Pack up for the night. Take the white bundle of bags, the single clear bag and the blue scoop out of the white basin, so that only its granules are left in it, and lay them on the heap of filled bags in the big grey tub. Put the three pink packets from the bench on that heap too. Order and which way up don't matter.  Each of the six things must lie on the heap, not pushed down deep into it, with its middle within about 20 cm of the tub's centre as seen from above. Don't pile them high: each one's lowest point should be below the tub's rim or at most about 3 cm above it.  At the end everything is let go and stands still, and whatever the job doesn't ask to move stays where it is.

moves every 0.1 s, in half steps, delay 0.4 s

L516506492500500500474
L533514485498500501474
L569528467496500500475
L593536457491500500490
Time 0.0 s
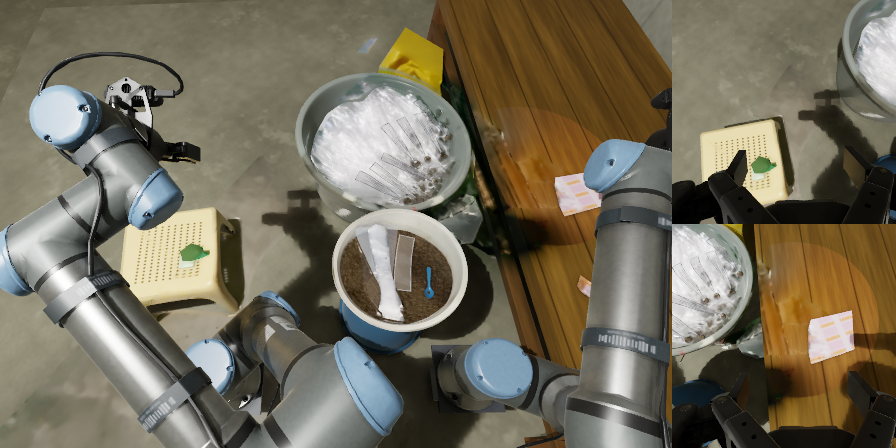C561 R645653373503588547600499497088 L420654375499588547600501500087

L618546445488500499500
L625550441485502501500
L630552438484502499500
L630552438482502500500
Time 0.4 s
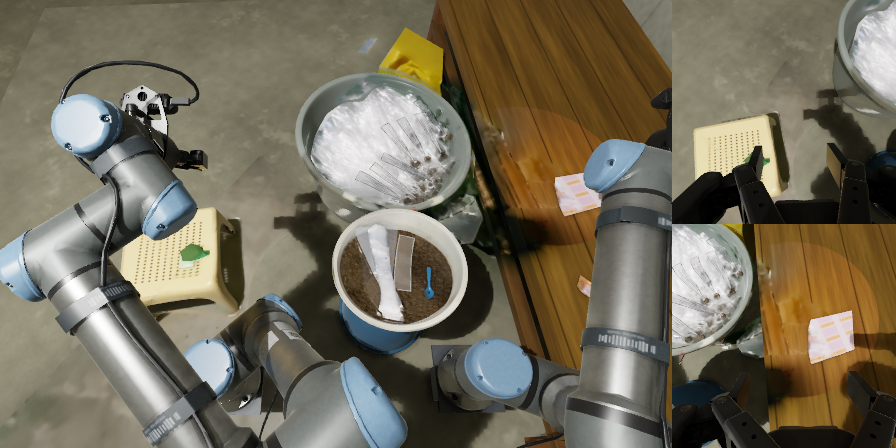C561 R645653373503588547600499497088 L430658370499589545600501500061

L630552438479500499500
L630552438478502500500
L630552438478502500500
L630554438479502499500
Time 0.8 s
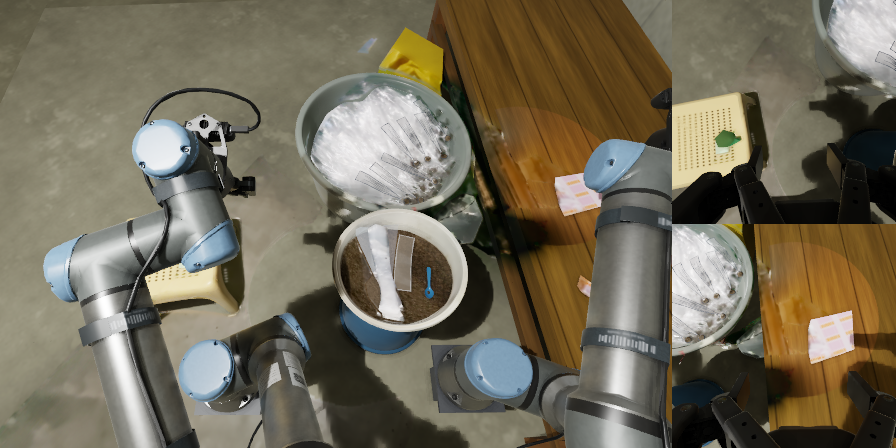C561 R645653373503588547600499497088 L454667359499594535600501499061

L629554437479500499500
L629554437478500500500
L630552438479502502500
L631550440480502501500
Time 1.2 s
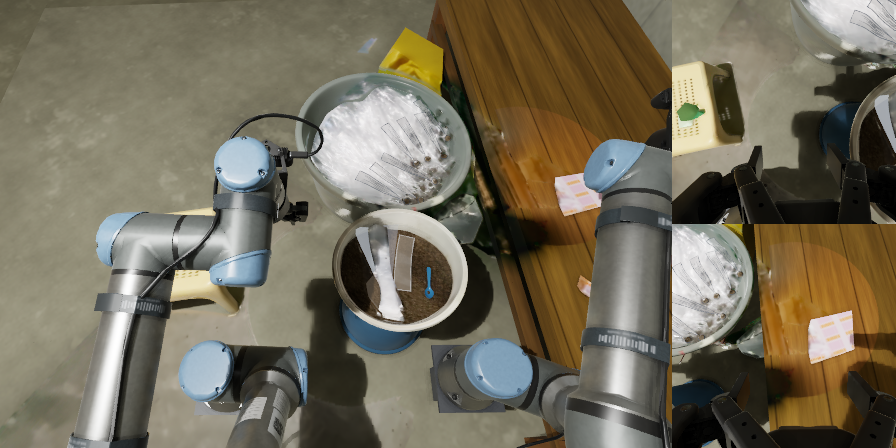C561 R645653373503588547600499497088 L478677348500598522600501498061

L631552440484502499500
L630552438486500498500
L625556441488500499500
L622558445491500500500
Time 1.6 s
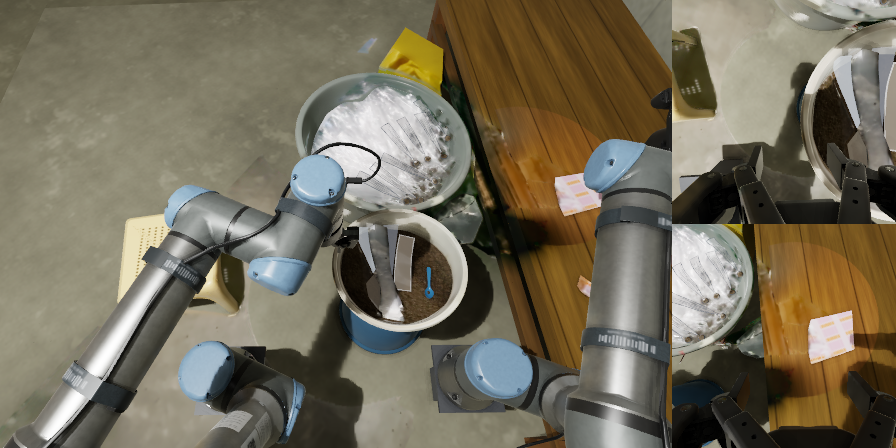C561 R645653373503588547600499497088 L502687336499600509600501497061

L594558459
L568554470
L529544487
L512538494
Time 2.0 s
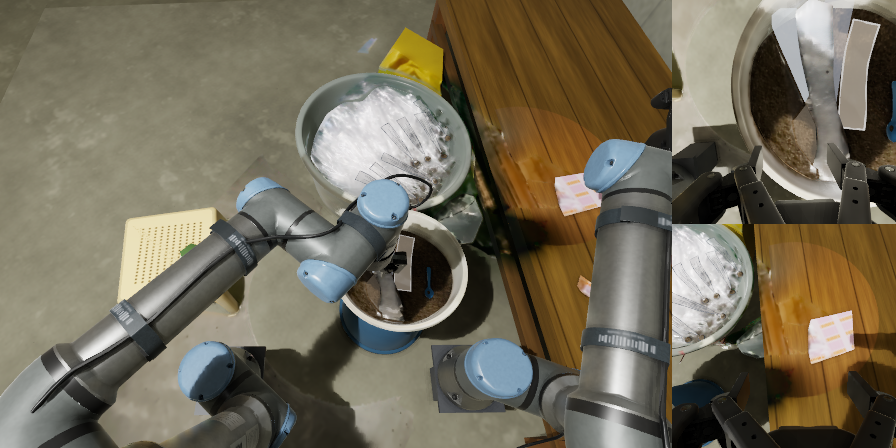C561 R645653373503588547600499497088 L525697325499600500600501497061

L500520500
L502508499
hold
hold
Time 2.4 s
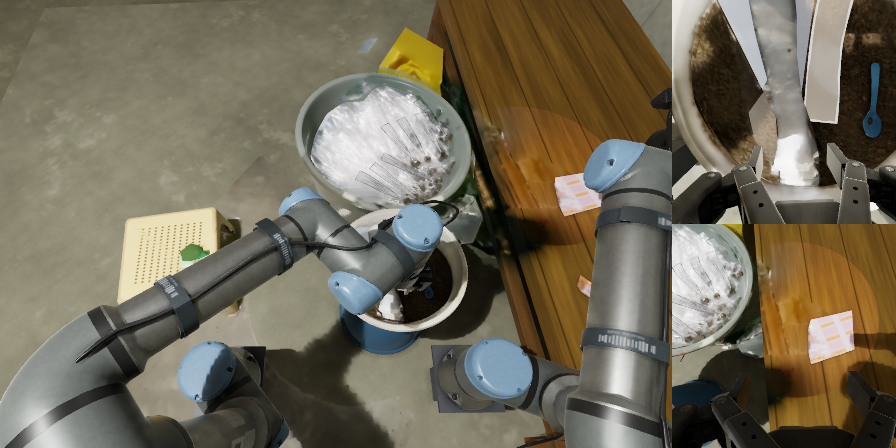C561 R645653373503588547600499497088 L534706321500600500600500497061

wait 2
L502514499500502500500
L505526497500504500500
L504540495
L504544495500504500500
L501538497
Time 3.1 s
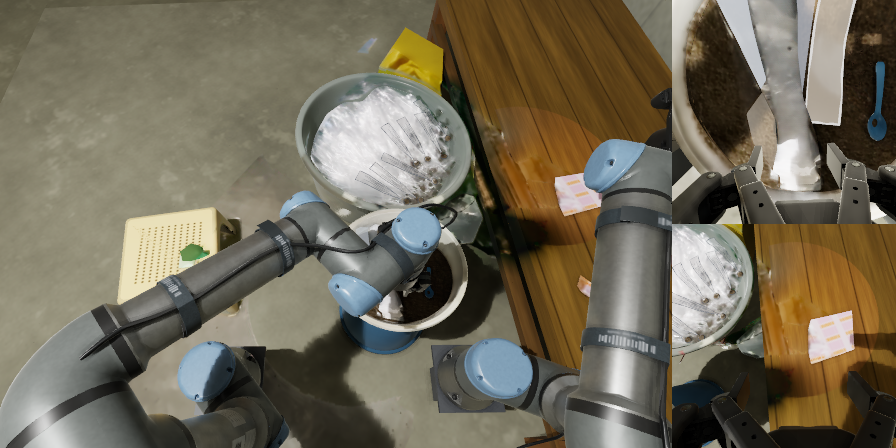C561 R645653373503588547600499497088 L534707321500600500600500497061

L501530497
L500514500
L500508500
hold
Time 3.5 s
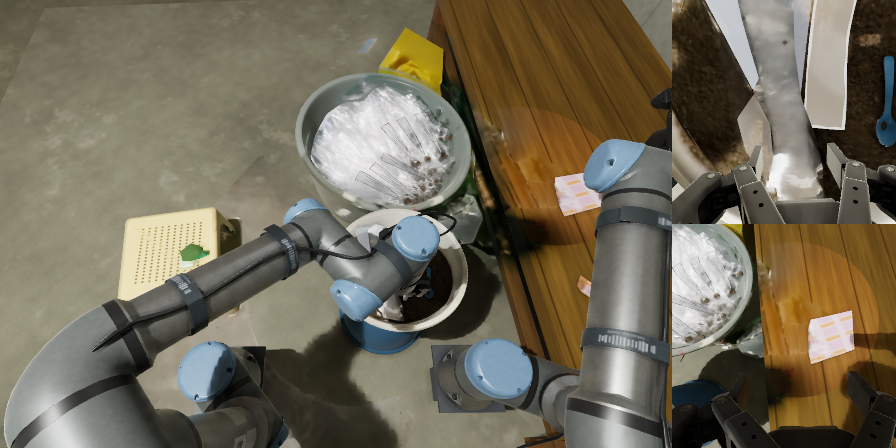C561 R645653373503588547600499497088 L535715321500600500600500494061

hold
L500500500500500500460
L500500500500500500460
L500500500500500500460
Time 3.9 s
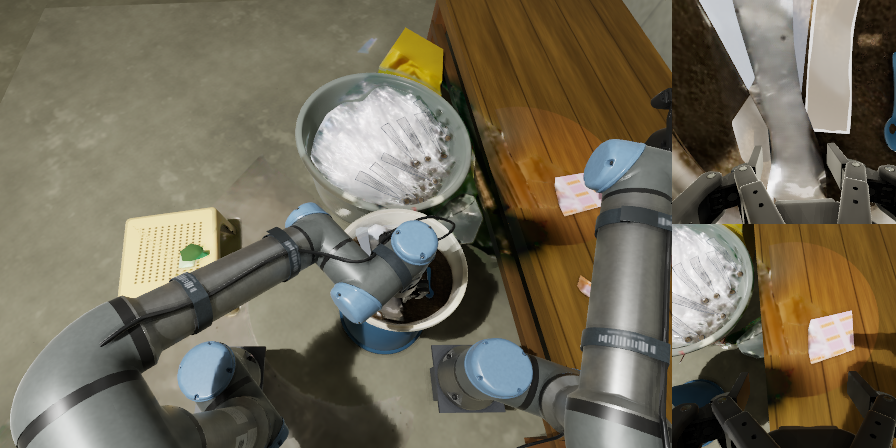C561 R645653373503588547600499497088 L535716320500600500600500494061

L500500500500500500460
L500500500500500500460
L500500500500500500461
L500500500500500500461
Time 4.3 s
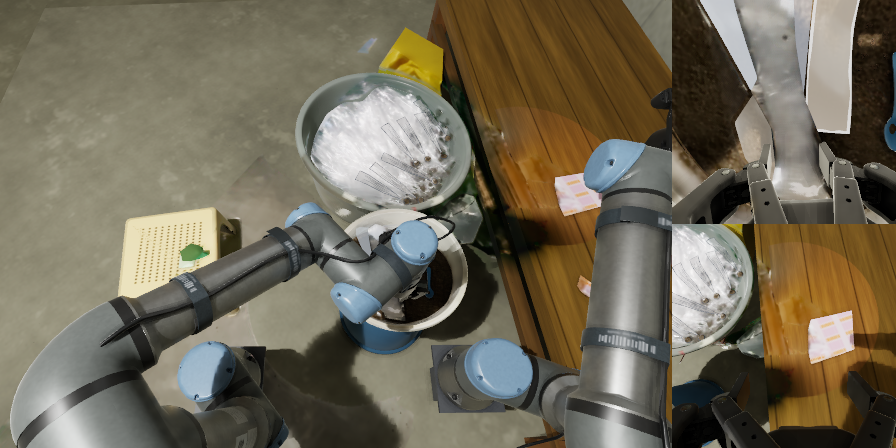C561 R645653373503588547600499497088 L535716320500600500600500494039

hold
L500484500
L500468500
L497428513
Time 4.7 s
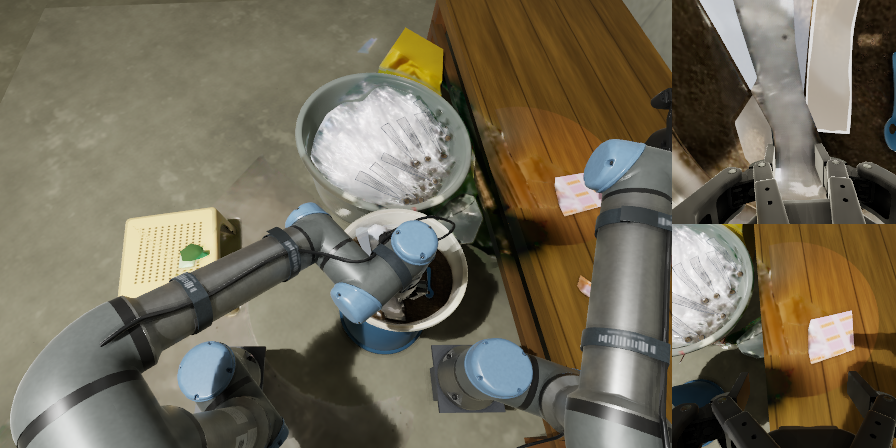C561 R645653373503588547600499497088 L535716320500600500600500494037

L493402526
L483408576501504497490
L473436615501508497490
L465478648502512499490
L466500650503514501490
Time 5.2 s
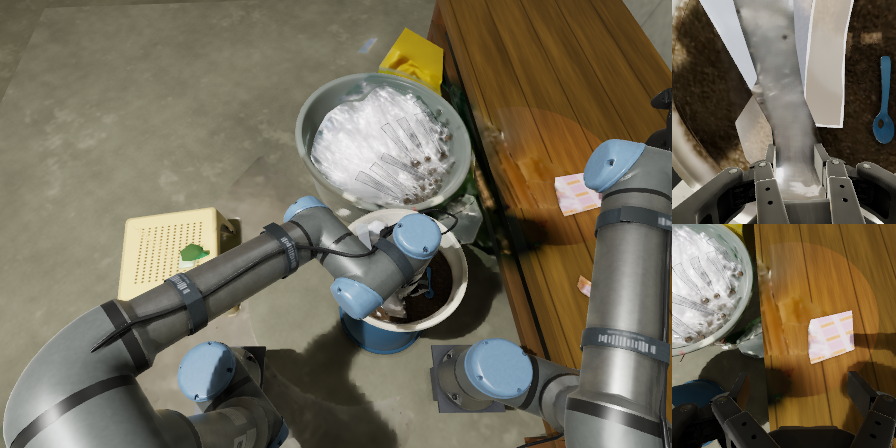C561 R645653373503588547600499497088 L534706322499600500600501494037

L466516654503518501490
L466516654502520499490
L464516655502522499490
L465516652504522498490
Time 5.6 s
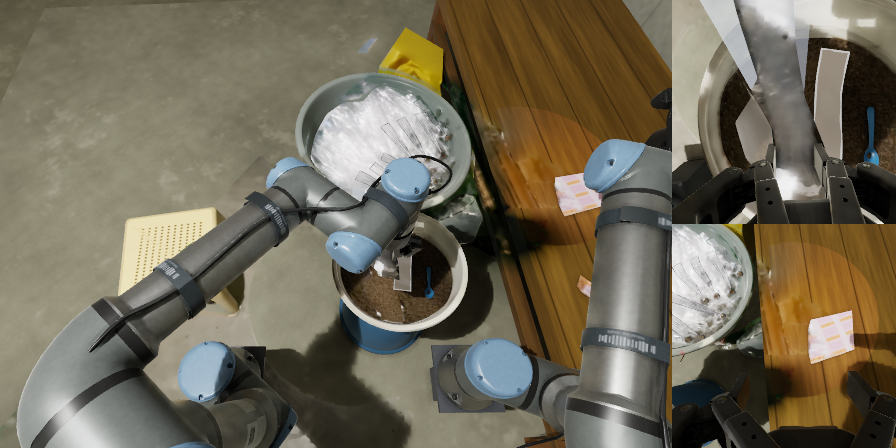C561 R645653373503588547600499497088 L529699346500600501599500487037

L466516654504524498490
L466518654504524498490
L466518654502526499490
L465516652502524499490
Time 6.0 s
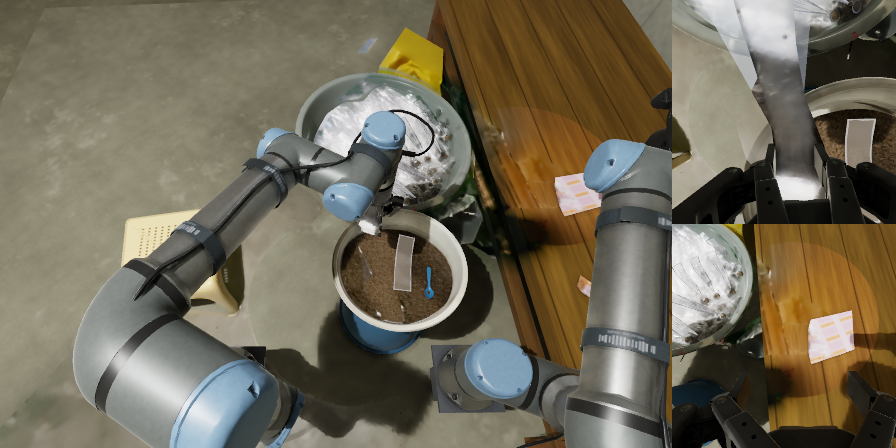C561 R645653373503588547600499497088 L522702374501600502597500474037

L466516654502524499490
L465518652504522498490
L465518652504522498490
L463518653504520498490
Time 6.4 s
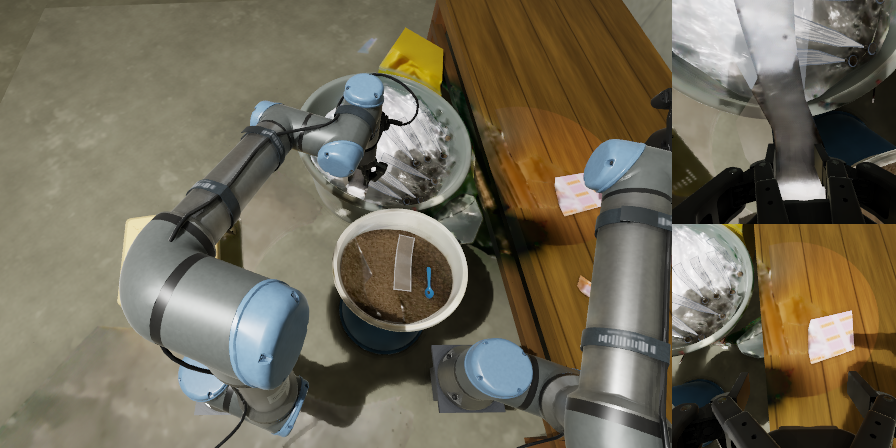C561 R645653373503588547600499497088 L516705403502600503591499459037

L465524652502518499490
L466532650500516500490
L472568626500510500490
L476600607500506500490
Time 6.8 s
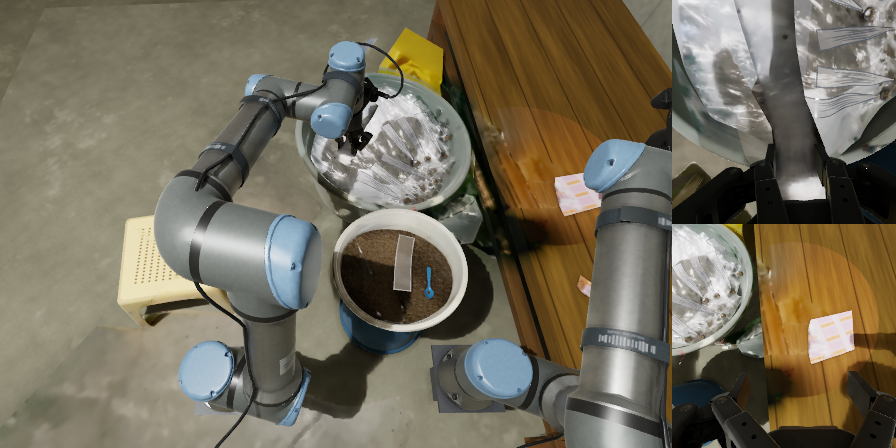C561 R645653373503588547600499497088 L510708431504600505584499447037

L486628561
L492630533
L498608505
L499582503
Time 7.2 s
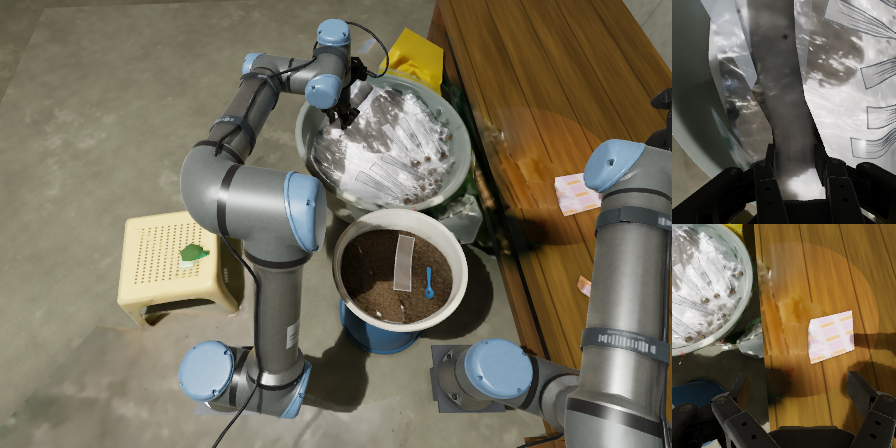C561 R645653373503588547600499497088 L504720455504600505580499440037

L500548500
L499536498
L500518500
L499510498
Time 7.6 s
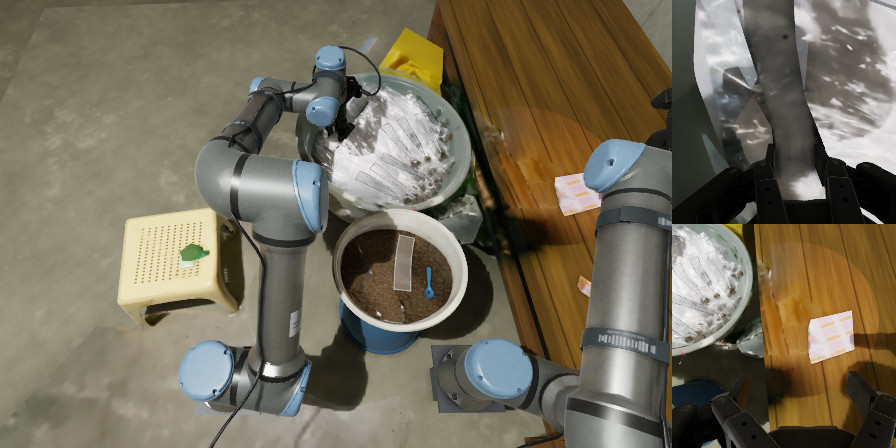C561 R645653373503588547600499497088 L503740459504600505580500440037

hold
hold
hold
L500494500500500500540
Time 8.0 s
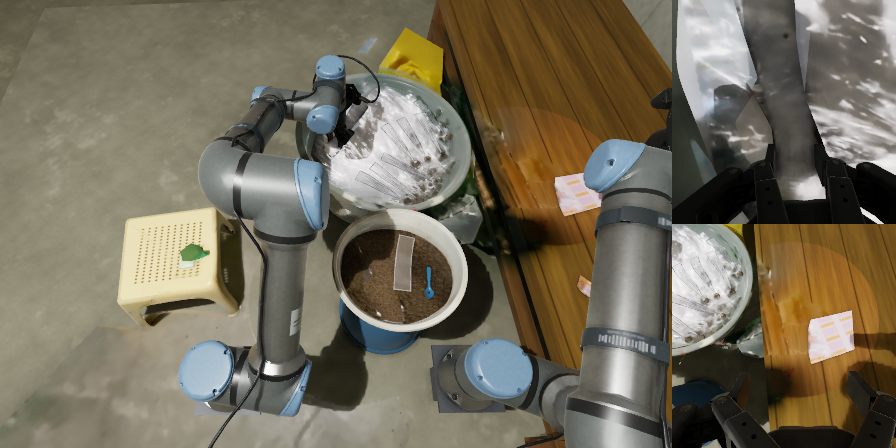C561 R645653373503588547600499497088 L503744459504600505580500440037

L500488500500500500540
L500462500500500500540
L501436502502500499540
L504394494502500499531
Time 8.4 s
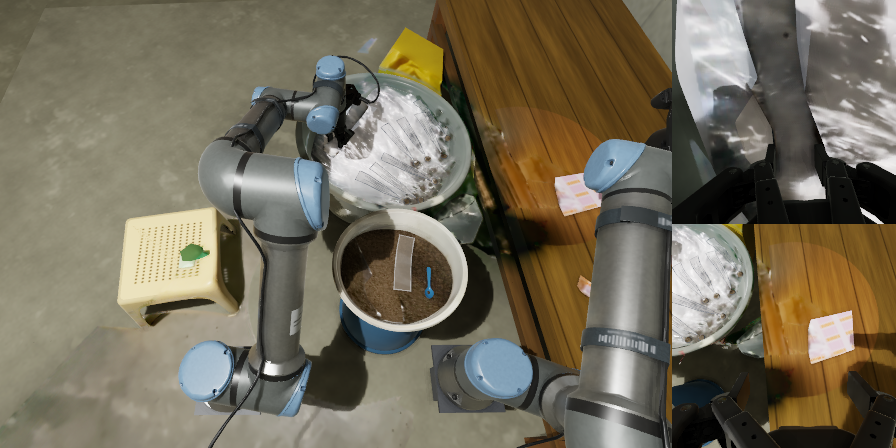C561 R645653373503588547600499497088 L503744459504600505580500440037

L508370485500500500519
L518362452500498500507
L531374424
L541406387501492502500
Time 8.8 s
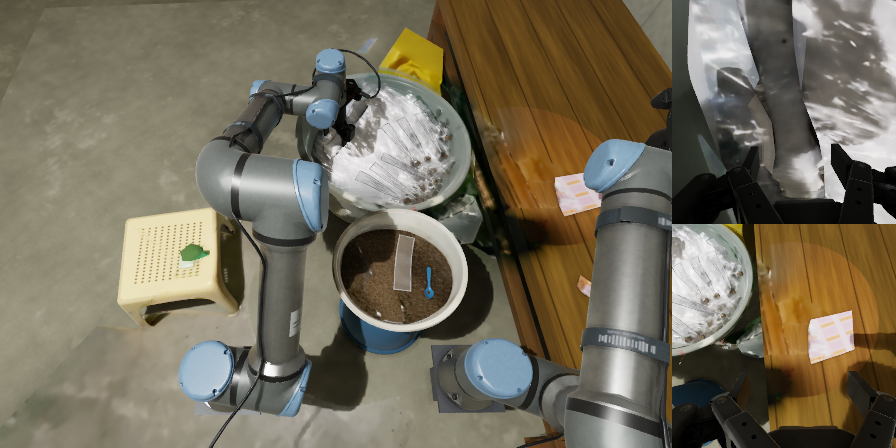C561 R645653373503588547600499497088 L503735459505600505580499440080

L549432372499488503500
L553462357498482501500
L553472357498482501500
L554480354498480501500
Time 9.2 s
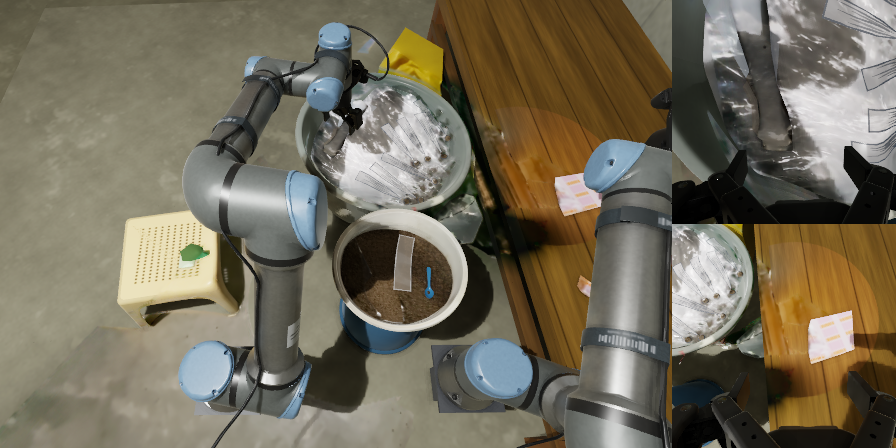C561 R645653373503588547600499497088 L508712446504600505581499441087

L555480356499478503500
L554480354498476501500
L555482356498476501500
L554482354496478502500
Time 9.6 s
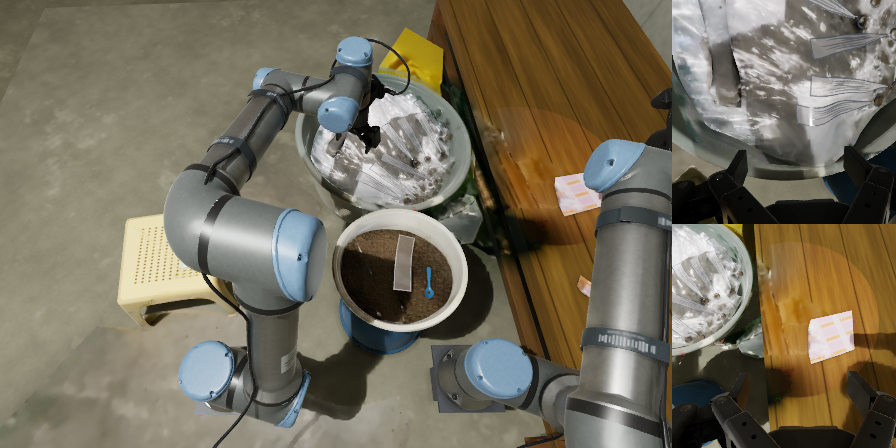C561 R645653373503588547600499497088 L518707420503600503587499451087

L555482353496478502500
L554482354498478501500
L554482354498480501500
L554494354498484501500
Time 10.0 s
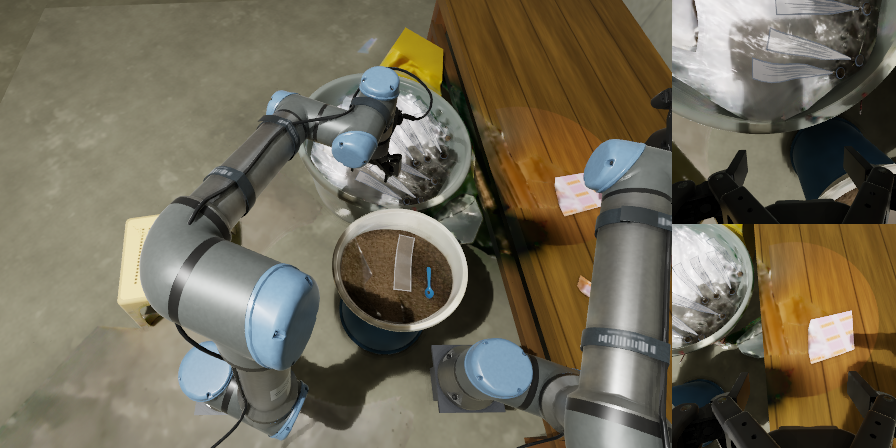C561 R645653373503588547600499497088 L528704393501600502594499465087

L554502354498486501500
L547542371500490500500
L542570389
L525590434
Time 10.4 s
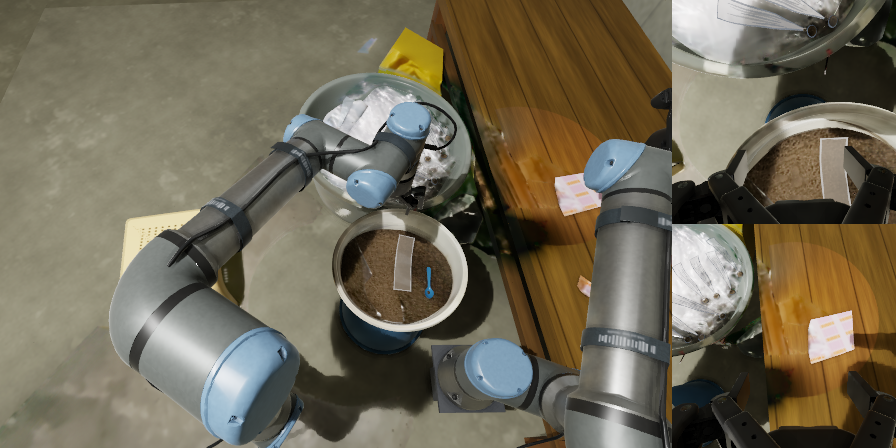C561 R645653373503588547600499497088 L538701365500600500597500477087

L511584470
L501564497
L502546499
L502520499
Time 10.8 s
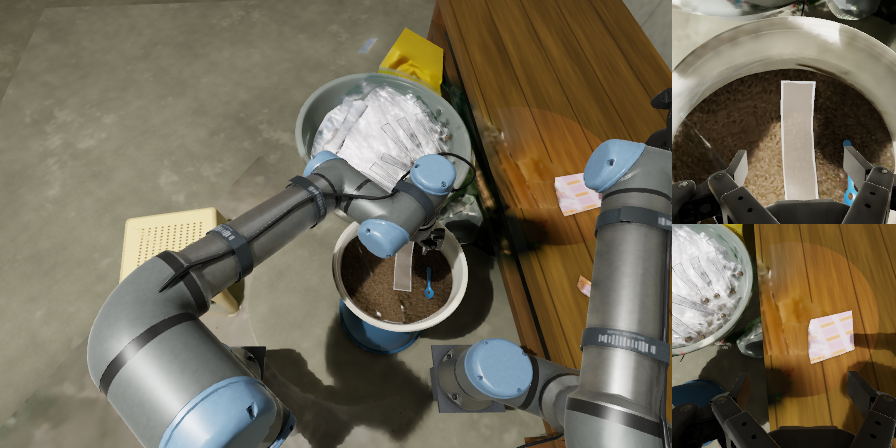C561 R645653373503588547600499497088 L546712344500600500598500481087

L500508500
hold
hold
L499502503499502503460
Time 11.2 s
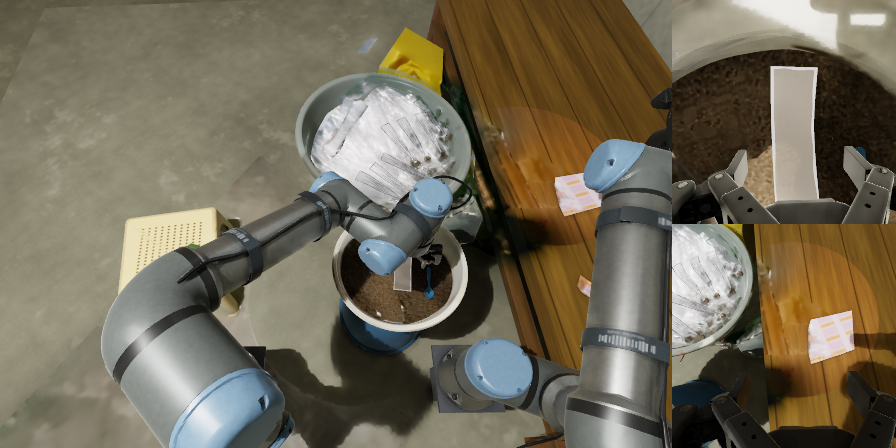C561 R645653373503588547600499497088 L546721344500600500598500481087

L498502505499504503460
L500502504501502502460
L499500503502500499460
L501500502500500500460
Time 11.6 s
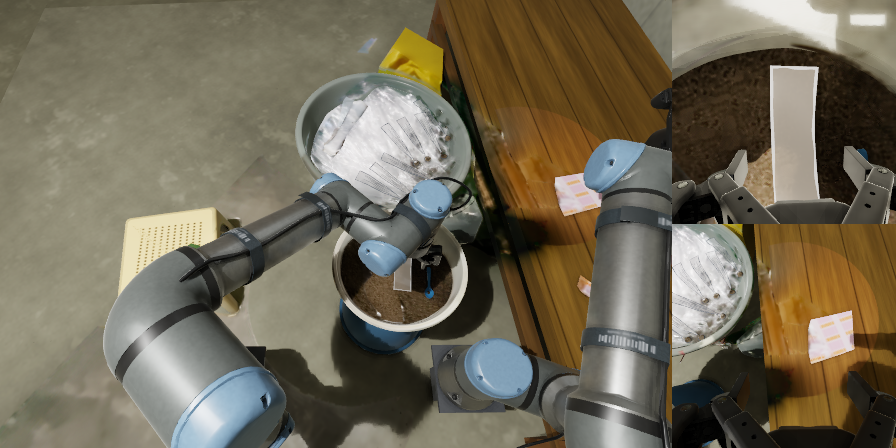C561 R645653373503588547600499497088 L546722344500600500598500481086

L500500500500500500460
L502500499500500500465
L502500499500500500466
L502500499500500500466
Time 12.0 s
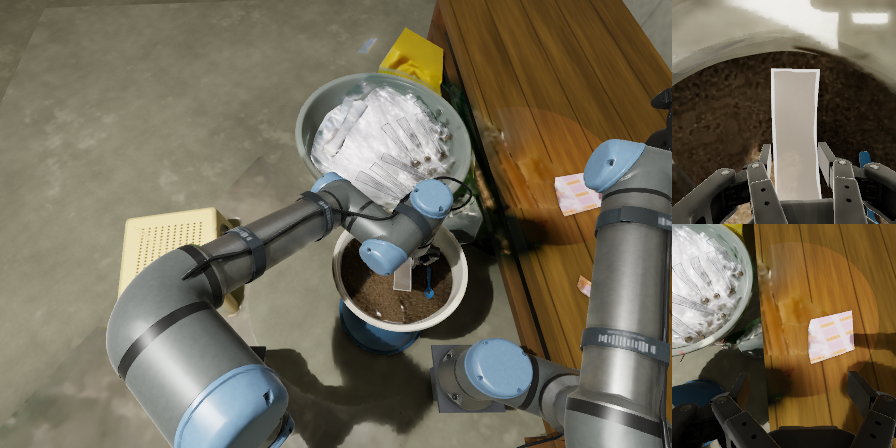C561 R645653373503588547600499497088 L545722345499600500598501480034

hold
L502484499
L500468500
L498428510
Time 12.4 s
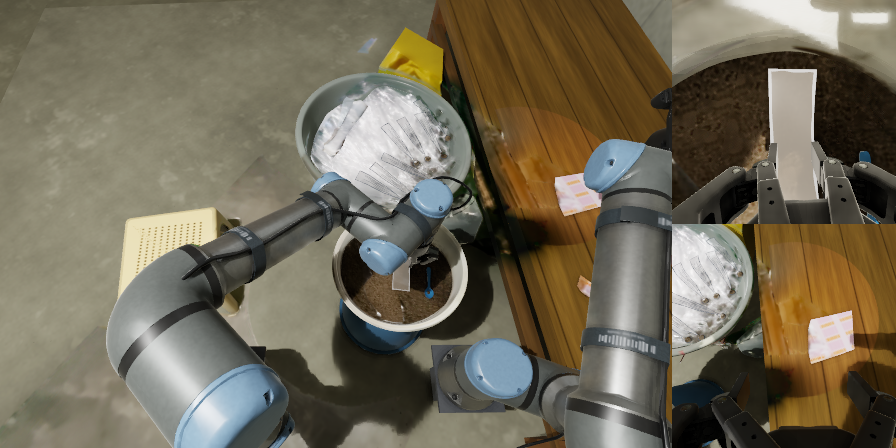C561 R645653373503588547600499497088 L545722345499600500598501480033

L497400520
L483402567501504497490
L472424608502506499490
L462466645504510498490
L462494650505512497490
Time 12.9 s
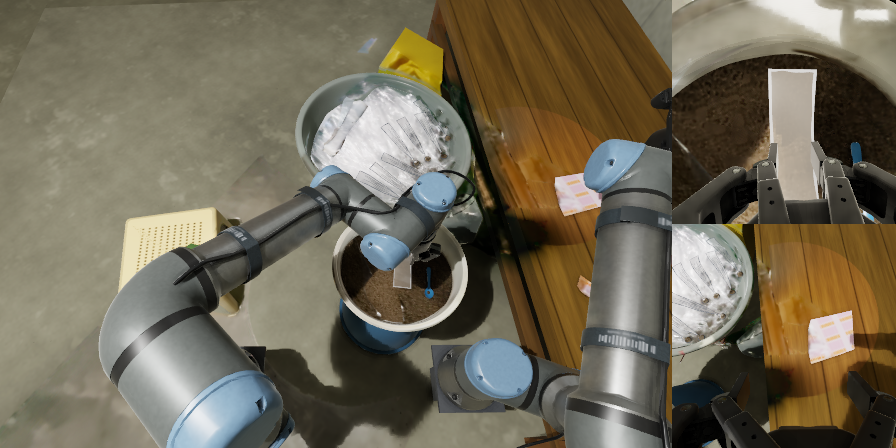C561 R645653373503588547600499497088 L545711346499600500598501480033

L459514653507514496490
L461514652507516496490
L460514655507518496490
L460516655507520496490
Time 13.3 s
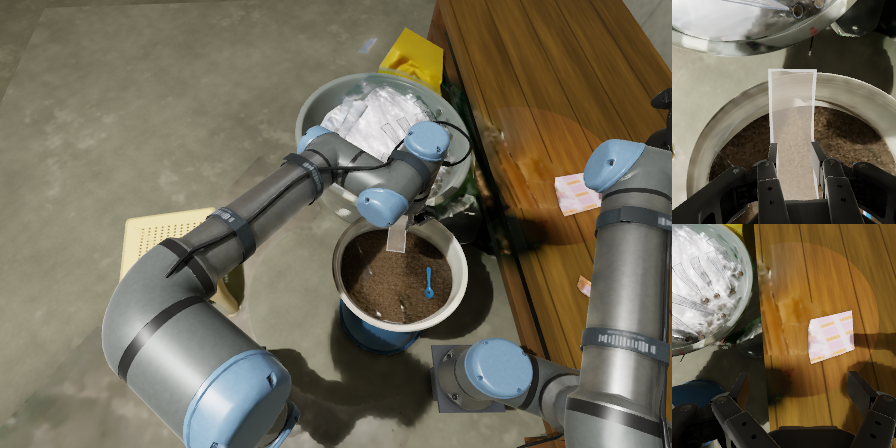C561 R645653373503588547600499497088 L539703369500600502597500474033

L460516655509518495490
L459516653510518497490
L460514655508518498490
L460516655507518496490
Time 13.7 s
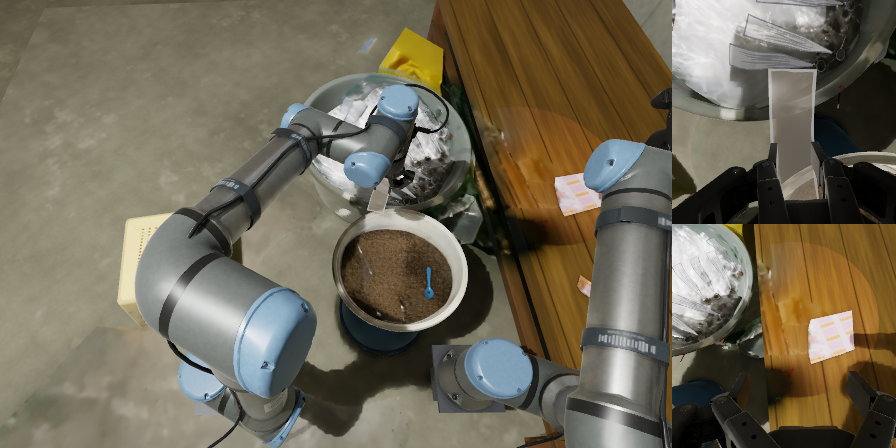C561 R645653373503588547600499497088 L532705397503600506593499464033

L461524652505516497490
L459532649505512497490
L466568627504508498490
L471600607
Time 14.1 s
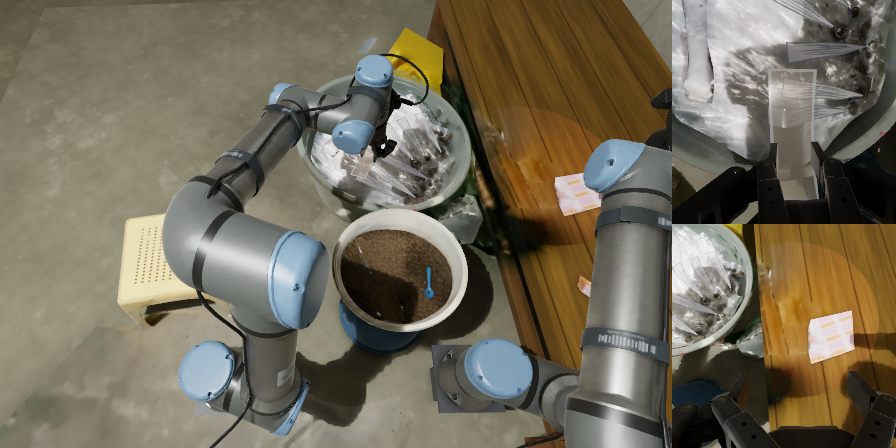C561 R645653373503588547600499497088 L525708425506599511588500453033

L484628562
L492632533
L498610505
L498584501
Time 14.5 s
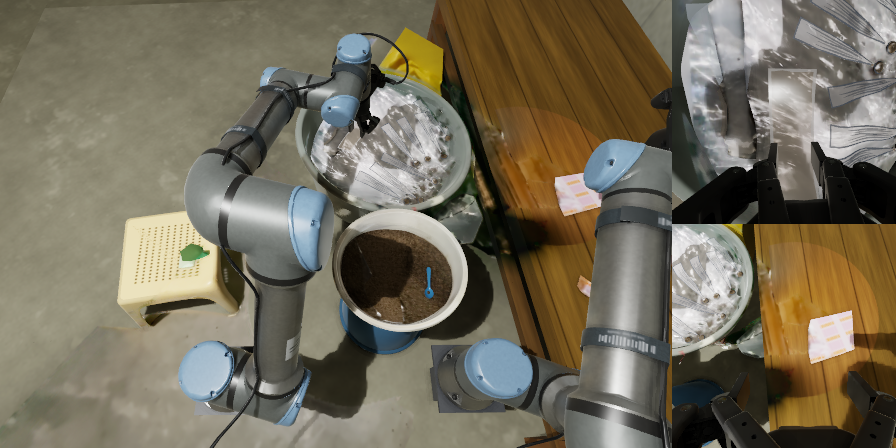C561 R645653373503588547600499497088 L518720449508599513585499448033

L498550501
L498538501
L498518501
L500508500
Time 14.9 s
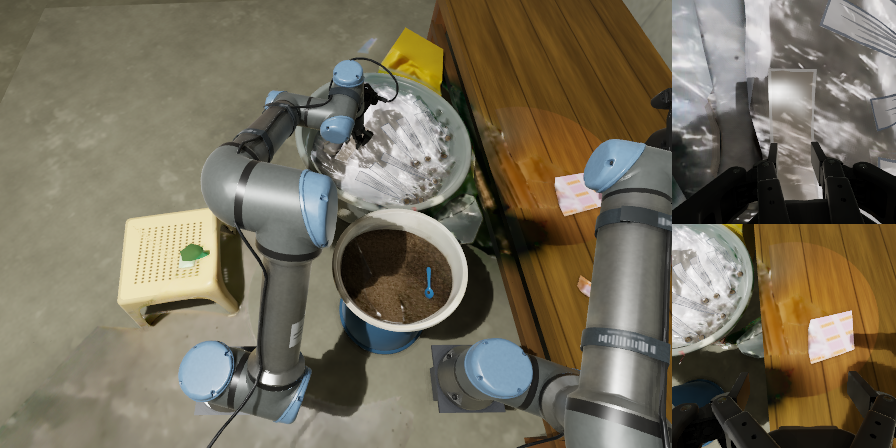C561 R645653373503588547600499497088 L517740453508599513585499448033

hold
hold
L498494501500502500523
L498488501500502500523
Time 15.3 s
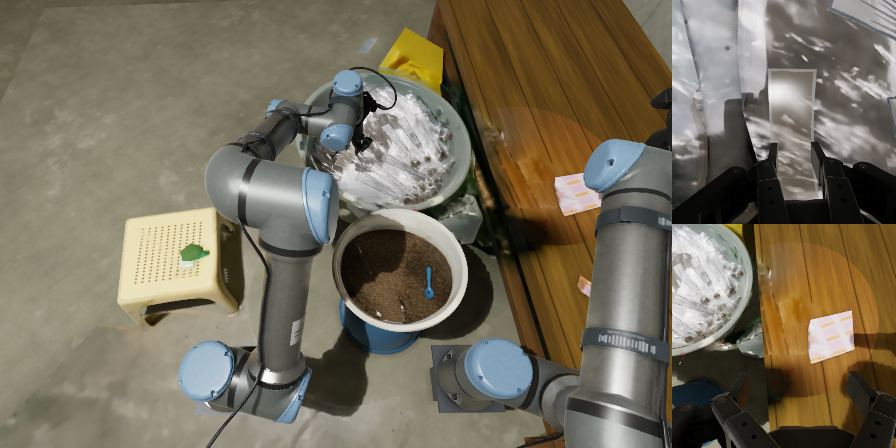C561 R645653373503588547600499497088 L517744453508599513585499448033

L498464501500502500523
L501440502503500501517
L502400495503500501505
L505374488
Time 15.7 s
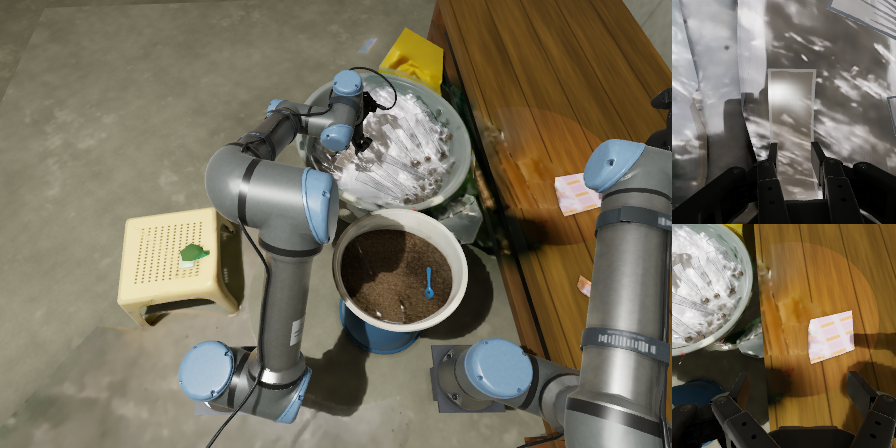C561 R645653373503588547600499497088 L517744453508599512585499447038

L516362456
L525370431500498500500
L538402393498494501500
L545428376496490502500
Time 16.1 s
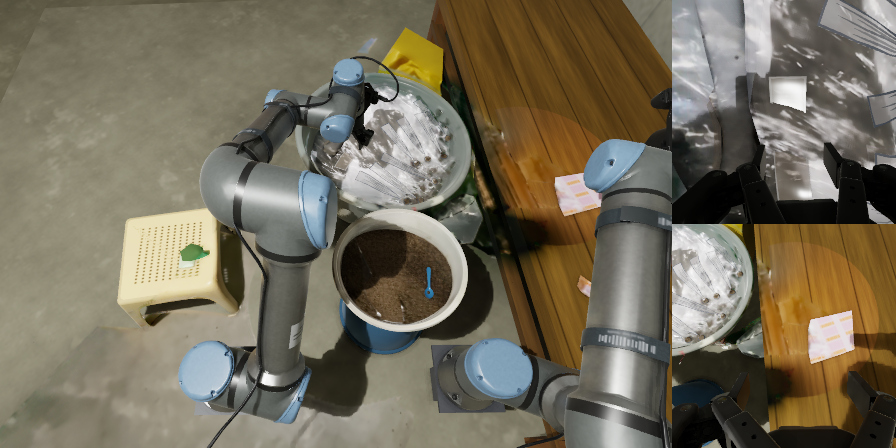C561 R645653373503588547600499497088 L517729452508599513585500447055

L549460358496488502500
L548472357496486502500
L549482354495484503500
L550482356495482503500
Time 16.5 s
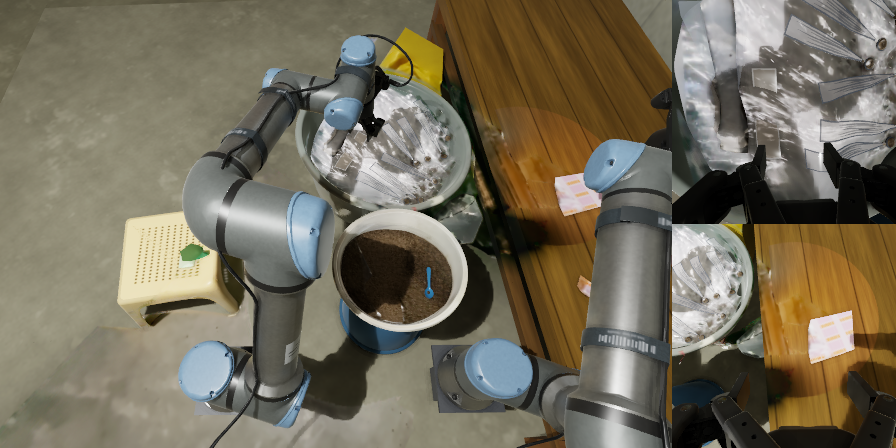C561 R645653373503588547600499497088 L524710435507599512586500450055

L551482353492482502500
L549484354492482502500
L549484354493482504500
L549484354495482503500
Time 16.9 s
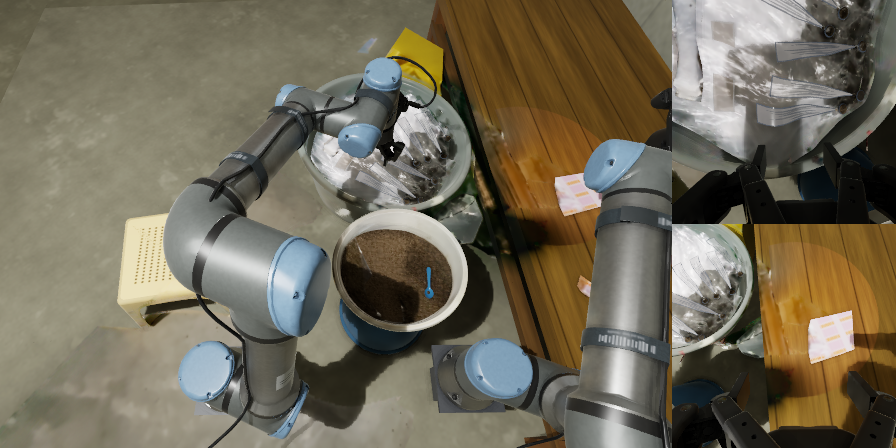C561 R645653373503588547600499497088 L533706408505599509591500458055

L549484354495482503500
L549484354495482503500
L551486353495484503500
L551486353495486503500
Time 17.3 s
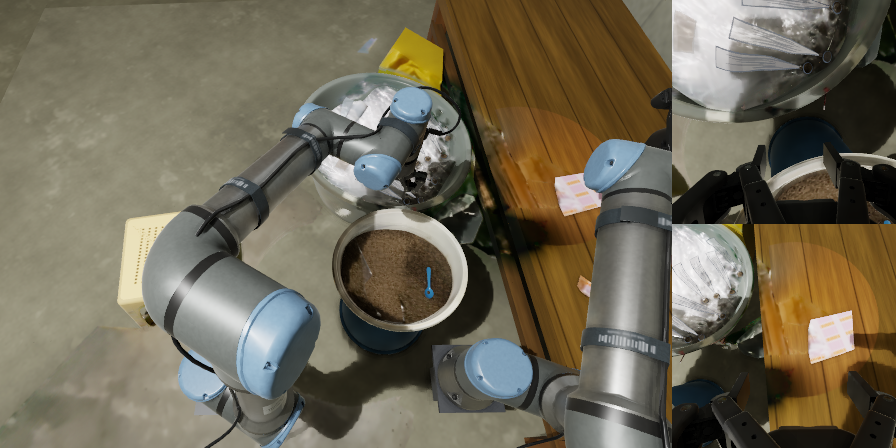C561 R645653373503588547600499497088 L542703381502600505595500469055

L550500356496490502500
L548512357496492502500
L535536392
L525552429
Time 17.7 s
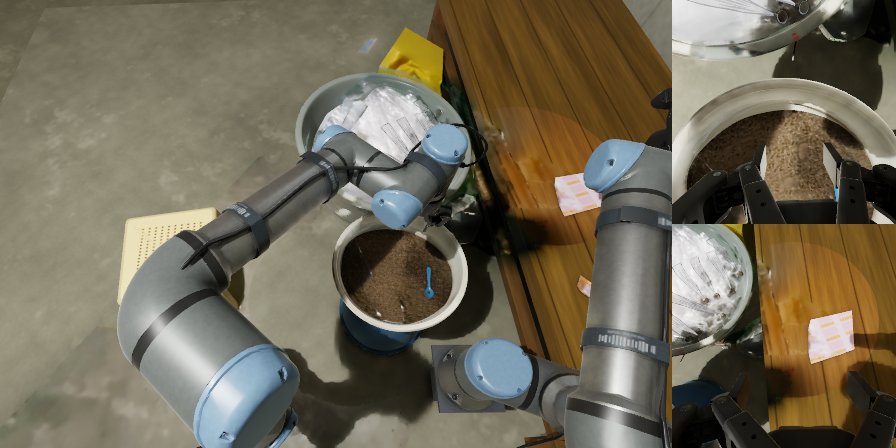C561 R645653373503588547600499497088 L551701354500600501598500479055

L511554472
L505544488
L500522500
L500510500
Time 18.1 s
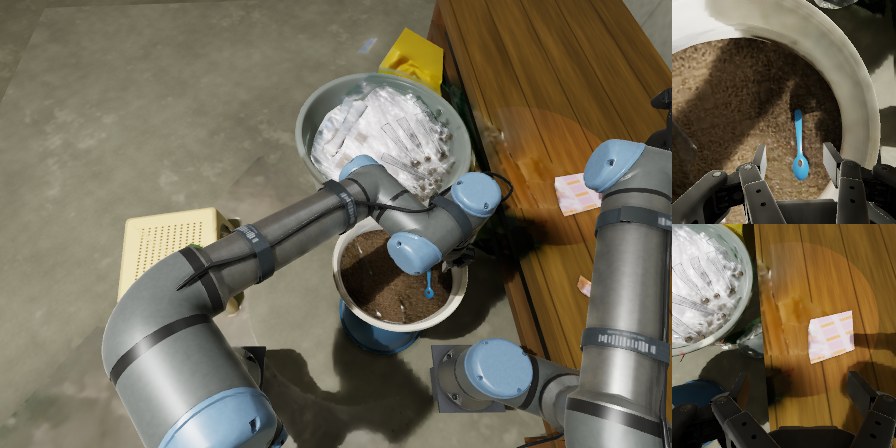C561 R645653373503588547600499497088 L558706333499600500599501483055

hold
hold
L502518504502498499474
L505534506501498497474
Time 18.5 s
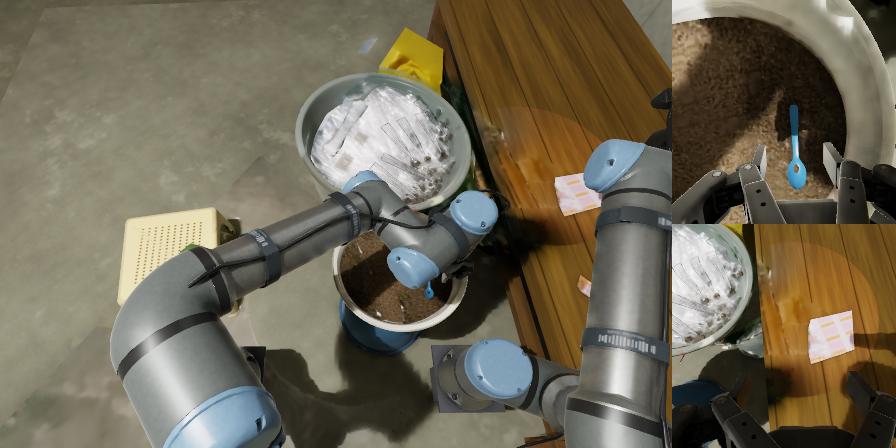C561 R645653373503588547600499497088 L559712332499600500598501483055

L505540506500498500475
L502532504500500500490
L500518500
L500508500
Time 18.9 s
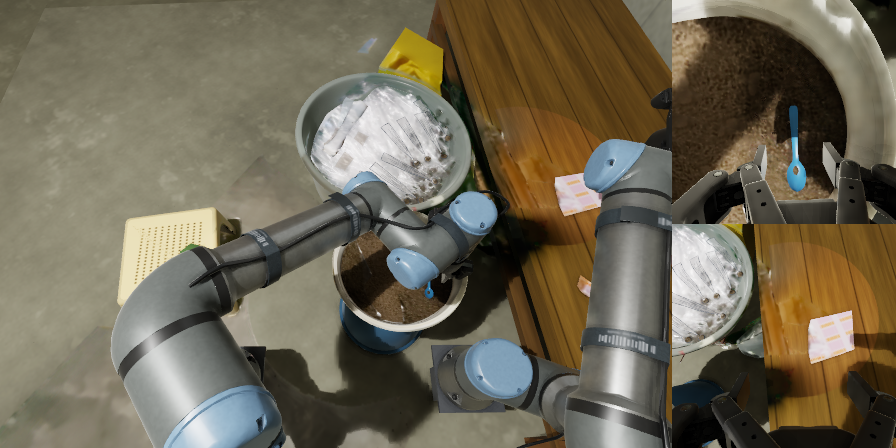C561 R645653373503588547600499497088 L560715332500600501599500484039

hold
hold
hold
hold
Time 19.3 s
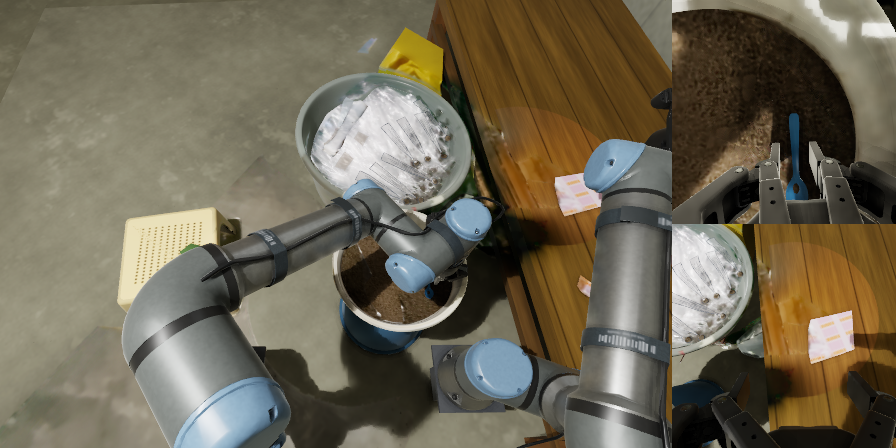C561 R645653373503588547600499497088 L560719333500600500599500484029

L500498500500500500470
L500498500500500500470
L500498500500500500471
L500500500500500500486
L500500500500500500493
L500500500500500500493
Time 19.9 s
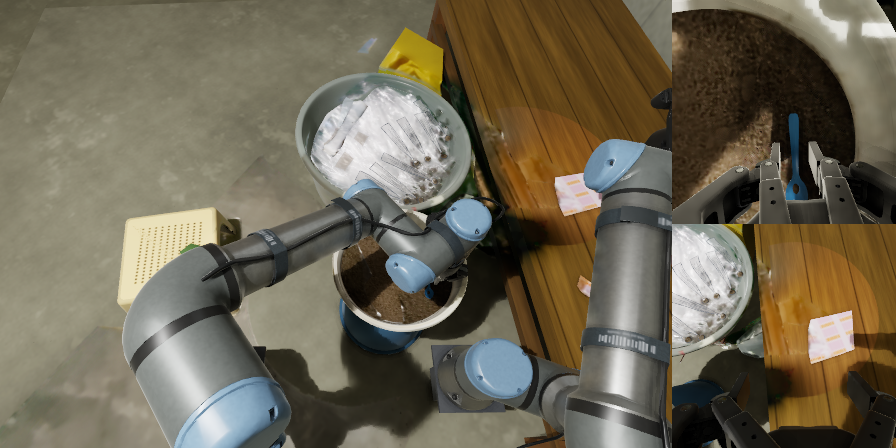C561 R645653373503588547600499497088 L560719333500600500599500484013

L500500500500500500493
hold
R513506495498504501500 L500484500
R528514493496506502500 L500470500
R553526484492516506500 L495434516
R569532481489522510500 L490412530
R588542475485536514500 L472418577502502499493
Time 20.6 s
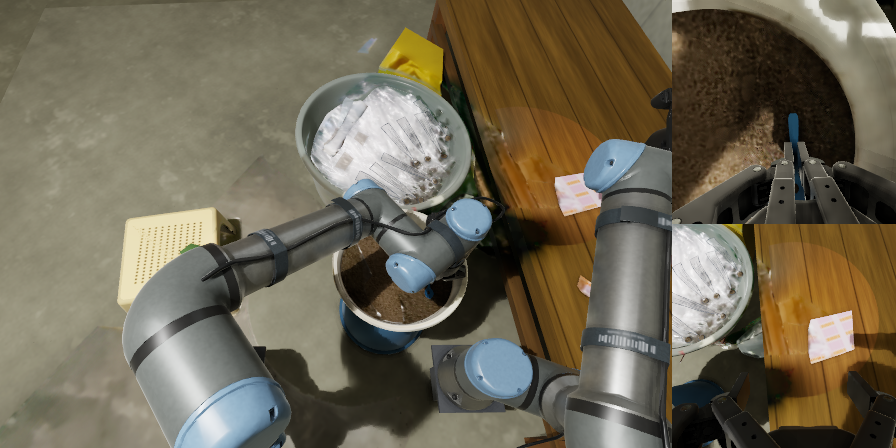C561 R646654373503588547600499496088 L560718333500600500599500484006

R596546473482542518500 L458444611504506498493
R604550470477552521500 L446480642505510497493
R605552469474556524500 L447496643507514496493
R607554468471560526500 L446512646509516495493
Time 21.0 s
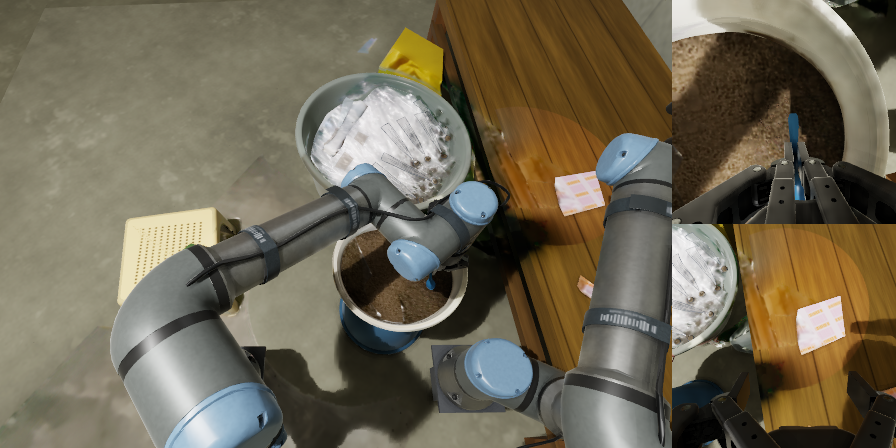C561 R657659370504591541598504483088 L558705338500600500599500483006

R609554467471562526500 L445514644512518496493
R609552467471564526500 L445516644513520495493
R609554467471564526500 L445516644513522495493
R607554468471562526500 L446516646512522496493
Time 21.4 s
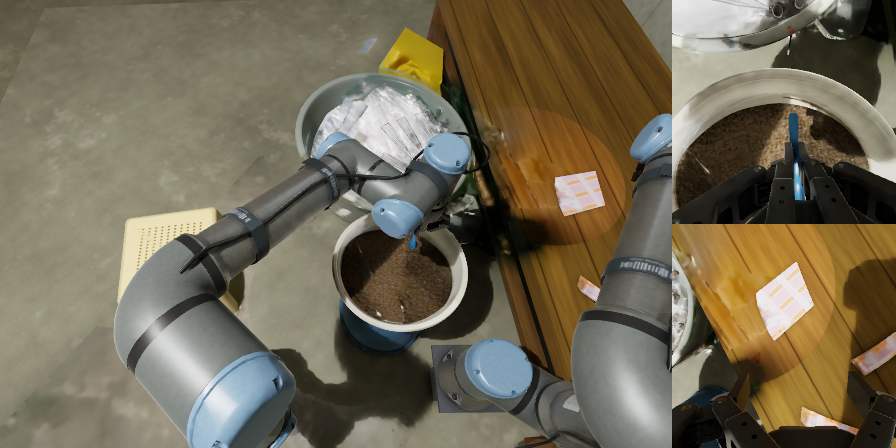C561 R677669364501597525585512449088 L548703364502600504597499475006

R607554468472560525500 L448516645512520496493
R604558470475554522500 L448516645511520495493
R602562471479548520500 L447516643511518495493
R590574474483536515500 L446526642509516495493
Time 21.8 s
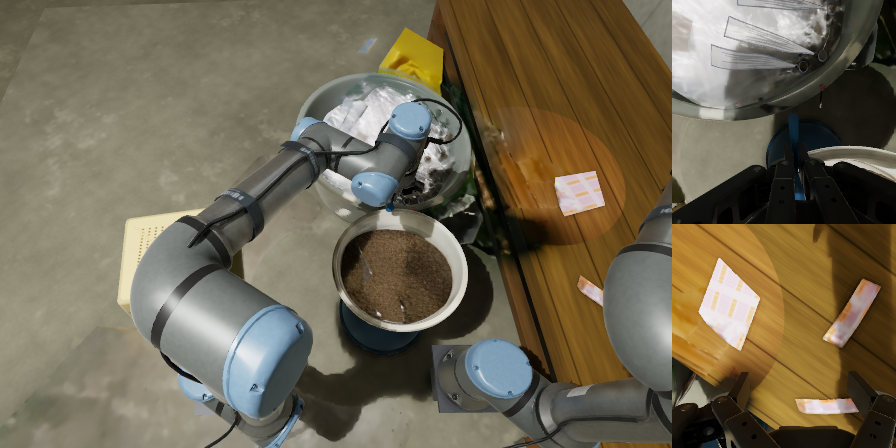C561 R696679358491599507555511417088 L538706391506599512593499462006

R582582476487530514500 L447536639510514497493
R560596481490518507500 L456570621505510497493
R546602485494512505500 L462596602504506498493
R525606492 L476622564
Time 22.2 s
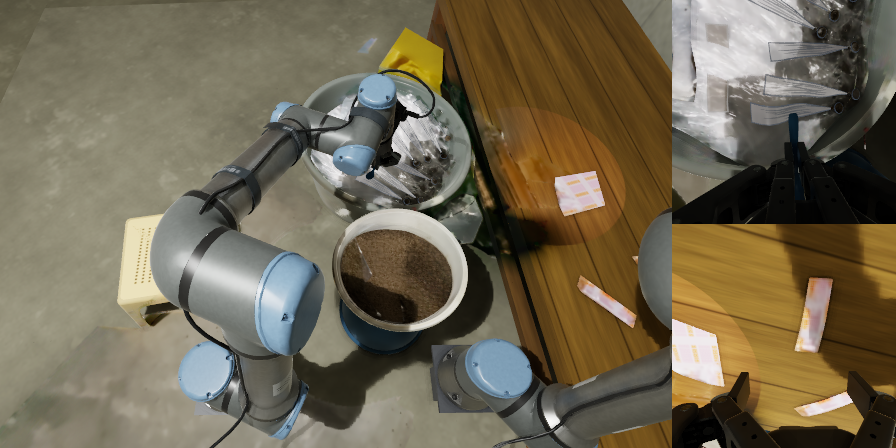C561 R715690353479598498525504403088 L528709417510598518588499452006

R513606495 L484628539
R504590498 L495606512
R501576497 L496580505
R501552497 L500548500
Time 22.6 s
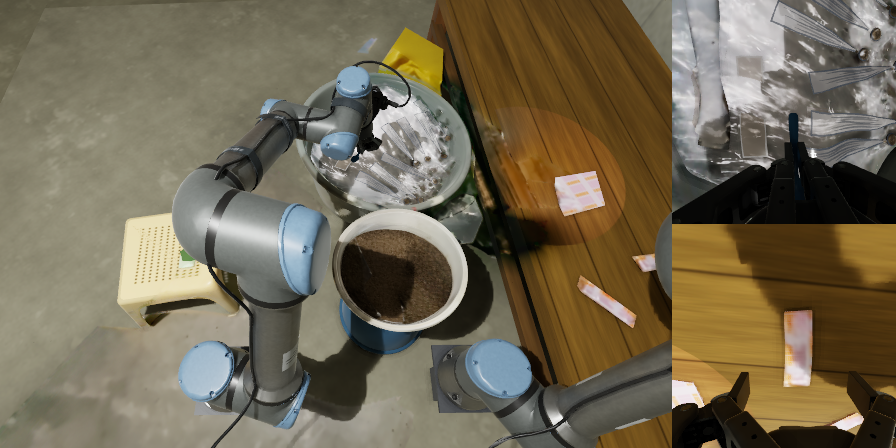C561 R724708350474597496517500401088 L521725437513597520585500448006

R499538498 L500538500
R500518500 L500518500
R500508500 L499508498
hold
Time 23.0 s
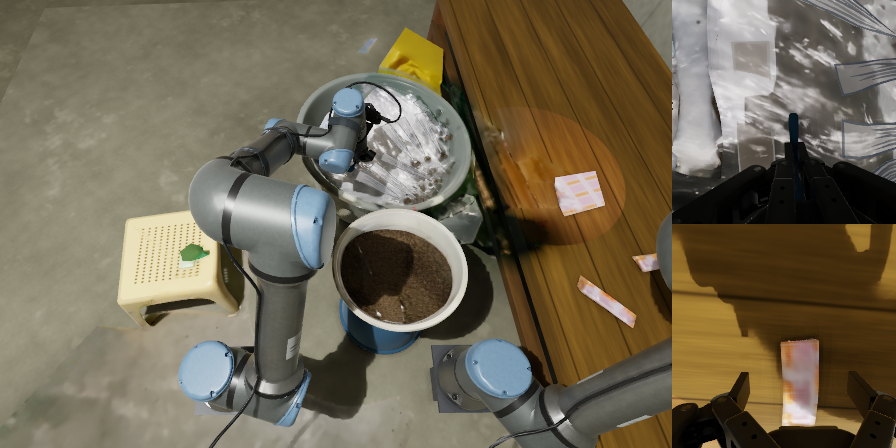C561 R725722350474597496517500401088 L520741439513597520585500447006

hold
hold
hold
R502502499500496500467 L500500500500500500521
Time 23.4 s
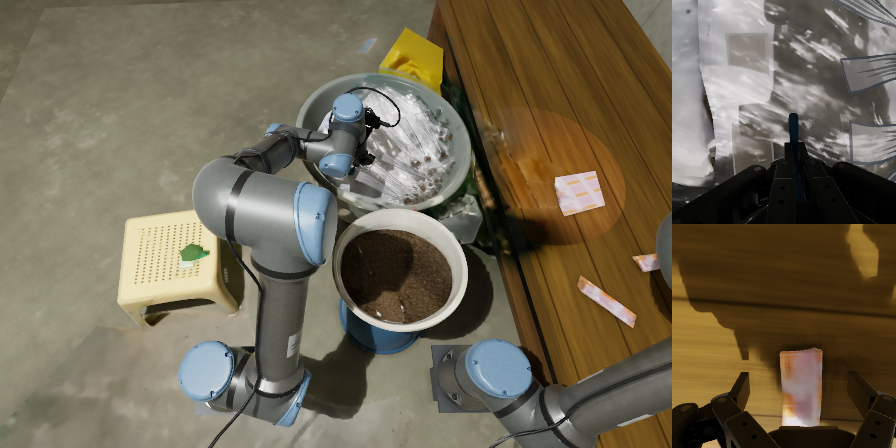C561 R725724350474597496517500401088 L520744439513597520585500447006

R501504497500492500467 L500500500500500500521
R501504497500492500468 L500500500500500500521
R501504497500496500485 L500500500500500500511
R501504497
R501504497
R501504497
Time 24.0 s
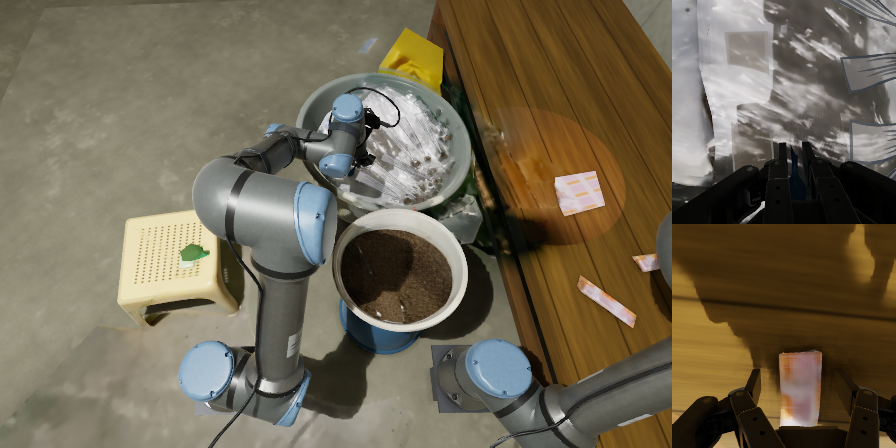C561 R725725350475597495520500402055 L520744439513597520585500448027

R501504497
R501504497
R501504497
R501504497
R500504500
R500504500
R500504500
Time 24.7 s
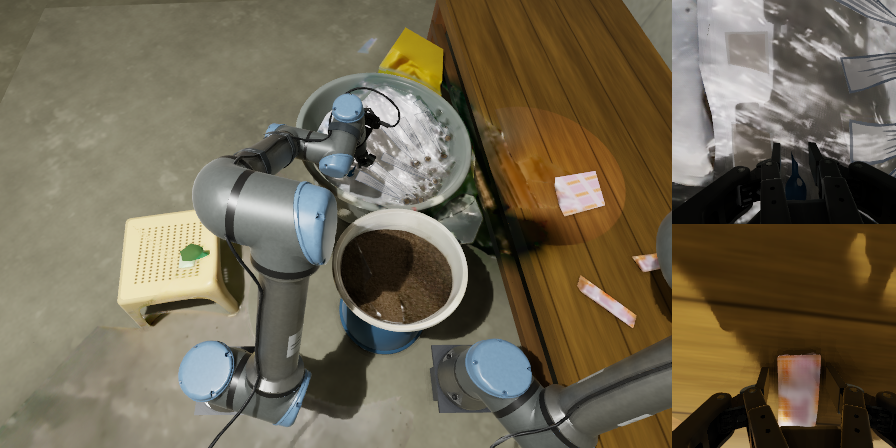C561 R725725349474597495520500402055 L520744439513597520585500448027

hold
R500500500
hold
R500498500
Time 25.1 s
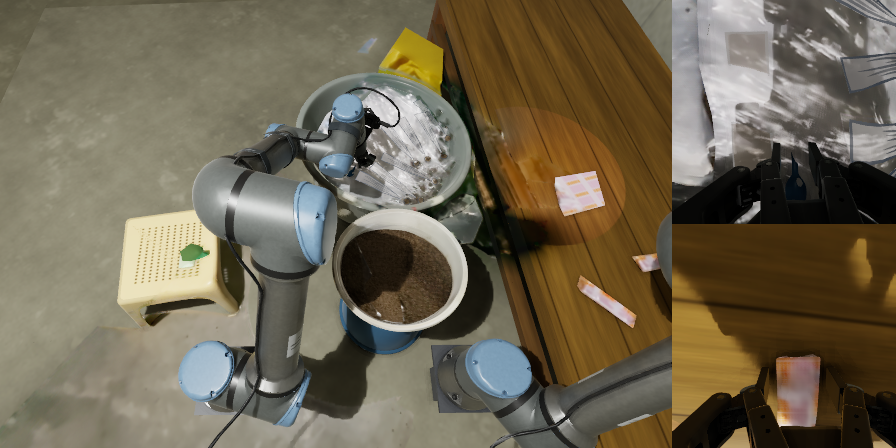C561 R725726349474597495520500402055 L520744439513597520585500448027

R499496498
R499494498
R499494498
R500490500
R501486502
R503488501
R503492501
R500496500
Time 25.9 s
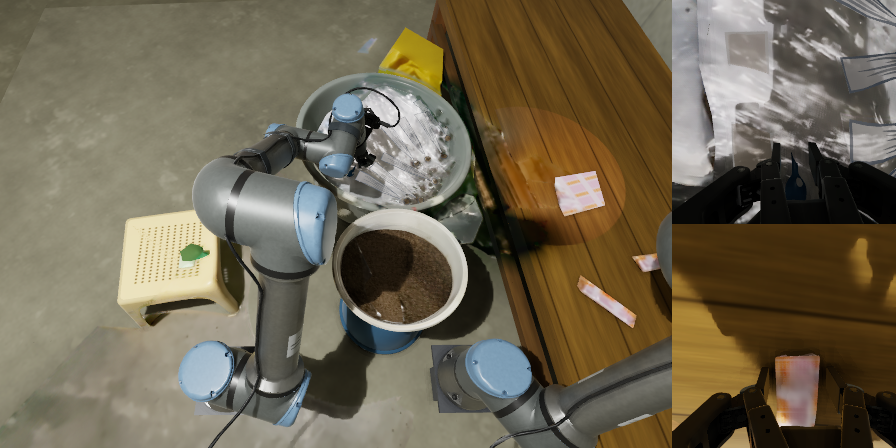C561 R725726349474596495520500402055 L520744439513597520585500448027

R500496500
R500496500
hold
hold
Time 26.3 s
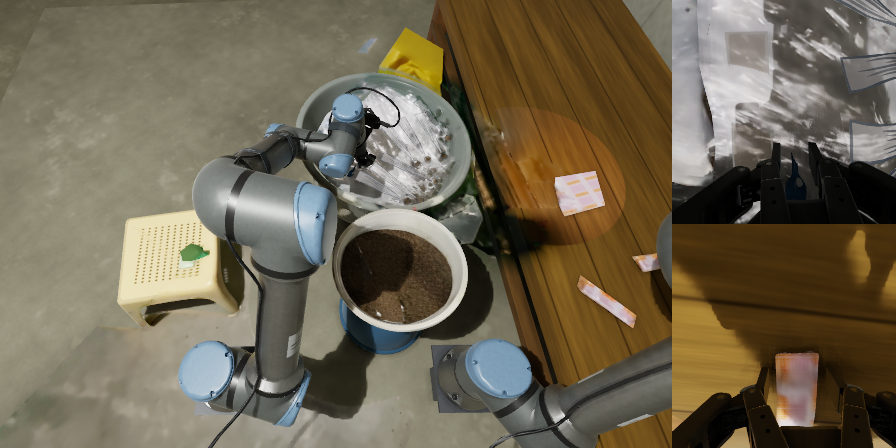C561 R725724349474597495520500402055 L520744439513597520585500448027

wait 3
R500500500500500500460
R500502500500500500460
R500502500500500500460
R501500502500500500464
R500502500500500500476
R500502500500500500476
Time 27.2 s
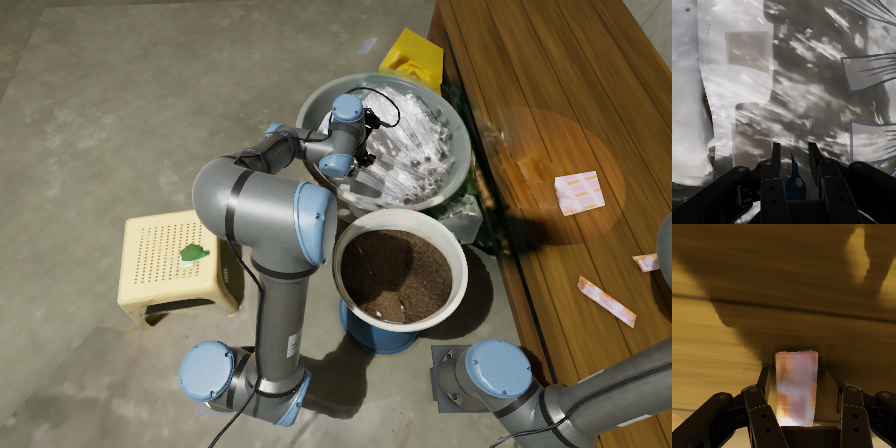C561 R725724349474597495520500402036 L520744439513597520585500448027

R500502500500500500476
hold
R500486500 L500482500500500500538
R500470500 L500464500500500500538
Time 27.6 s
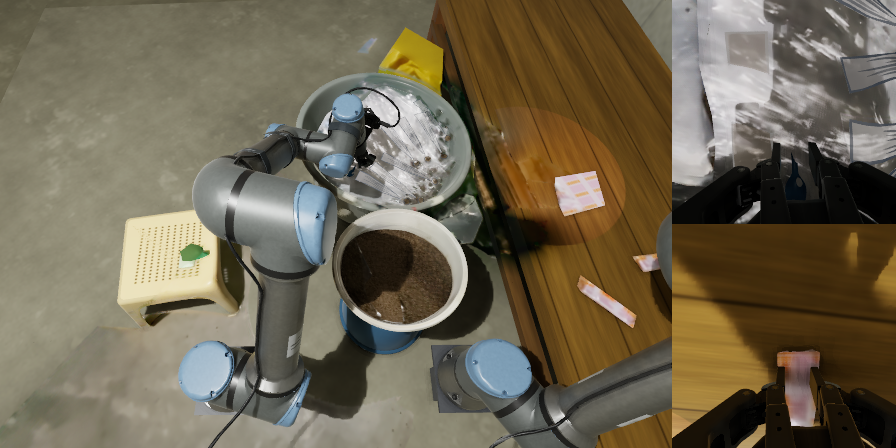C561 R725724349475597495520500402025 L520744439513597520585500448027

R478436505 L510426493500500500537
R454410510 L519400488502500499525
R403420520500506500490 L548390462503508496513
R370448526500512500490 L570398444504514495500
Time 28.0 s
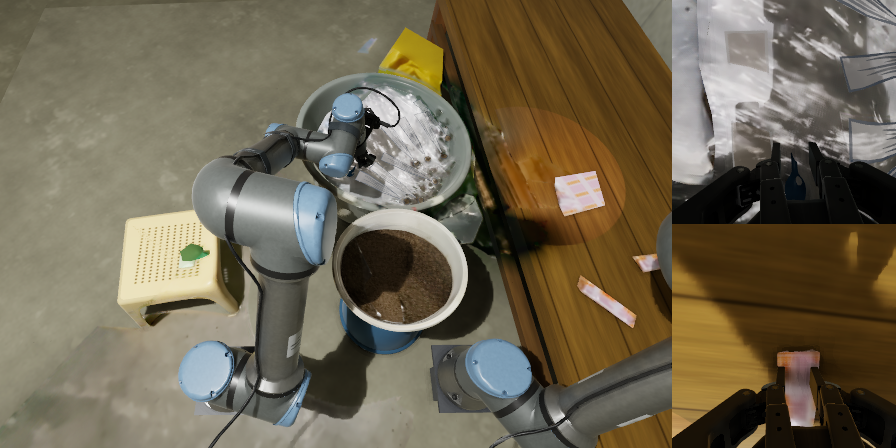C561 R725722349474596495520500402025 L520741438513597520585500448040

R346470529500518500490 L597420422504526491500
R347474530502520499490 L601436417505534488500
R345478531502522499490 L608446412508544485500
R345478531502524499490 L608446412510548484500
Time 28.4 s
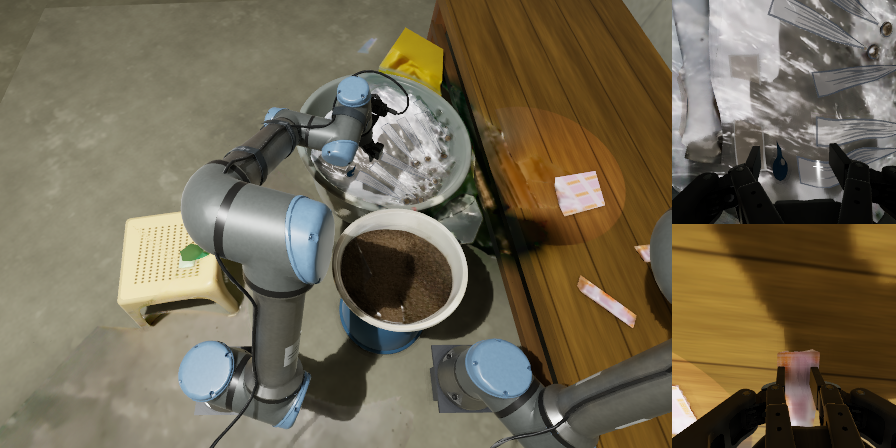C561 R710710351474596495517500401025 L528724432515597520583499444065

R345478531500522500490 L609448409509552482500
R347480530500522500490 L607448410509554482500
R355482529500518500490 L607448410510556479500
R363482527500516500490 L607448410510556479500
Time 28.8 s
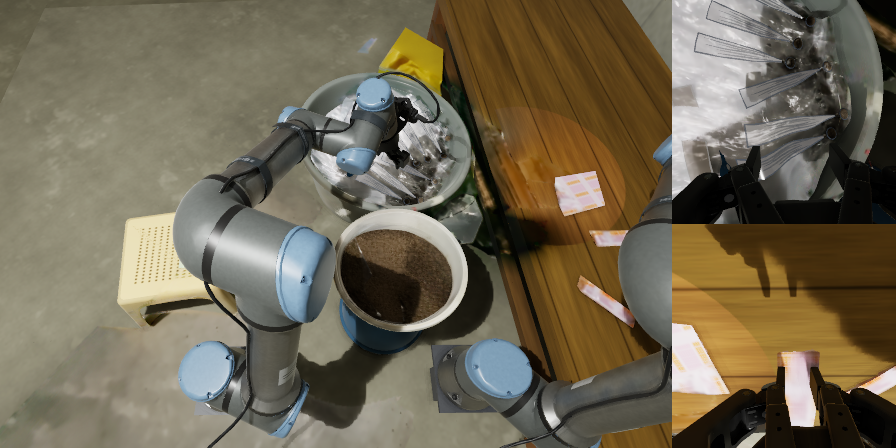C561 R682706357474597499503500400025 L547713416528594519566495425065

R396486521500510500490 L607448410510554479500
R425488516 L607446410509552482500
R465494506 L607446410510548484500
R486496503 L607446410508546485500
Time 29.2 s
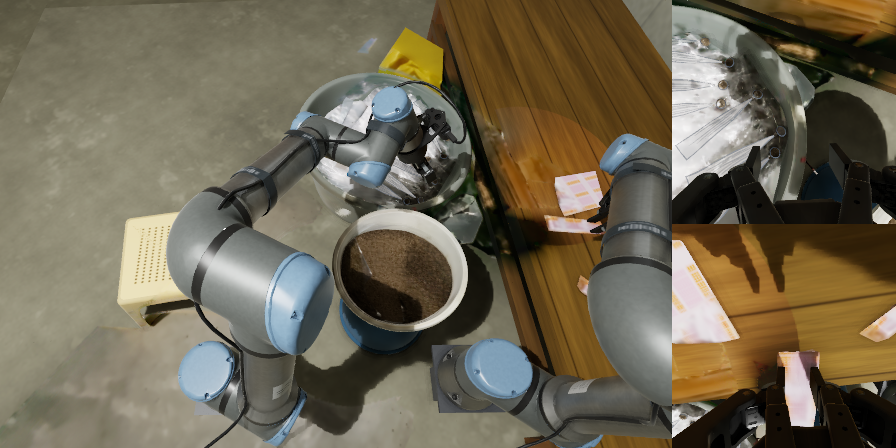C561 R655703362474596502490500400025 L567704400545589511535494407065

L610454413507538487500
L612456416505532488500
L610470430504518494500
L608482443503510496500
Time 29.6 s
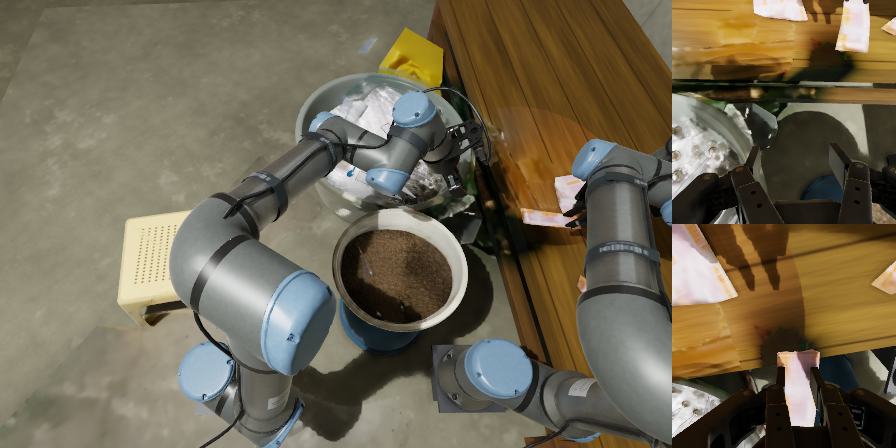C561 R646701364474596503488499401025 L586694383556583499503497400065

L585498468
L563506483
L530506498
L513502500
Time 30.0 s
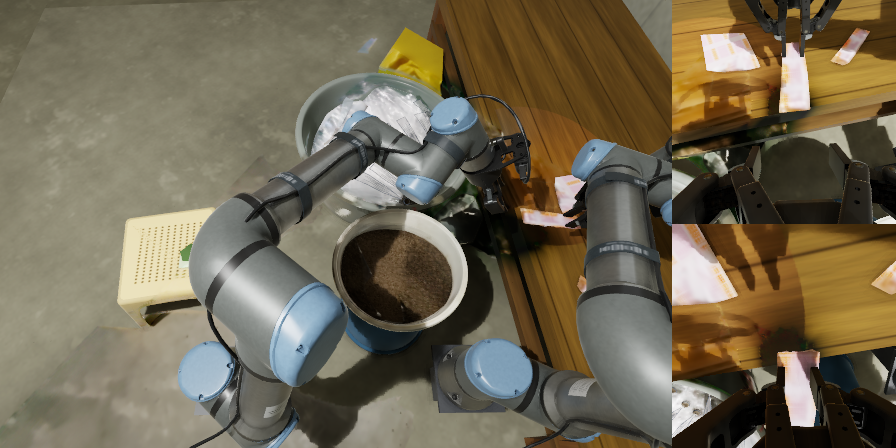C561 R646701364474596503488500401025 L606688369560580493489500401065

hold
hold
L514514502498502501500
L527528504498504501500
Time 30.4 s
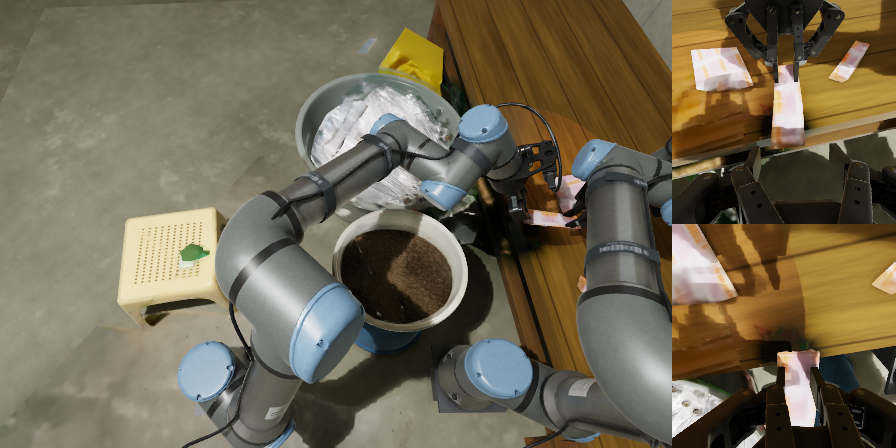C561 R646701364474596503488500401025 L614689367560580493488500401065

L546554501498506501500
L555568499500506500500
L549562495
L536544495
L516520496
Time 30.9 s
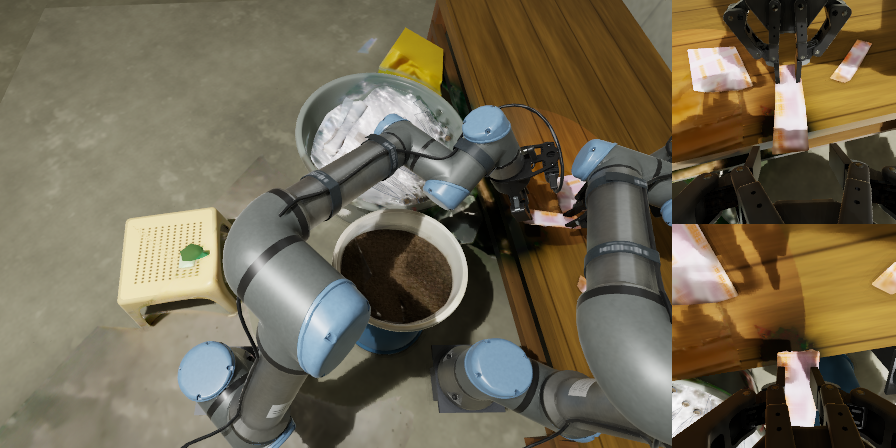C561 R646701364474596503488500401025 L618693368559580491486499401065

L508508498
hold
hold
L500500500500500500460
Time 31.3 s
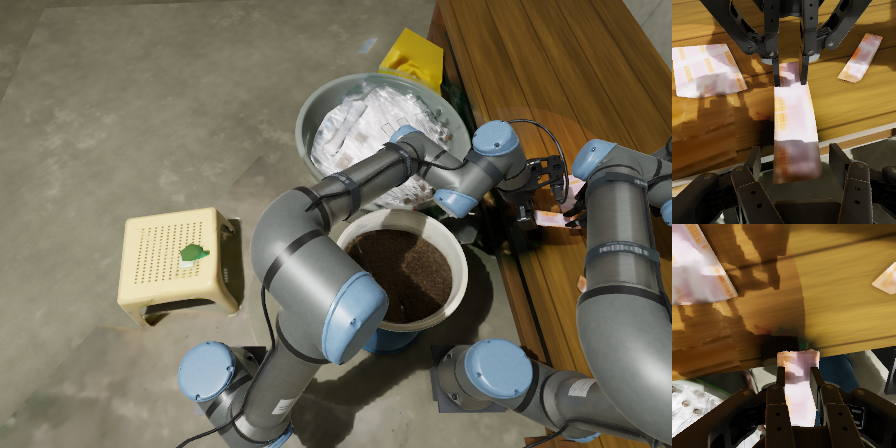C561 R646701364474596503488500401025 L625702367559580490484499401065

L500500500500500500460
L500500500500500500460
L500500500500500500460
L500500500500500500465
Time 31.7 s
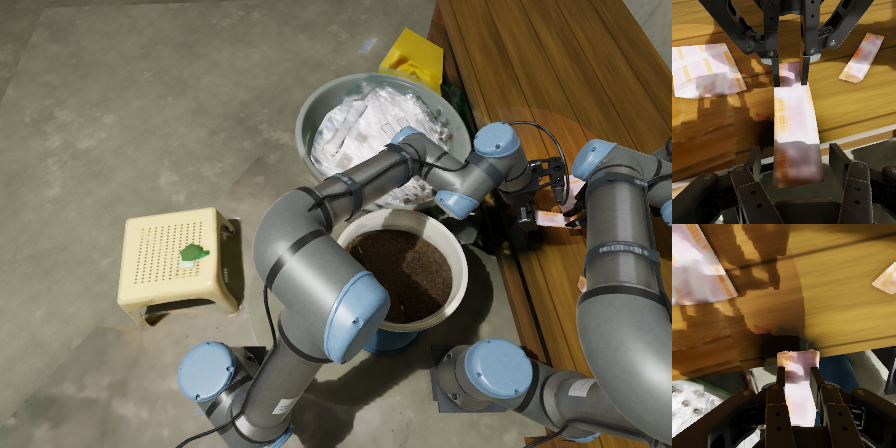C561 R646701364474596503488500401025 L625702367559580490485499401064

L501500502500500500467
L501500502500500500467
L501500502500500500467
hold
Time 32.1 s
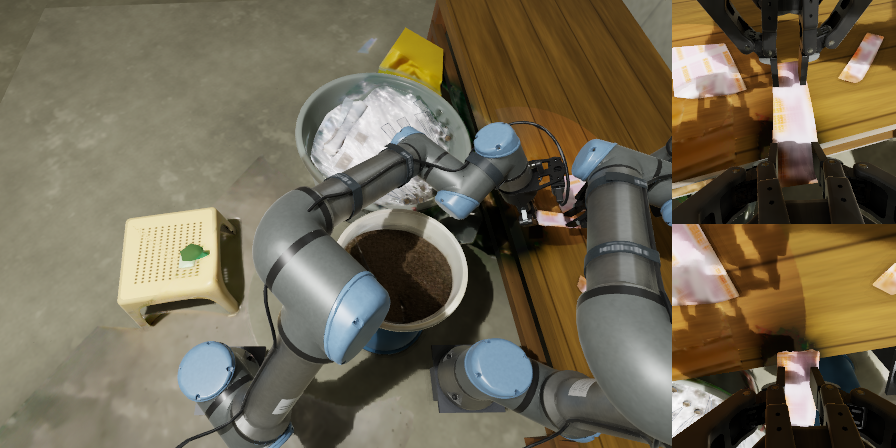C561 R646701364474597503488500401025 L625702367559580490484499401033

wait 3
R504500498500500500540
R508498498500500500540
R530492494500500500540 L487502514
R549488491500500500540 L473506527
R577492461500504500540 L446510557500494500490
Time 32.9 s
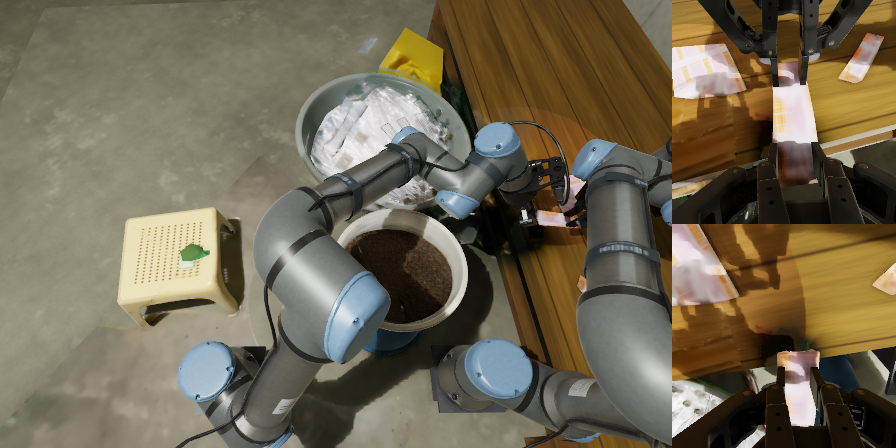C561 R646701364474597503488500401025 L626702367559580490484499401033

R591500436500510500526 L430512574501490502490
R584520397498532501514 L409514595501486502490
R566536379498550501500 L403516601499486503490
R549548363500566500500 L398516608499482503490
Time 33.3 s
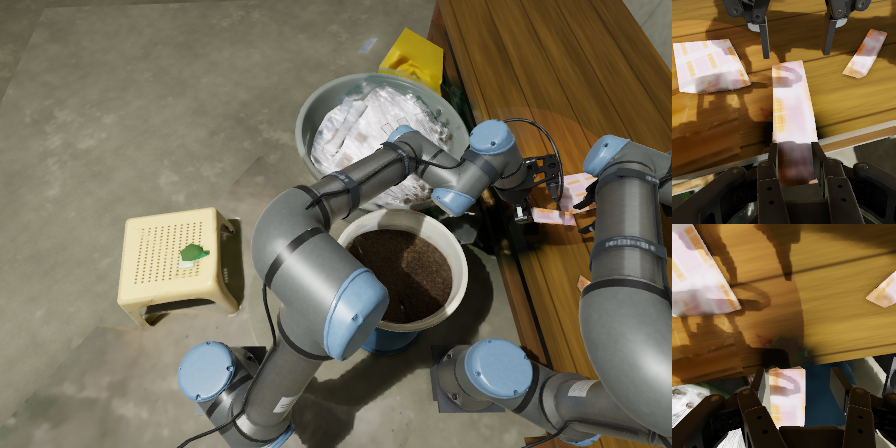C561 R654699362474597504488501401075 L621703372559580490485499401033

R547548364499570498500 L398518608499480503490
R545554367500566500500 L398518608500476504490
R543560368500558500500 L398518608500476504490
R532570401500534500500 L397518606500474504490
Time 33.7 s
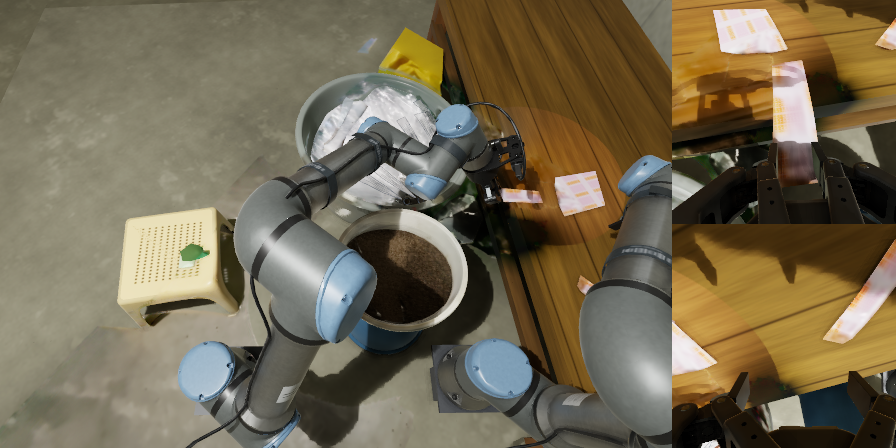C561 R668704341476597510461500408088 L604707390558581496495499400033

R520576429500516500500 L397518606501476502490
R510566470 L397518606499476503490
R502550486 L398518608500476504490
R498524501 L398522608500478504490
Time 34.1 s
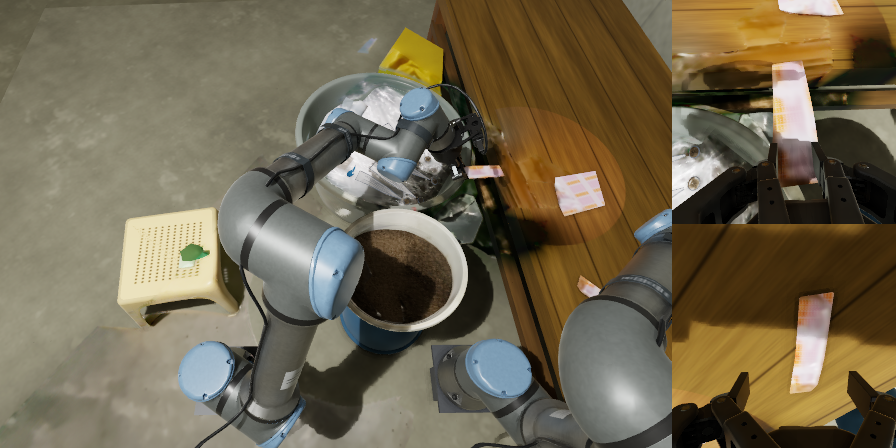C561 R676714317482597518430501428088 L586710410556583505510499401033

R497512499 L398522608500478504490
L400526607499482503490
L400530607499484503490
L405552600501488502490
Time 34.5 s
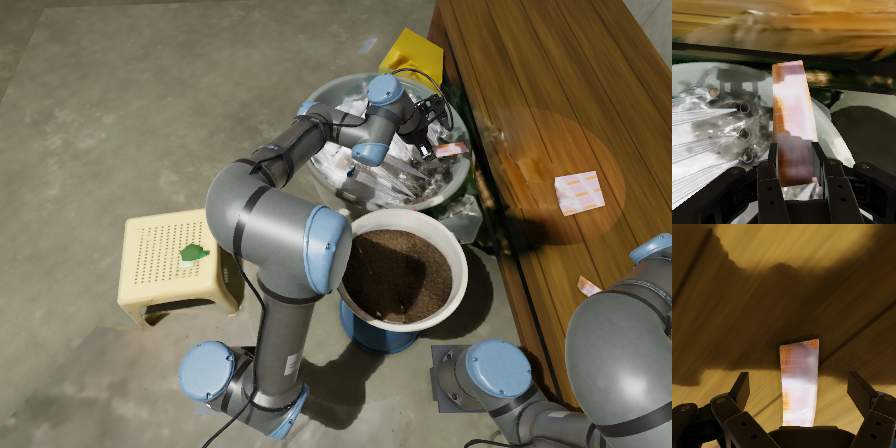C561 R677724313482597519430501429088 L567714430553584513526499403033

L410568593500490500490
L437592566
L457600544
L484588517
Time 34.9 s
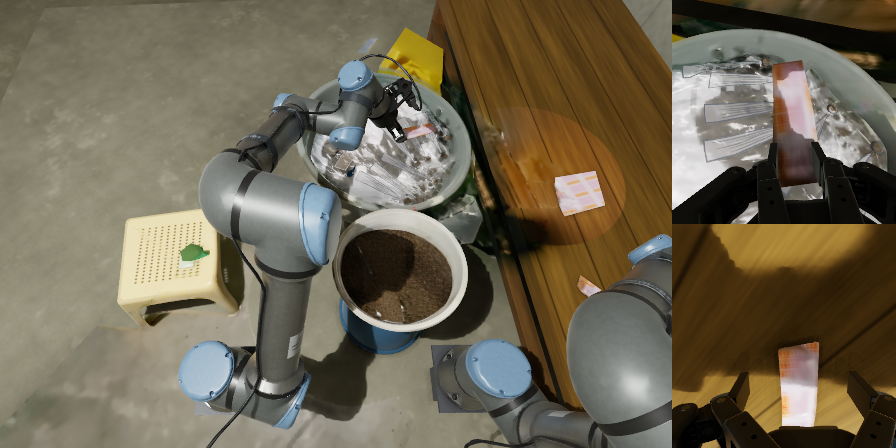C561 R677724313482597519430501429088 L548719450550585519536500407033

L492568506
L501542497
L501534497
L501518497
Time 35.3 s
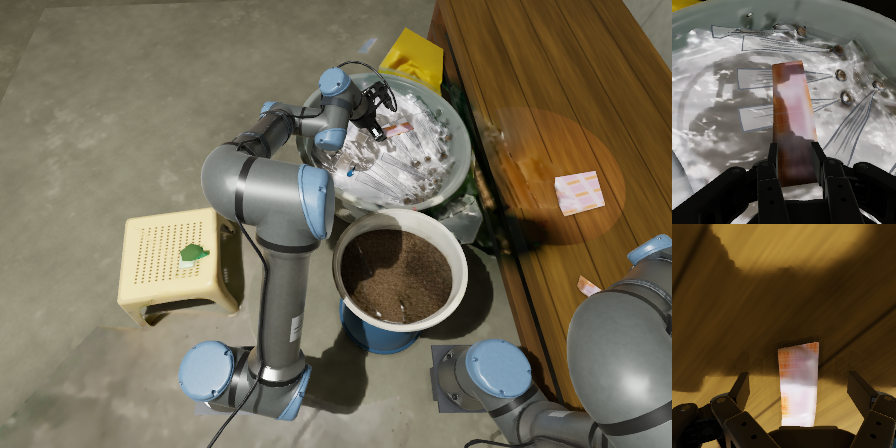C561 R677724313482597519430500429088 L539736460549585520538500408033

L501510497
hold
hold
hold
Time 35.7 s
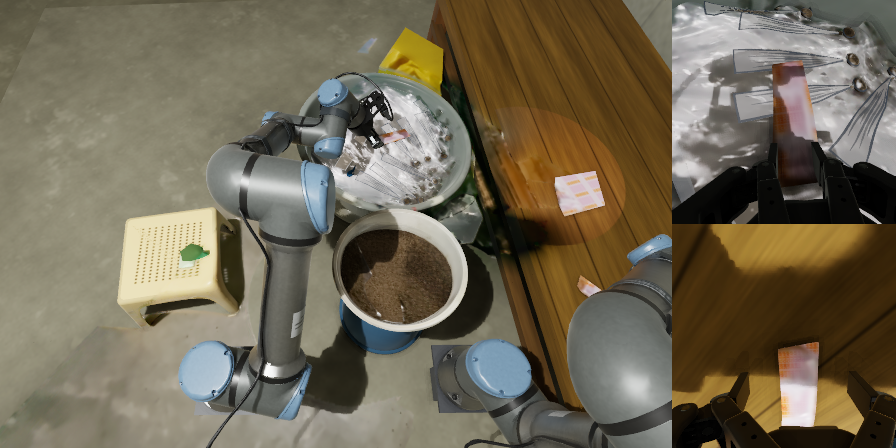C561 R677724313482597519430500429088 L539742460549585520538500408033

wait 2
R501500497498496501460 L500500500500500500520
R504502495498494501460 L500500500500500500520
R504500495500496500460 L500500500500500500520
R502500499500500500460 L500500500500500500515
R500498500500500500460
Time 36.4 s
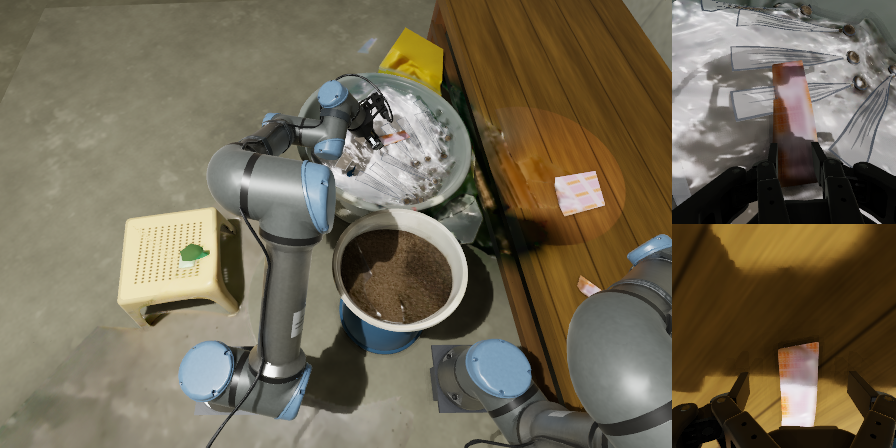C561 R677724313482597518430500429087 L539743459549585520538500408033

R500500500500500500460
R502498499500500500471
R502500499500500500479
R500500500500500500479
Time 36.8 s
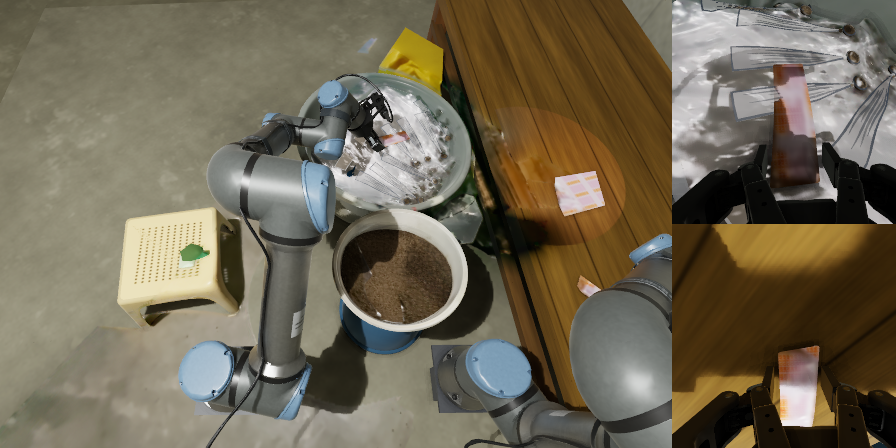C561 R677725313481597517431499427030 L539743459549585520538500408053

R500500500500500500479
R500486500 L500480500500500500512
R499470498 L500462500500500500512
R492438515 L508424489500500500512
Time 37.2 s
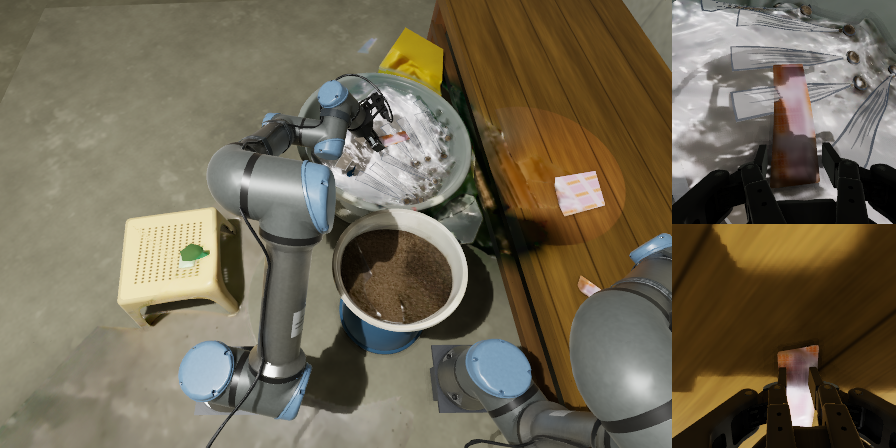C561 R677725313481597517432500427022 L539743459549585520538500408053

R482418531 L517400480
R458422573502484499490 L540390446502504499500
R439442601502470499490 L555400423502508499500
R425462621502454499490 L573422396502514499500
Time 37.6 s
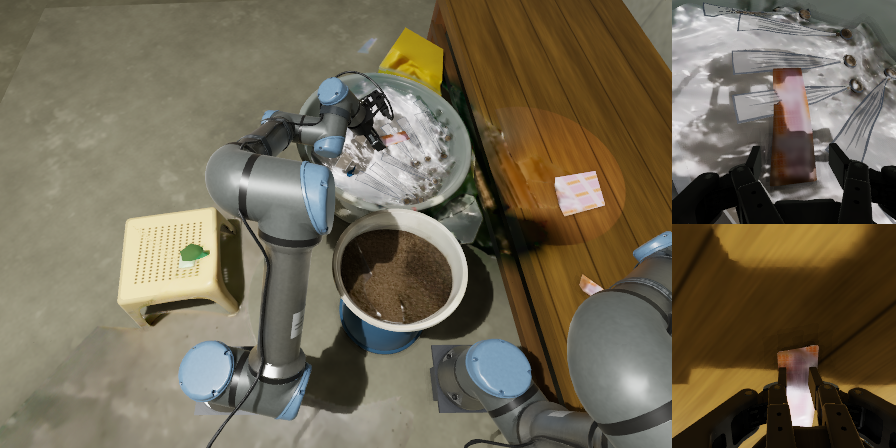C561 R677720313481597517431499427022 L540737459549585519538499407065

R424468624499448498490 L577438391499516498500
R422474625500442500490 L581448385501518497500
R422476625500442500490 L579446386501520497500
R427478618500450500490 L579446386503524496500
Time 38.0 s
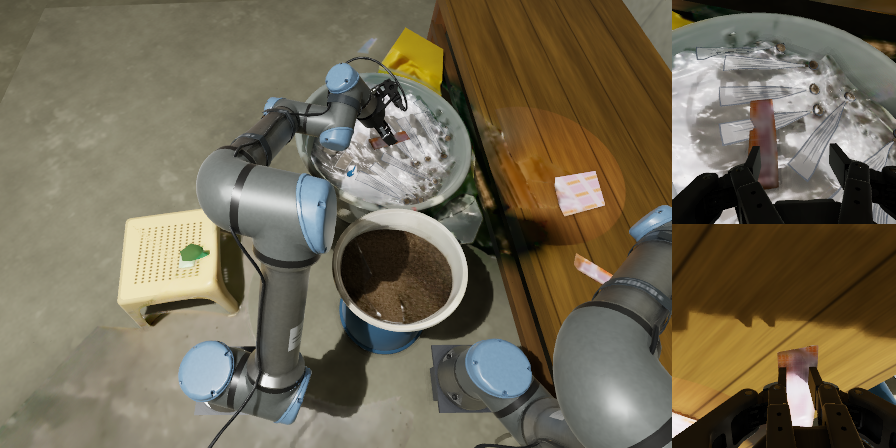C561 R667708329478597515443500418022 L549719446551584518534500406065

R433480610500460500490 L579448386500524496500
R451486581500474500490 L580448383500526496500
R464490557500484500490 L580448383500524496500
R484494526500494500490 L581448385502526495500
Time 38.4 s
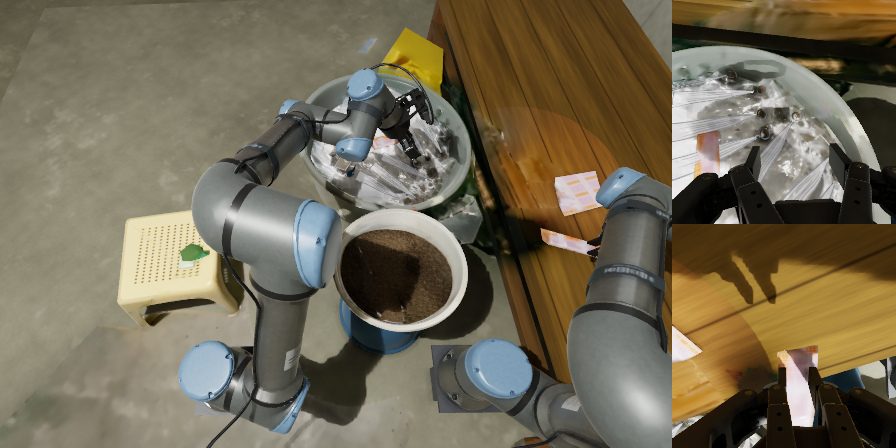C561 R653703352475597506476500403022 L564710425554584511521500402065

R493496513 L581450385502524495500
L581448385501522497500
L579446386501520497500
L582448389501516497500
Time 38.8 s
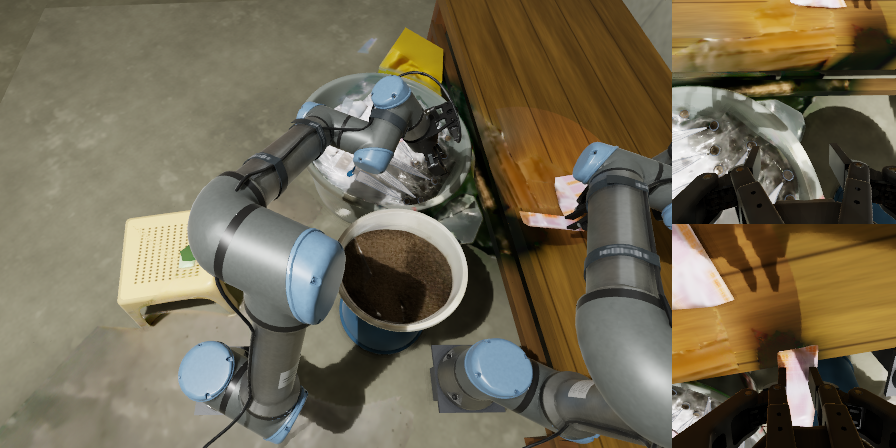C561 R645701364474597503488500401022 L579701404557582502505499400065

L585452389501514497500
L594464407501508497500
L597476426
L580496459
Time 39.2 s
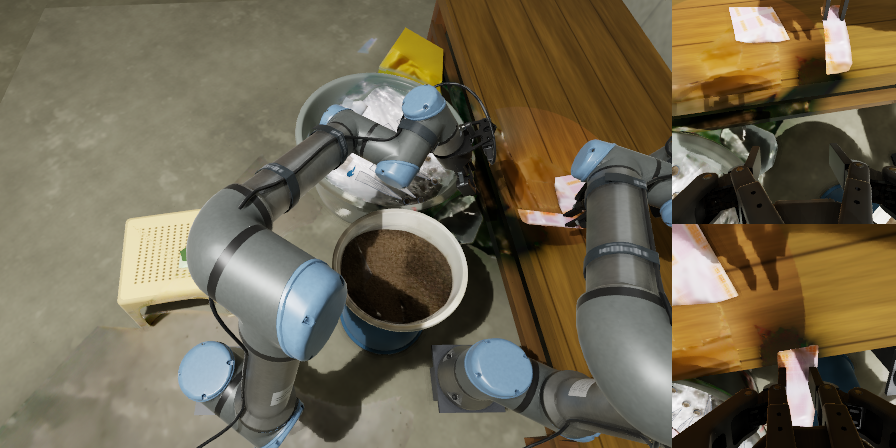C561 R646701364474597503488500401022 L593692382559581495491500400065

L559504479
L528506497
L513500500
hold
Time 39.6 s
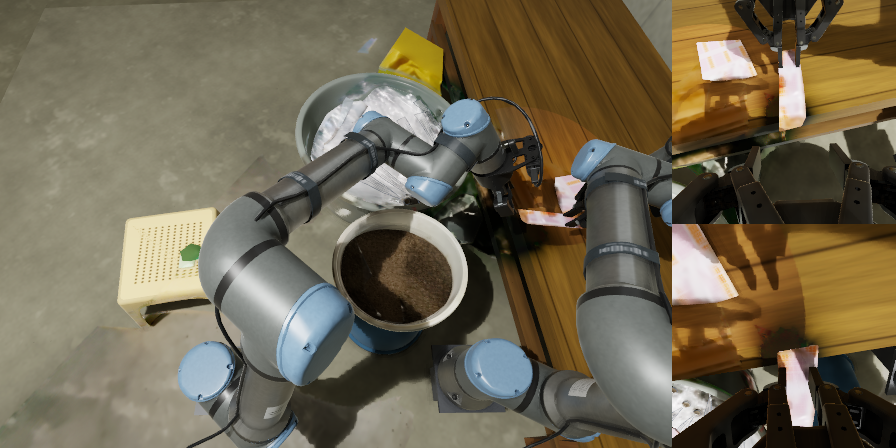C561 R646701364474597503488500401022 L610688367560580493488500401065

hold
hold
hold
L516514501
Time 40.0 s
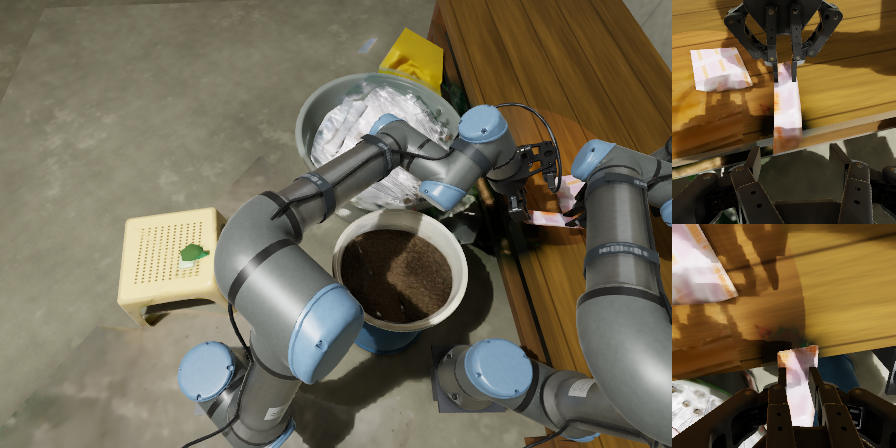C561 R646701364474597503488500401022 L614688367560580493488500401065

L532528502
L555552499
L566566498
L558562495
L539546498
L517522498
L506508499
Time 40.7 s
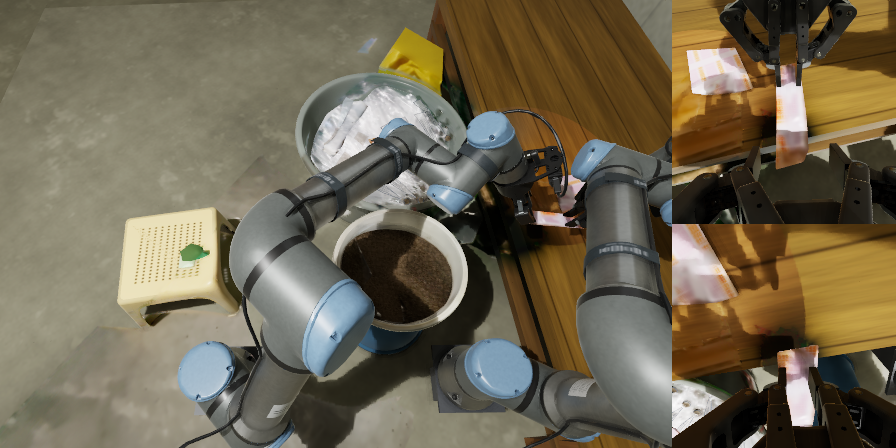C561 R646701364474597503488500401022 L622696367560580493488500401065

hold
hold
L500498500498502501460
L500498500498502501460
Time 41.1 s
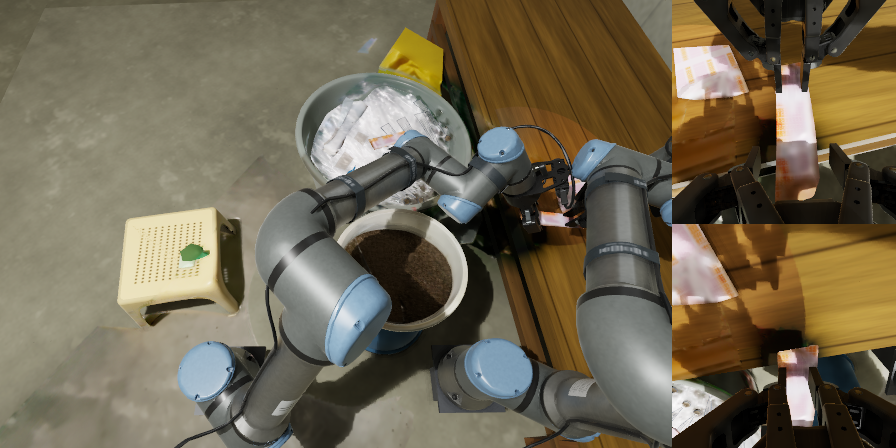C561 R646701364474597503488500401022 L627702367560580493488500401065

L501498502500500500460
L499502503500500500460
L500502500500500500465
L500500500500500500475
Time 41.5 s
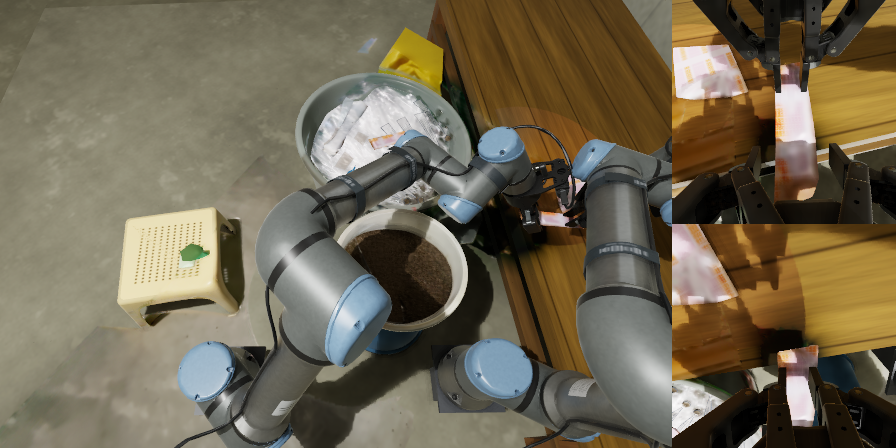C561 R646701364474597503488500401022 L627702366559580492487500401049

L500500500500500500475
L500500500500500500475
hold
hold
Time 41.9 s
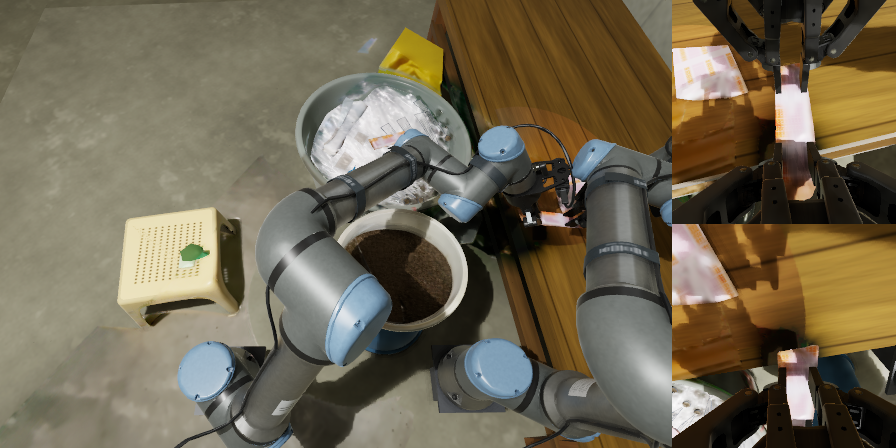C561 R646701364474597503488500401022 L627702367559580492487500401024

R504500498500500500539
R510498497500500500539
R529492496500500500539 L486502512
R547486496500500500527 L471504526501498502490
R572486526503508501514 L440510553499494503490
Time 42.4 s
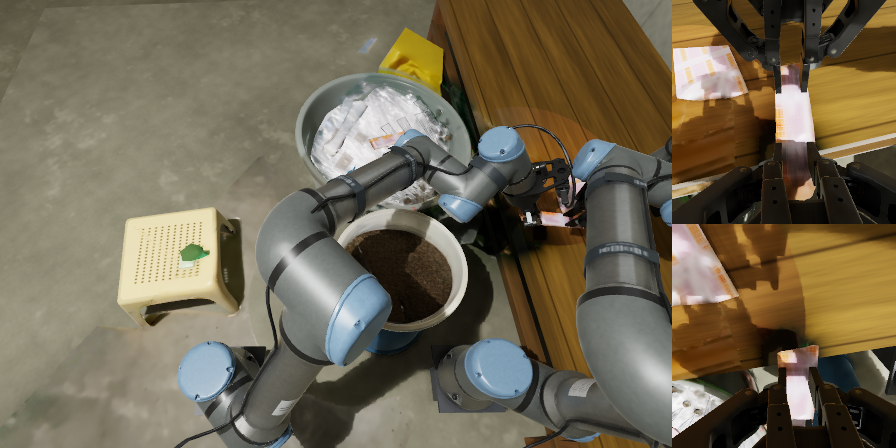C561 R646701364474597503488500401022 L627702367559580492488500401024

R586488555504516503500 L419514570499490503490
R570500602510548511500 L398518590499486503490
R546510625515576517500 L391518596499482503490
R523518634518598522500 L385518601500480504490
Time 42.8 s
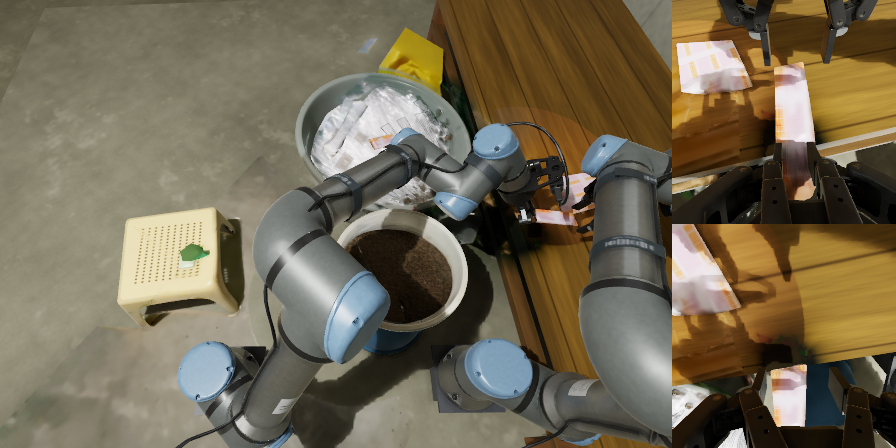C561 R653699364474597503487500401061 L623703371559581493489500401024

R520518627518600522500 L385518601500478504490
R518522623518602522500 L385518601501476506490
R516522629520602521500 L385518601501476506490
R518540628516584519500 L387520600499476507490
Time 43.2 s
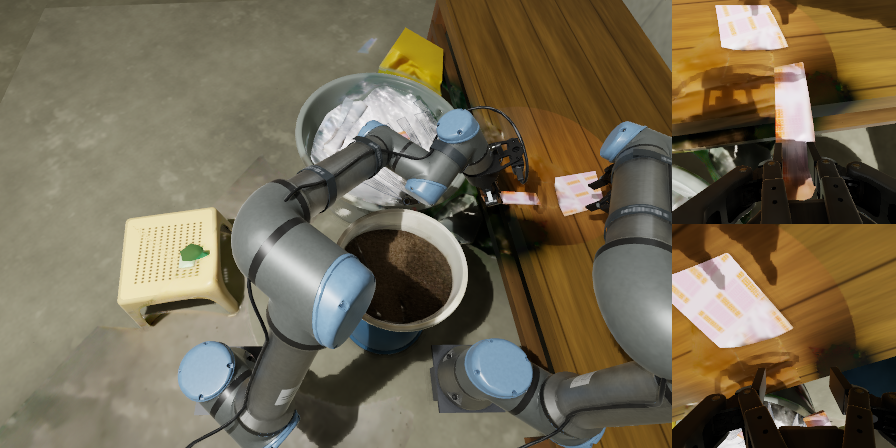C561 R663700385471593523448505415061 L603707388557582499500499400024

R516558624513566516500 L385520601498476505490
R511578584506534508500 L384520599498476505490
R505584545504514503500 L384520599500476504490
R501568511 L387522600500480504490
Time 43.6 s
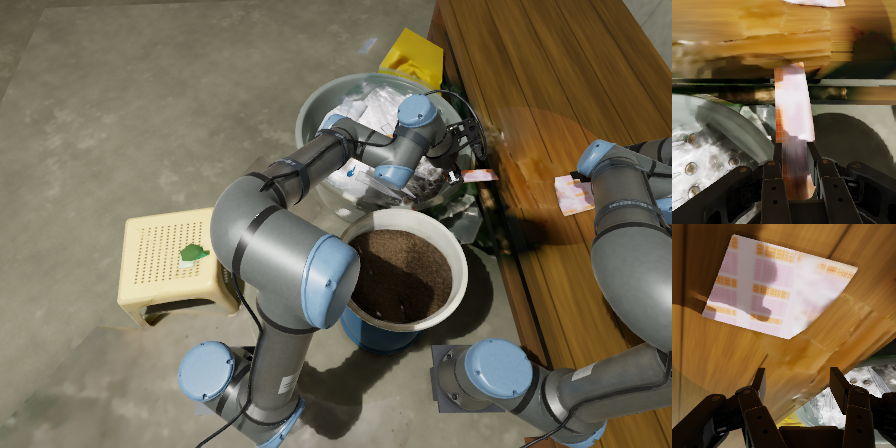C561 R667704409483585550407503463061 L582711407553584507515499401024

R500548504 L387530600500482504490
R498520501 L393550595500486504490
R498510501 L399566589499490503490
L426592567
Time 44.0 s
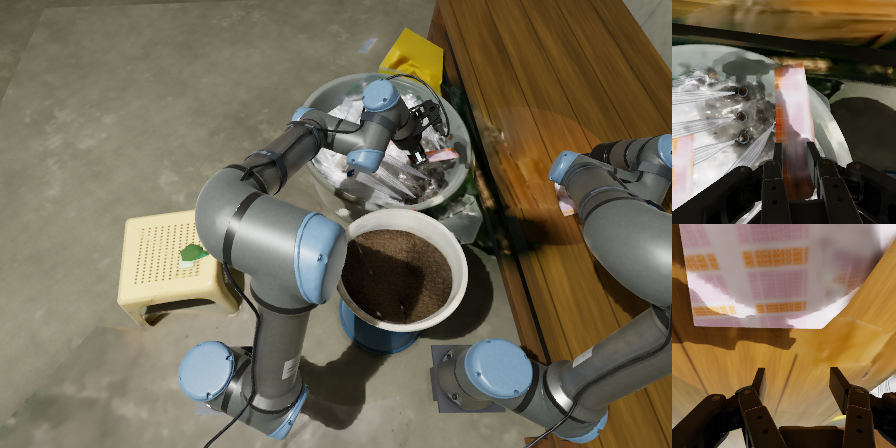C561 R668718420488583555403501477061 L561714426549586515529500404024

L448606547
L478592518
L490570507
L501544497
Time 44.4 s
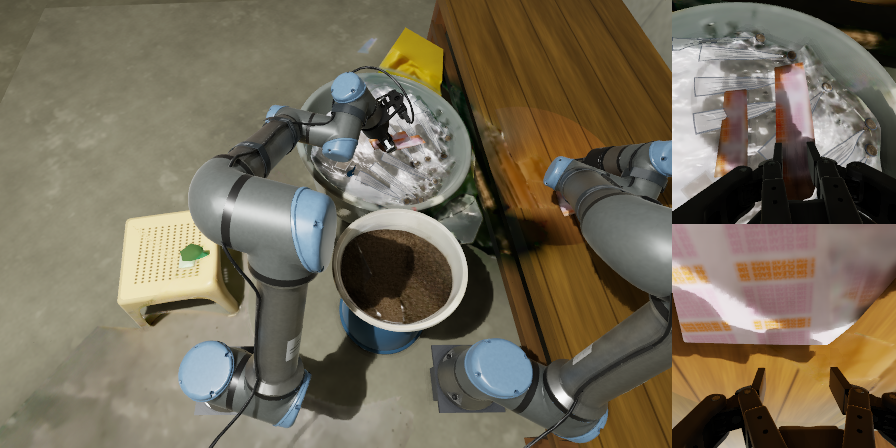C561 R668720420488583555403501477061 L542726442546587517536500407024

L501536497
L501518497
L502508499
hold
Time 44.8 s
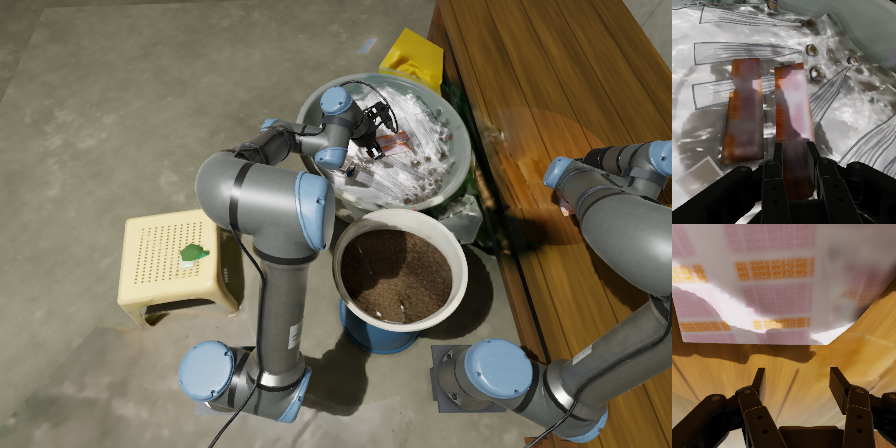C561 R668720420488583555403501477061 L539740445546587517536500407024

hold
R495500496496492500500 L502498499500500500529
R490500489493484499500 L502492499500500500529
R486498487489470496500 L502476499500500500529
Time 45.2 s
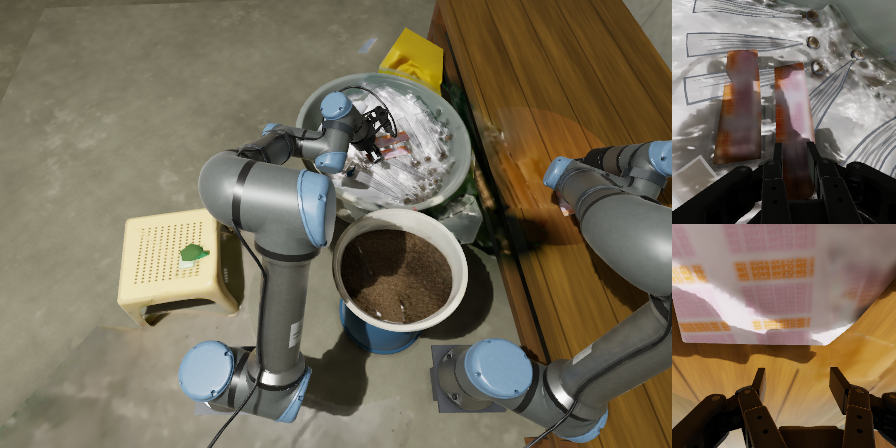C561 R668720420488583555403501477061 L539742445546587517536500407024

R486498482486462494500 L500460500502500499522
R487502484488466495500 L500436500502500499510
R488510486494478496500 L500424500
R492516493499492498500 L501430502
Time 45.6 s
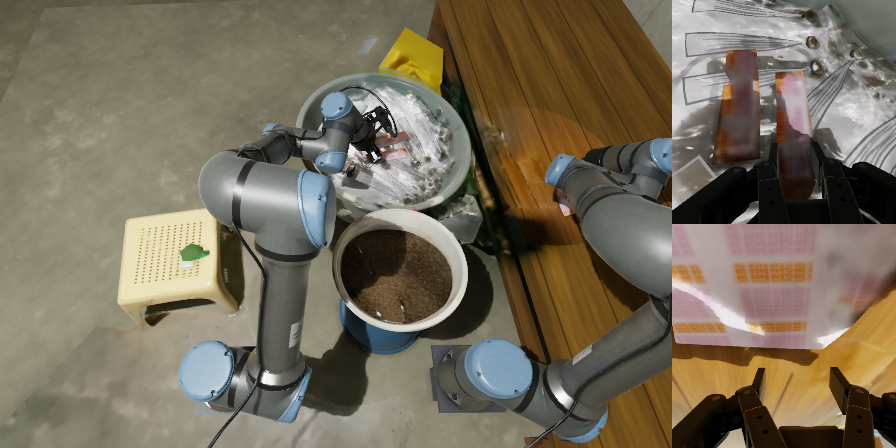C561 R666721419483585550405500468061 L539741445546587517536499407044

R495520496 L501448502
R507514487 L500472500
R514504475 L500486500
R524500459 L500496500
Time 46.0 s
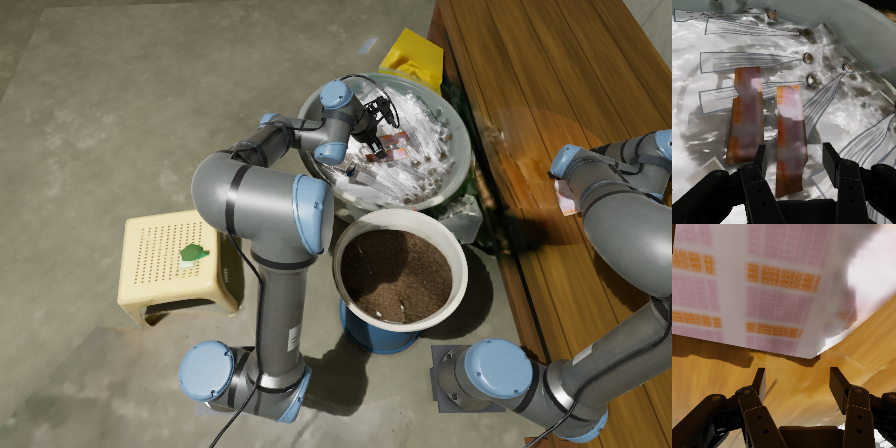C561 R664723416478588542412500453061 L539729444546587517536500407053

R525496452
R527496448
R527496448
R526496453
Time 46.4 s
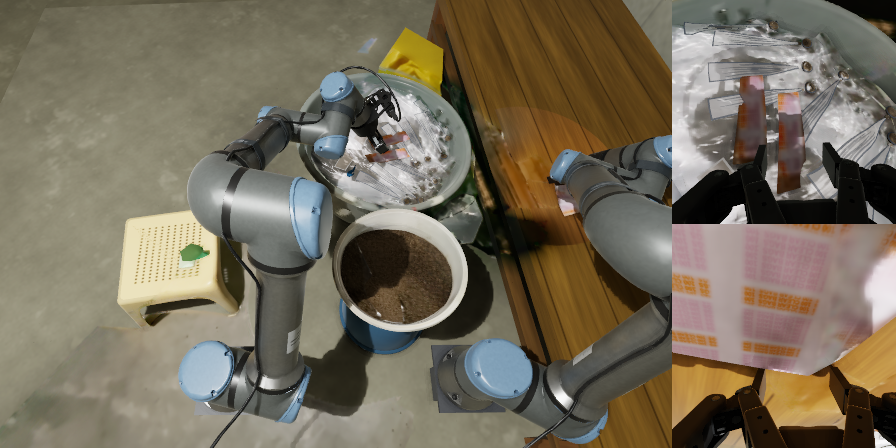C561 R666725413478588541412500453061 L539726445546587518536500407053

R522498460
R513476478
R509456491
R530436505492522502500
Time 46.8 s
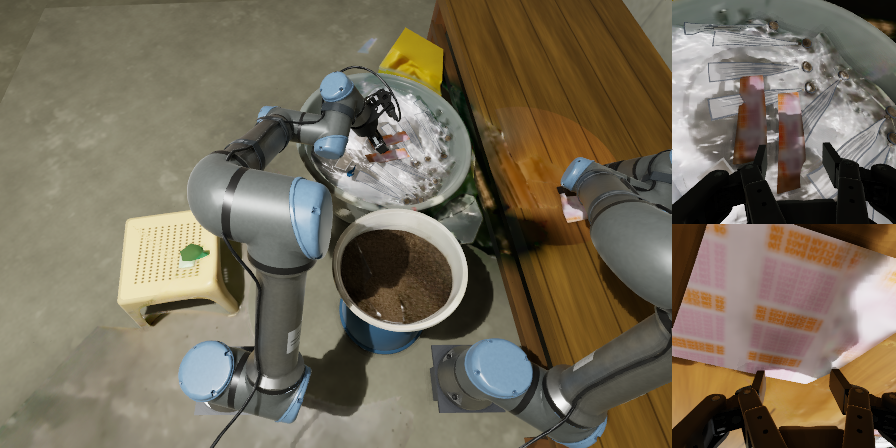C561 R671725403478588541412500453061 L539726445546587518536500407053

R555434510484544504500
R571454511469576505500
R568476510462592506500
R564492510456606507500
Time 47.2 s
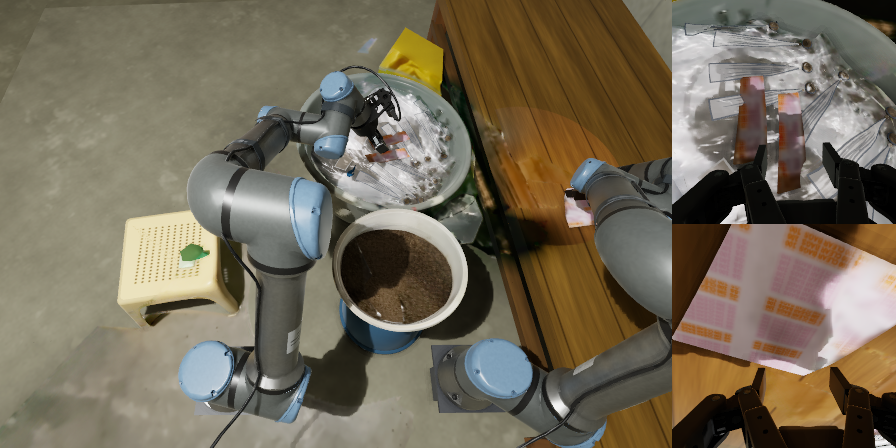C561 R673719401479589541411499455061 L539726445546587518536500407053

R561494509458606506500
R558494509461600507500
R558496509462592506500
R552496510473570505500
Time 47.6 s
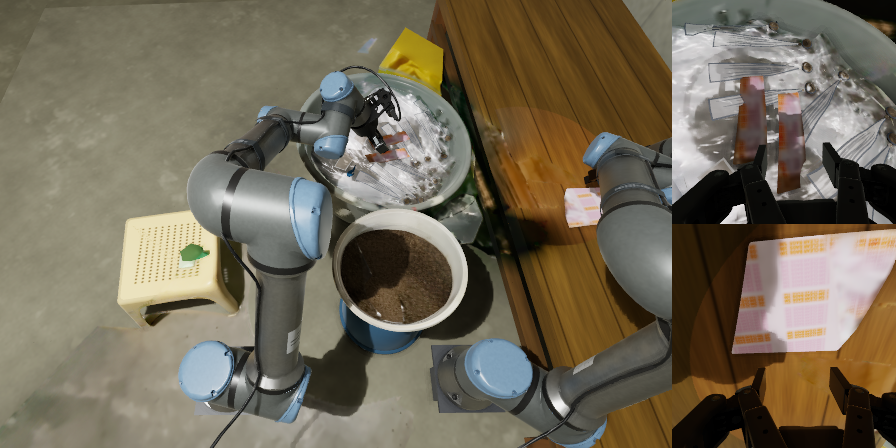C561 R686713403495596527401492511061 L539726445546587518536500407053

R545496509479550504500
R524496503492522502500
R512496501496510500500
hold
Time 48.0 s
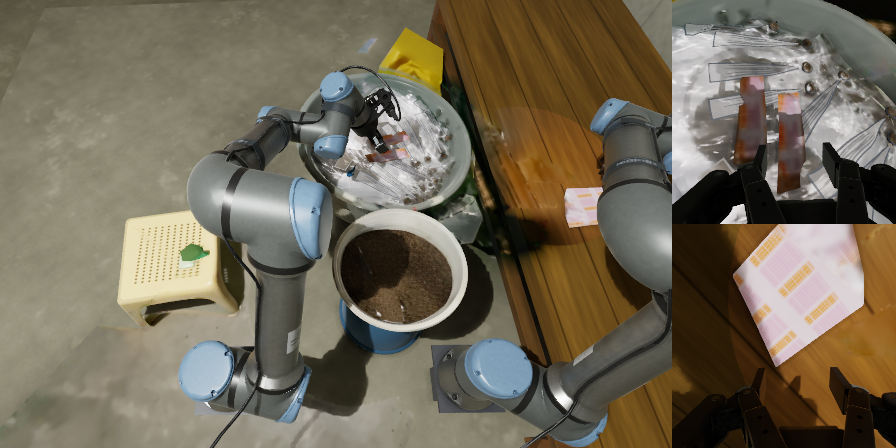C561 R696713404500600504425498566061 L539726445546587518536500407053

R502496499
hold
hold
hold
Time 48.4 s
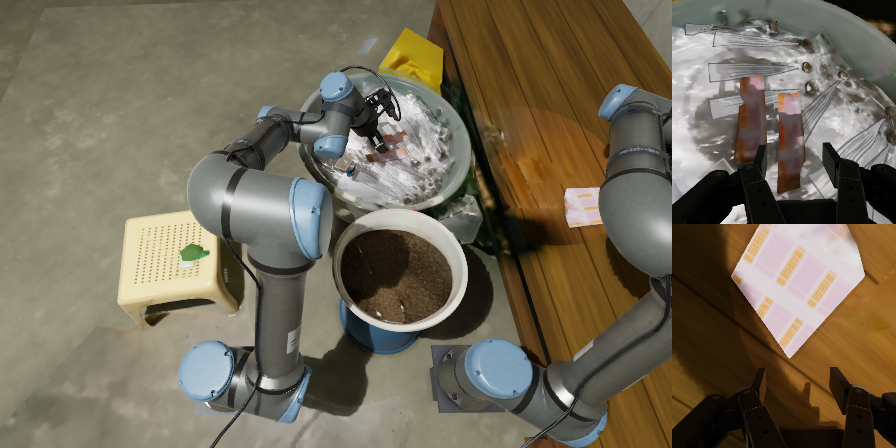C561 R699713405500600499432500573061 L539726445546587518536500407053

hold
hold
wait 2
R496518497500498500506 L513498486498500501490
R493536495500498500506 L528494470494500501490
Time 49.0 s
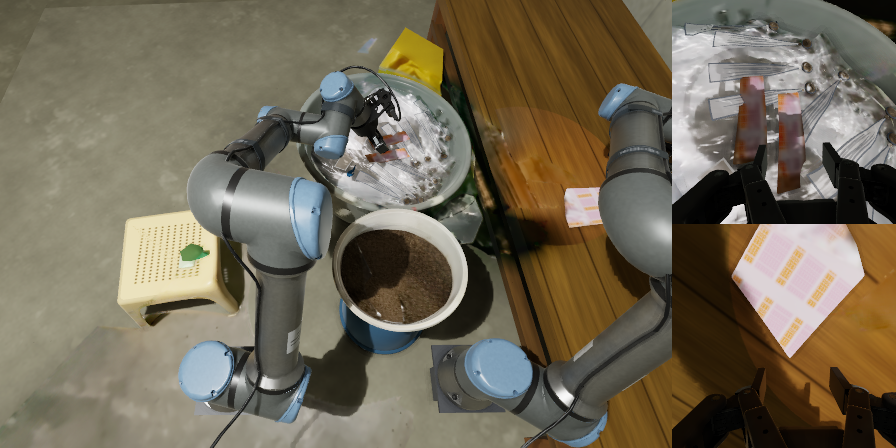C561 R700712405500600500432500573061 L539726445546587518536500407053

R490560494500498500506 L559490439484500499490
R490568494 L577486418475500499500
R492560497 L599482398465502498500
R495544498 L604480391457502499500
R489522492 L608480387450502499500
R480514483 L607484385445502499500
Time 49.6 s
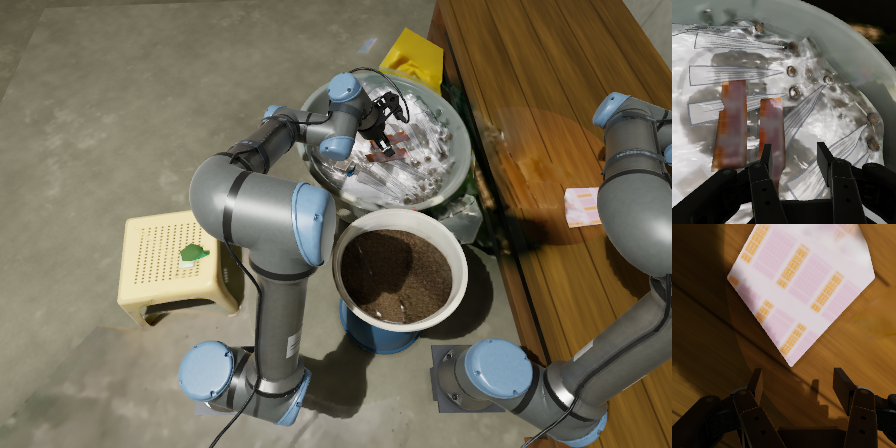C561 R699720404500600500431500573067 L548725435547588510536492407044

R465504471 L607484385443502498500
R460502466 L607484385441502499500
R448502455 L608482387441502499500
R442502447 L610482386443502498500
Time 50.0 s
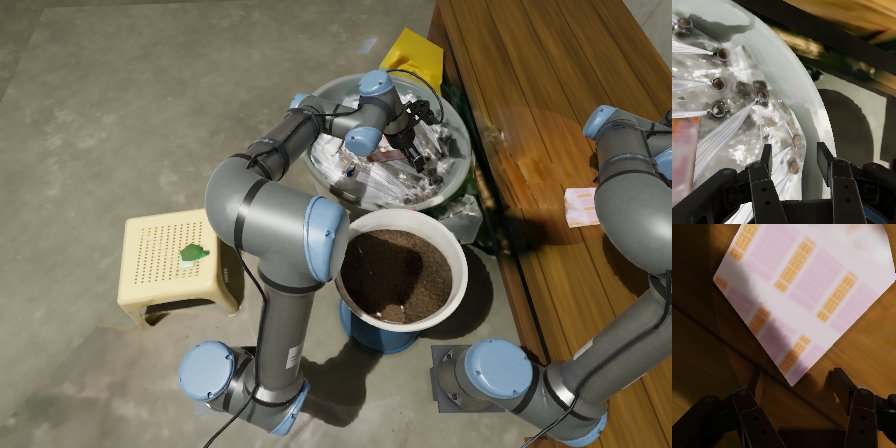C561 R697726402500600500431500573067 L567721414547586483534464413044

R433500440 L608482387447502498500
R434500441 L607484385451502500500
R434502441 L606492386460500500500
R434502441 L606502386466500499500
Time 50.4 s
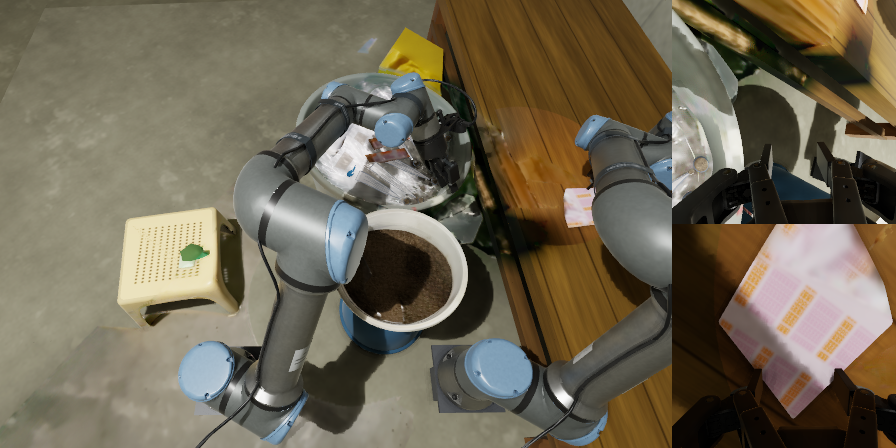C561 R688726394500600500431500573067 L587717393548573452533434432044

R433502440 L594526394481500498500
R433502440 L583546402491502500500
R433502440 L556550429
R433502440 L537544450
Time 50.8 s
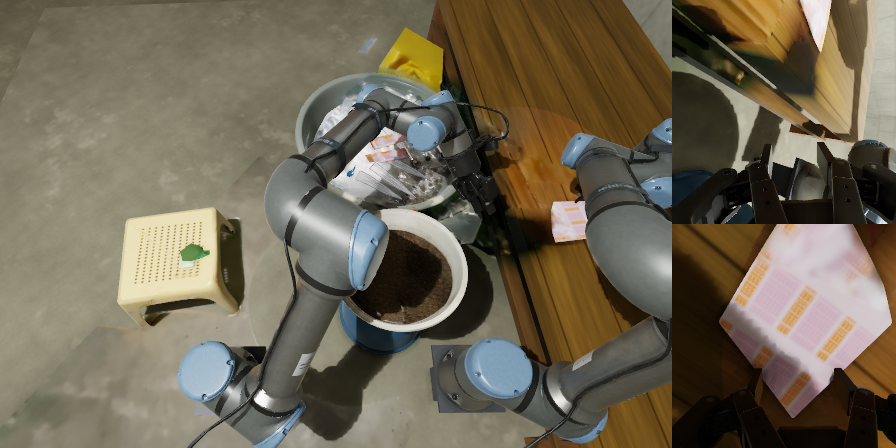C561 R676726383500600500431500573067 L607714372548557434532418453044

R434502441 L515526477
R434502441 L505514488
R442502447 L500506500
R449502452 L500504500
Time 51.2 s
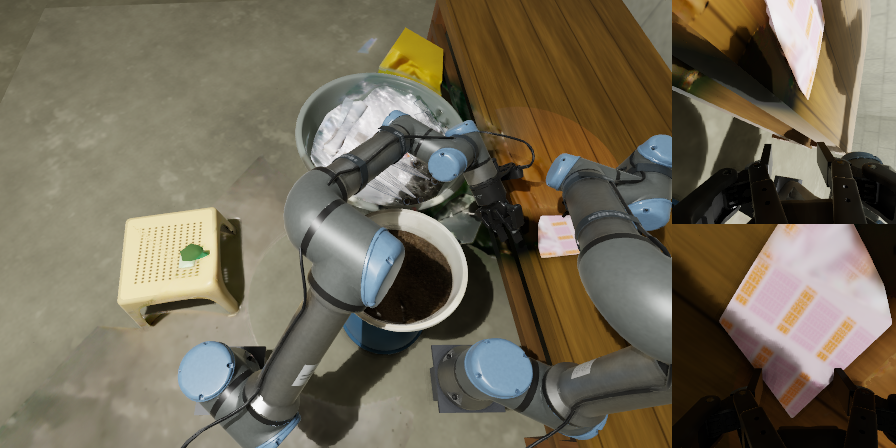C561 R664726372500600500431500573067 L619721358548554431531416455044

R461502464
R470502472
R484502486
R492504493
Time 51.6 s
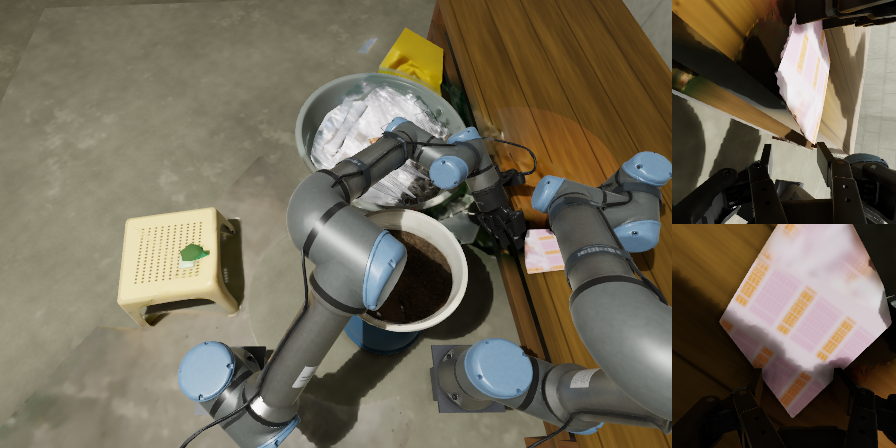C561 R654726362500600500431500573067 L620723356548554431531416456044

R497504499
R497504499
hold
hold
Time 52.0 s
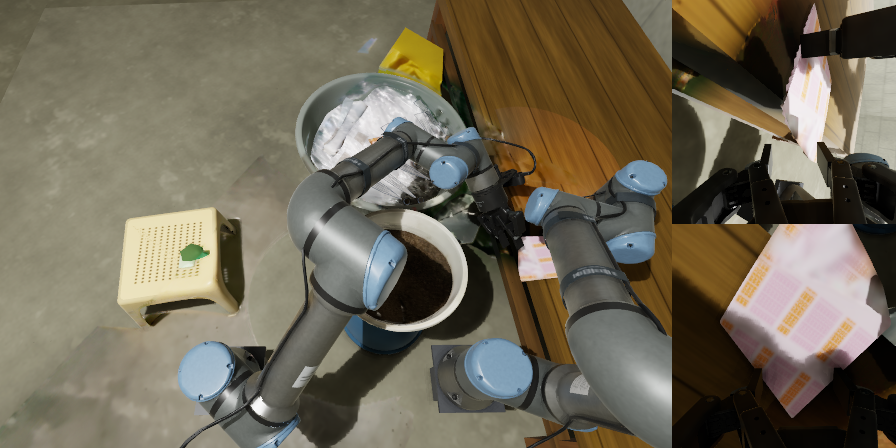C561 R650725358500600500431500573067 L620723356548554431532416456044

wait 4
R513486507 L505504488
R524474517 L512508476
R552436518 L525514452
R567410513 L534512438
R578388508 L534510443
R574390505 L527504457
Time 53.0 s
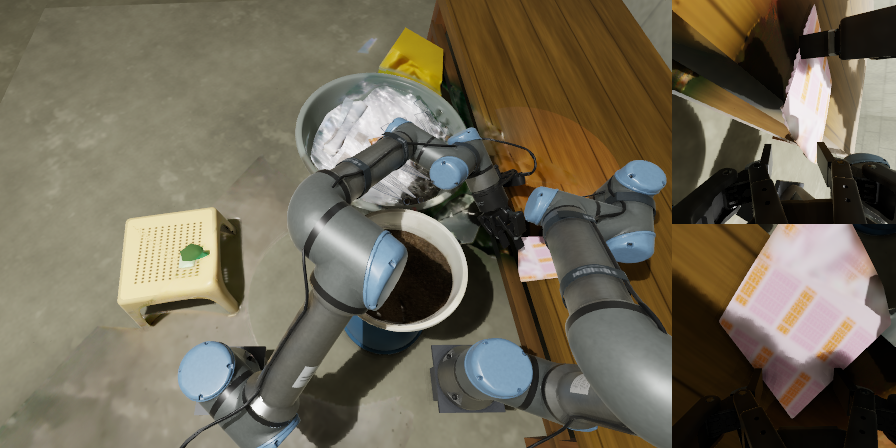C561 R652724360500600500431500572067 L621724355548554431532416456044

R557414502 L519502470
R543438501 L514504475
R521472501 L506502486
R509488500 L504502494
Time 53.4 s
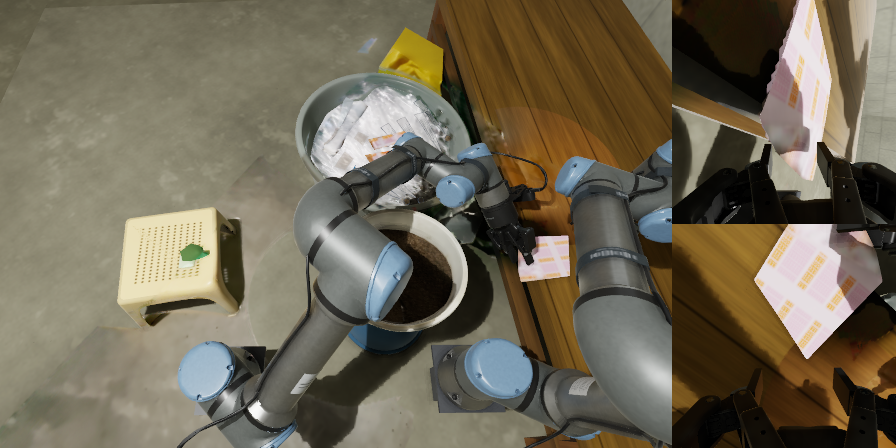C561 R664706362500600500431500572067 L626726345548554431531416455044

R502498499
hold
hold
hold
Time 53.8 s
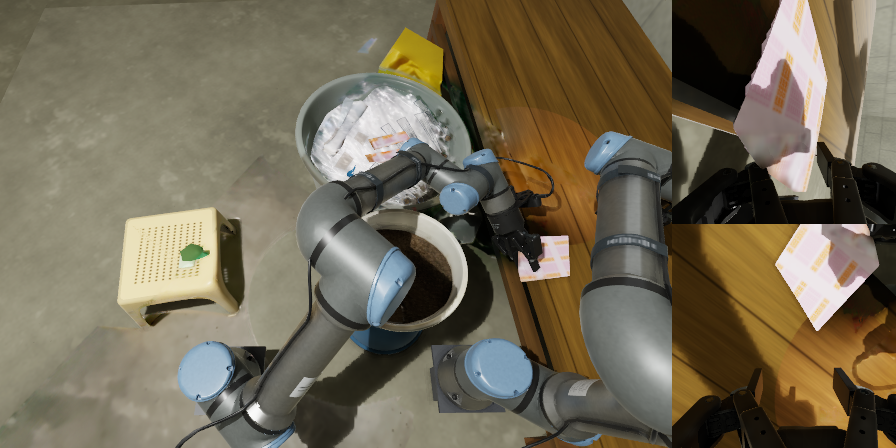C561 R669699362500600500431500573067 L628727342548554431532416456044

L500496500502498499460
L500494500502498499460
L499486498500500500460
L500480500500500500471
L498488501501500502482
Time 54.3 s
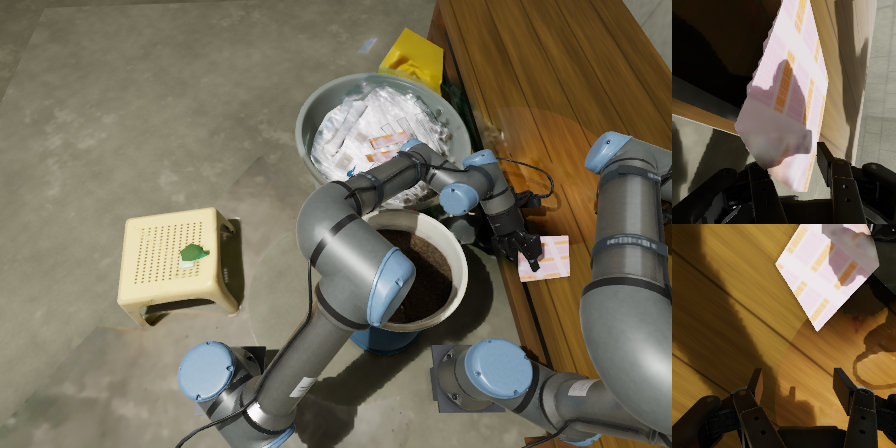C561 R670698362500600500431500573067 L628727342548555431532416456043

L498496501501500502486
L497500499500500500487
L498500501500500500488
hold
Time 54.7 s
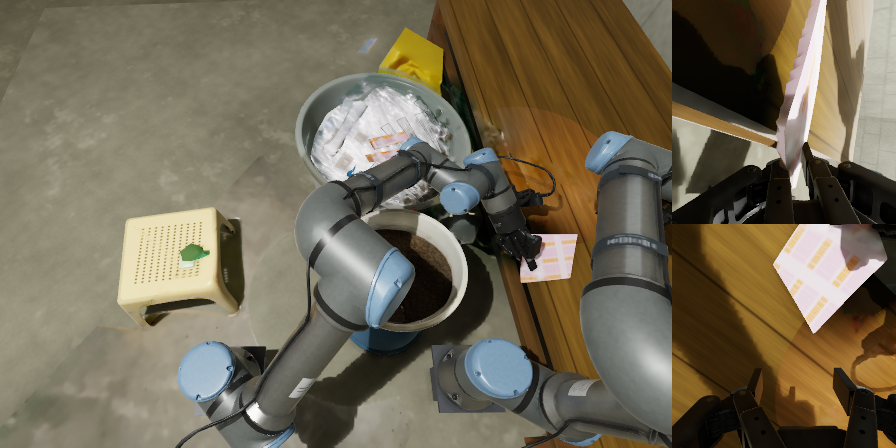C561 R670698362500600500431500573067 L628724342549554432532416456012

hold
L498504501
L498504501
L496490502
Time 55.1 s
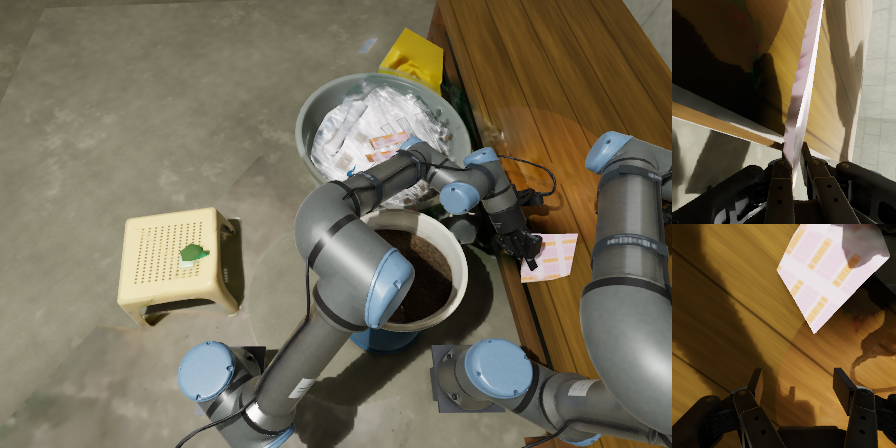C561 R670698362500600500431500573067 L628724342549554432531416456011

L496476505
L490442512
L486418521502500499491
L470404556502498499494
L458404584502494499500
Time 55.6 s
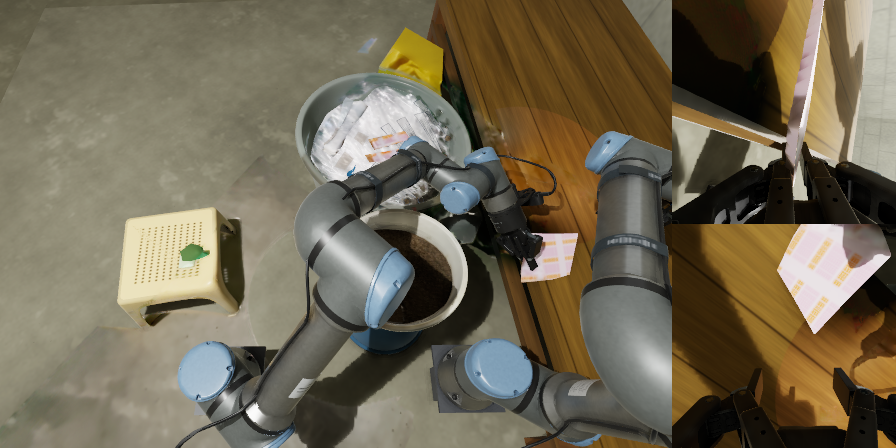C561 R670698362500600500431500573067 L628722342548554431532416456008

L442436619500482500500
L437466628500474500500
L434494639500464500496
L434498639500462500496
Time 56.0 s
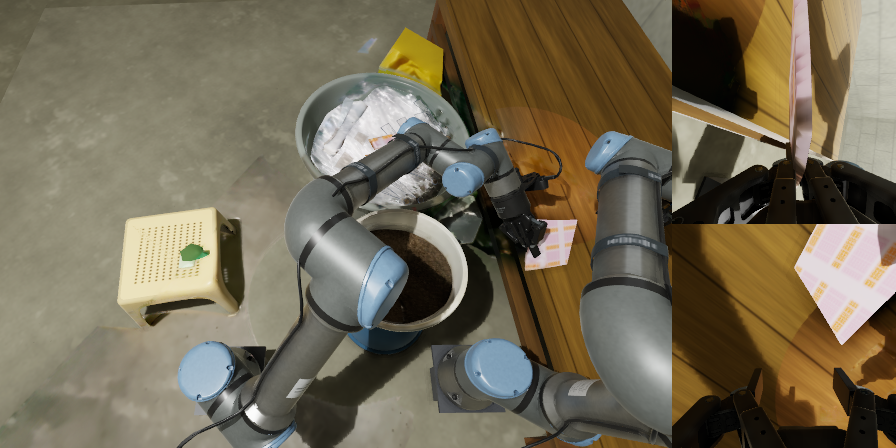C561 R670698362500600500431500573067 L624707351549555432533416456004

L432502640500456500496
L434502639500452500496
L434502639500448500496
L434502639500446500496
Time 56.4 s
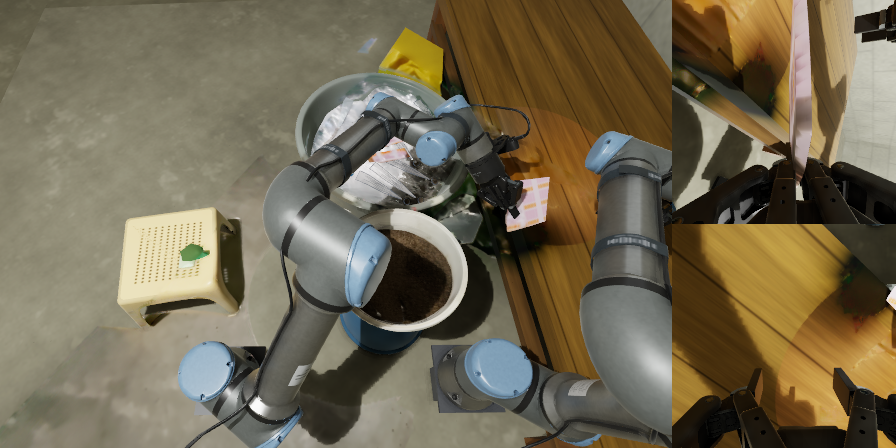C561 R670698362500600500431500573067 L612704375562555444541416463004

L432502640500444500496
L432502640500444500496
L432502640500444500496
L432504640500444500496
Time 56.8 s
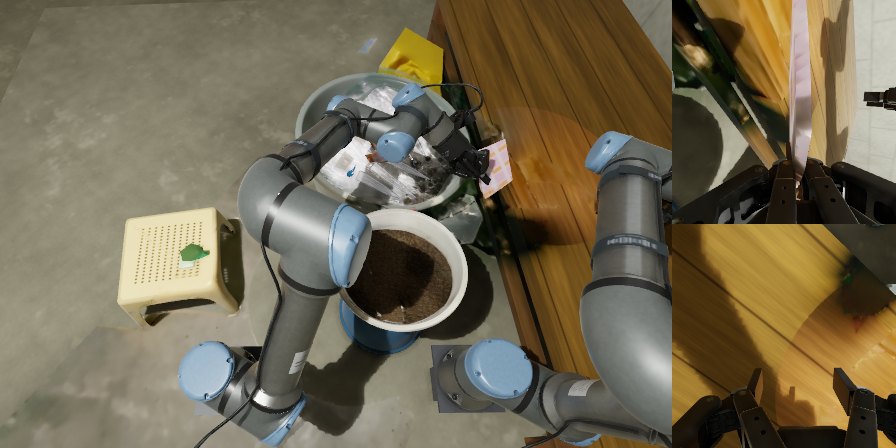C561 R670698362500600500431500573067 L600705401577555466550416478004

L432510640500446500496
L430510641500448500496
L430508641500452500496
L430506641500454500496
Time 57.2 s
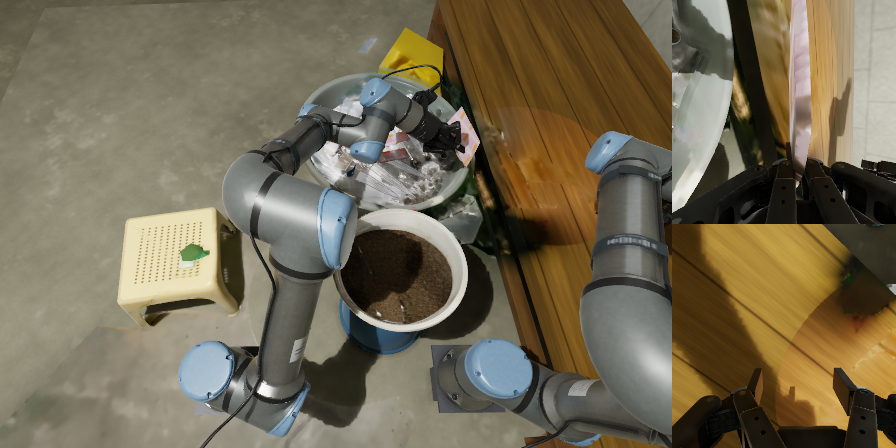C561 R670698362500600500431500573067 L588705427584555496555416497004

L432506640500458500496
L432508640500462500496
L435534632500470500496
L438560621500478500496
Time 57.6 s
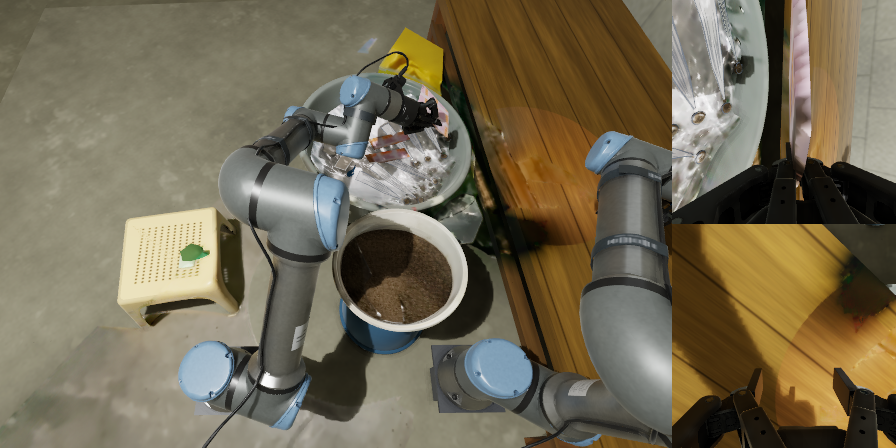C561 R670698362500600500431500573067 L575706453581555522553416514004

L457598583500488500496
L473612552
L489602519
L494574510
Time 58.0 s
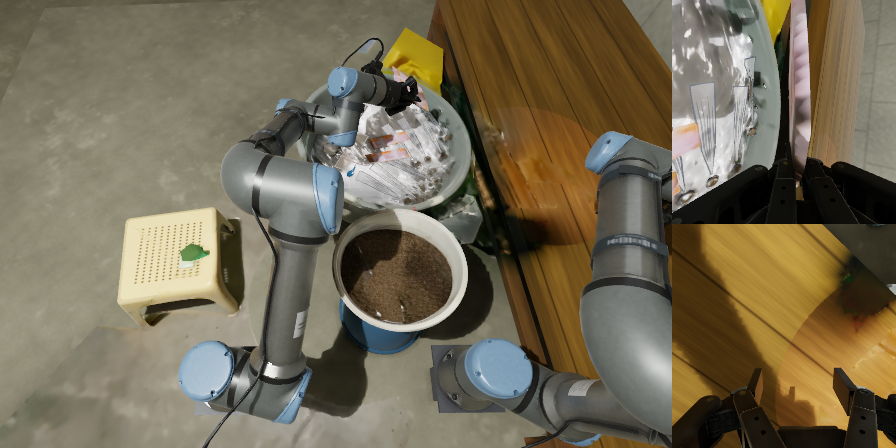C561 R670698362500600500431500573067 L564712477575555538549416525004

L498544501
L498536501
L497518499
L498510501
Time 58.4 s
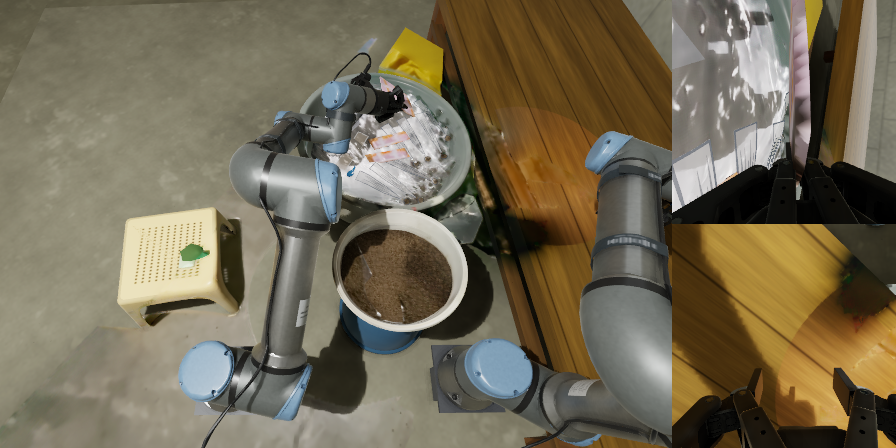C561 R670698362500600500431500573067 L561729483574554540548416525004

hold
hold
hold
L496504500500500500526
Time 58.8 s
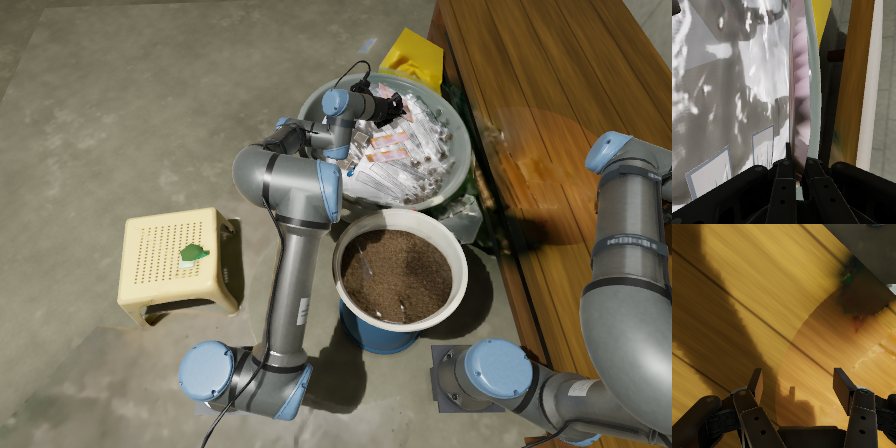C561 R670698362500600500431500573067 L560734483574554540548416526004

L495508498498500501526
L481518489498500501526
L469526482498500501515
L435500466
L414468454
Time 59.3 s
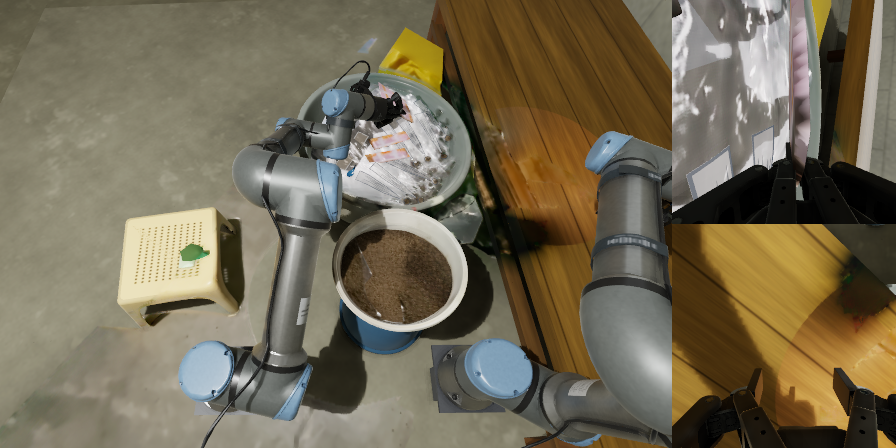C561 R670698362500600500431500573067 L560734483574554540548416526015

L416410453503502501500
L435376461504504503500
L450380454513528525500
L451412444520550544500
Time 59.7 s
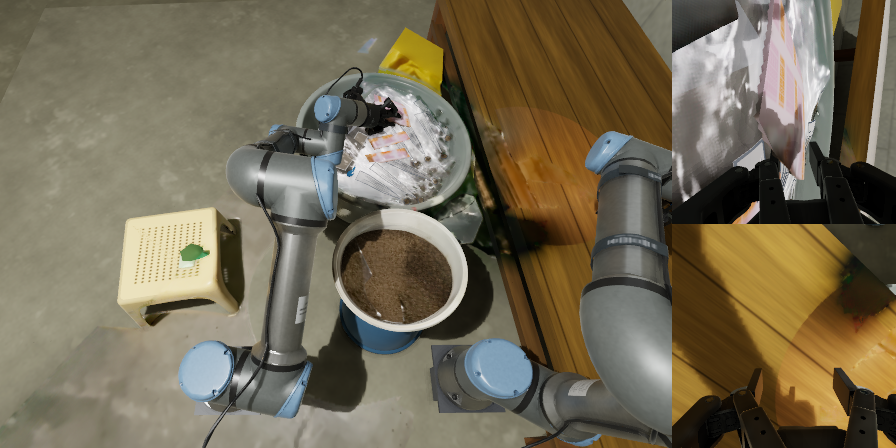C561 R670698362500600500431500573067 L550736478574555539549417527030

L457438441529568557500
L461446450529568557500
L464454456529568557500
L467456456527566558500
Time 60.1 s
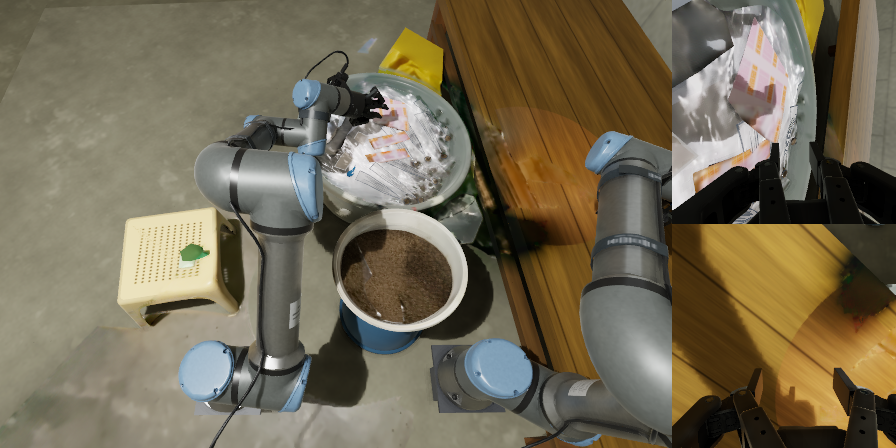C561 R670698362500600500431500573067 L539717469571563531563423513030

L467456456528566555500
L467454456529568557500
L463452454527564553500
L463450454524560551500
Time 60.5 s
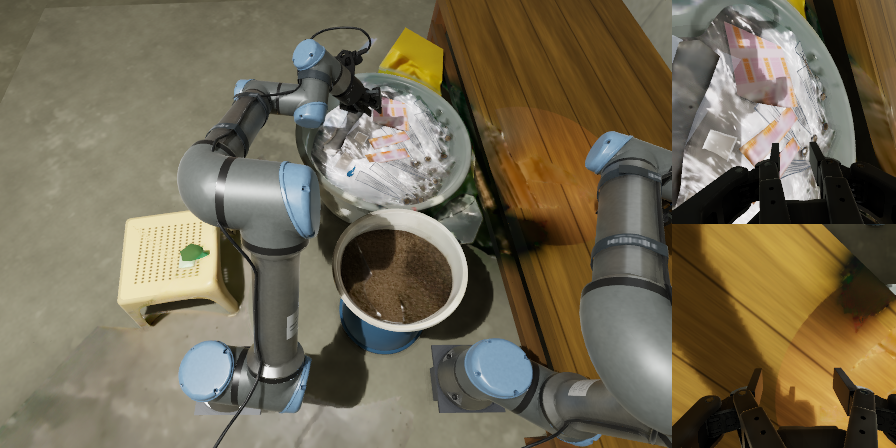C561 R670698362500600500431500573067 L532709460554582516582452469030

L466456459517544538500
L474462466514532527500
L486476480506514512500
L495490489503506505500
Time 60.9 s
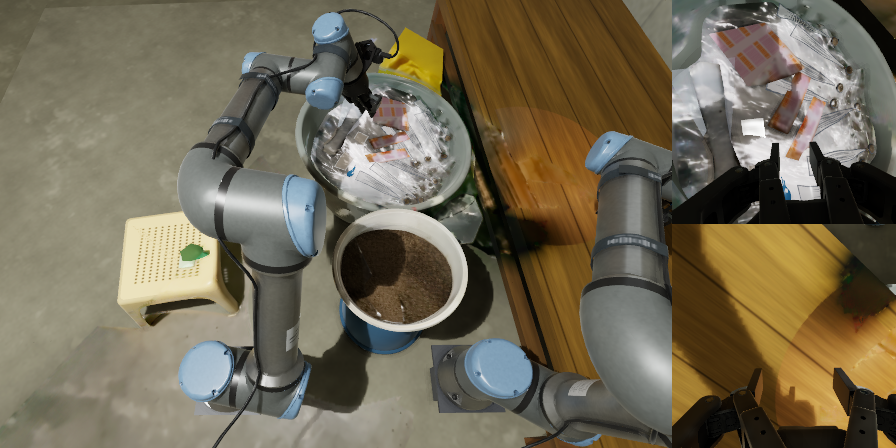C561 R670698362500600500431500573067 L525701452529595514571488431030

hold
hold
hold
hold
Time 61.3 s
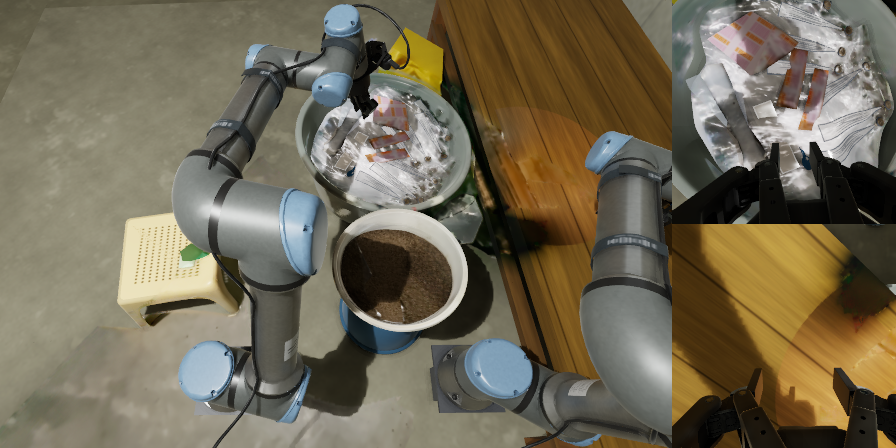C561 R670698362500600500431500573067 L522696448520597516562500421030

hold
hold
hold
hold
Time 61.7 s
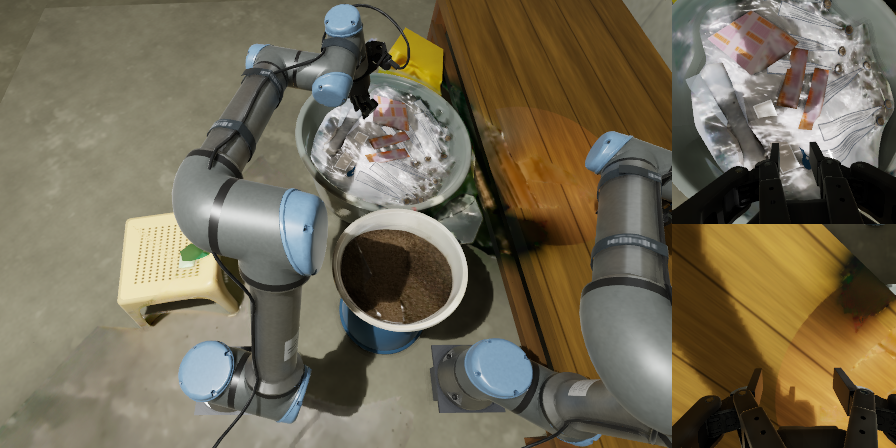C561 R670698362500600500431500573067 L522696448520597516562500421030

hold
hold
hold
hold
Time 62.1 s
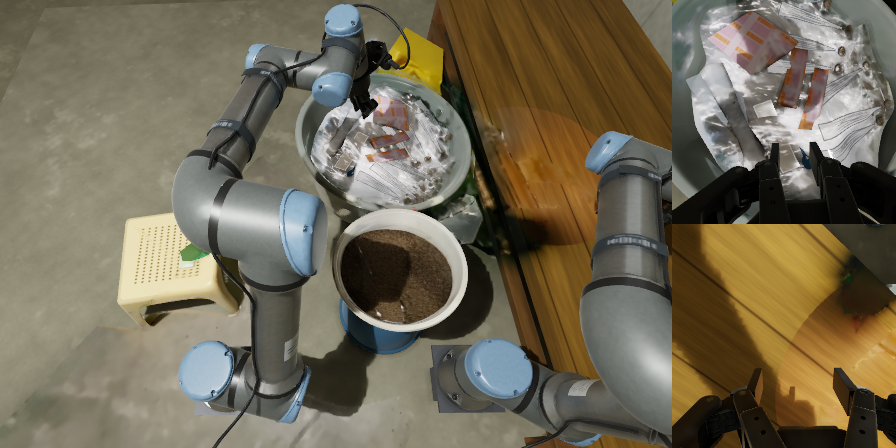C561 R670698362500600500431500573067 L522696447519597516562500421030

hold
hold
hold
hold
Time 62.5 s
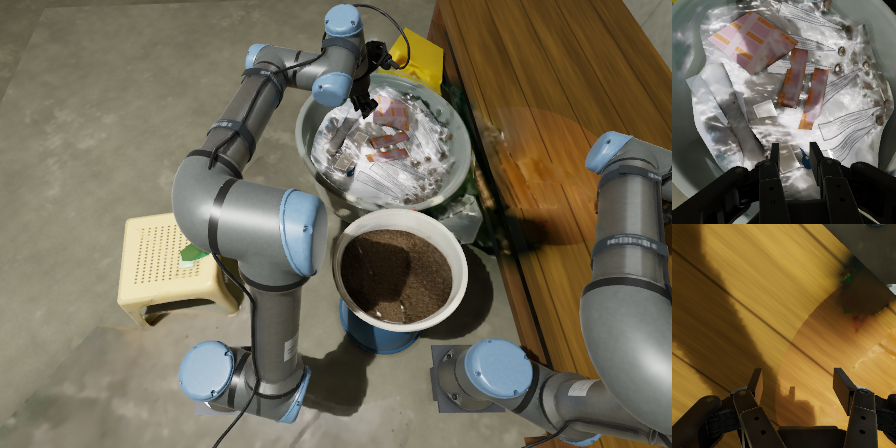C561 R670698362500600500431500573067 L522696447519597516562500421030

done
